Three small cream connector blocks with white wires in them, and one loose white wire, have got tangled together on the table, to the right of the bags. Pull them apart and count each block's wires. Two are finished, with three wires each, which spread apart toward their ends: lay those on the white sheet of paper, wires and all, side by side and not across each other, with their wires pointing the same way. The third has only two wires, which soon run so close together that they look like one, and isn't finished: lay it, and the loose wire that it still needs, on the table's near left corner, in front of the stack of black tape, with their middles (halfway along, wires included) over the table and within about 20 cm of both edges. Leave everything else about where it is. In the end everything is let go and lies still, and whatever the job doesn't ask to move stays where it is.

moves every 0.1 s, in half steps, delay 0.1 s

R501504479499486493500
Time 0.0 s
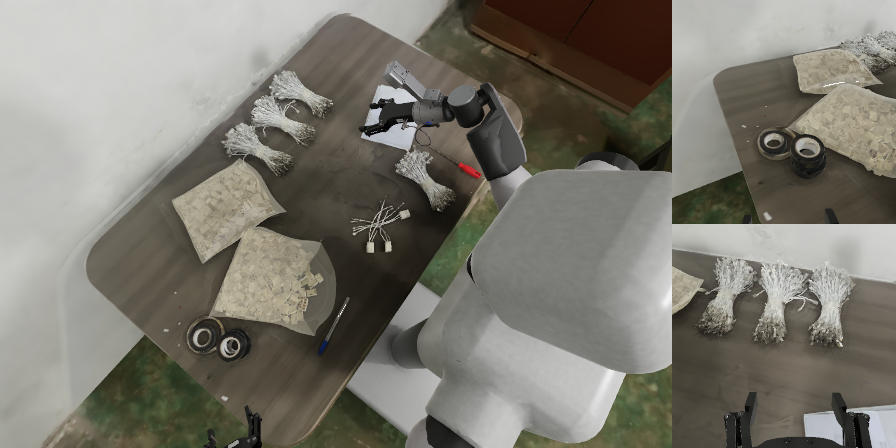C568 R521706403424558531539501592070e616697324 L450703226460556573587498549071e558678178

R500510458496472487500
R501514450496464482500
R504516450497464480500
R506514452500466480500
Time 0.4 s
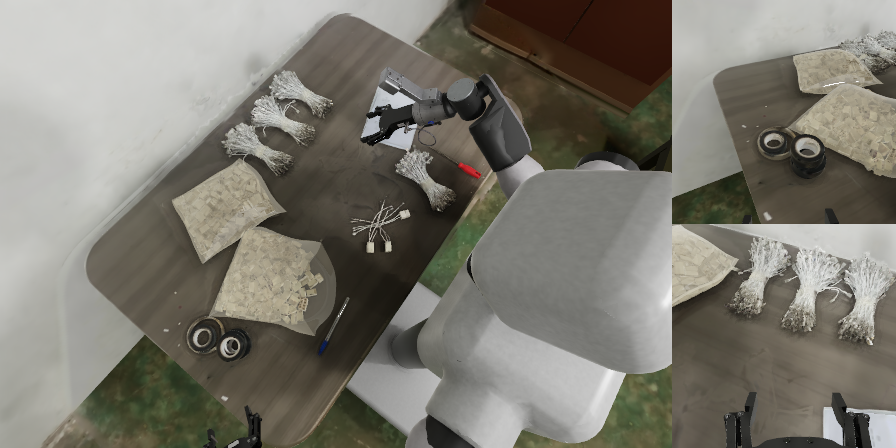C568 R521707393426566512517502599070e622694332 L450703226460556573587498549071e558678178

R506514452499466482500
R503516452499466482500
R503512455501466482500e533446572
R501510453504464482500e533438575
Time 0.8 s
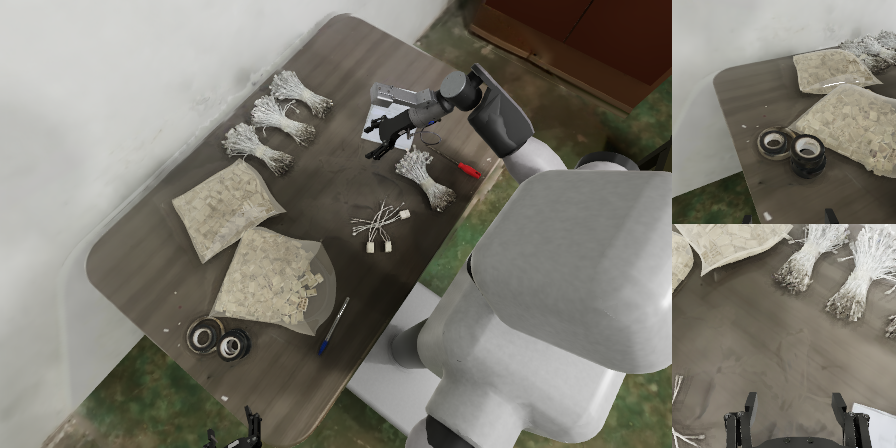C568 R521710382433574493493503600070e627686343 L450703226460556573587498549071e558678178

R507514456507464479500
R504514453506464483500
R501512453506464483500
R503512455507466482500e496438564
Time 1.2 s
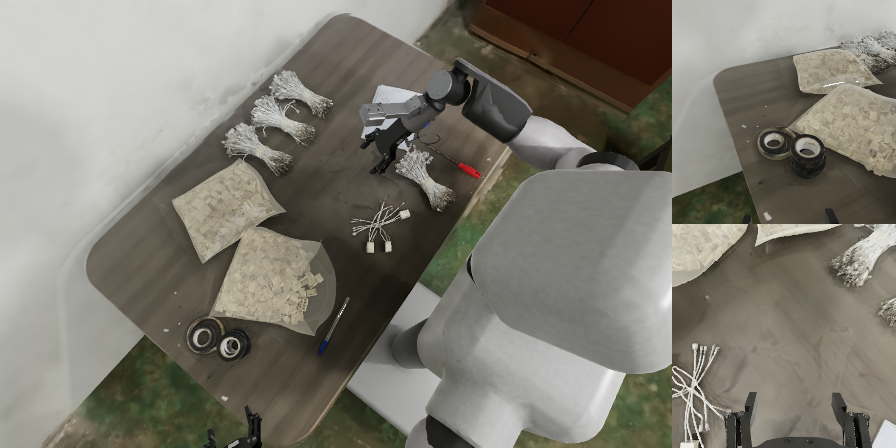C568 R522712373445582482471502596070e630677354 L450703226460556573587498549071e558678178

R501510453510464484500e492432565
R506512458513464484500
R503508455510464484500
R500506455511464486460
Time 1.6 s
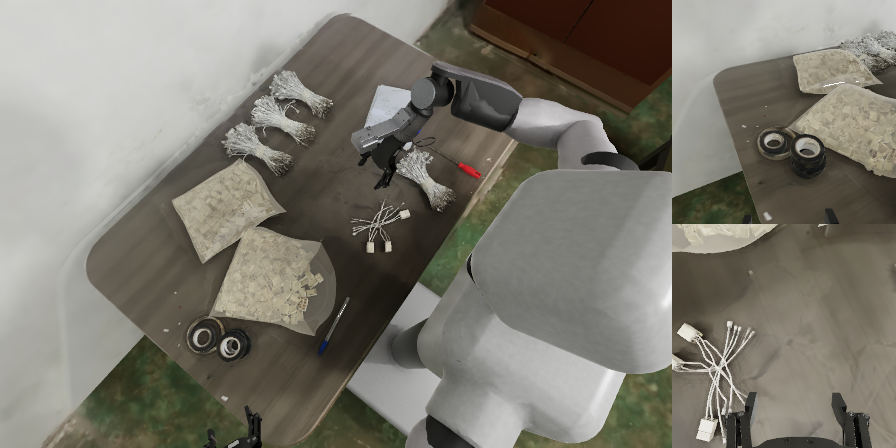C568 R523715363461588475448502586070e627667365 L450703226460556573587498549071e558678178

R498506456513466487460e462464538
R498506453514466489472e461462537
R500504458514464489491
R498504453513464490500
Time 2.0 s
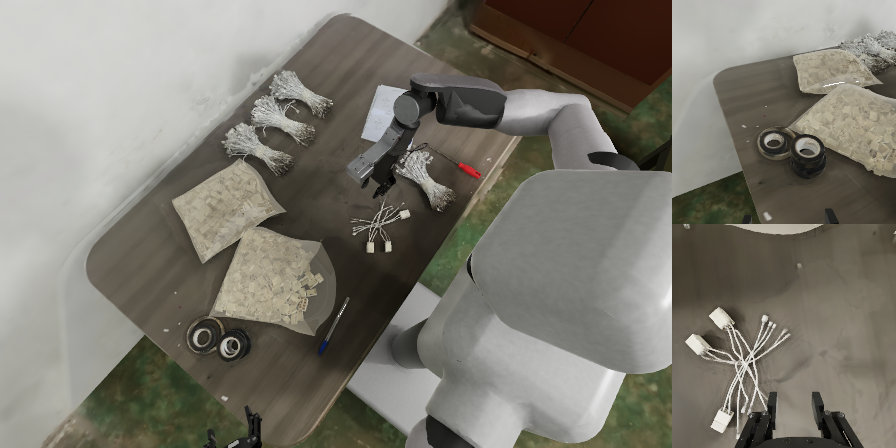C568 R524718353478594475427501568031e618662372 L450703226460556573587498549071e558678178

R494506449514464491500
R498506451517464491500
R497504452516464493500
R496504453517464494500
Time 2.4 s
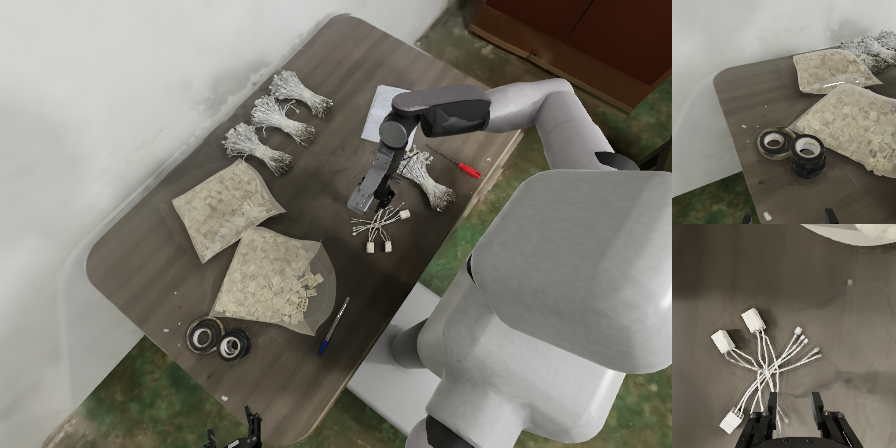C568 R524720344489597479414501552031e609657376 L450703226460556573587498549071e558678178

R497506452517462494500
R498506451517462494500
R497506455518464496500
R497506458517466497500
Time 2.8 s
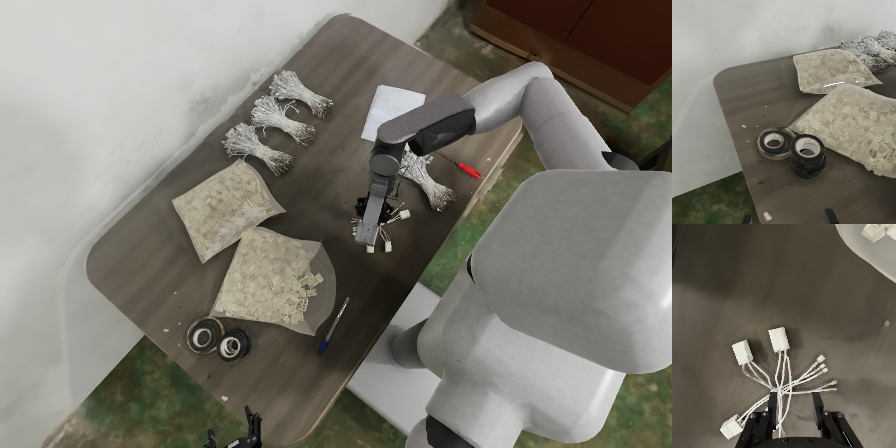C568 R524722333498599490403501526031e595651379 L450703226460556573587498549071e558678178

R498506462516470499500
R500506469511476500500
R500508475507484499500
R501510482504492499500e469474500
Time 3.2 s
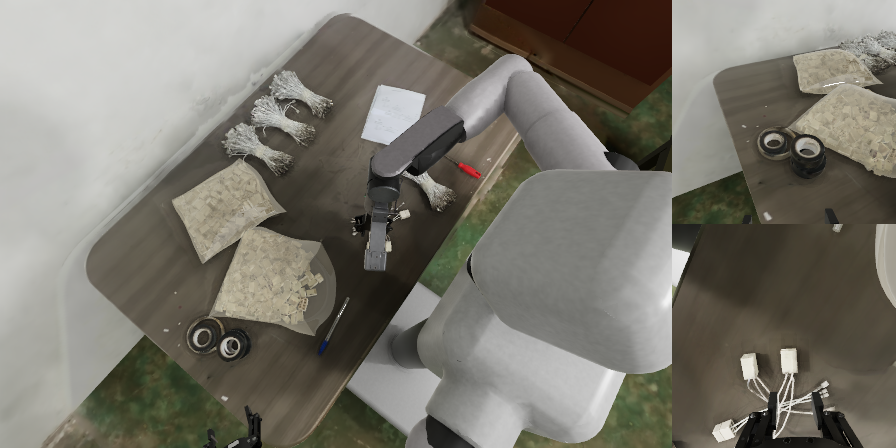C568 R524723327500600497401500511031e586648379 L450703226460556573587498549071e558678178

R500510489e475470503
R499508496504496501500
R499508493
R501508490503496500500
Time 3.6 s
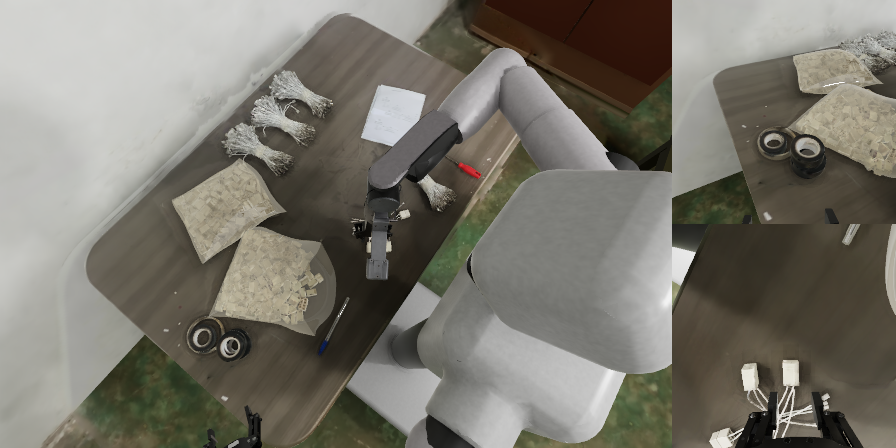C568 R524726324500600499400500507031e581644379 L450703226460556573587498549071e558678178

R501510490e476474499
R501508490e477468500
hold
hold
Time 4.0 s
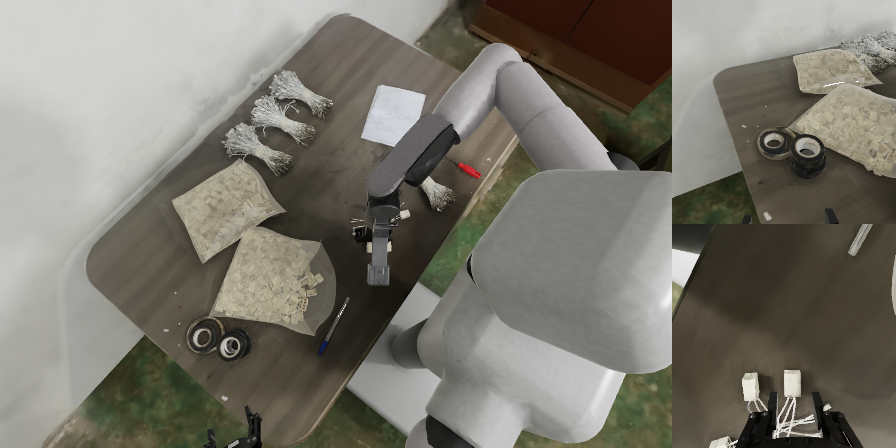C568 R524727322500600499400500506031e578641378 L450703226460556573587498549071e558678178

hold
hold
R501528501500498500500
R503554500500496500500
R508544497
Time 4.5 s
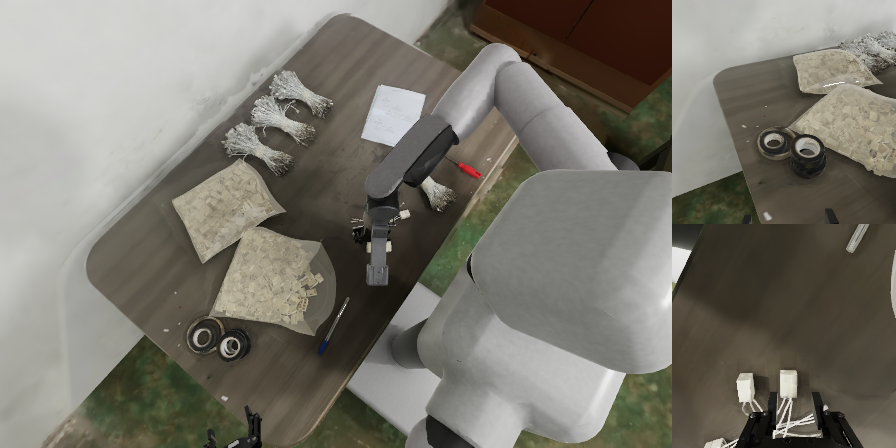C568 R523732323499600500400499505031e577641378 L450703226460556573587498549071e558678178

R507522496e489494497
R501512499e487486499
R499506504501498499468
R499502501500500500468
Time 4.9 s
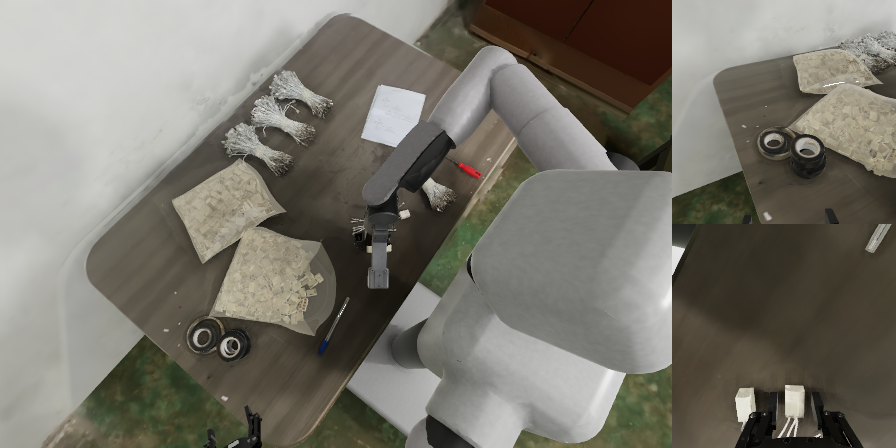C568 R524735323500600500400500504020e576642378 L450703226460556573587498549071e558678178

R500500500500500500480
R501500499500500500484
R501500499500500500484
R501500499500500500484
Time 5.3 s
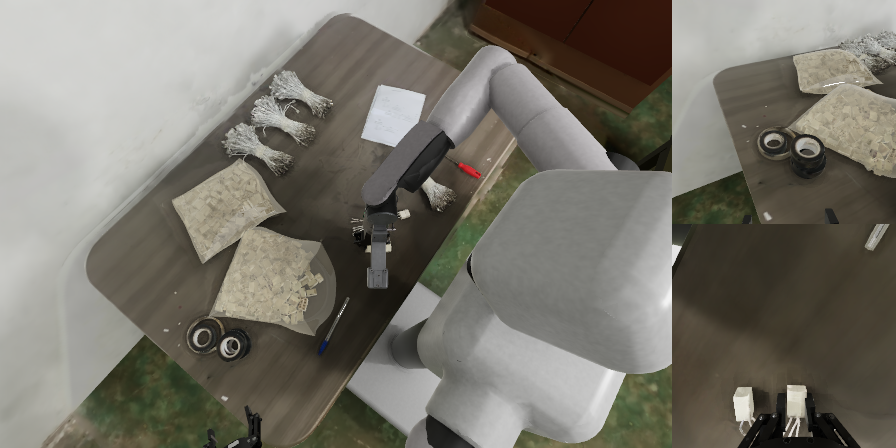C568 R524735323500600500400500504016e576641378 L450703226460556573587498549071e558678178

R501482499
R501464499
R497440500
R496428501
R493450504e499458504
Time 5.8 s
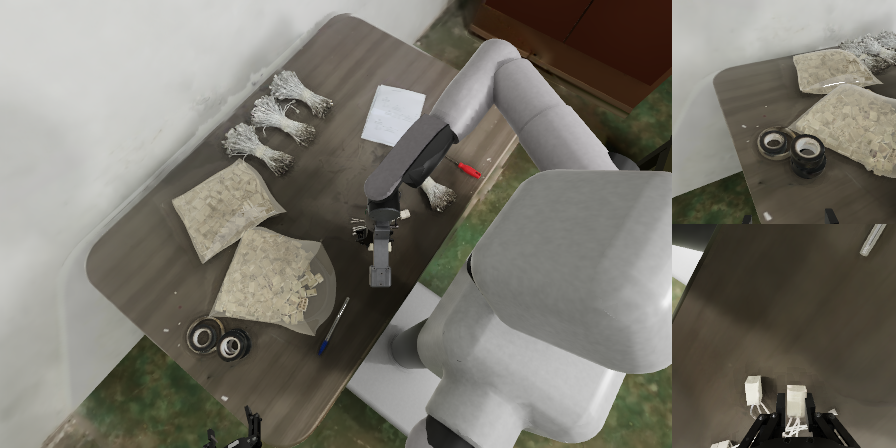C568 R525727322501600500400501504016e576638378 L450703226460556573587498549071e558678178

R493480504e496474501
R497498506
hold
hold
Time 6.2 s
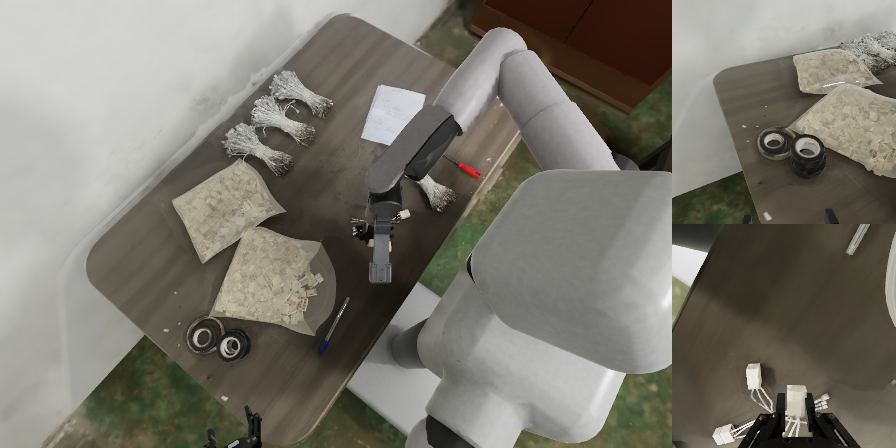C568 R524723323500600500400500505016e578632379 L450703226460556573587498549071e558678178

R499470516
R500440534499498501490
R496440552499498501490
R497460559e545446511
R497478565499500501490e544452507
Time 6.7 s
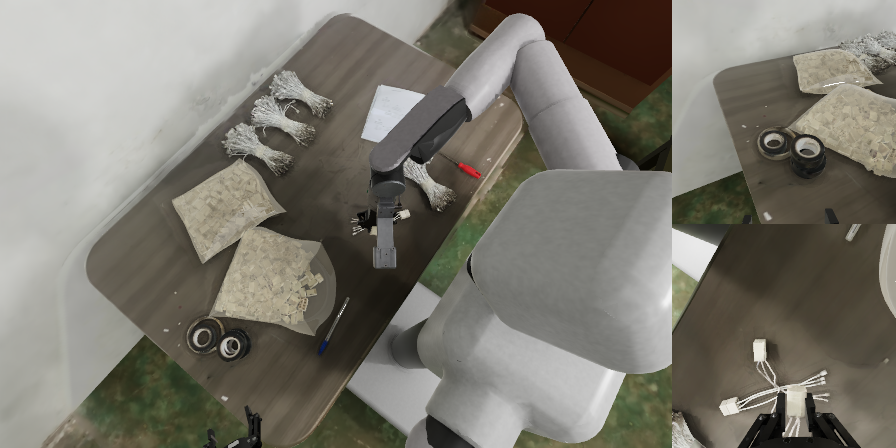C568 R525714330501600498400501502016e584627381 L450703226460556573587498549071e558678178

R497486574
R499494572499502501490
R502498569
R503500571499502501490e535478501
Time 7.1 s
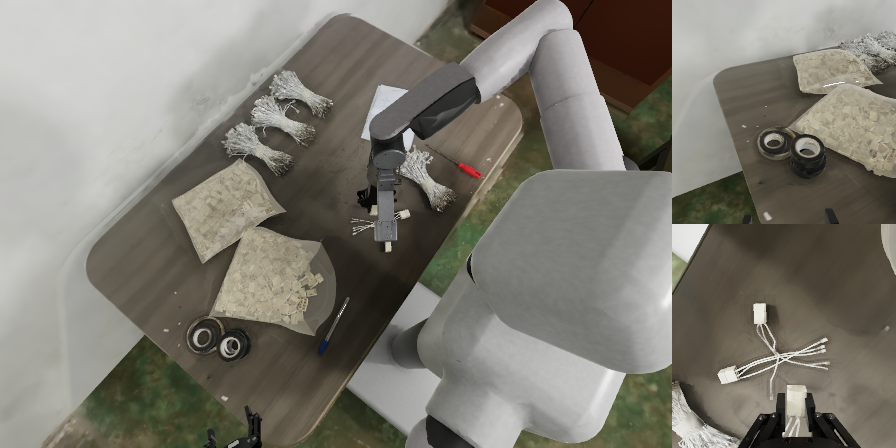C568 R525712343500600497400500500016e592621382 L450703226460556573587498549071e558678178

R503500571499500501490e531474500
R502496572
R500498568500500500490
R502500566
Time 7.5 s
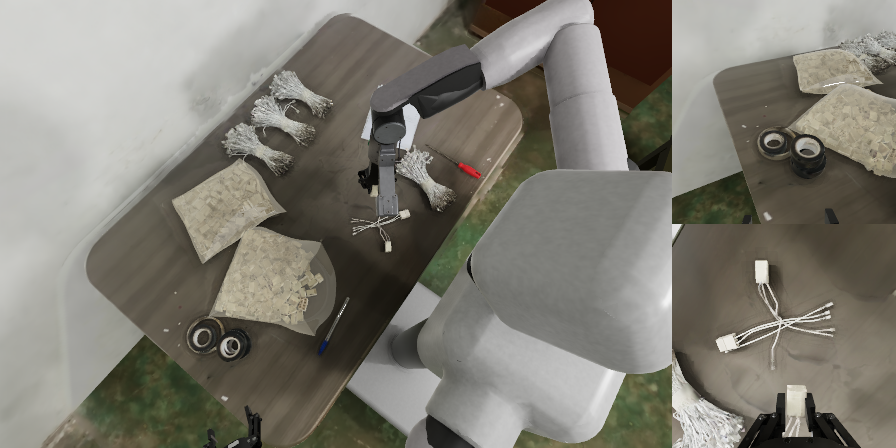C568 R526712354500600495400500499016e597619382 L450703226460556573587498549071e558678178

R503500568497500500490
R503500568e516486499
R503500571e510482499
R503498571500500500490
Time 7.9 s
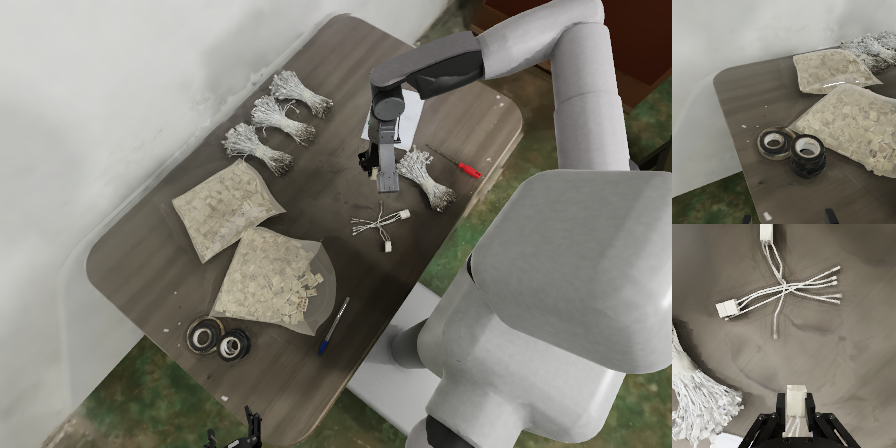C568 R527712366500600493400500497016e600618382 L450703226460556573587498549071e558678178

R502498569
R504500569497500500490
R506500568
R507502566e493490499
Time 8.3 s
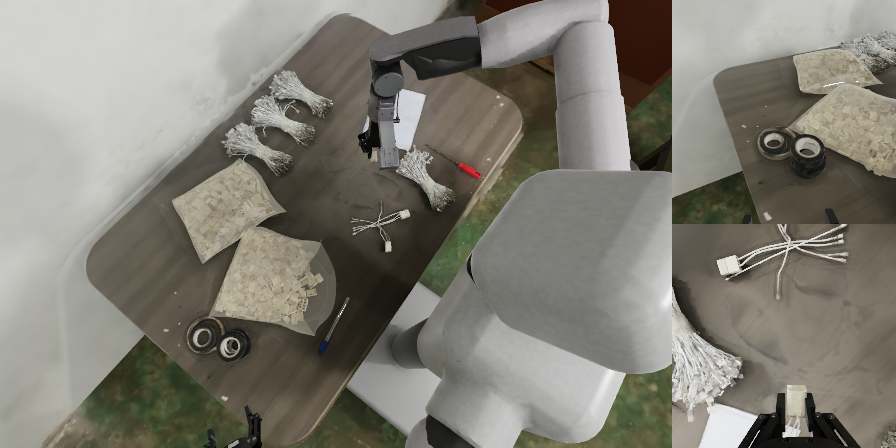C568 R527712379500600492400500495016e601617382 L450703226460556573587498549071e558678178

R506504565499500499490e490490499
R503502571
R503506568499500501490
R506516562
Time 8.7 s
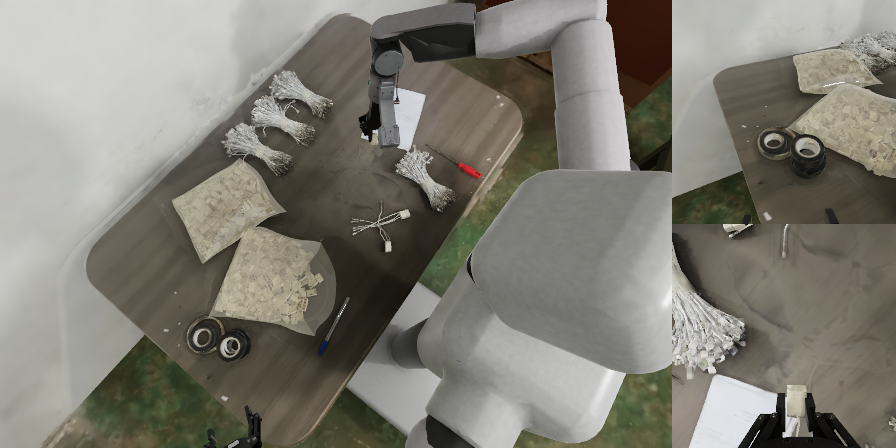C568 R527712392500600491400499494016e599616382 L450703226460556573587498549071e558678178

R506522562499500499490
R504532558
R504538552497500497490
R506542542
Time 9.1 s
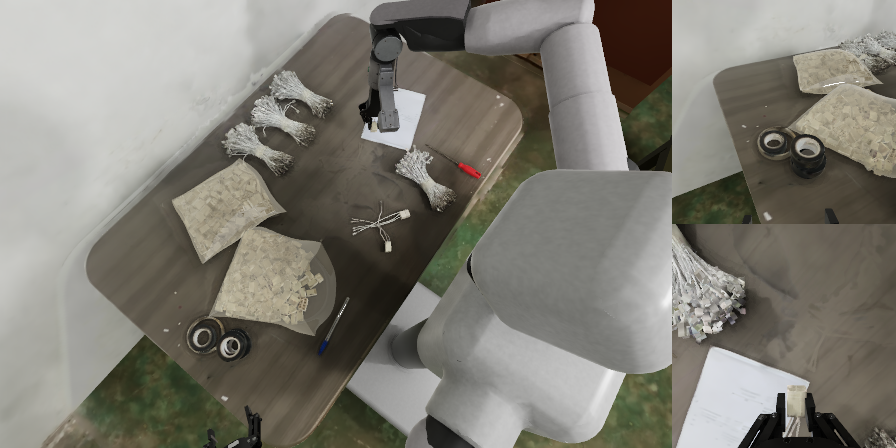C568 R528717405500599489400499492016e595620382 L450703226460556573587498549071e558678178

R506540534
R506536523
R506522514
R503520508
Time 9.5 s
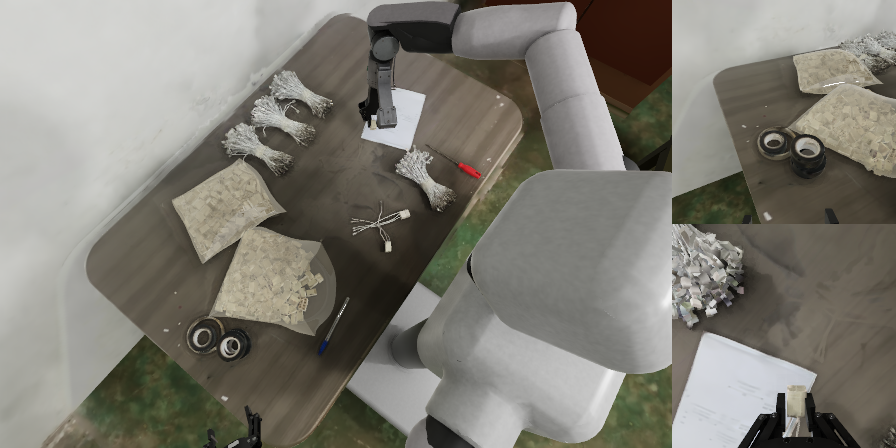C568 R528723409501599489400500493016e590623382 L450703226460556573587498549071e558678178

R501522507
R504522507
R506518506
R504516504
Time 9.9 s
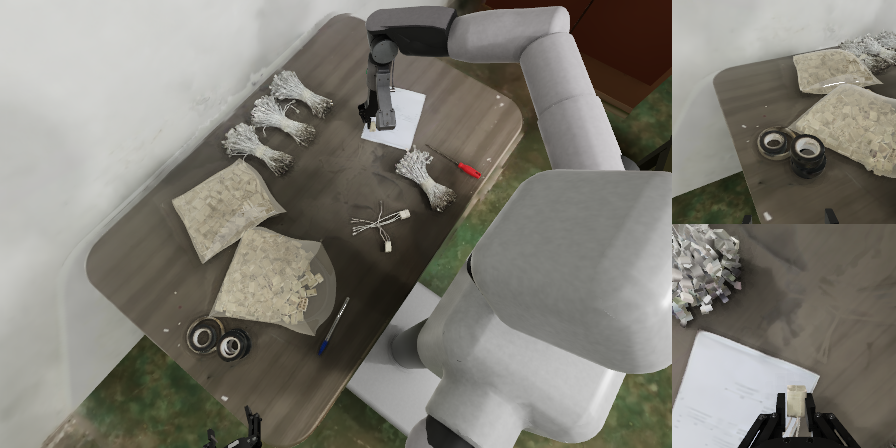C568 R528726410501599489400500493016e589625382 L450703226460556573587498549071e558678178

R504516504
R504516504
R503516506
R503510503
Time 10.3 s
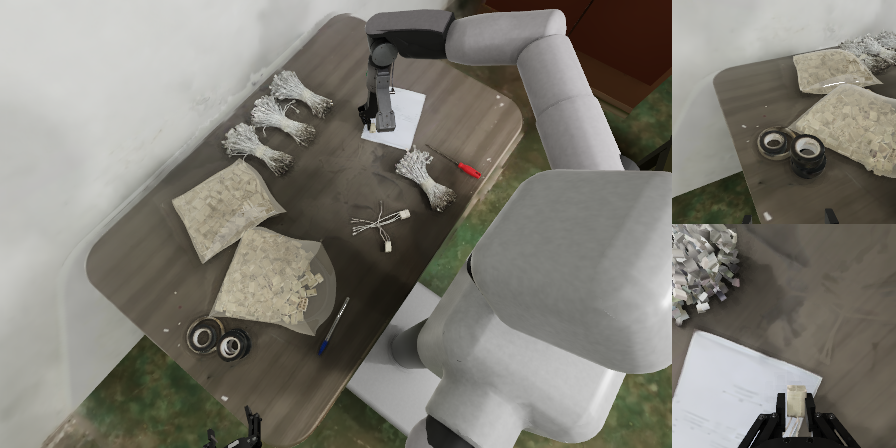C568 R528729411501599489400500493016e588626382 L450703226460556573587498549071e558678178

R503504503
hold
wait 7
R503516500
R506530503
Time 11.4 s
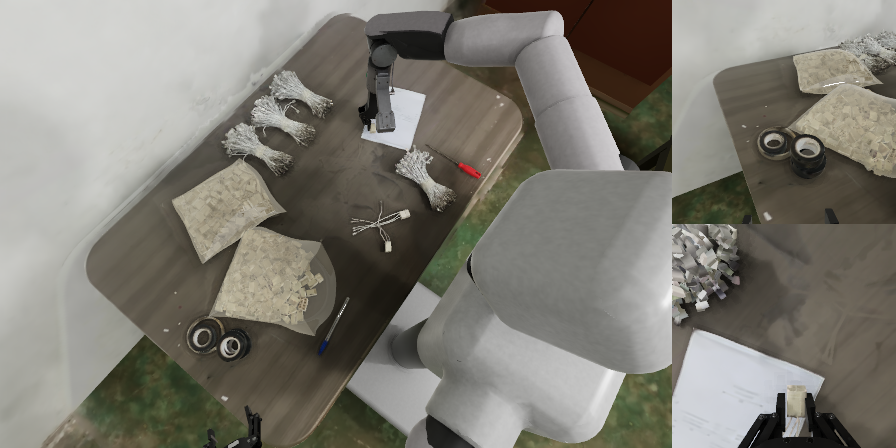C568 R529730411501599489400500493016e587627382 L450703226460556573587498549071e558678178

R506528500
R503516500
R500506500499500501515
R500502500499500501515
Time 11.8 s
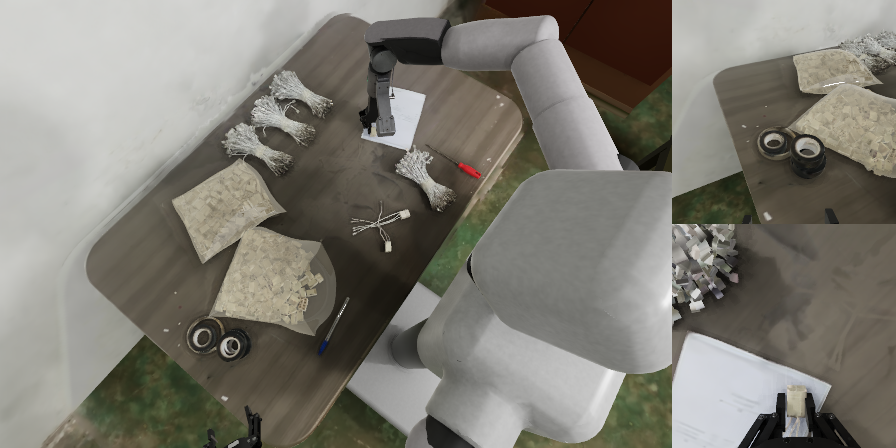C568 R529734412501599489400500493017e586629382 L450703226460556573587498549071e558678178

R500500500500502500512
hold
hold
hold
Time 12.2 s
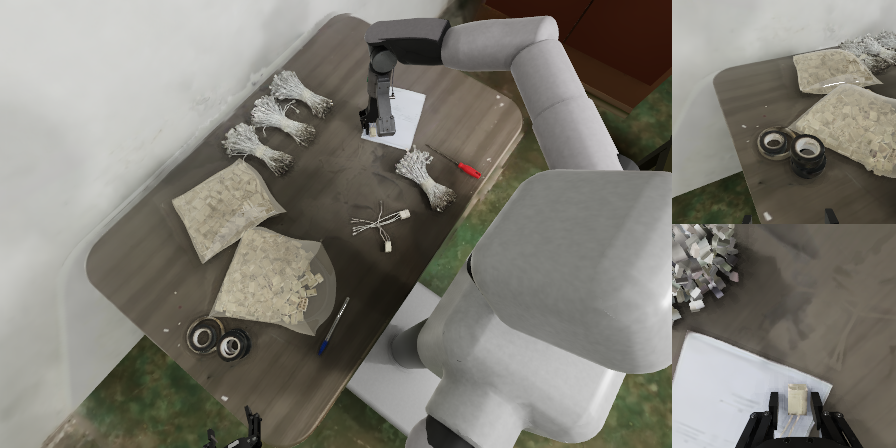C568 R529734412501599489400500493029e586629382 L450703226460556573587498549071e558678178

hold
R500484500
R499468501
R497444503
R496430501
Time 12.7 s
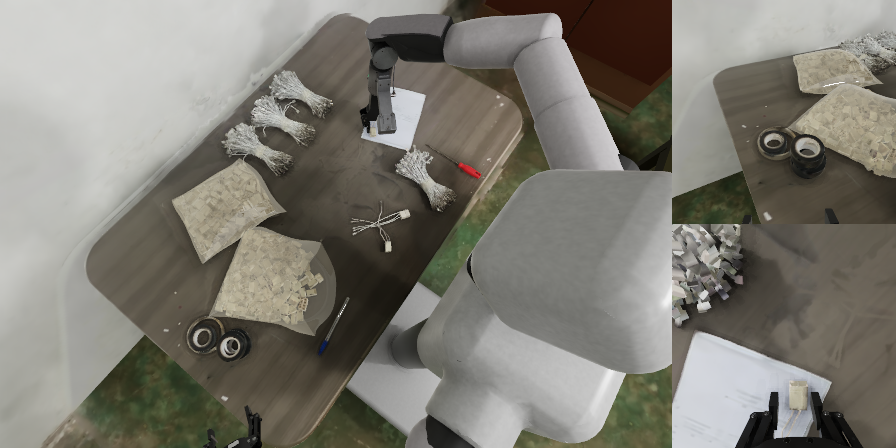C568 R530730411502599488400501493029e588627382 L450703226460556573587498549071e558678178

R494418489
R496414473
R494444480
R494476494
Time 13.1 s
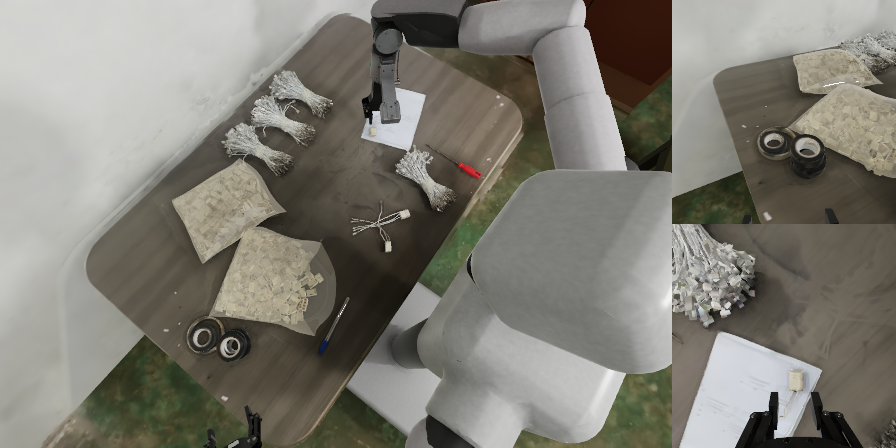C568 R530715408501599488400500493029e593620382 L450703226460556573587498549071e558678178

hold
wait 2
L500500503e499502501
L501504516504502499500e496506504
L500508534510504496500e490514510
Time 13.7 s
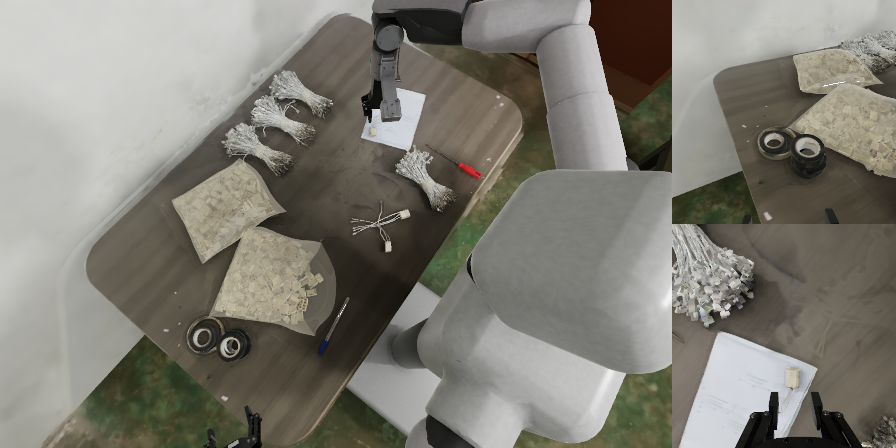C568 R530715408501599488400500493029e594619382 L450703227460556573587498549071e558679178

L502510552514506494500e486520517
L503510571518508493500e480526523
L506510590523510491500e476532530
L507508609525514491500e470536535
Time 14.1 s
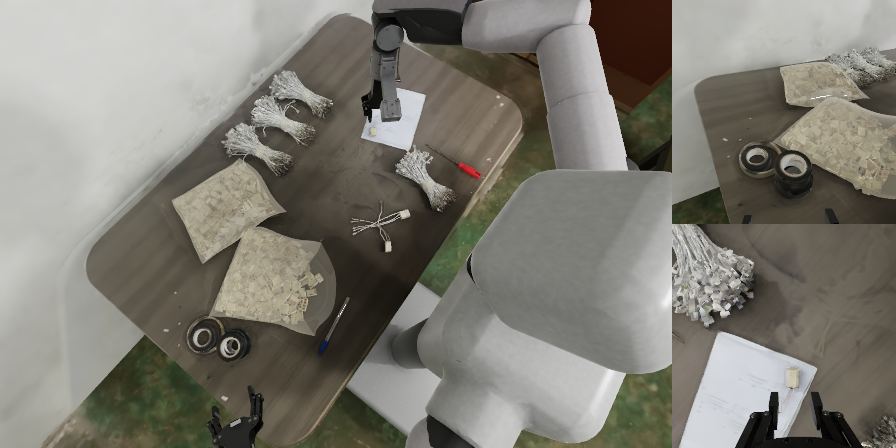C568 R530715408501599489400500493029e594619382 L451705240467548581589488543071e554684182

L512504624527518490500e463538540
L516496640530522487500e458540545
L524486654531526489500e452540551
L534474667531530489500e448538558
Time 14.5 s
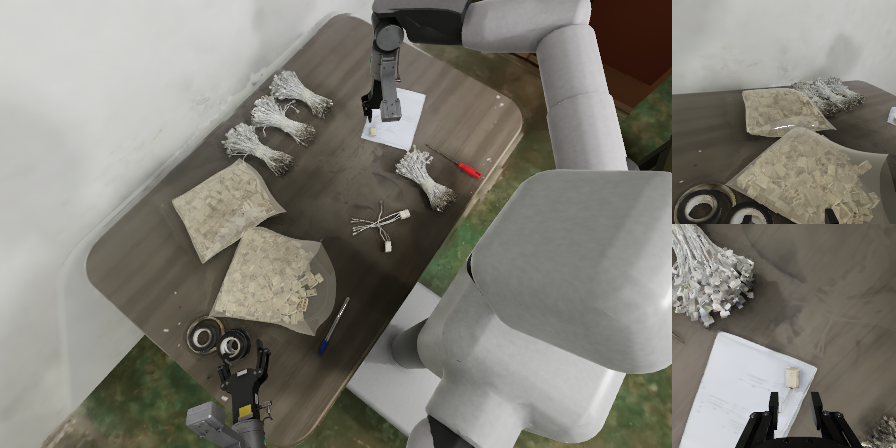C568 R530715408501599489400500493029e594619382 L454706263481535592593476529071e547690189

L547464677530534490500e444536562
L560450681528538491500e439532567
L574440681527542493500e435526571
L590432677524544496500e431520575
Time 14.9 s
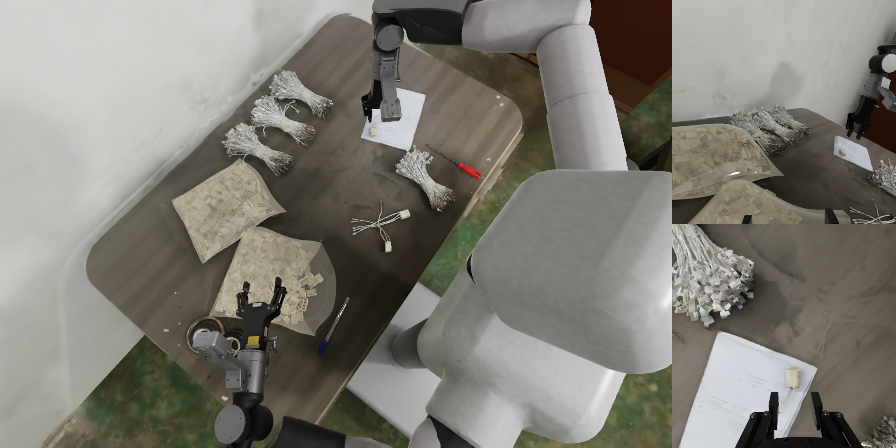C568 R530715408501599489400500493029e594619382 L466697302509515598594465496071e534697204

L607428671518548499500e428512578
L622424658514552503500e424504582
L636426644510554507500e422496584
L649434625506554511500e424488582
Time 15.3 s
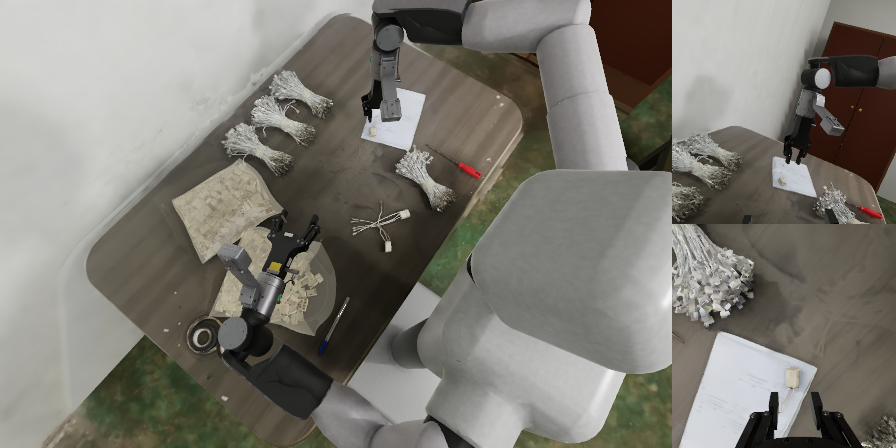C568 R530715408501599489400500493029e594619382 L490683333543505590586468461071e520698219

L656446607501554516500e424478582
L657460586497552520500e425470581
L656478565493550524500e428462578
L650498545489550528500e431454575
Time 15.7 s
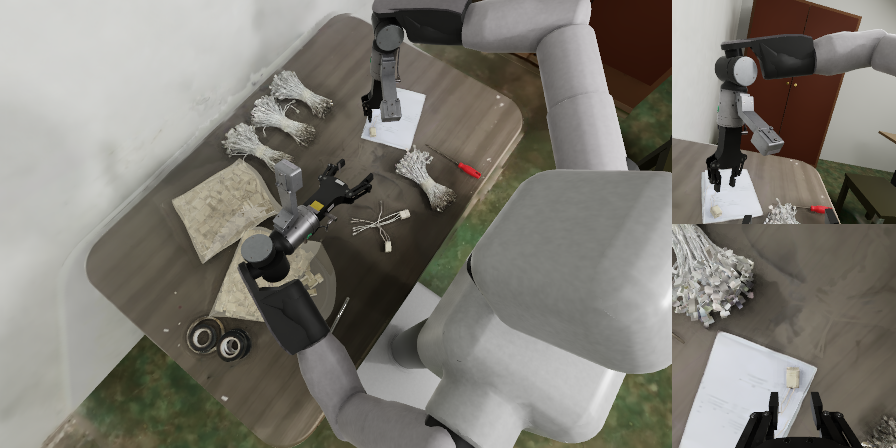C568 R530715408501599489400500493029e594619382 L521675351571514569570476433071e505693234

L636520528485546533500e435448574
L617538512483542537500e439442569
L596556500482538538500e444438562
L571570491480532542500e448434558
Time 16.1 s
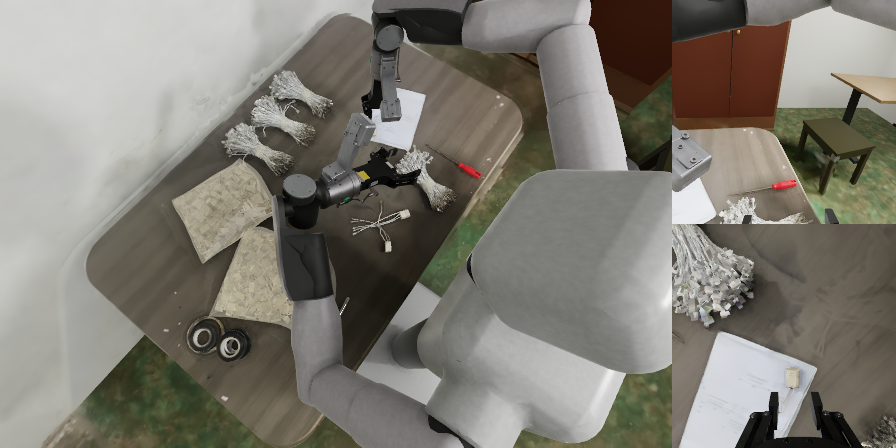C568 R530715408501599489400500493029e594619382 L543681354581535546554482418071e495684246

L547580484479528544500e455432554
L523584480479524544500e461430548
L499586479479520544500e465432544
L479582479482516544500e470434538
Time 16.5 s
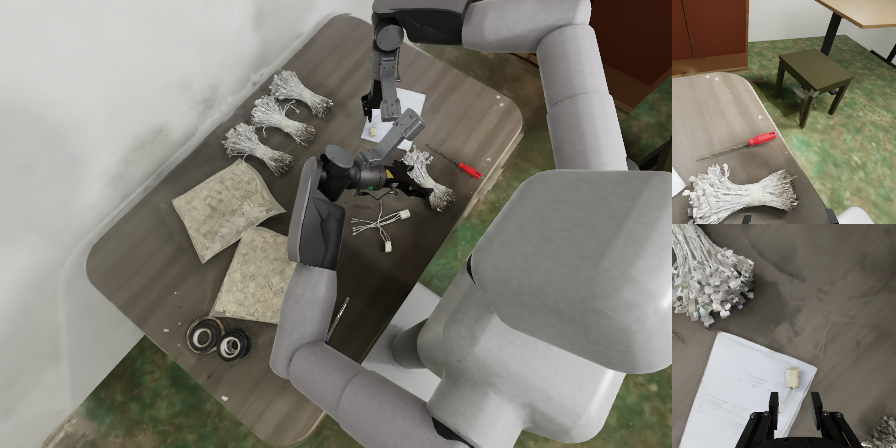C568 R530715408501599489400500493029e594619382 L551697351574563524543483411071e486671256

L465576479483512542500e476436533
L452568480485508541500e479440527
L445558482486506537500e483446523
L442548485489504531500e487452518
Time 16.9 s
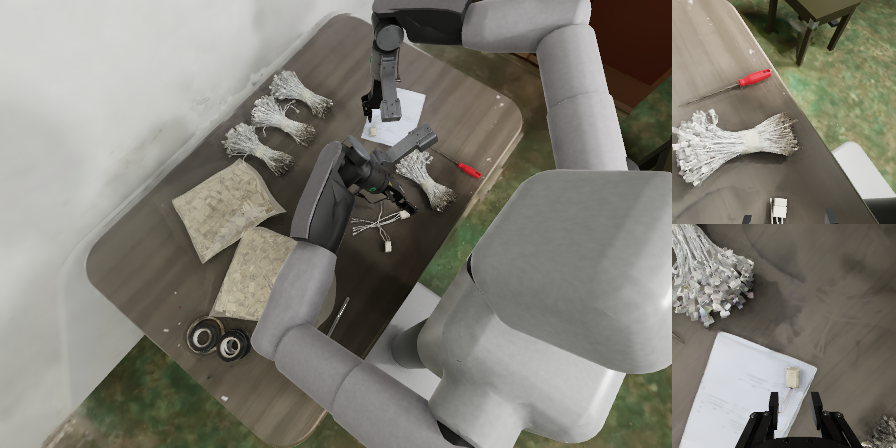C568 R530715408501599489400500493029e594619382 L544712346554583510541484410071e481659262

L445538487490502527500e489460514
L453528490492500523500e493468513
L465518493494500517500e496476510
L479510496497502508500e497486506
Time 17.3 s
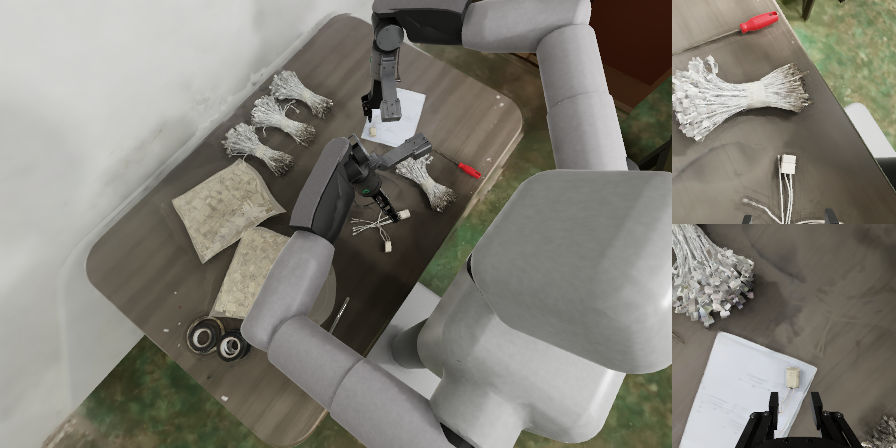C568 R530715408501599489400500493029e594619382 L534719344538592503543486411071e480652265

L490504499e499494501
hold
hold
hold
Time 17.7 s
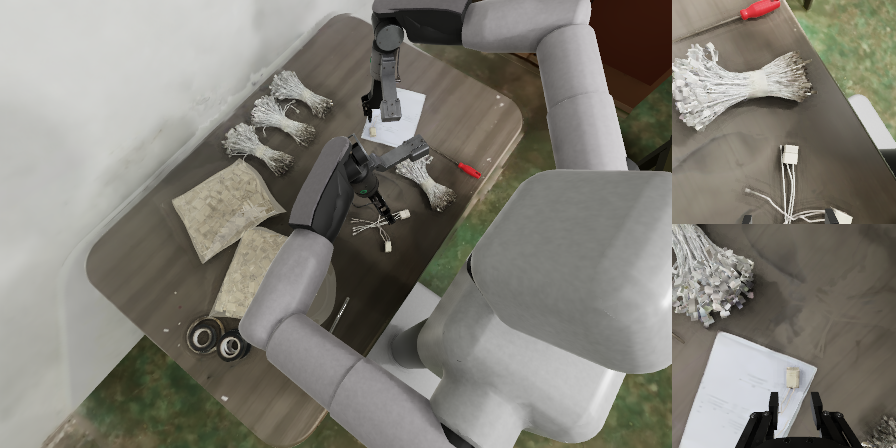C568 R530715408501599489400500493029e594619382 L532720343537593503542486410071e479651266

hold
L501504501500500500460
L501508501500500500460
L503510500500498500460
L504510499500498500474e497482506
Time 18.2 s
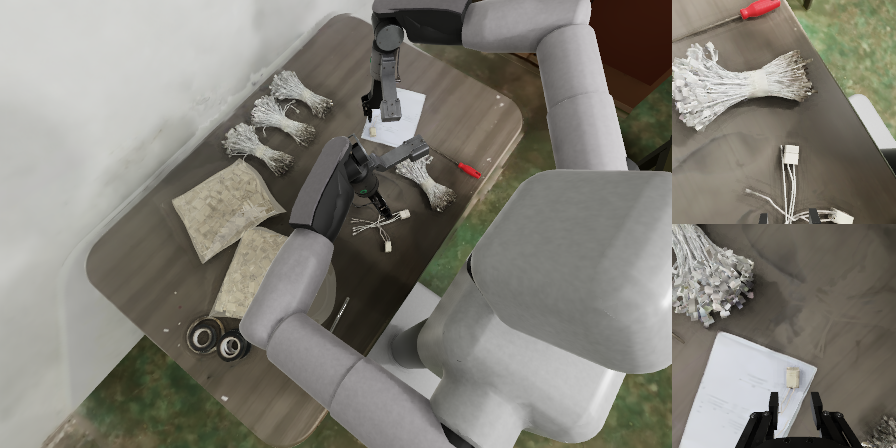C568 R530715408501599489400500493029e594619382 L533720344537593503543486411028e479650266

L504510499500500500485e496476507
L494510500501502504494
L499508501
L503508500
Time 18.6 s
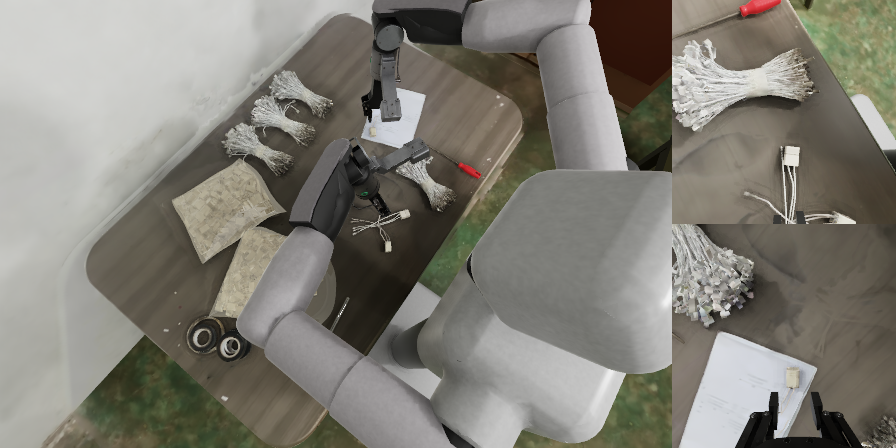C568 R530715408501599489400500493029e594619382 L533722344537593503543486411013e479648266

L503510500
L503510500e500490506
L503510500e501486507
L499510501
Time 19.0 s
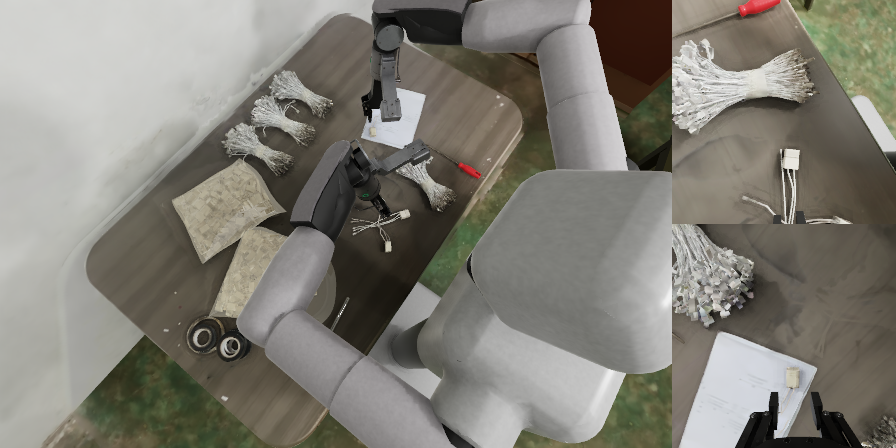C568 R530715408501599489400500493029e594619382 L534724344537593503543486411013e479648267

L501510501
L503508500
L504508499
L503510500500498500500
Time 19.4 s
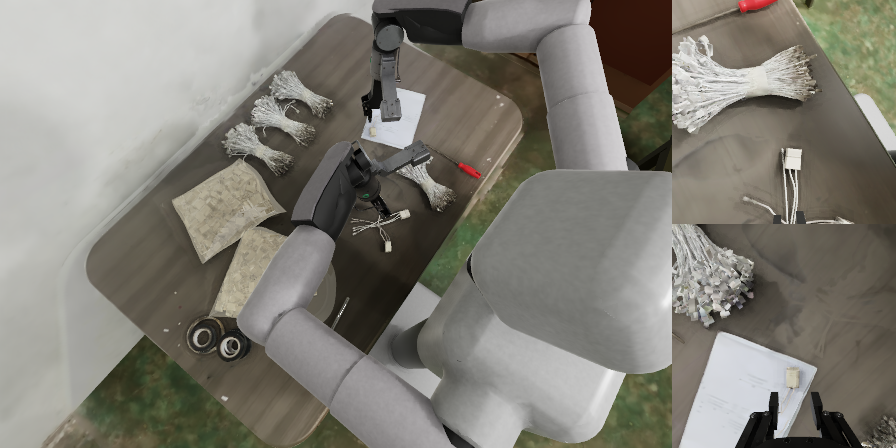C568 R530715408501599489400500493029e594619382 L534725344537593503543486411013e479647267

L503510500
L504510499
L503510500e503496506
L503512500e503496506
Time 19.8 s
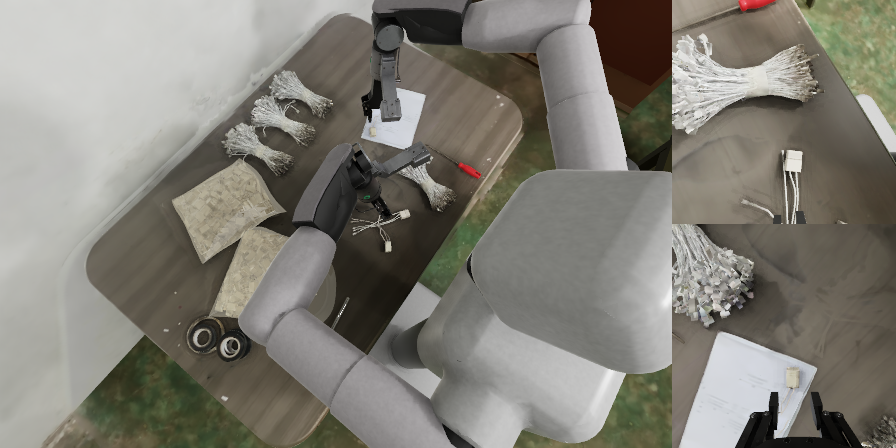C568 R530715408501599488400500493029e594619382 L535727344537593504543486411013e480648267

L500510500
L501508501
L503508500
L504510499
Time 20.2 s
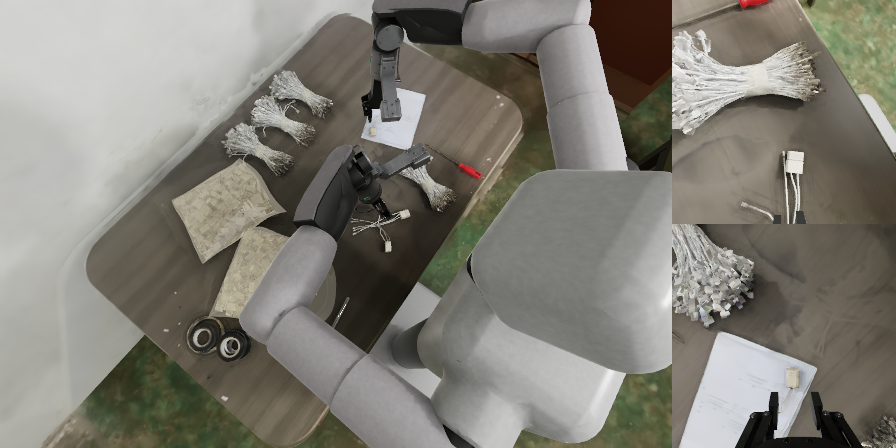C568 R530715408501599488400500493029e594619382 L535728344536593504543487411013e480648268

L504510499
L503510500
L503510500
L503510500
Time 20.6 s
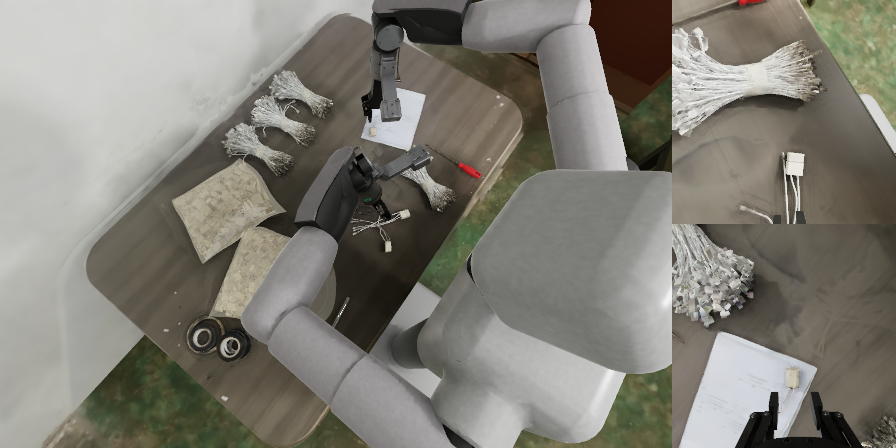C568 R530715408501599488400500493029e594619382 L535730344536593504543486411013e481649268

L504510501
L504510501
L504510499
L504512499
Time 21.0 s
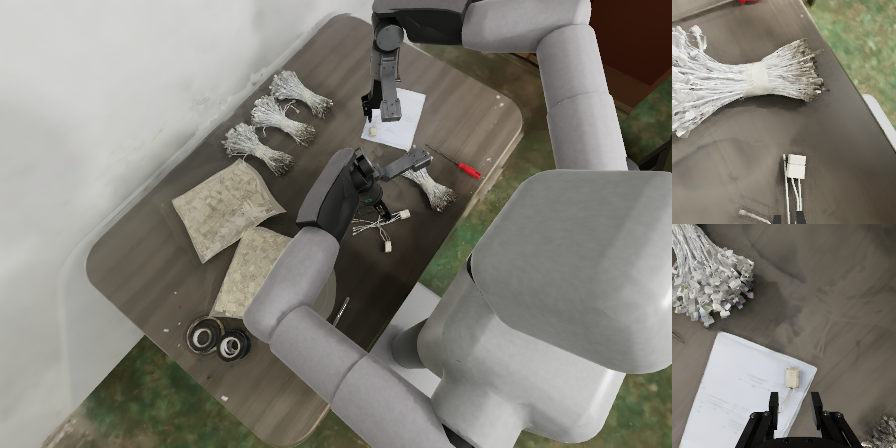C568 R530715408501599488400500493029e594619382 L536731344536593504543486411013e481649268

L503510500
L503508500
L503508500
L503508500
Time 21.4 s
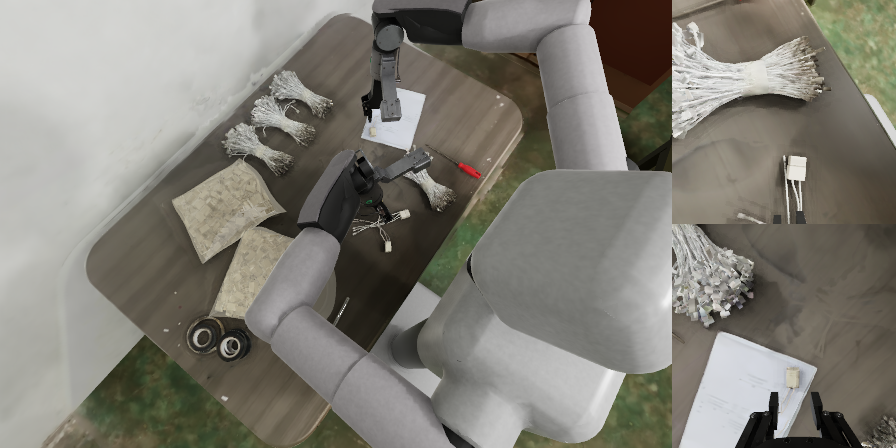C568 R530715408501599488400500493029e594619382 L536733344536593504543486411013e482650269

L503508500
L503506500
L503506500
L503506500
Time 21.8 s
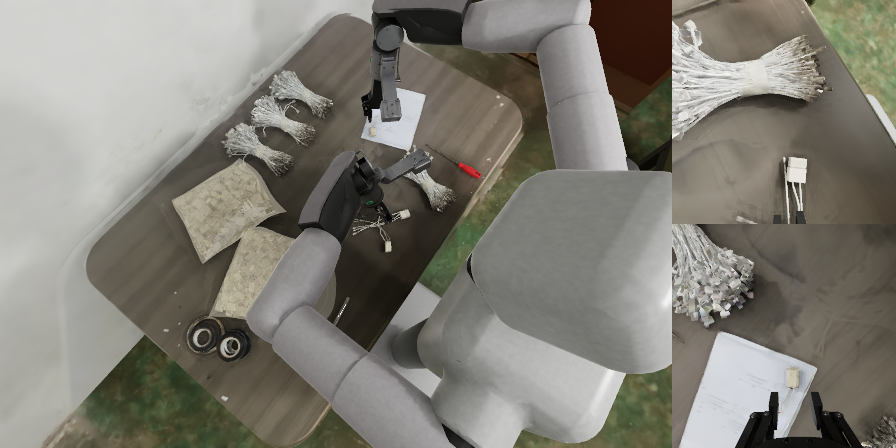C568 R530715408501599488400500493029e594619382 L537734344536593504543486411013e482651269

L503506500
L503506500
L503506500
L501504499
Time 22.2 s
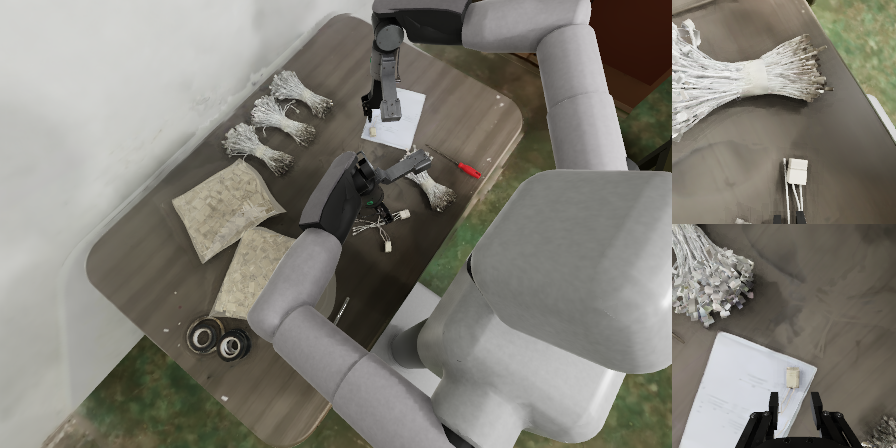C568 R530715408501599488400500493029e594619382 L537735344536593504543486411013e482651269

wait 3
L500502500
L500504500
L501504501
L501504501
L503504500
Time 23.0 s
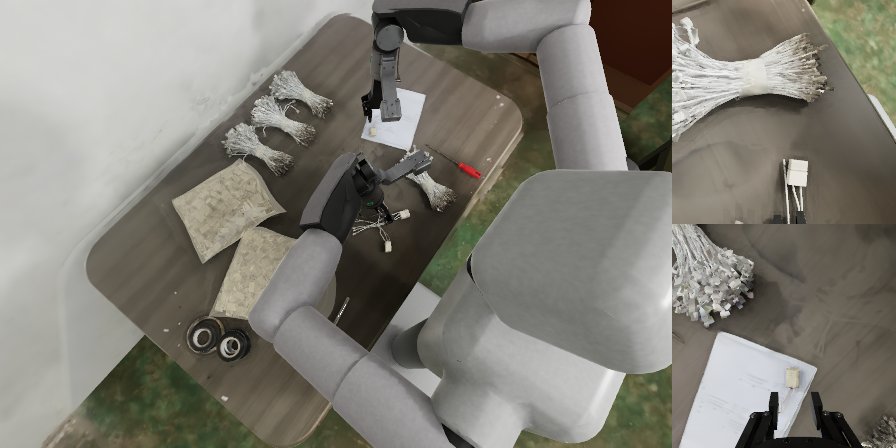C568 R530715408501599488400500493029e594619382 L537735344536593504543486411013e483652269

L501504499
hold
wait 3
L501502501500498500494
L501504501500498500494
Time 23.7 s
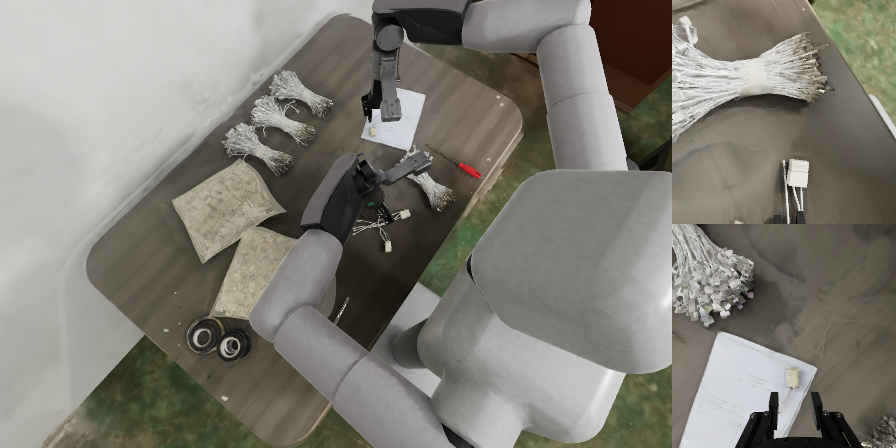C568 R530715408501599488400500493029e594619382 L537736344536593504544487411010e483652269

L503502500499500499490
L501500501500500500495
hold
hold
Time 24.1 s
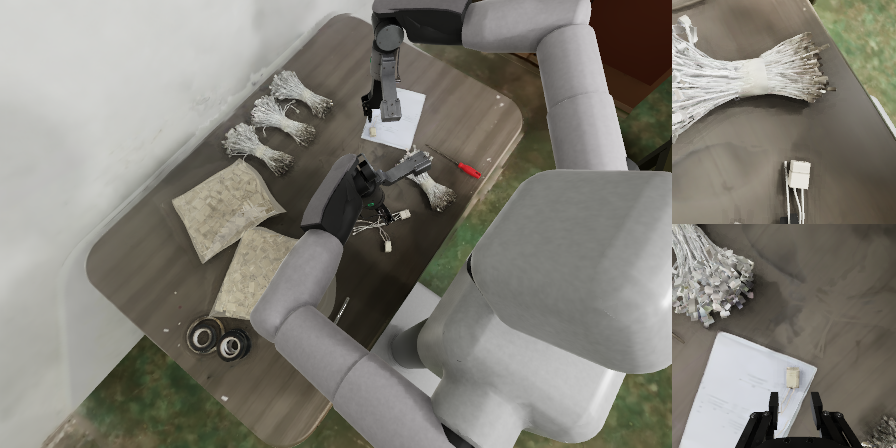C568 R530715408501599488400500493029e594619382 L538736344537593504544486411001e483652269

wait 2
L500482500
L500464500
L497440503
L497428503
L484416484
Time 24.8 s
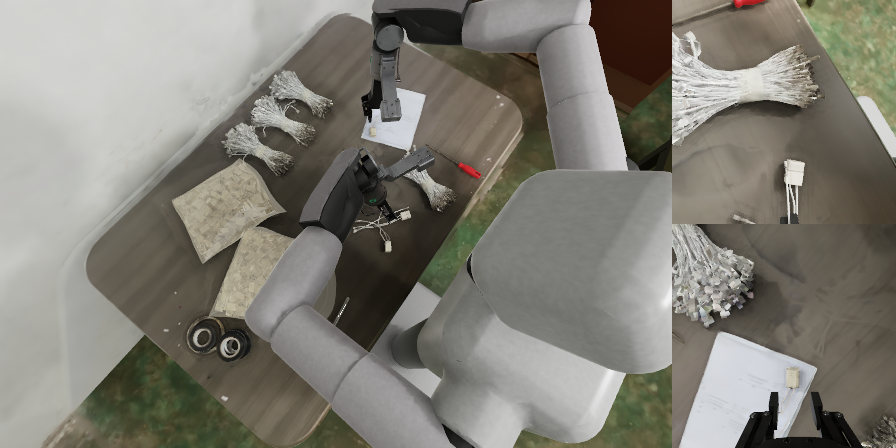C568 R530715408501599488400500493029e594619382 L538727343536593503544486411001e480648267

L472412463
L462412453
L465410451
L465410451
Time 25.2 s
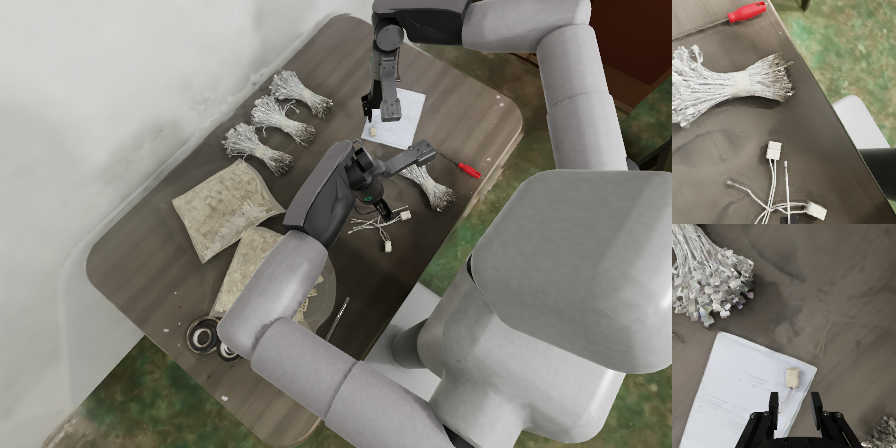C568 R530715408501599488400500493029e594619382 L533712336537593503544486411001e473640261

L463410452
L476446473e480446469
L489480494e493466490
L494500500
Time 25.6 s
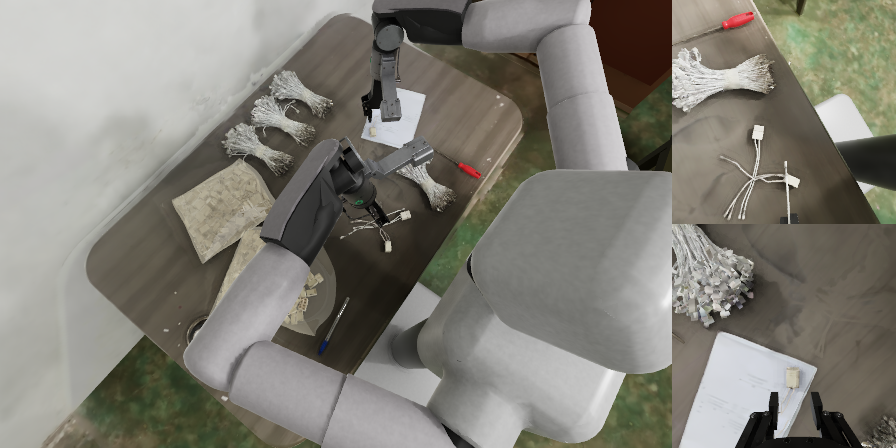C568 R530715408501599488400500493029e594619382 L528699328537593504544486411001e468631253

hold
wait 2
L496498499499498499500e499498496
L483500494499494499500e493498484
L466502489499486496500e486500466
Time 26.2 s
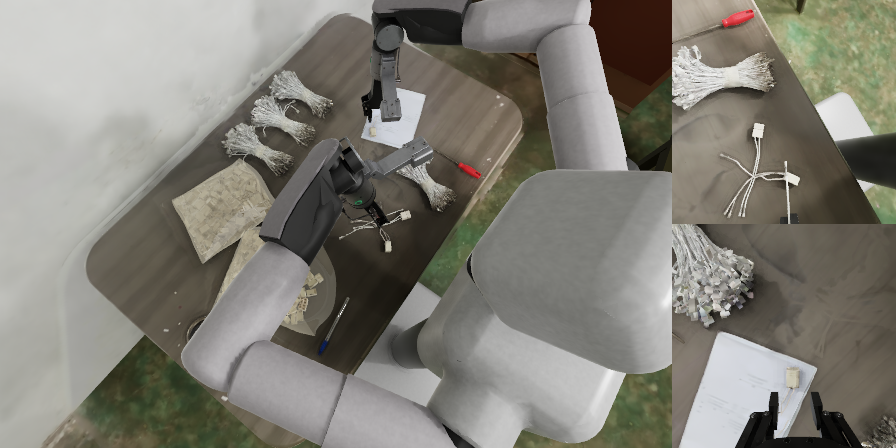C568 R530715408501599488400500493029e594619382 L527699328537593504545486412001e467630251

L450504482499478493500e480502446
L436508473500472492500e477502429
L425510465499466490500e477504415
L416510454497460489500e480504401
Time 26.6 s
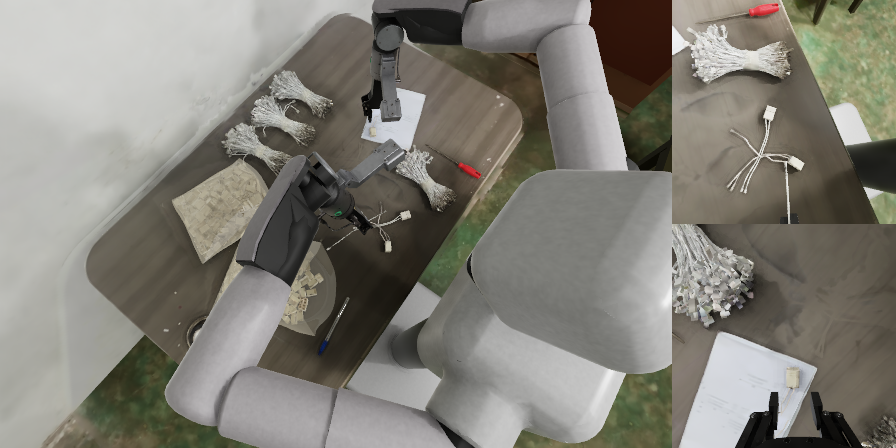C568 R530715408501599488400500493029e594619382 L516700324541590511560482422001e463630239

L409512447497454489500e487504388
L405514434496450487500e494504378
L406514424496446487500e505502370
L408512414497444486500e518502363
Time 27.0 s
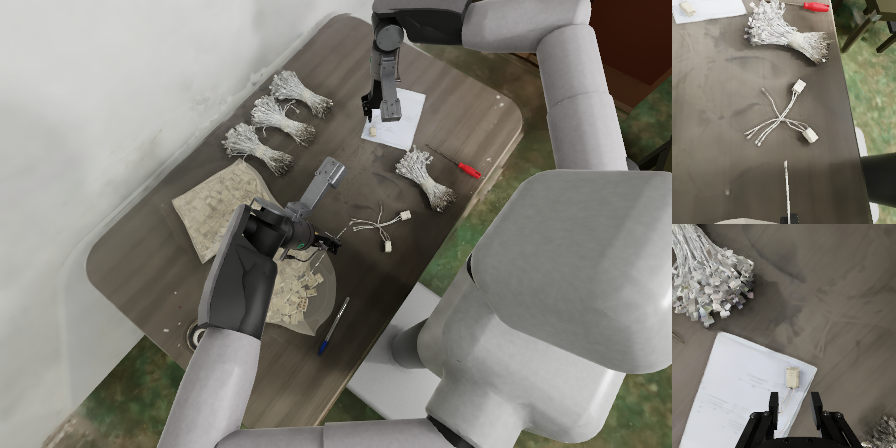C568 R530715408501599488400500493029e594619382 L500701314543587522578476443001e462630219

L413512405496442484500e532500363
L419514400494440486500e546498366
L428514394494440486500e558496371
L437512390494442486500e570496375
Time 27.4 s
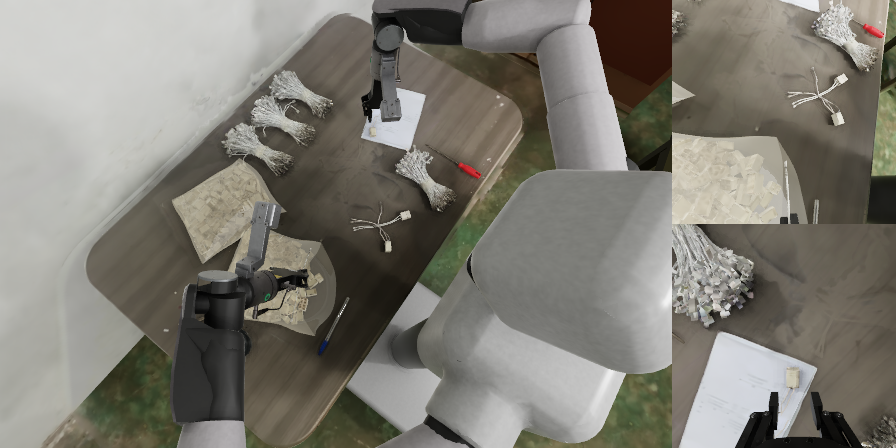C568 R530715408501599488400500493029e594619382 L481704293539583539592465484001e471630190

L449510390496442487500e580494385
L460510393496444487500e587492398
L470508397496446487500e592492411
L479506402496450487500e590492423
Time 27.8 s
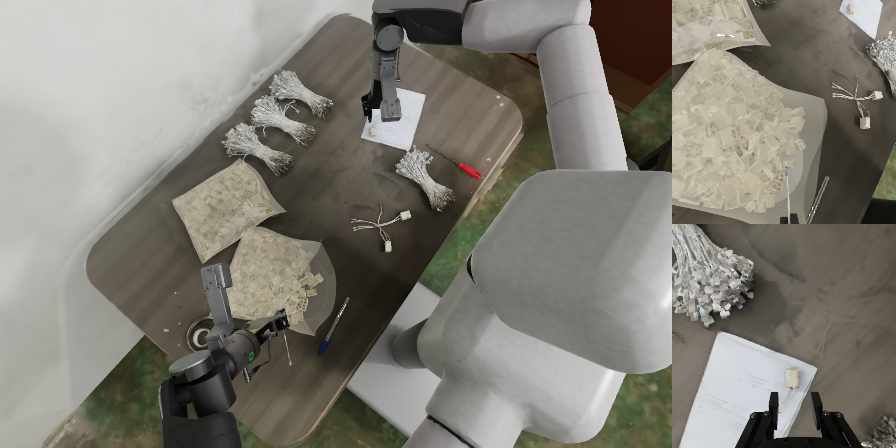C568 R530715408501599488400500493029e594619382 L472705273528581551587456522001e486628170

L487506411494456489500e588490438
L493504422496460490500e580492450
L497502435497466492500e572494462
L501502448497472492500e559494472
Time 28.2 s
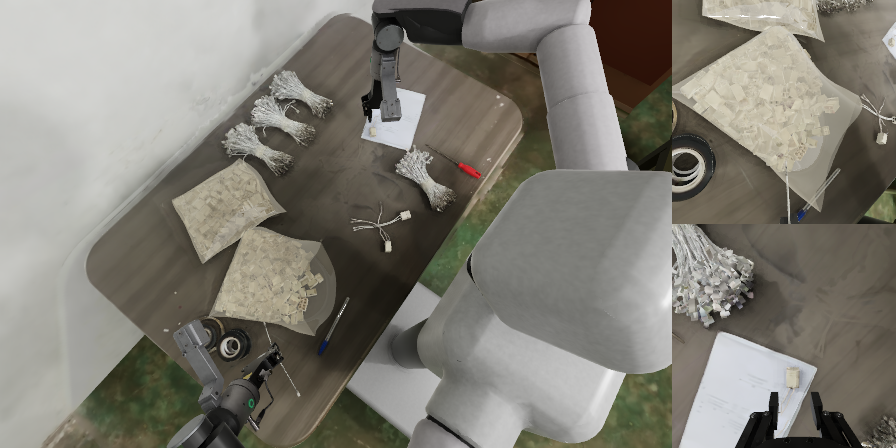C568 R530715408501599488400500493029e594619382 L470706257519581555574451546001e501627159

L503502463499480493500e544496481
L503500477500490497500e527496490
L503500489e513498496
hold
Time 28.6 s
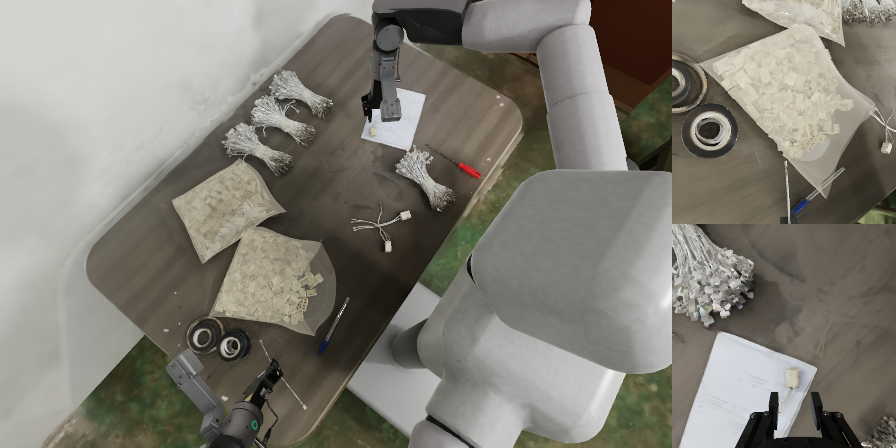C568 R530715408501599488400500493029e594619382 L470706252516581556568450553001e508626156

hold
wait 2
L500512500
L500524500
L503532500
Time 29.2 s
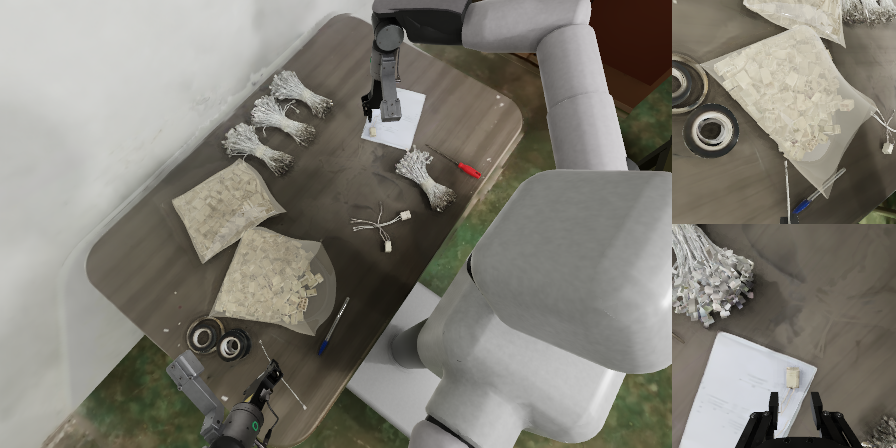C568 R530715408501599488400500493029e594619382 L470708252515581557569450553001e508626156

L503534500
L504534499
L503532497
L503532497
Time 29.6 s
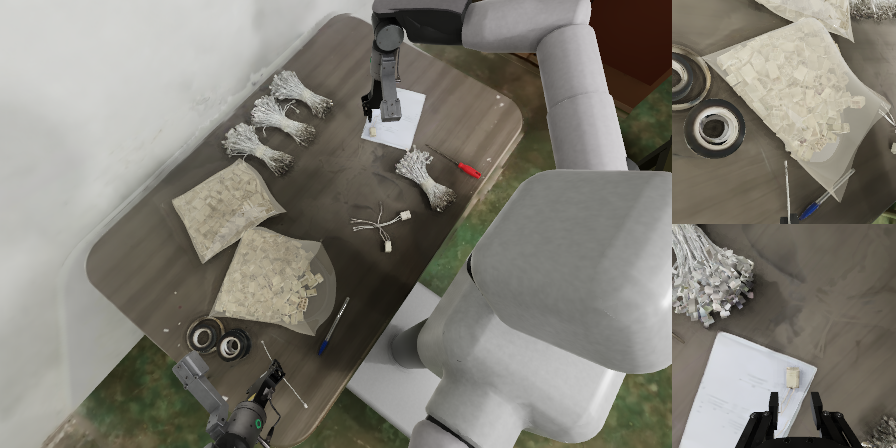C568 R530715408501599488400500493029e594619382 L470714252515581557569450553001e505626157

L501532499
L504534499
L503534500
L504534499
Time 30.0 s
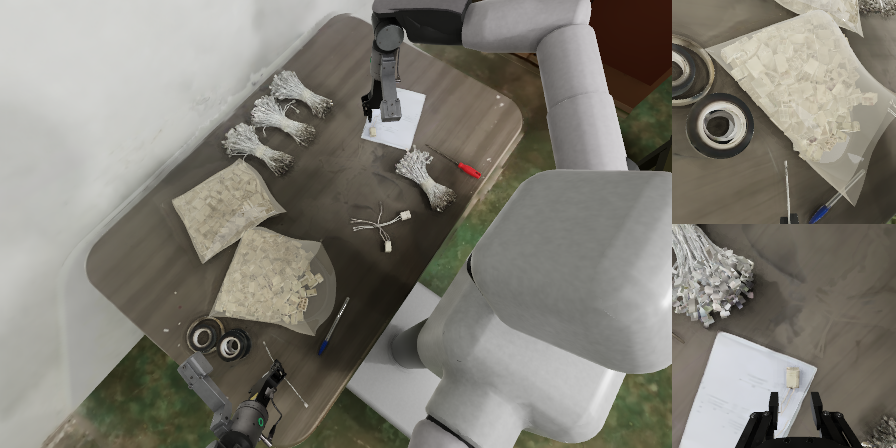C568 R530715408501599488400500493029e594619382 L470720252515581557568450553001e502626158

L503532497
L503532497
L501534499
L504534499
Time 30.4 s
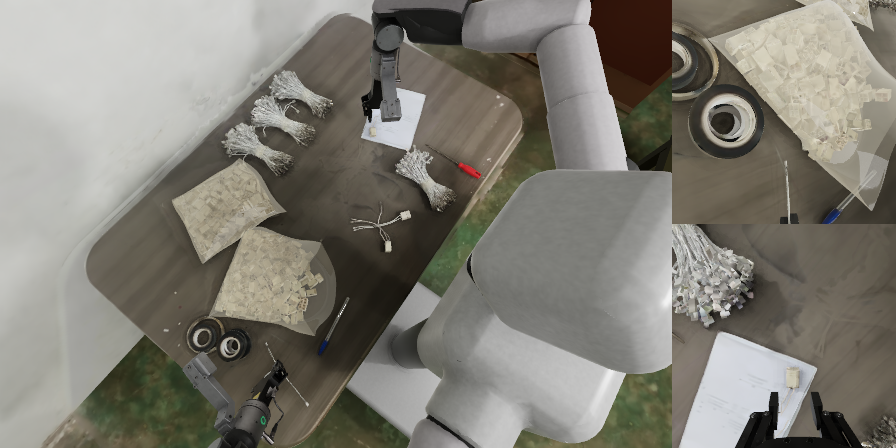C568 R530715408501599488400500493029e594619382 L470725252515581557568450553001e500627160

L504534499
L503534497
L503532497
L503524497
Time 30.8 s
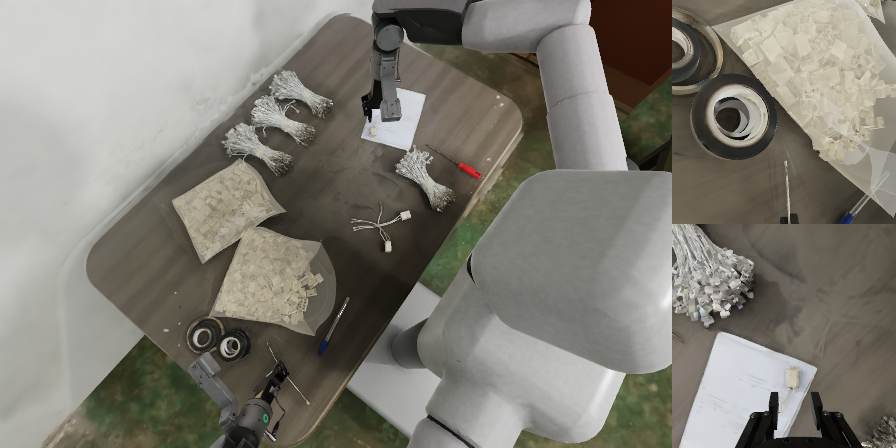C568 R530715408501599488400500493029e594619382 L470732252515581557568450553001e496627162

L503516497
L501508499499500499515
L501504499499500499515
L501502499499500499512
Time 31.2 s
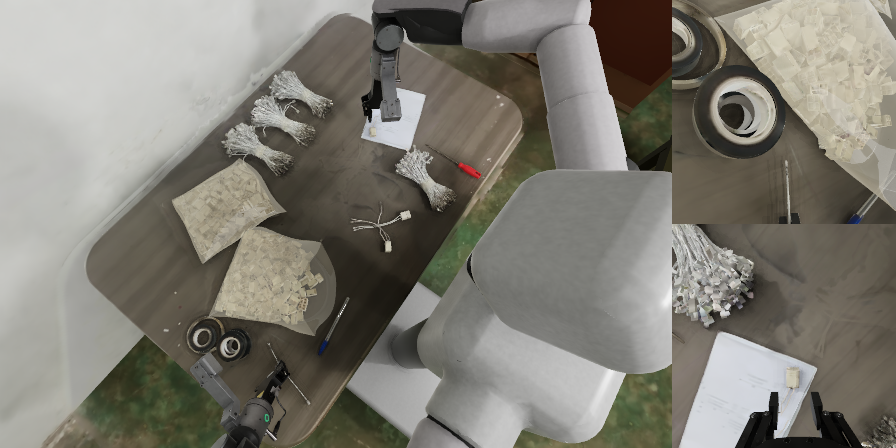C568 R530715408501599488400500493029e594619382 L470733252516581557568450553008e495628162

hold
hold
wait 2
L500484500
L500468500
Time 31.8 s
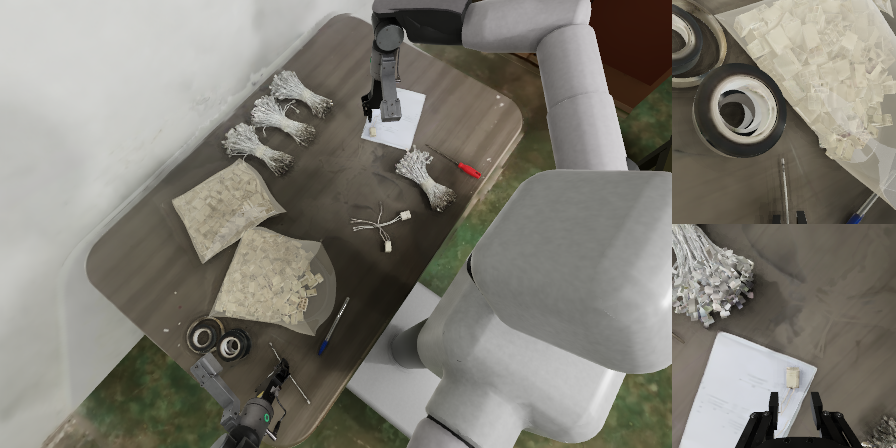C568 R530715408501599488400500493029e594619382 L471733252517581556568450553015e495627162

L497444503
L497430503
L511414525503498503523
L528404545503498503523
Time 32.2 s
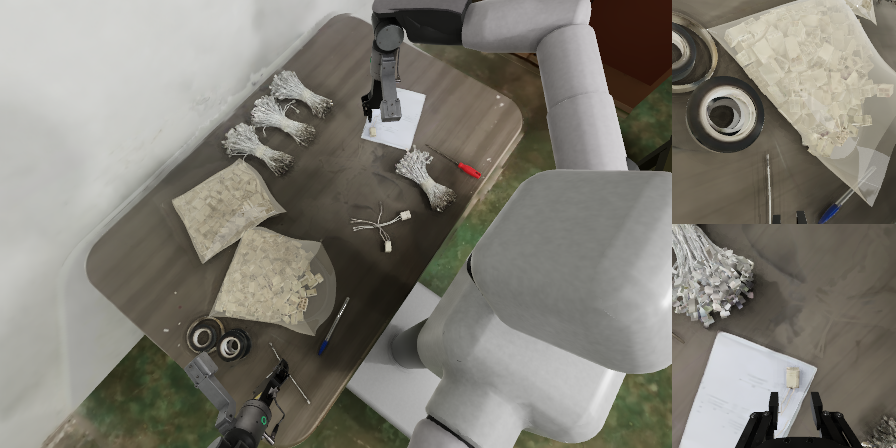C568 R530715408501599488400500493029e594619382 L472723252517582555567449554018e500627159

L540398556503502503515
L540398556
L521438535
L504478513
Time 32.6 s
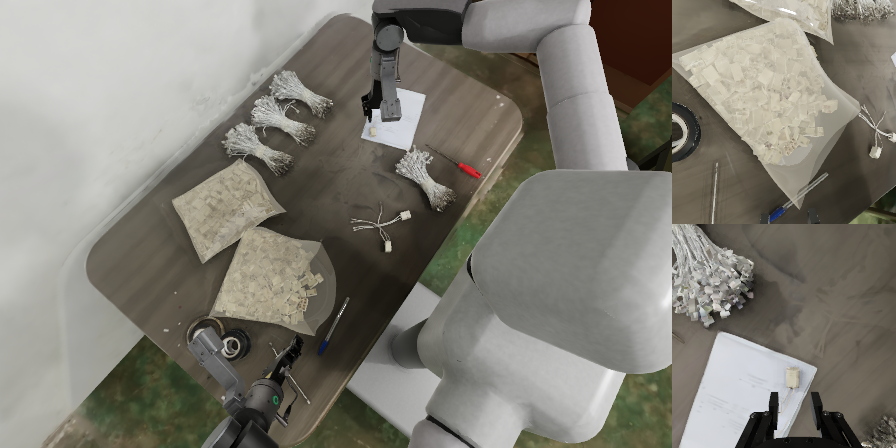C568 R530715408501599488400500493029e595619382 L479705262517581556567449554037e505627157

hold
hold
R501482479
R503462458
R500466443
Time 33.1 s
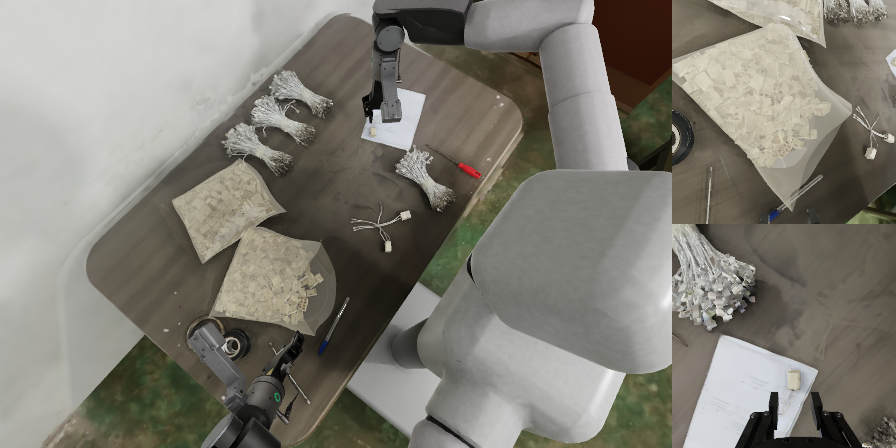C568 R530712404502599489400501494029e597618382 L479703262516581556568450553037e505627157

R500482441
R503494438499500501500
R505498438
R507500436497500500500
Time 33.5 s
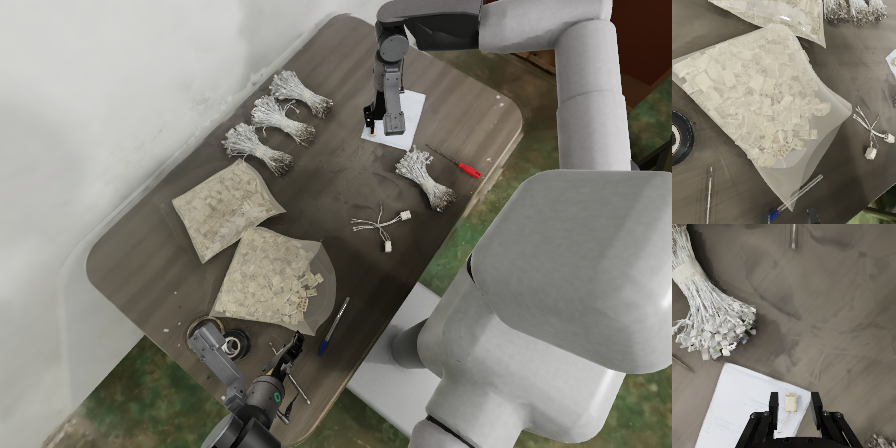C568 R530709392501599488400500495029e602616382 L479703262516581556568450553037e505627157

R505500435e514488497
R504500436e511488497
R504498436
R504498436497500500500
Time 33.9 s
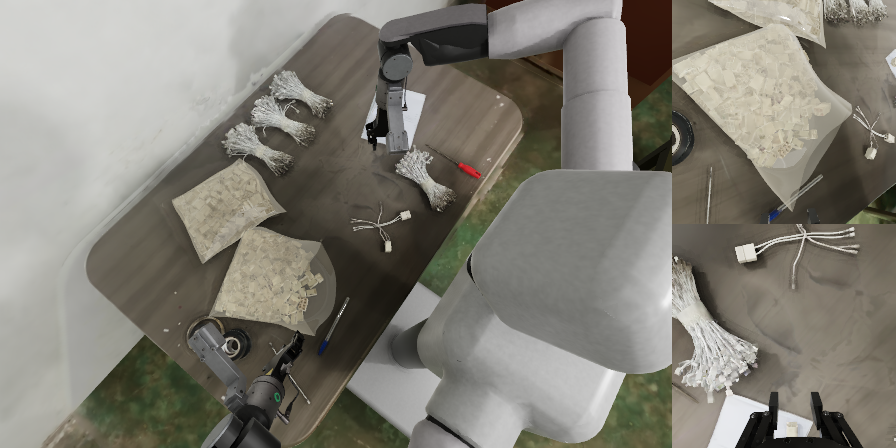C568 R531709379501599487400500495029e605614381 L479703262516581556568450553037e505627157

R505500438
R505500438
R504498436
R504498434497500500500
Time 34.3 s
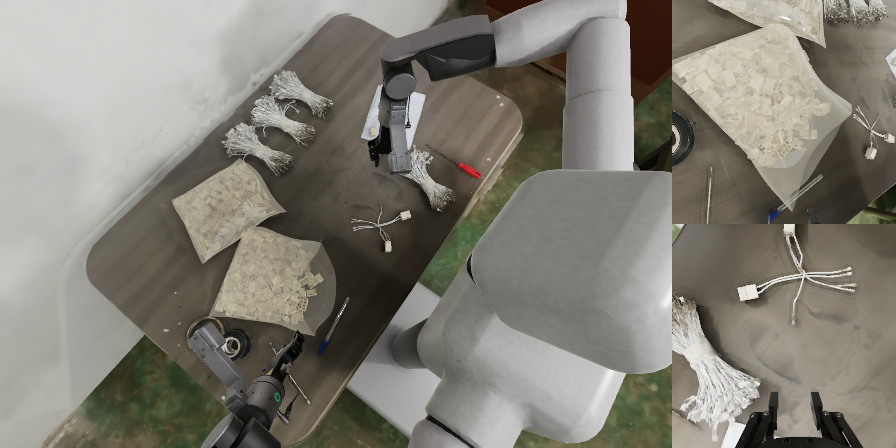C568 R532709369501599486400500496029e606614381 L479703262516581556568450553037e505627157

R503498432
R503500435
R503498435499500501500
R503498435
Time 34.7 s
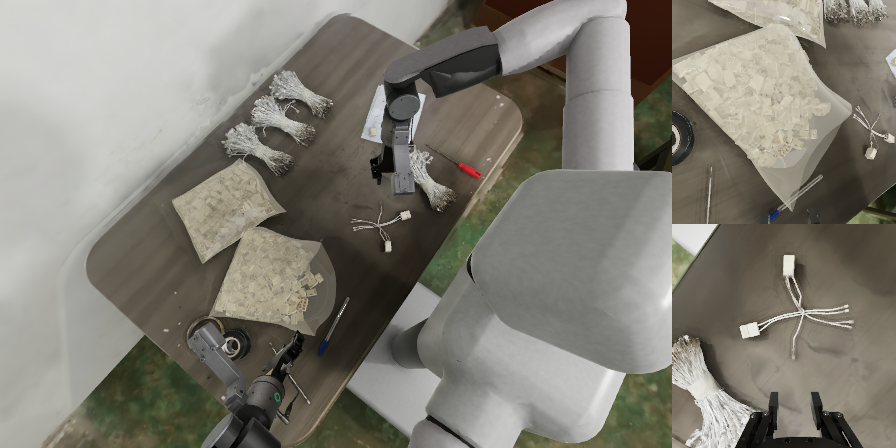C568 R533709356501599485400500497029e605614381 L479703262516581556568450553037e505627157

R504498434
R504504434
R505508435497498500500
R507514436
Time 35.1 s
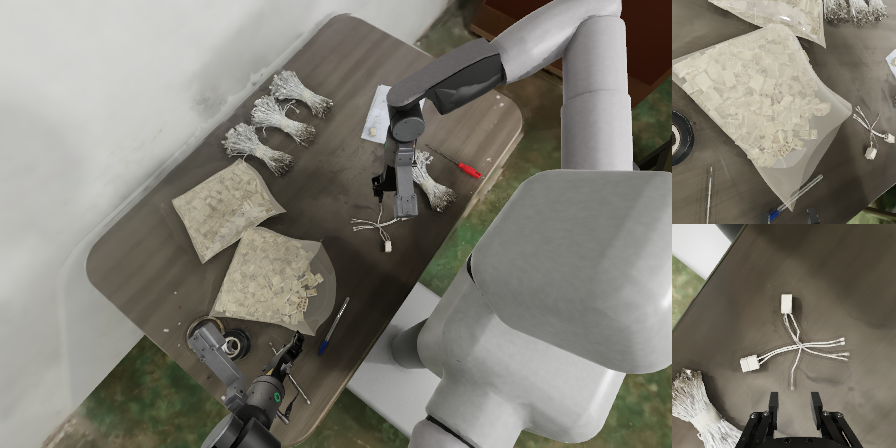C568 R534710342500599484400499498029e602613381 L479703262516581556568450553037e505627157

R507520436497500497500
R508528438
R507534442
R508538452
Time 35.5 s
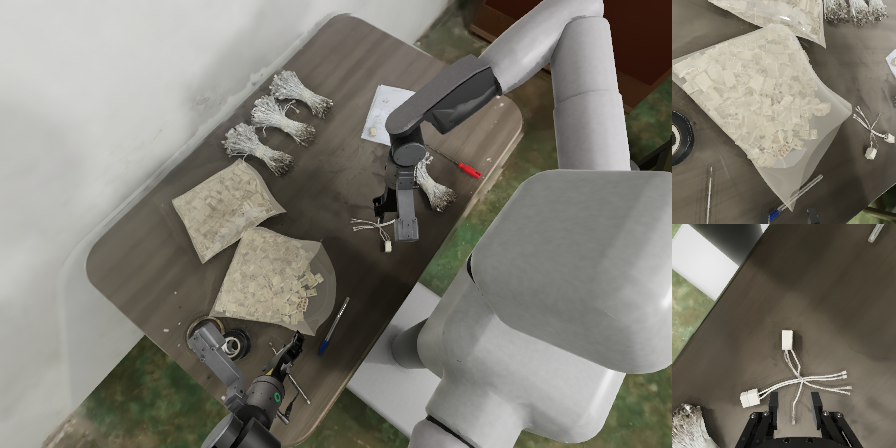C568 R534715331500599484400500499029e596615381 L479703262516581556568450553037e505627157

R507538462
R506534472e480528503
R506520483e492522503
R504518487
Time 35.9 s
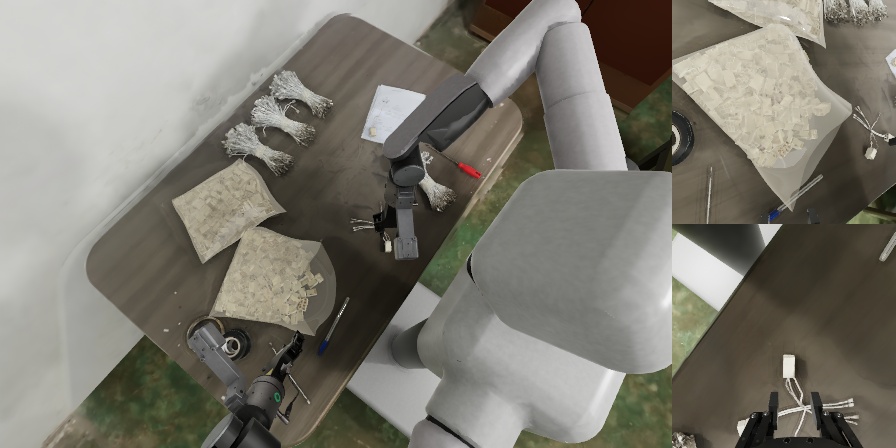C568 R535720326501599483400500498029e591618382 L479703262516581556568450553037e505627157

R501520493
R501520493
R503518497
R503516497
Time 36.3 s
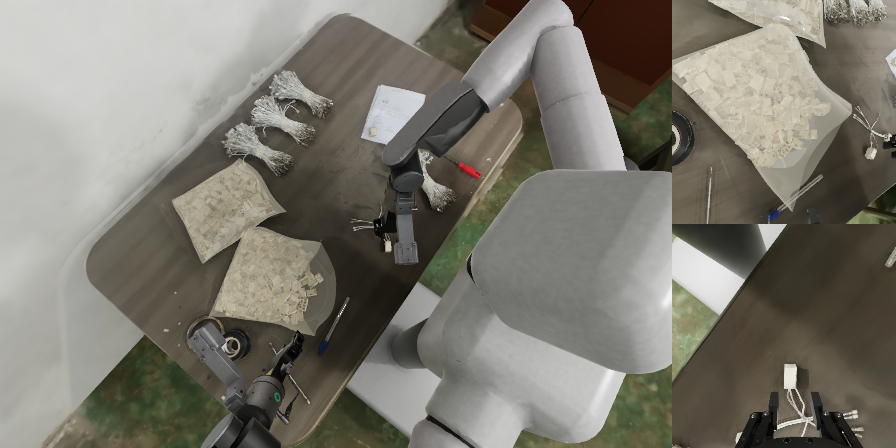C568 R535723324500599483400500498029e589621382 L479703262516581556568450553037e505627157

R501516499
R500516497
R500516497
R501510499
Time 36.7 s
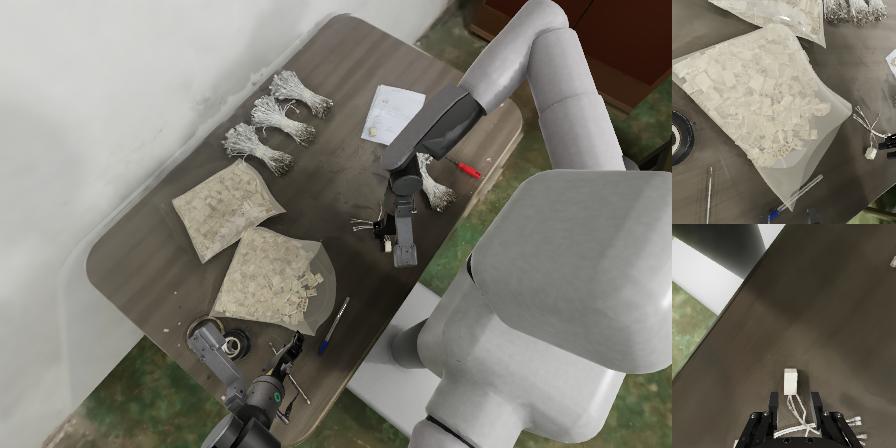C568 R535726324501599483400500498029e588622382 L479703262516581556568450553037e505627157

R503506500
R500502500
hold
R503530497
R504556493
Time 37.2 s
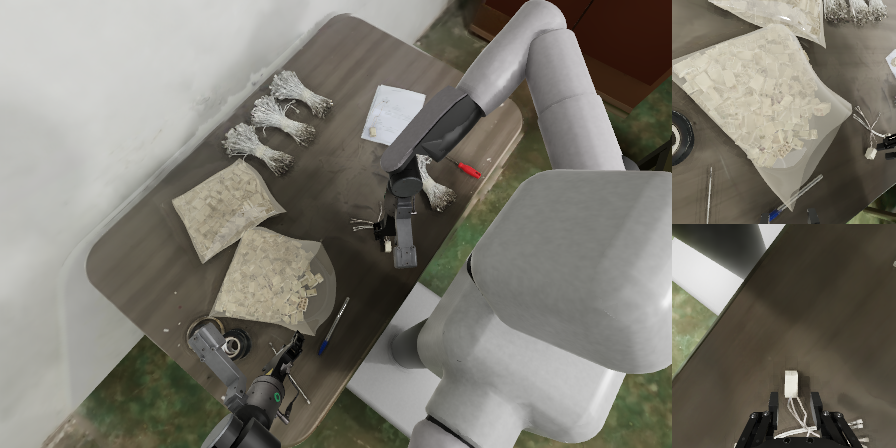C568 R535728324500599483400499498029e587623382 L479703262516581556568450553037e505627157

R508546494
R507522496e500520500
R500512497e504516501
R500508497499502501470
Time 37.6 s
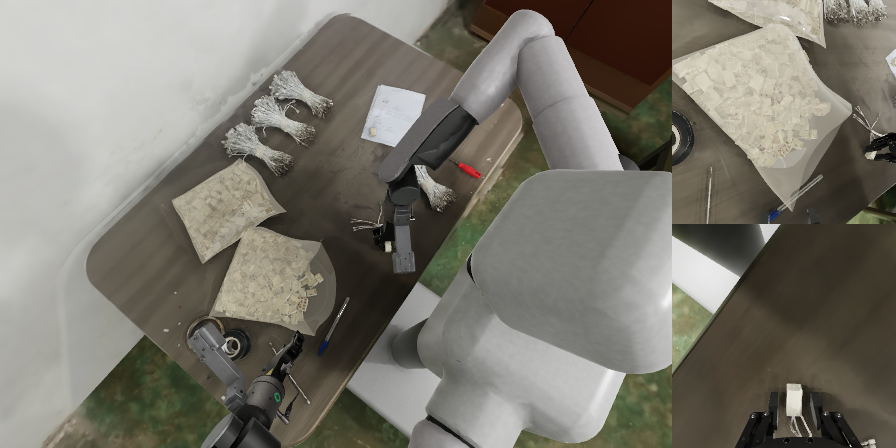C568 R536734323501599483400500497029e585627381 L479703262516581556568450553037e505627157

R500502500499500501470
R499500501500500500481
R500500500500500500488
R500500500500500500488
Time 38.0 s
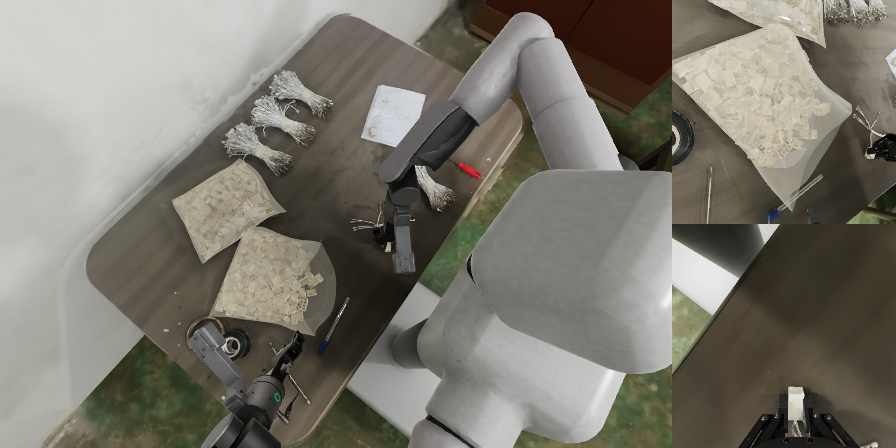C568 R536735323500598483400500498013e586628382 L479703262516581556568450553037e505627157

R499500499500500500488
R499482499
R500464500
R497440500
R496428501
R494452503
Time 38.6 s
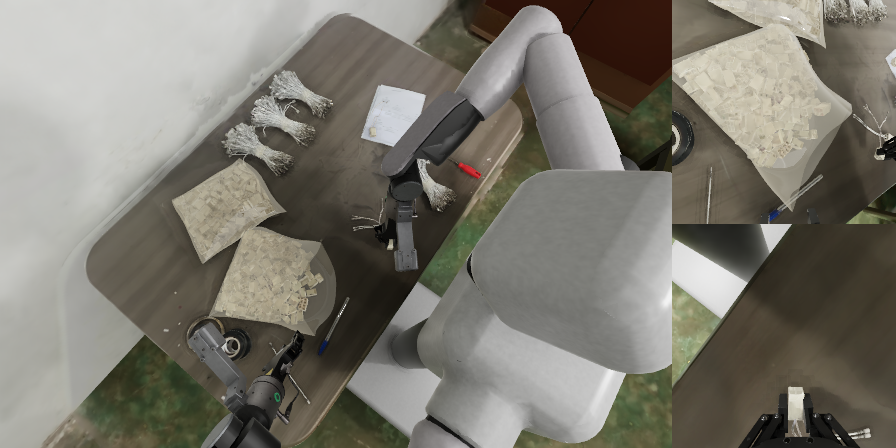C568 R536727322501598483400501498013e588625382 L479703262516581556568450553037e505627157

R494482503
hold
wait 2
R504464516500504500490
R507428533500506500490
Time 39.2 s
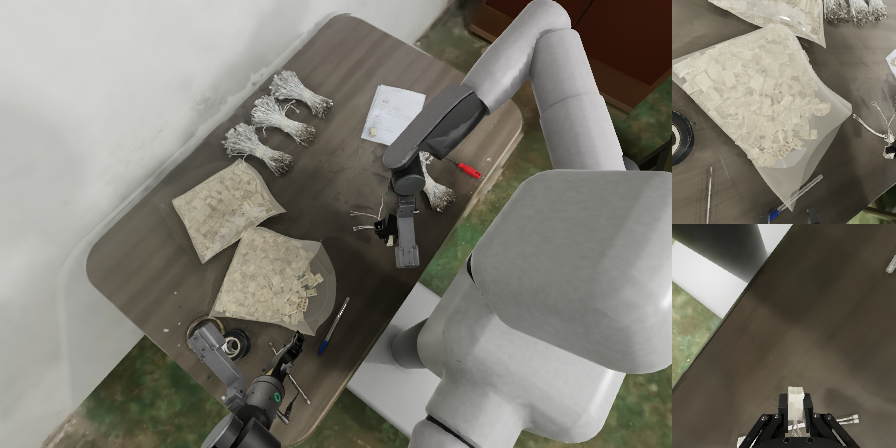C568 R537721324502598483400501499013e592621382 L479703262516581556568450553037e505627157

R500430548500508503490
R500450554500510503490
R506470559500512503490
R506480565500514503490
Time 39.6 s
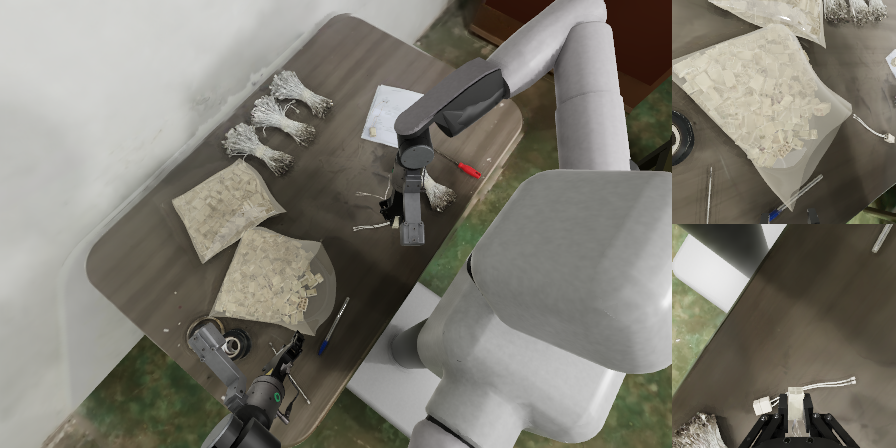C568 R538710332500598482400501503013e602617382 L479703262516581556568450553037e505627157

R507490569501514501490
R507494569500514500490
R510498566500514500490
R509500568501514501490
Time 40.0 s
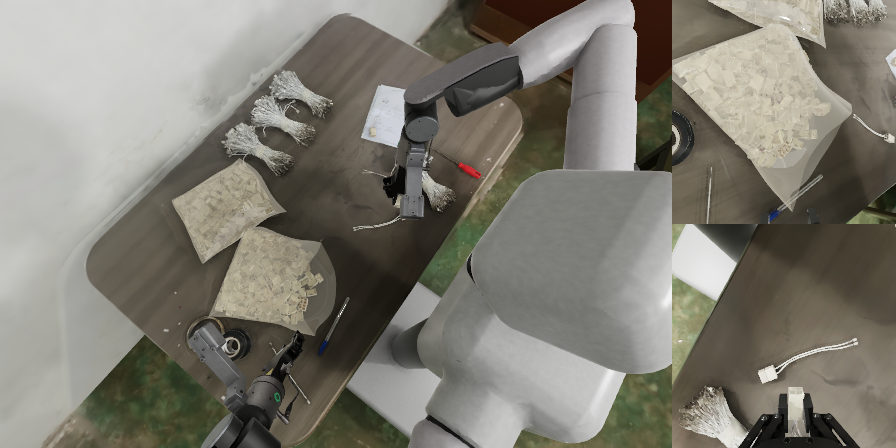C568 R540708346498598482401500513013e614618381 L479703262516581556568450553037e505627157

R510500566500514500490
R510500566500514500490
R510502566500512500490
R512502568500512500490
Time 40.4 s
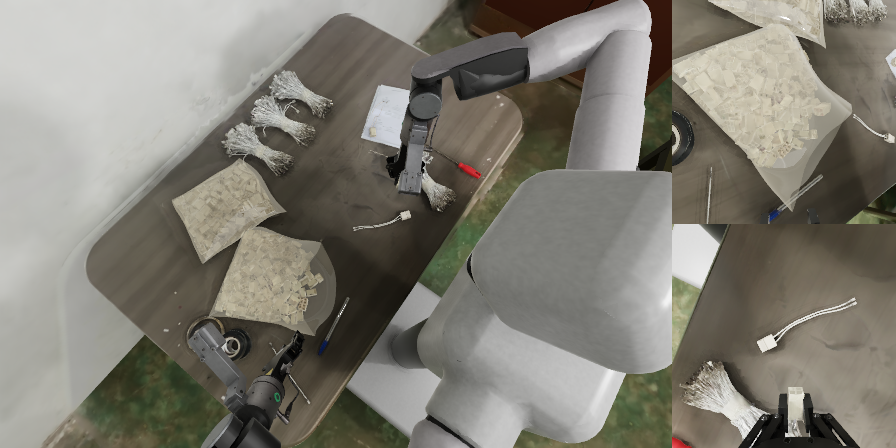C568 R542708358496598482402500521013e620620379 L479703262516581556568450553037e505627157

R512500571500514500490
R512500571500514500490
R512502568501514501490
R513502566501514501490
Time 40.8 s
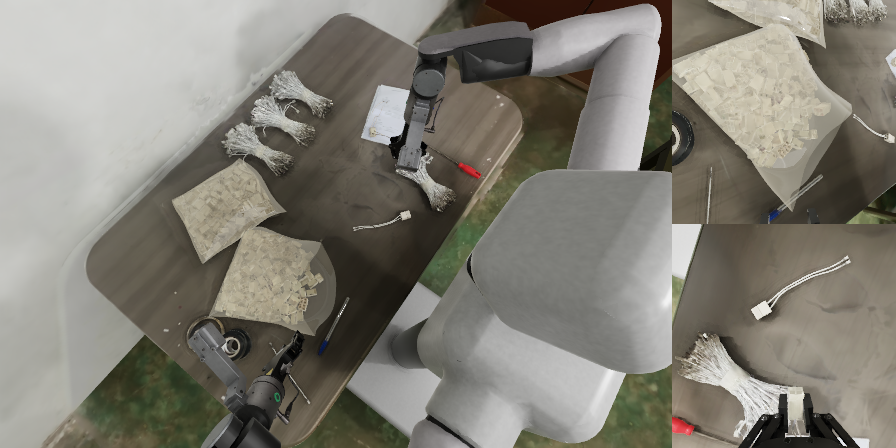C568 R544708372494598483404500529013e624621378 L479703262516581556568450553037e505627157

R513500566500514500490
R512500568500514500490
R511502565500512500490
R513502564500512500490
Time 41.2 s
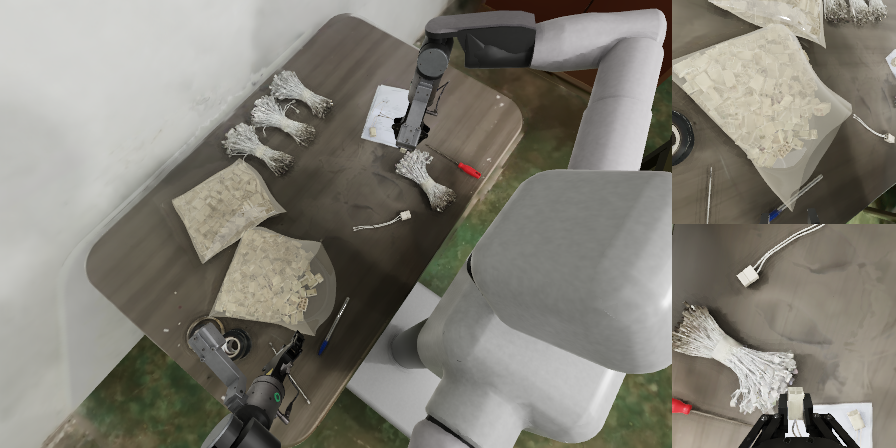C568 R546708383493598483407499537013e626622378 L479703262516581556568450553037e505627157

R513506564499512499490
R514512565499514499490
R514518565501512499490
R513522561500512500490
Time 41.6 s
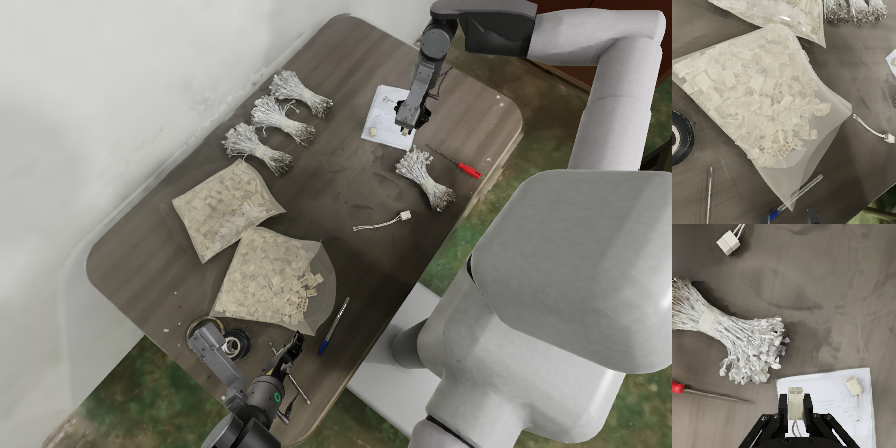C568 R548709397491598484411499545013e625622378 L479703262516581556568450553037e505627157

R513528558499512499490
R514534557500512497490
R514542551500510497490
R513548547499508499490
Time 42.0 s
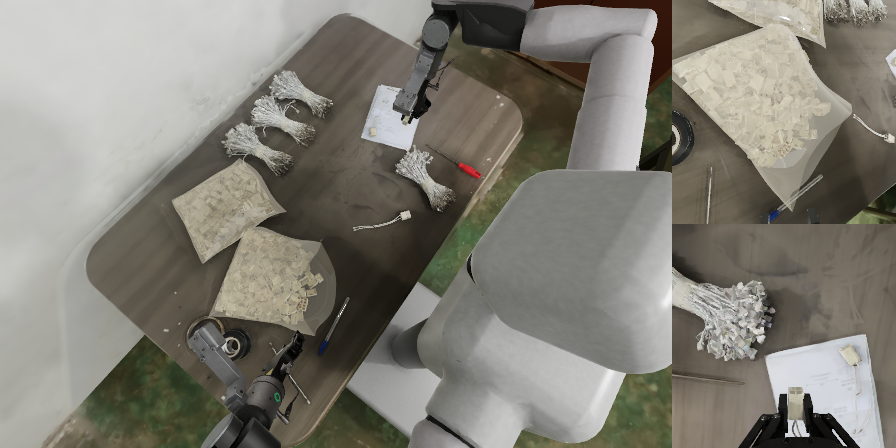C568 R550715408489598484415499552013e621623379 L479703262516581556568450553037e505627157

R511554540499506499490
R511558534
R511564523
R510568516
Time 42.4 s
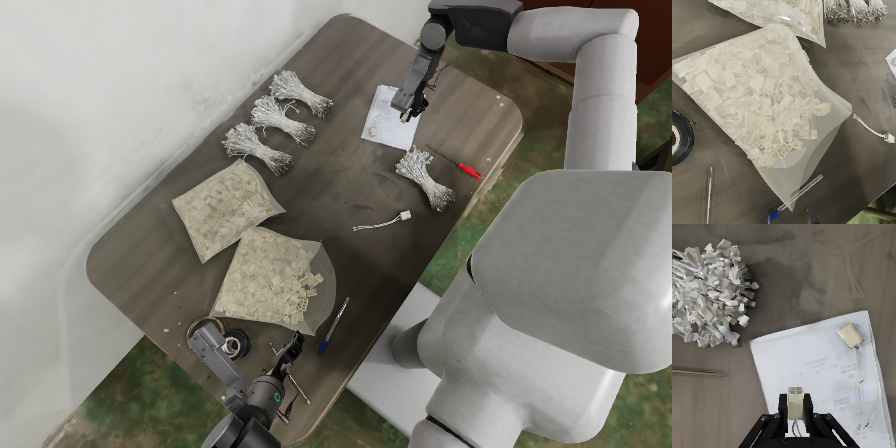C568 R551724415488598484416499554013e616624381 L479703262516581556568450553037e505627157

R507554504
R507536499
R504520499
R504514499
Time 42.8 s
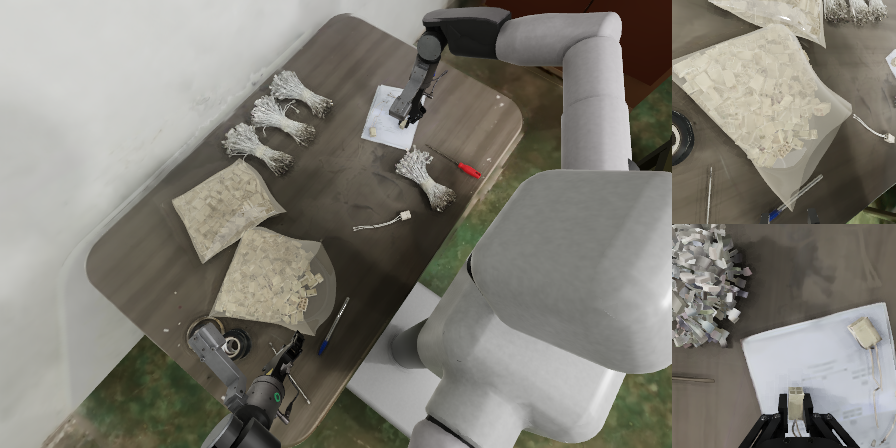C568 R552733416489598484416500554013e611627382 L479703262516581556568450553037e505627157

R503508500501502499515
R503504500501502499515
R501502499500500500512
hold
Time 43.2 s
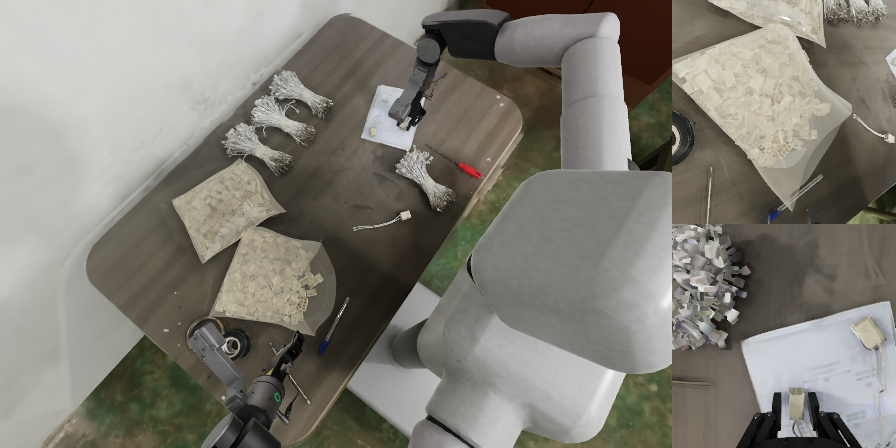C568 R552734416490598485416500555026e611627382 L479703262516581556568450553037e505627157

hold
hold
hold
R501486501
R501470501
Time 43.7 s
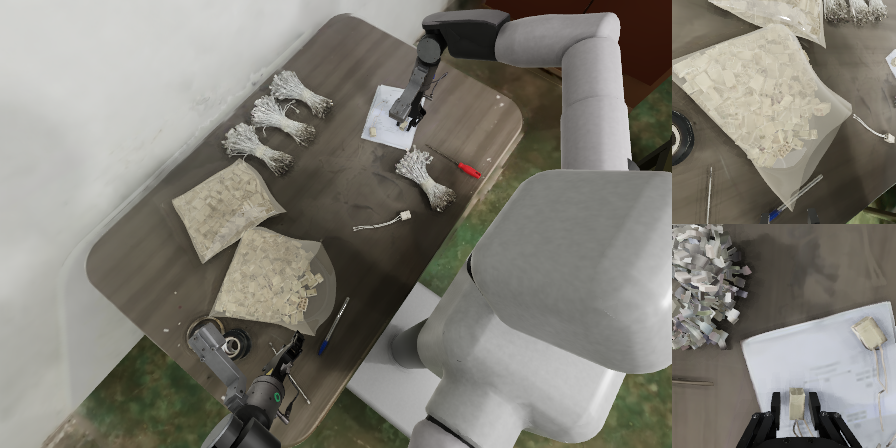C568 R552733416490598485416500555026e612627382 L479703262516581556568450553037e505627157

R497446500
R494430500
R503422520500500503540
R516424538500500503540
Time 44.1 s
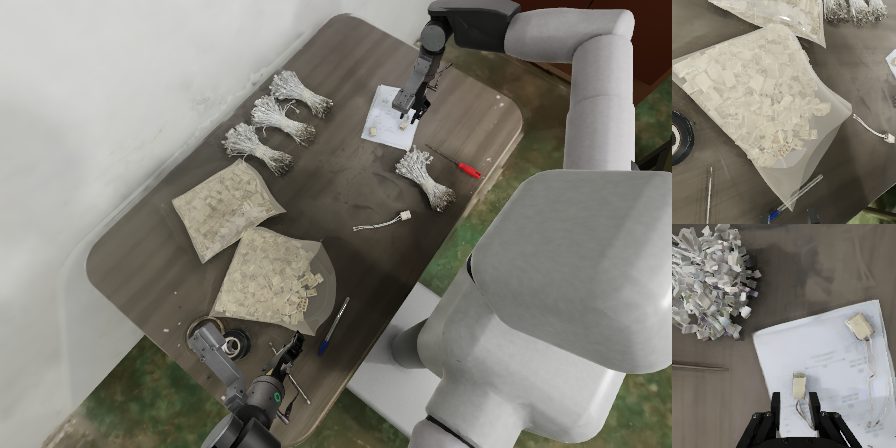C568 R553721417491598484416501554037e615624381 L479703262516581556568450553037e505627157

R523426551501500501532
R523426551501500501512
R511454531
R499482513
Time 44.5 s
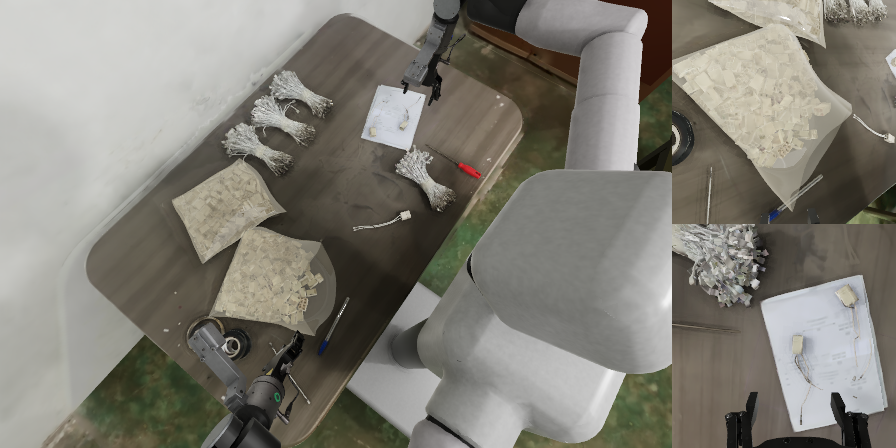C568 R558709425491598484416501554068e617622380 L479703262516581556568450553037e505627157

R497498500
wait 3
L500500503e496500501
L497500511501504501500e486502506
L492502525503510506500e469502514
L486506540504516507500e453504524
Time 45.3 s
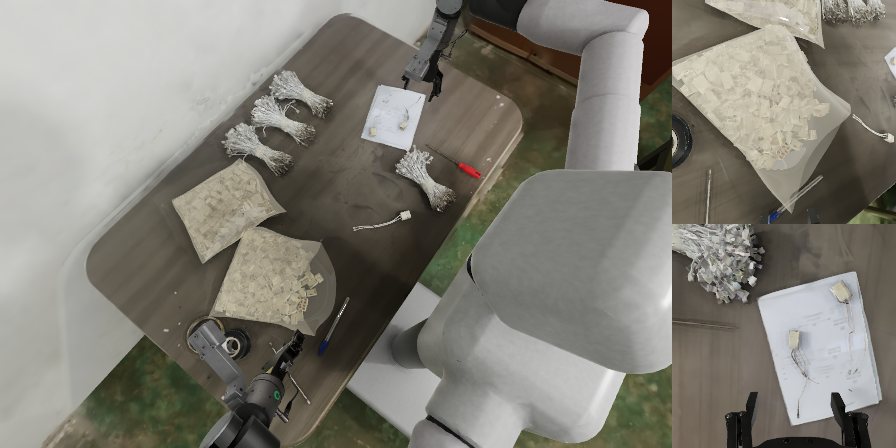C568 R558709425490598484416500554068e617622380 L478703264516581557571451551037e501627159

L486506551506522508500e439504533
L486508565506526511500e431506544
L490508578507530513500e422506555
L499508589510536513500e420508567
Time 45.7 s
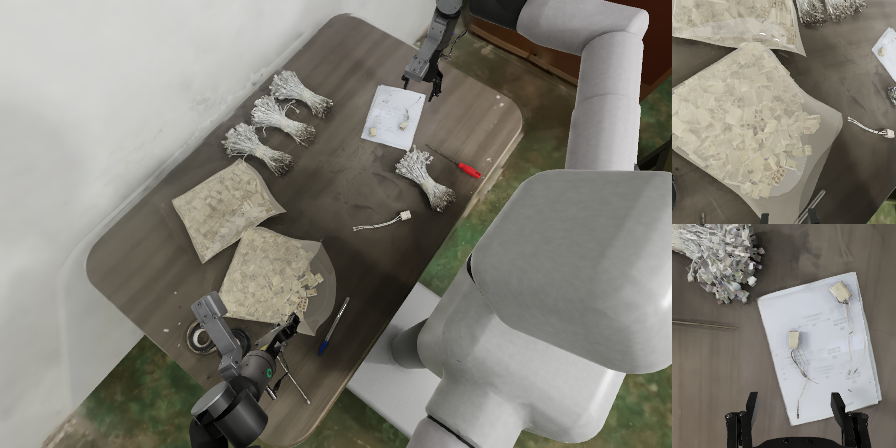C568 R558709425490598484416500554068e617622380 L475704275519580557581454538037e491628165

L507508598511540514500e418508579
L516508606511544517500e418506594
L530506614511548517500e421506605
L547508617513552516500e428506618
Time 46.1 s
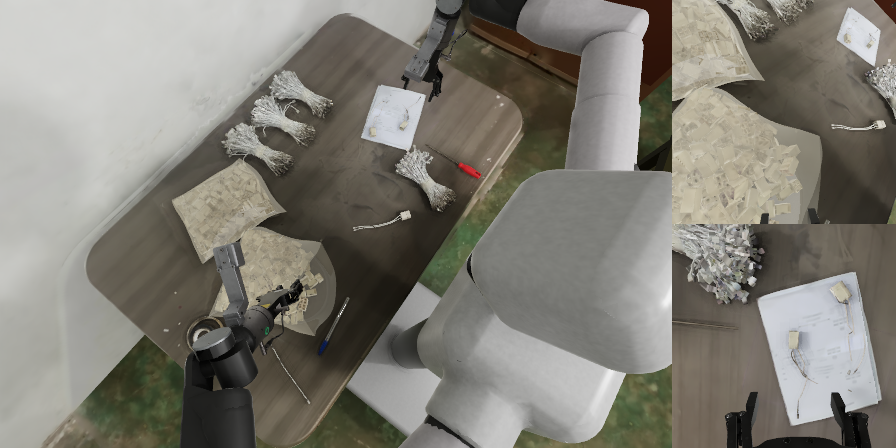C568 R558709425490598484416500554068e617622380 L478706297528578556593464504037e474630185

L561508617513554516500e438506627
L575510612510556516500e449504633
L588510607510560516500e462504640
L599512599510562516500e476504643
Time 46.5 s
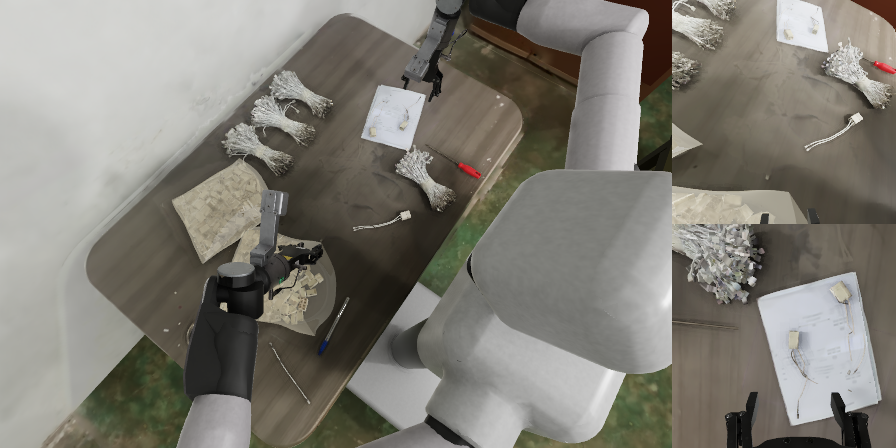C568 R558709425490598484416500554068e617622380 L492707320540577549590476464037e464631210

L605512587510560516500e492502639
L609514575509560517500e505502634
L609514563507558516500e515502630
L609514552506554514500e524500620
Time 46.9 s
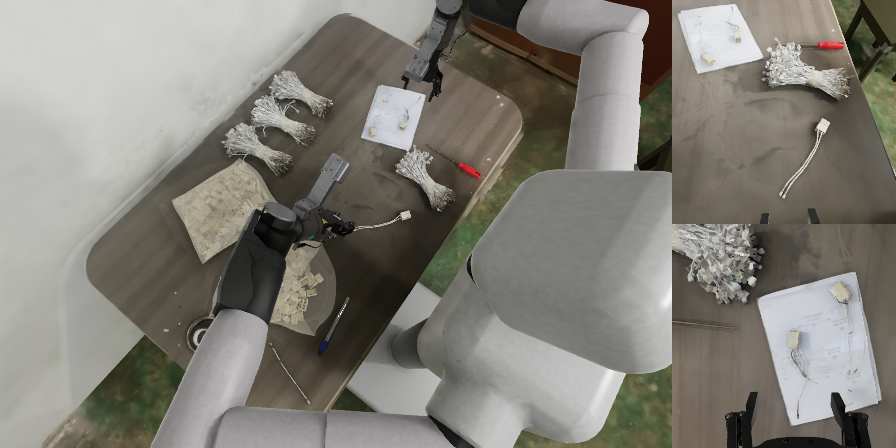C568 R558709425490598484416500554068e617622380 L510709334548580537572488432037e462631233

L603516541504550516500e531500610
L596516531503548514500e537500599
L585512522503542511500e537500585
L569512518503536511500e534498568
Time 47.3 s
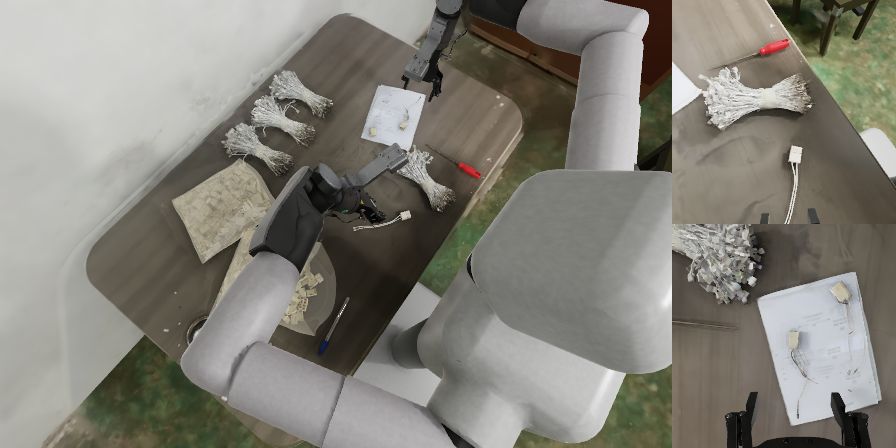C568 R558709425490598484416500554068e617622380 L532712341550584520542497409037e469631255

L557510511501528510500e531498554
L541508507501520507500e524498538
L524506504501512504500e514498523
L510504501e507500510
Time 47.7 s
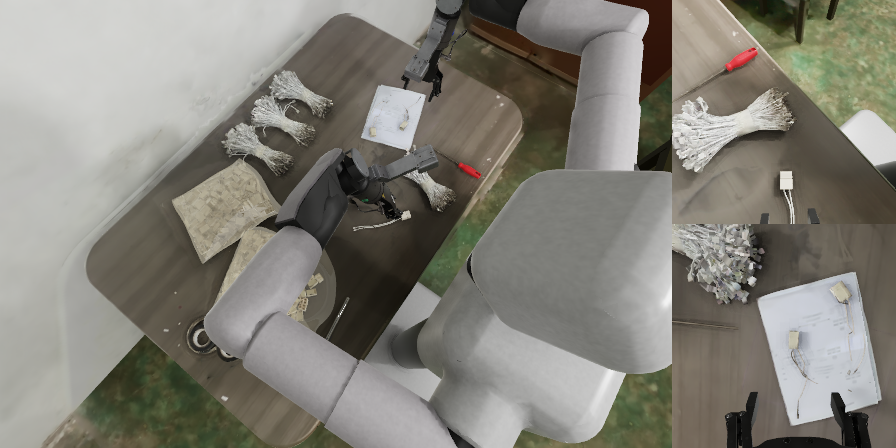C568 R558709425490598484416500554068e617622380 L540714343548586514528500404037e473631263

hold
hold
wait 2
L506512500500500500494
L510522501500500500494
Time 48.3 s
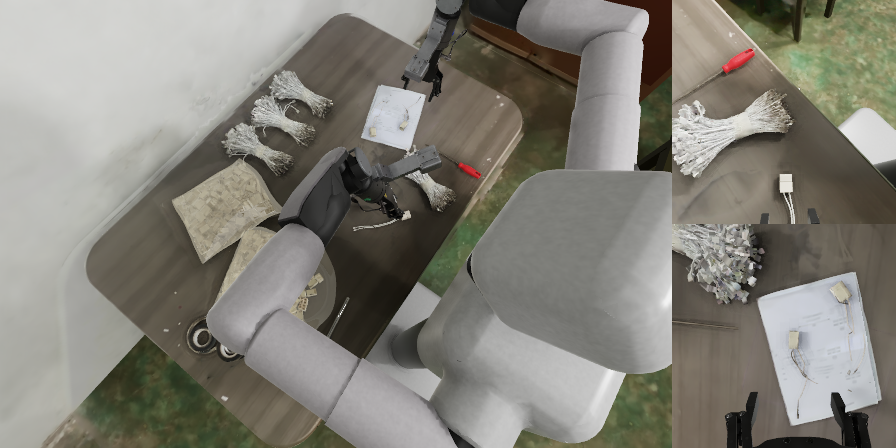C568 R558709425490598484416500554068e617622380 L540715343548587514527500404036e474631265

L514528503499500499495
L514528503
L514530503
L514530503
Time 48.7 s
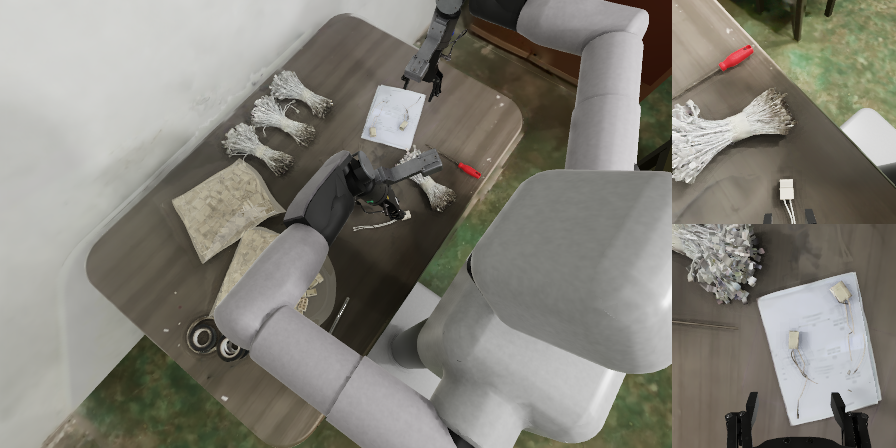C568 R558709425490598484416500554068e617622380 L543720344548587514527500404031e476635266

L514530503
L511522503e507530501
L513522501e506534500
L517522503
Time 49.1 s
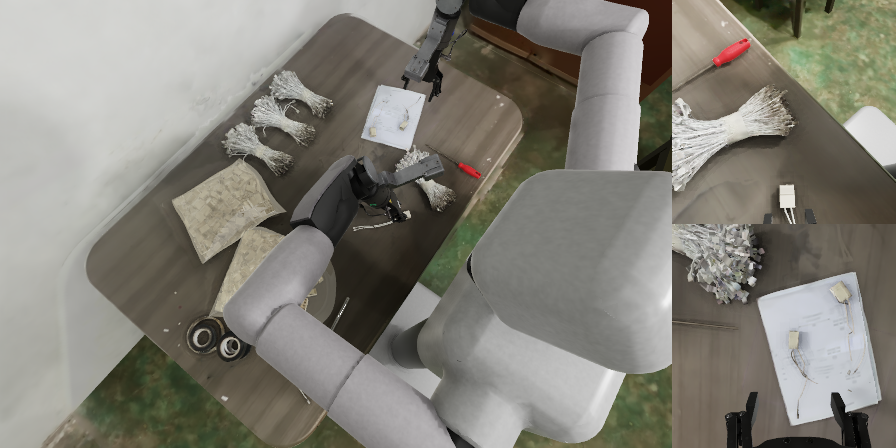C568 R558709425490598484416500554068e617622380 L544725344548587513527500404031e477638268

L514526503
L514528503
L514530503
L516528501
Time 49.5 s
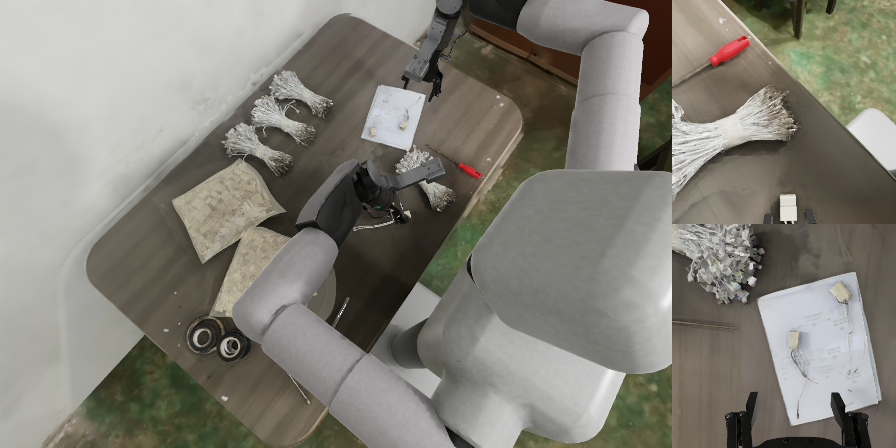C568 R558709425490598484416500554068e617622380 L547730345548587513527500404031e479643269

L514528503e513534501
L511522503e510532499
L513514501
L510508501
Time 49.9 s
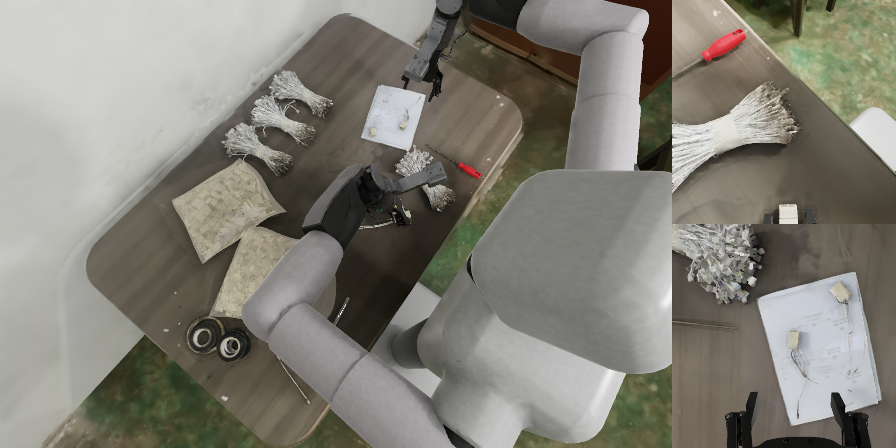C568 R558709425490598484416500554068e617622380 L549734345548587513527500404031e481647269

L504506501500500500469
L501502501500502500469
L500502500500500500481
L500502500500500500484
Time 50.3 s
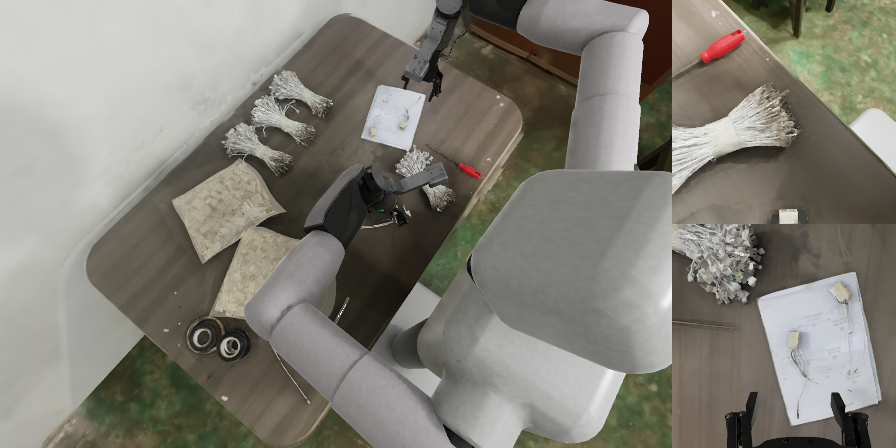C568 R558709425490598484416500554068e617622380 L550735346548587513527500404018e481648269

L500500500500500500484
L501500499500500500484
L501482499
L500464500
L497440503e484484490
L497426503e483478489
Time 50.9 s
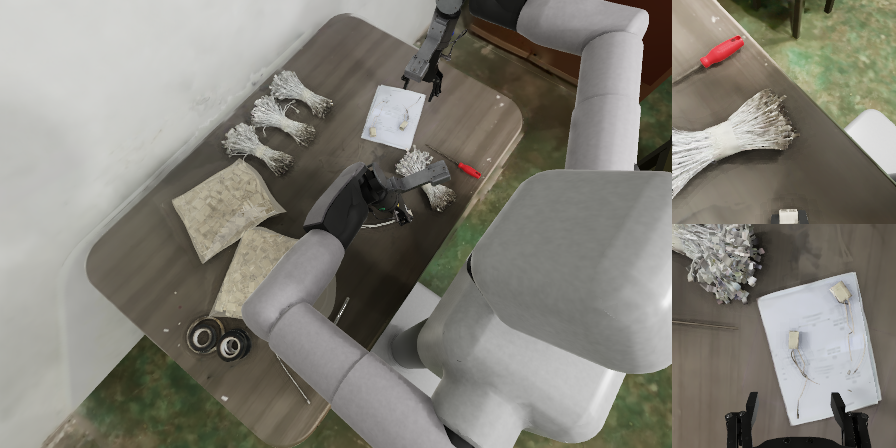C568 R558709425490598484416500554068e617622380 L550731345548587512527499404017e480646269

L486414486
L472410466
L459410456
L460410455
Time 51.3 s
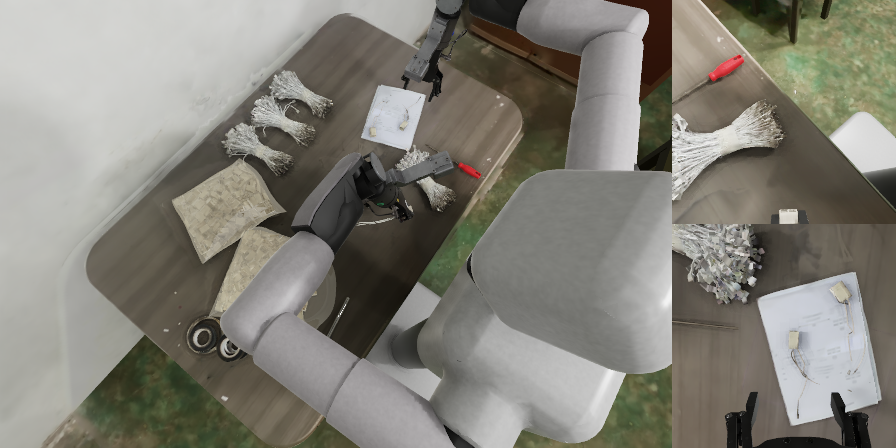C568 R558709425490598484416500554068e617622380 L547715340548587512527499404018e474640263

L460410455
L460410455
L476444476
L490478496
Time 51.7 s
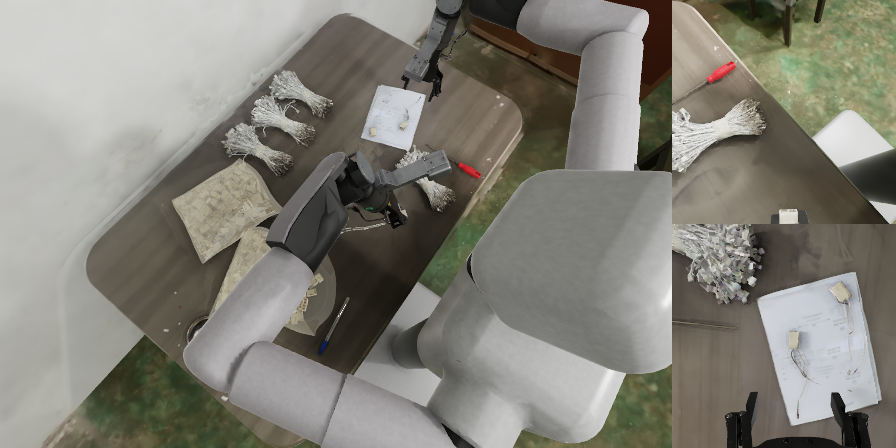C568 R558709425490598484416500554068e617622380 L539698331548587513527500404018e467631253

L500496500
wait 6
L494500500e499500496
L480502497500494500490e494500483
L458504494501486501490e487498465
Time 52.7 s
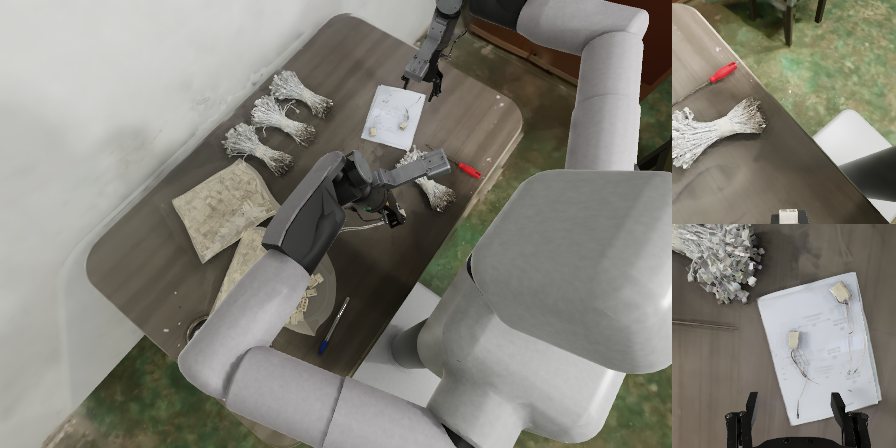C568 R558709425490598484416500554068e617622380 L538698331548587514528500404018e466630249

L436508490501478501490e481498448
L415512483500472500490e480496432
L401514475500466500490e480496418
L387514466500462503490e483496404
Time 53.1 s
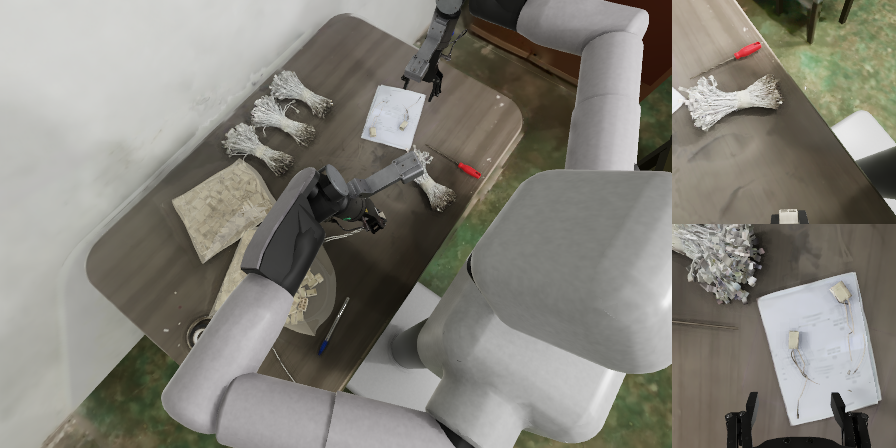C568 R558709425490598484416500554068e617622380 L522699328544586524546501411018e463629237

L380514454499458501490e488496393
L374514442500454500490e497496381
L373514430500452500490e508496373
L377514417499450501490e519496370
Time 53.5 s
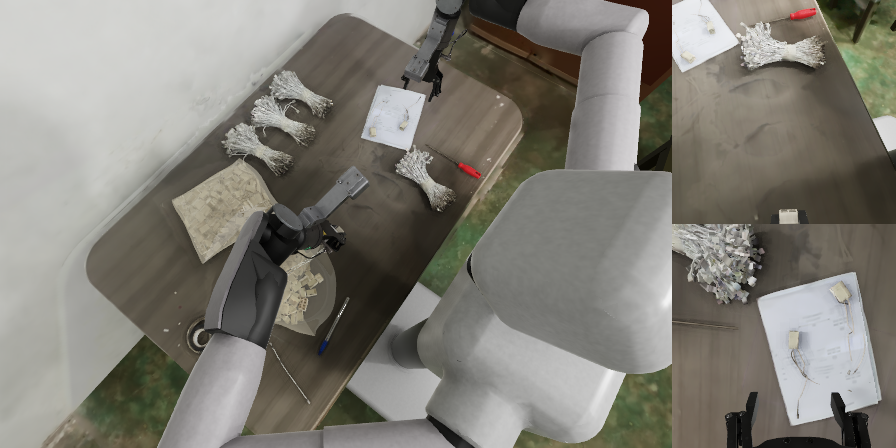C568 R558709425490598484416500554068e617622380 L497701318535587536571501429018e463628214

L381514407499446501490e534498367
L391514397500446500490e546498368
L401512390500446500490e559498373
L413512386500446500490e570500381
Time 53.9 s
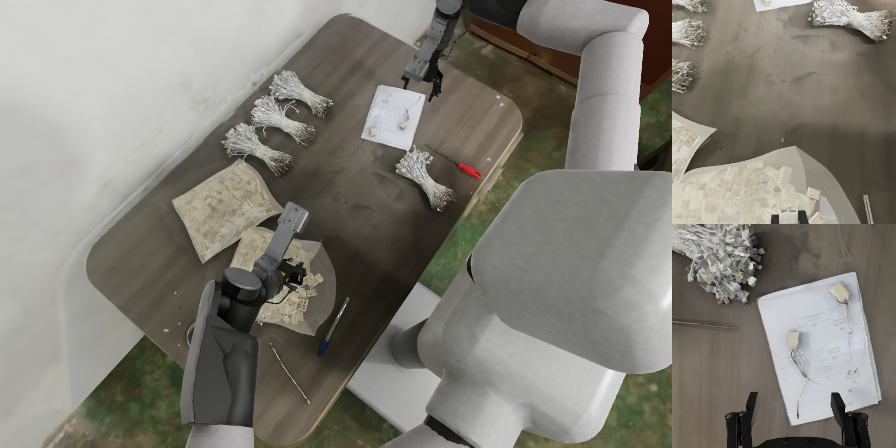C568 R558709425490598484416500554068e617622380 L477703301520587546590502457018e469628192

L426510384500448500490e579502389
L440510384499450499490e586502402
L453510391500454497490e587502415
L466510398500456497490e589502428
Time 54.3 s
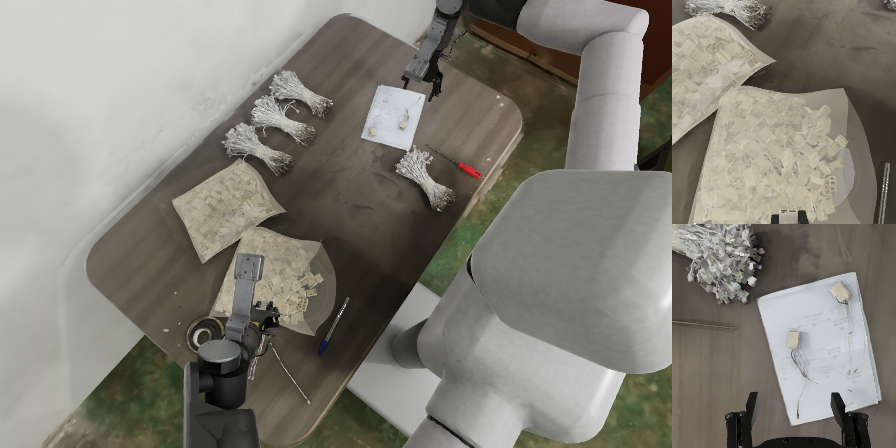C568 R558709425490598484416500554068e617622380 L463705279503587550600502491018e484628171

L476510405499460499490e586504439
L486508418500464500490e580506450
L490504434501470499490e572504462
L496504445501476499490e559502472
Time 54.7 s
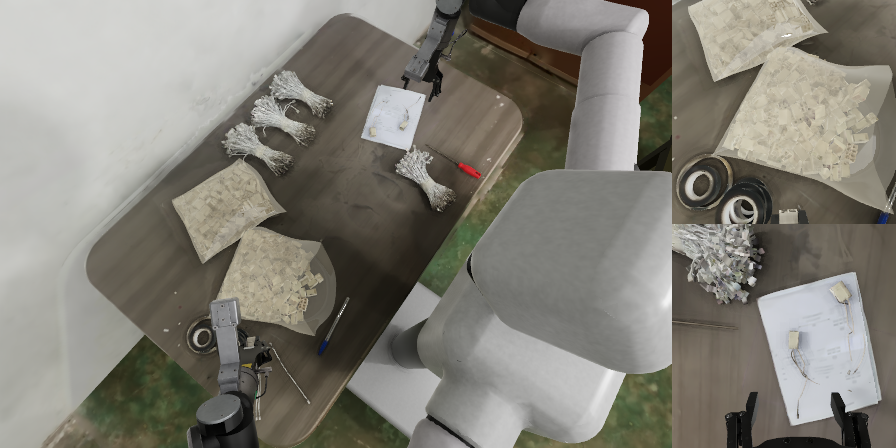C568 R558709425490598484416500554068e617622380 L457706260489587549598501521018e501629159

L498506459500482497490e544502481
L503504475500490497490e527502490
L501502490e511500494
hold
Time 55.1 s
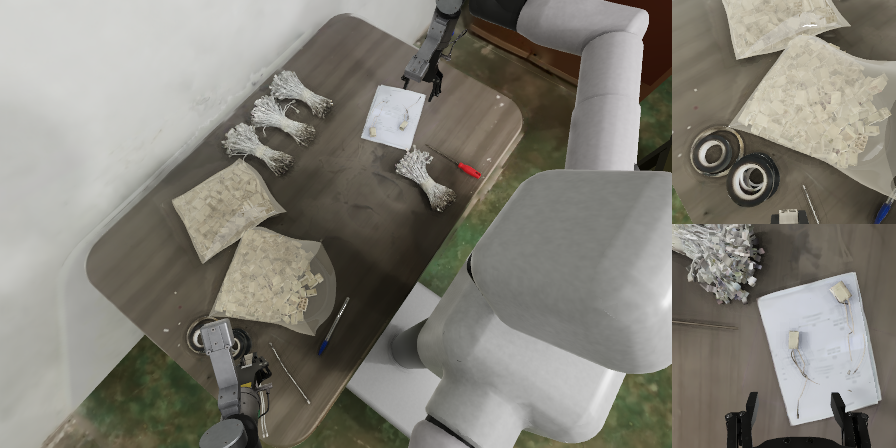C568 R558709425490598484416500554068e617622380 L457707254486587548596500529018e508629156

hold
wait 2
L501514499
L501526499
L503534497
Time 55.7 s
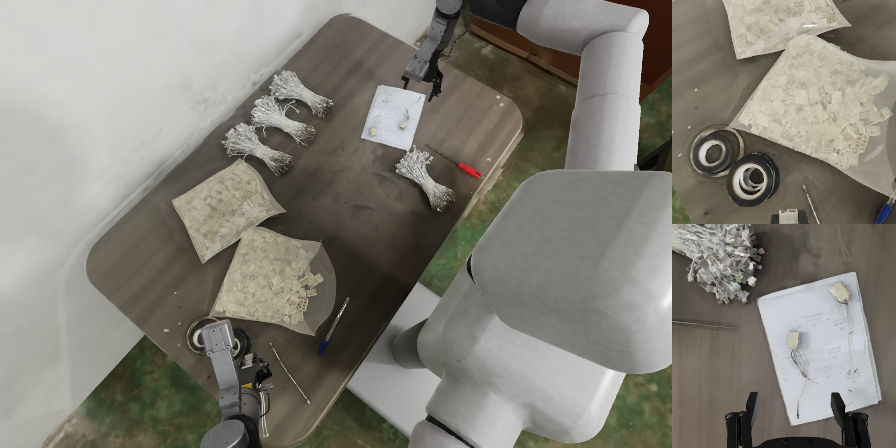C568 R558709425490598484416500554068e617622380 L457708254486586548596500529018e508629156

L501534496
L501534496
L501532496
L503532497
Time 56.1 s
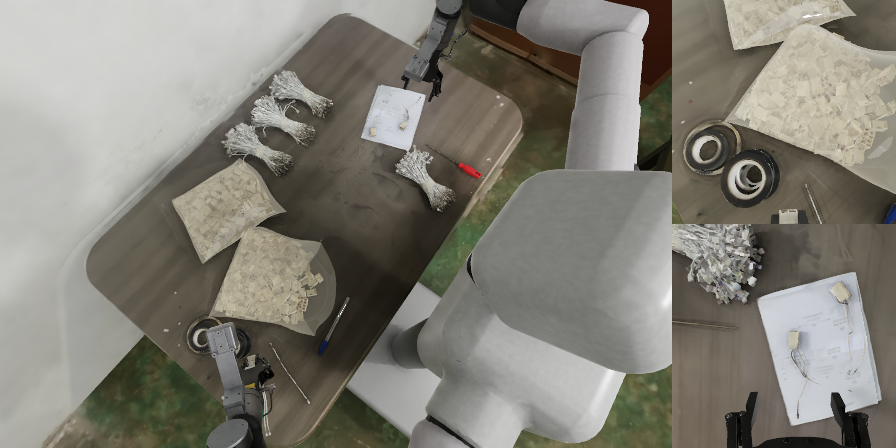C568 R558709425490598484416500554068e617622380 L457714254486586548596500529018e506629156

L503532497
L501534496
L501534496
L501534496
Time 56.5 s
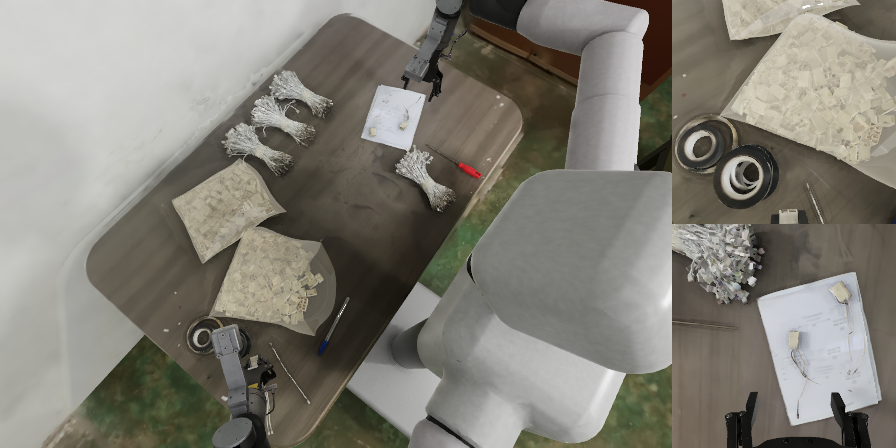C568 R558709425490598484416500554068e617622380 L457720253486586548596500529018e503628158

L504534496
L503534494
L501534496
L501532496
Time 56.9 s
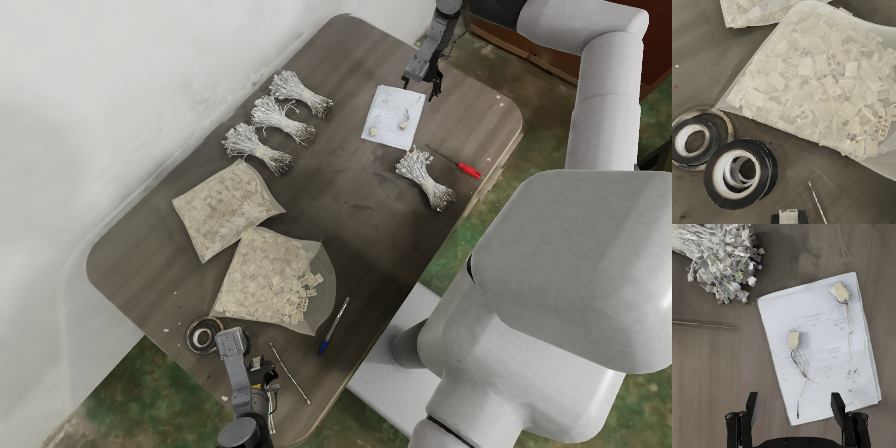C568 R558709425490598484416500554068e617622380 L458727253486586548596500529018e500628159

L503532497
L504534496
L504534496
L503524497
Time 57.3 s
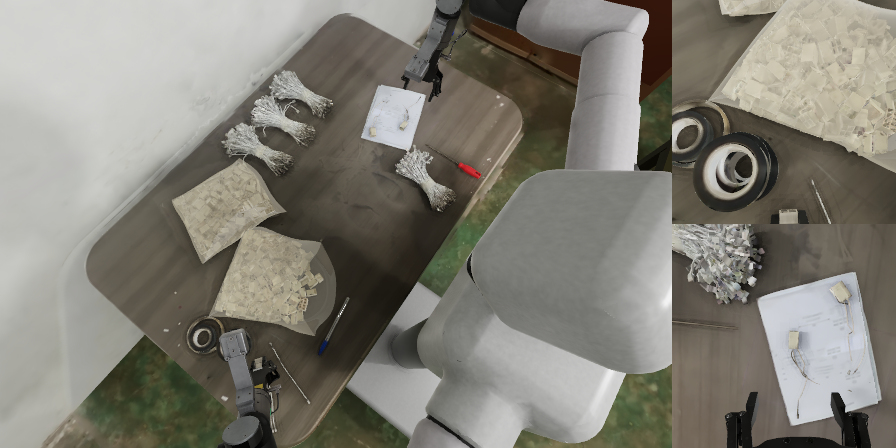C568 R558709425490598484416500554068e617622380 L458732253486586548596500529018e497628161

L501516499
L500508497500500500514
L500504497500500500514
L500502497500500500512
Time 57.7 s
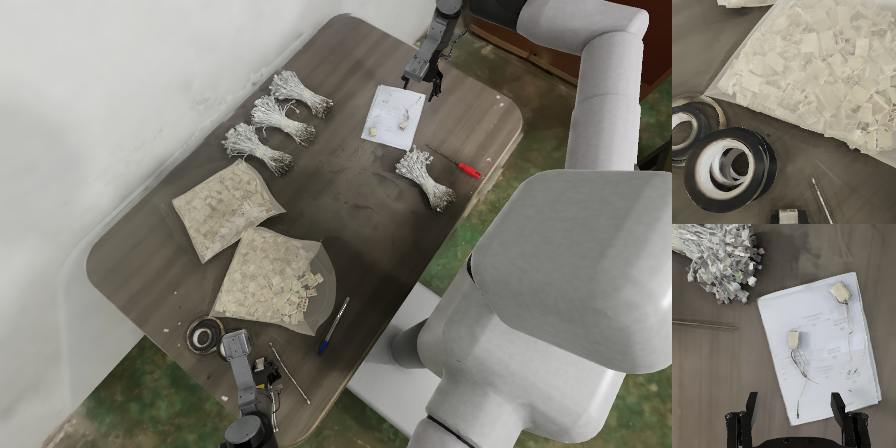C568 R558709425490598484416500554068e617622380 L458734253486586548596500529023e495628162

hold
hold
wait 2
L500484500
L500468500
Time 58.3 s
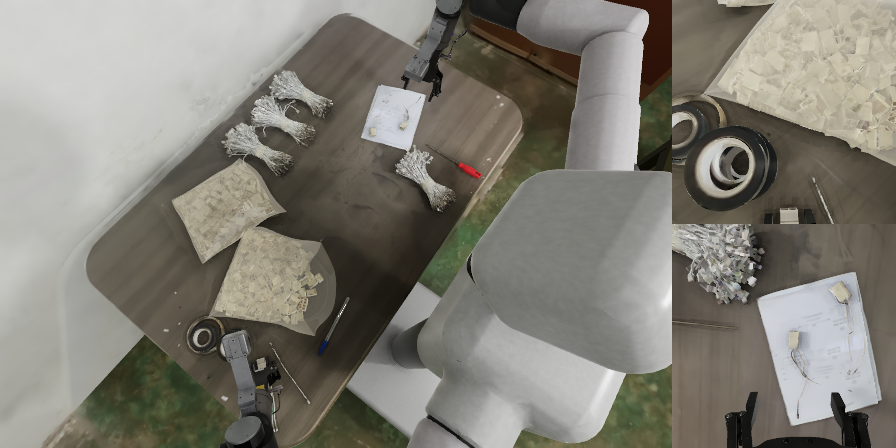C568 R558709425490598484416500554068e617622380 L458734252486587548596499529030e497628161

L500442497
L503428492
L511412475500498503540
L521402459500500503540
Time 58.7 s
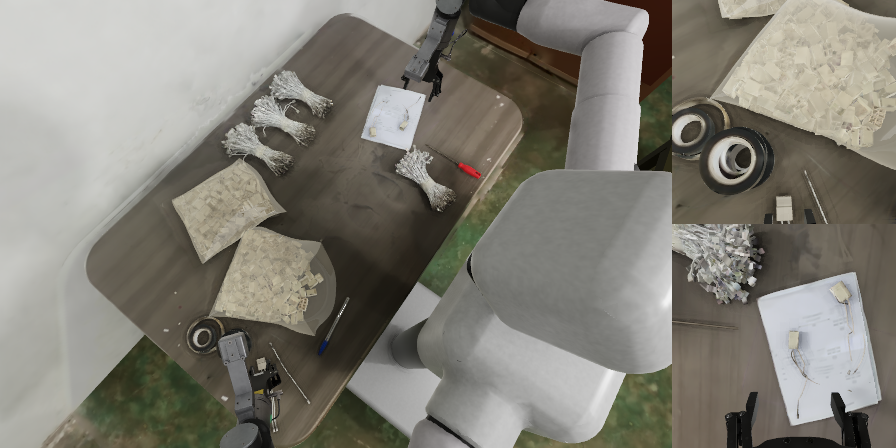C568 R558709425490598484416500554068e617622380 L460724250487587547596499528036e505628157

L511436475503498503528
L499476493503498503508
L501496501e497490500
Le496490501
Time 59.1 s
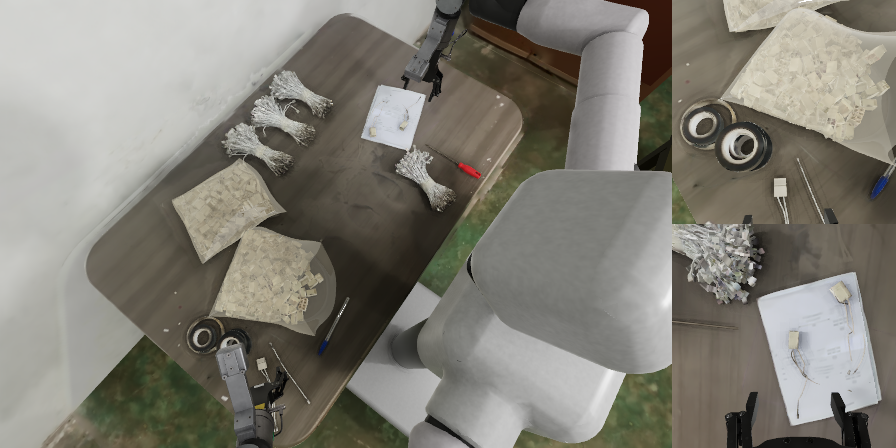C568 R558709425490598484416500554068e617622380 L462714245486586548596499529070e517627153

hold
L499498504
hold
hold
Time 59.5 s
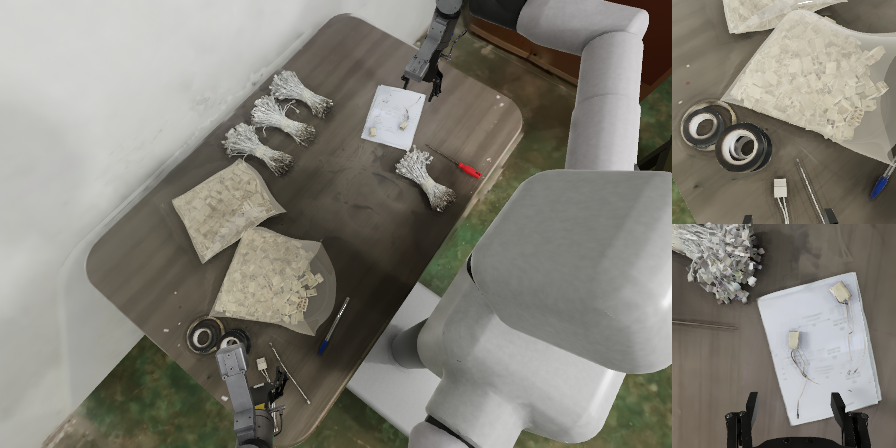C568 R558709425490598484416500554068e617622380 L462713246486586548596500529070e517626153

hold
hold
hold
hold
hold
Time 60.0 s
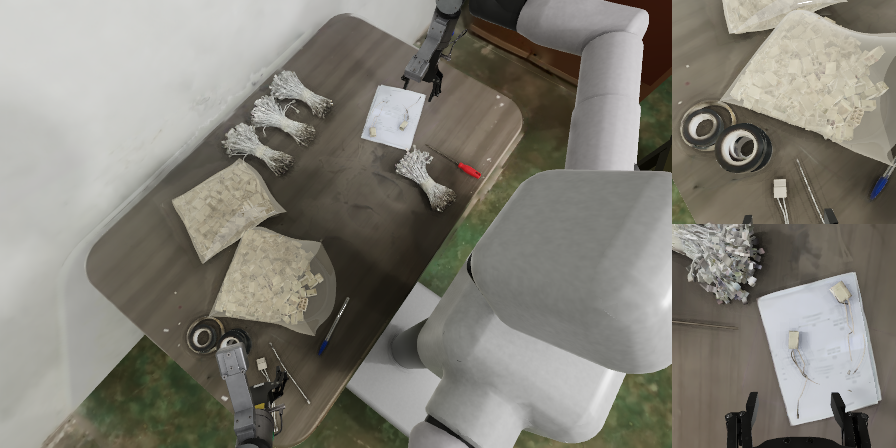C568 R558709425490598484416500554068e617622380 L462713246486586548596500528070e517626153

hold
hold
hold
hold
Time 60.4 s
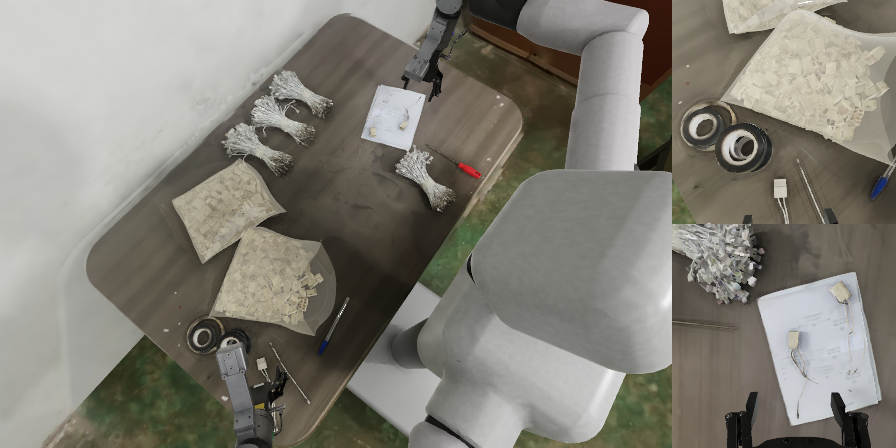C568 R558709425490598484416500554068e617622380 L462713246486586548596500529070e517626153

hold
hold
hold
hold
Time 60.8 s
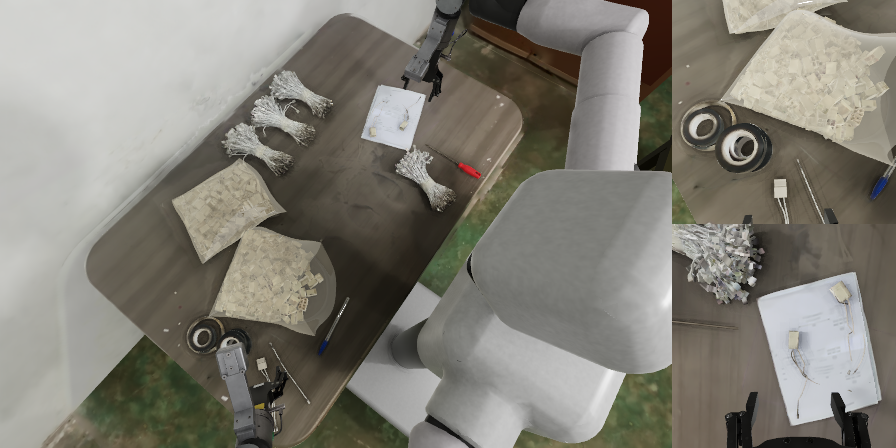C568 R558709425490598484416500554068e617622380 L462713246486586548596500529070e517626153

done
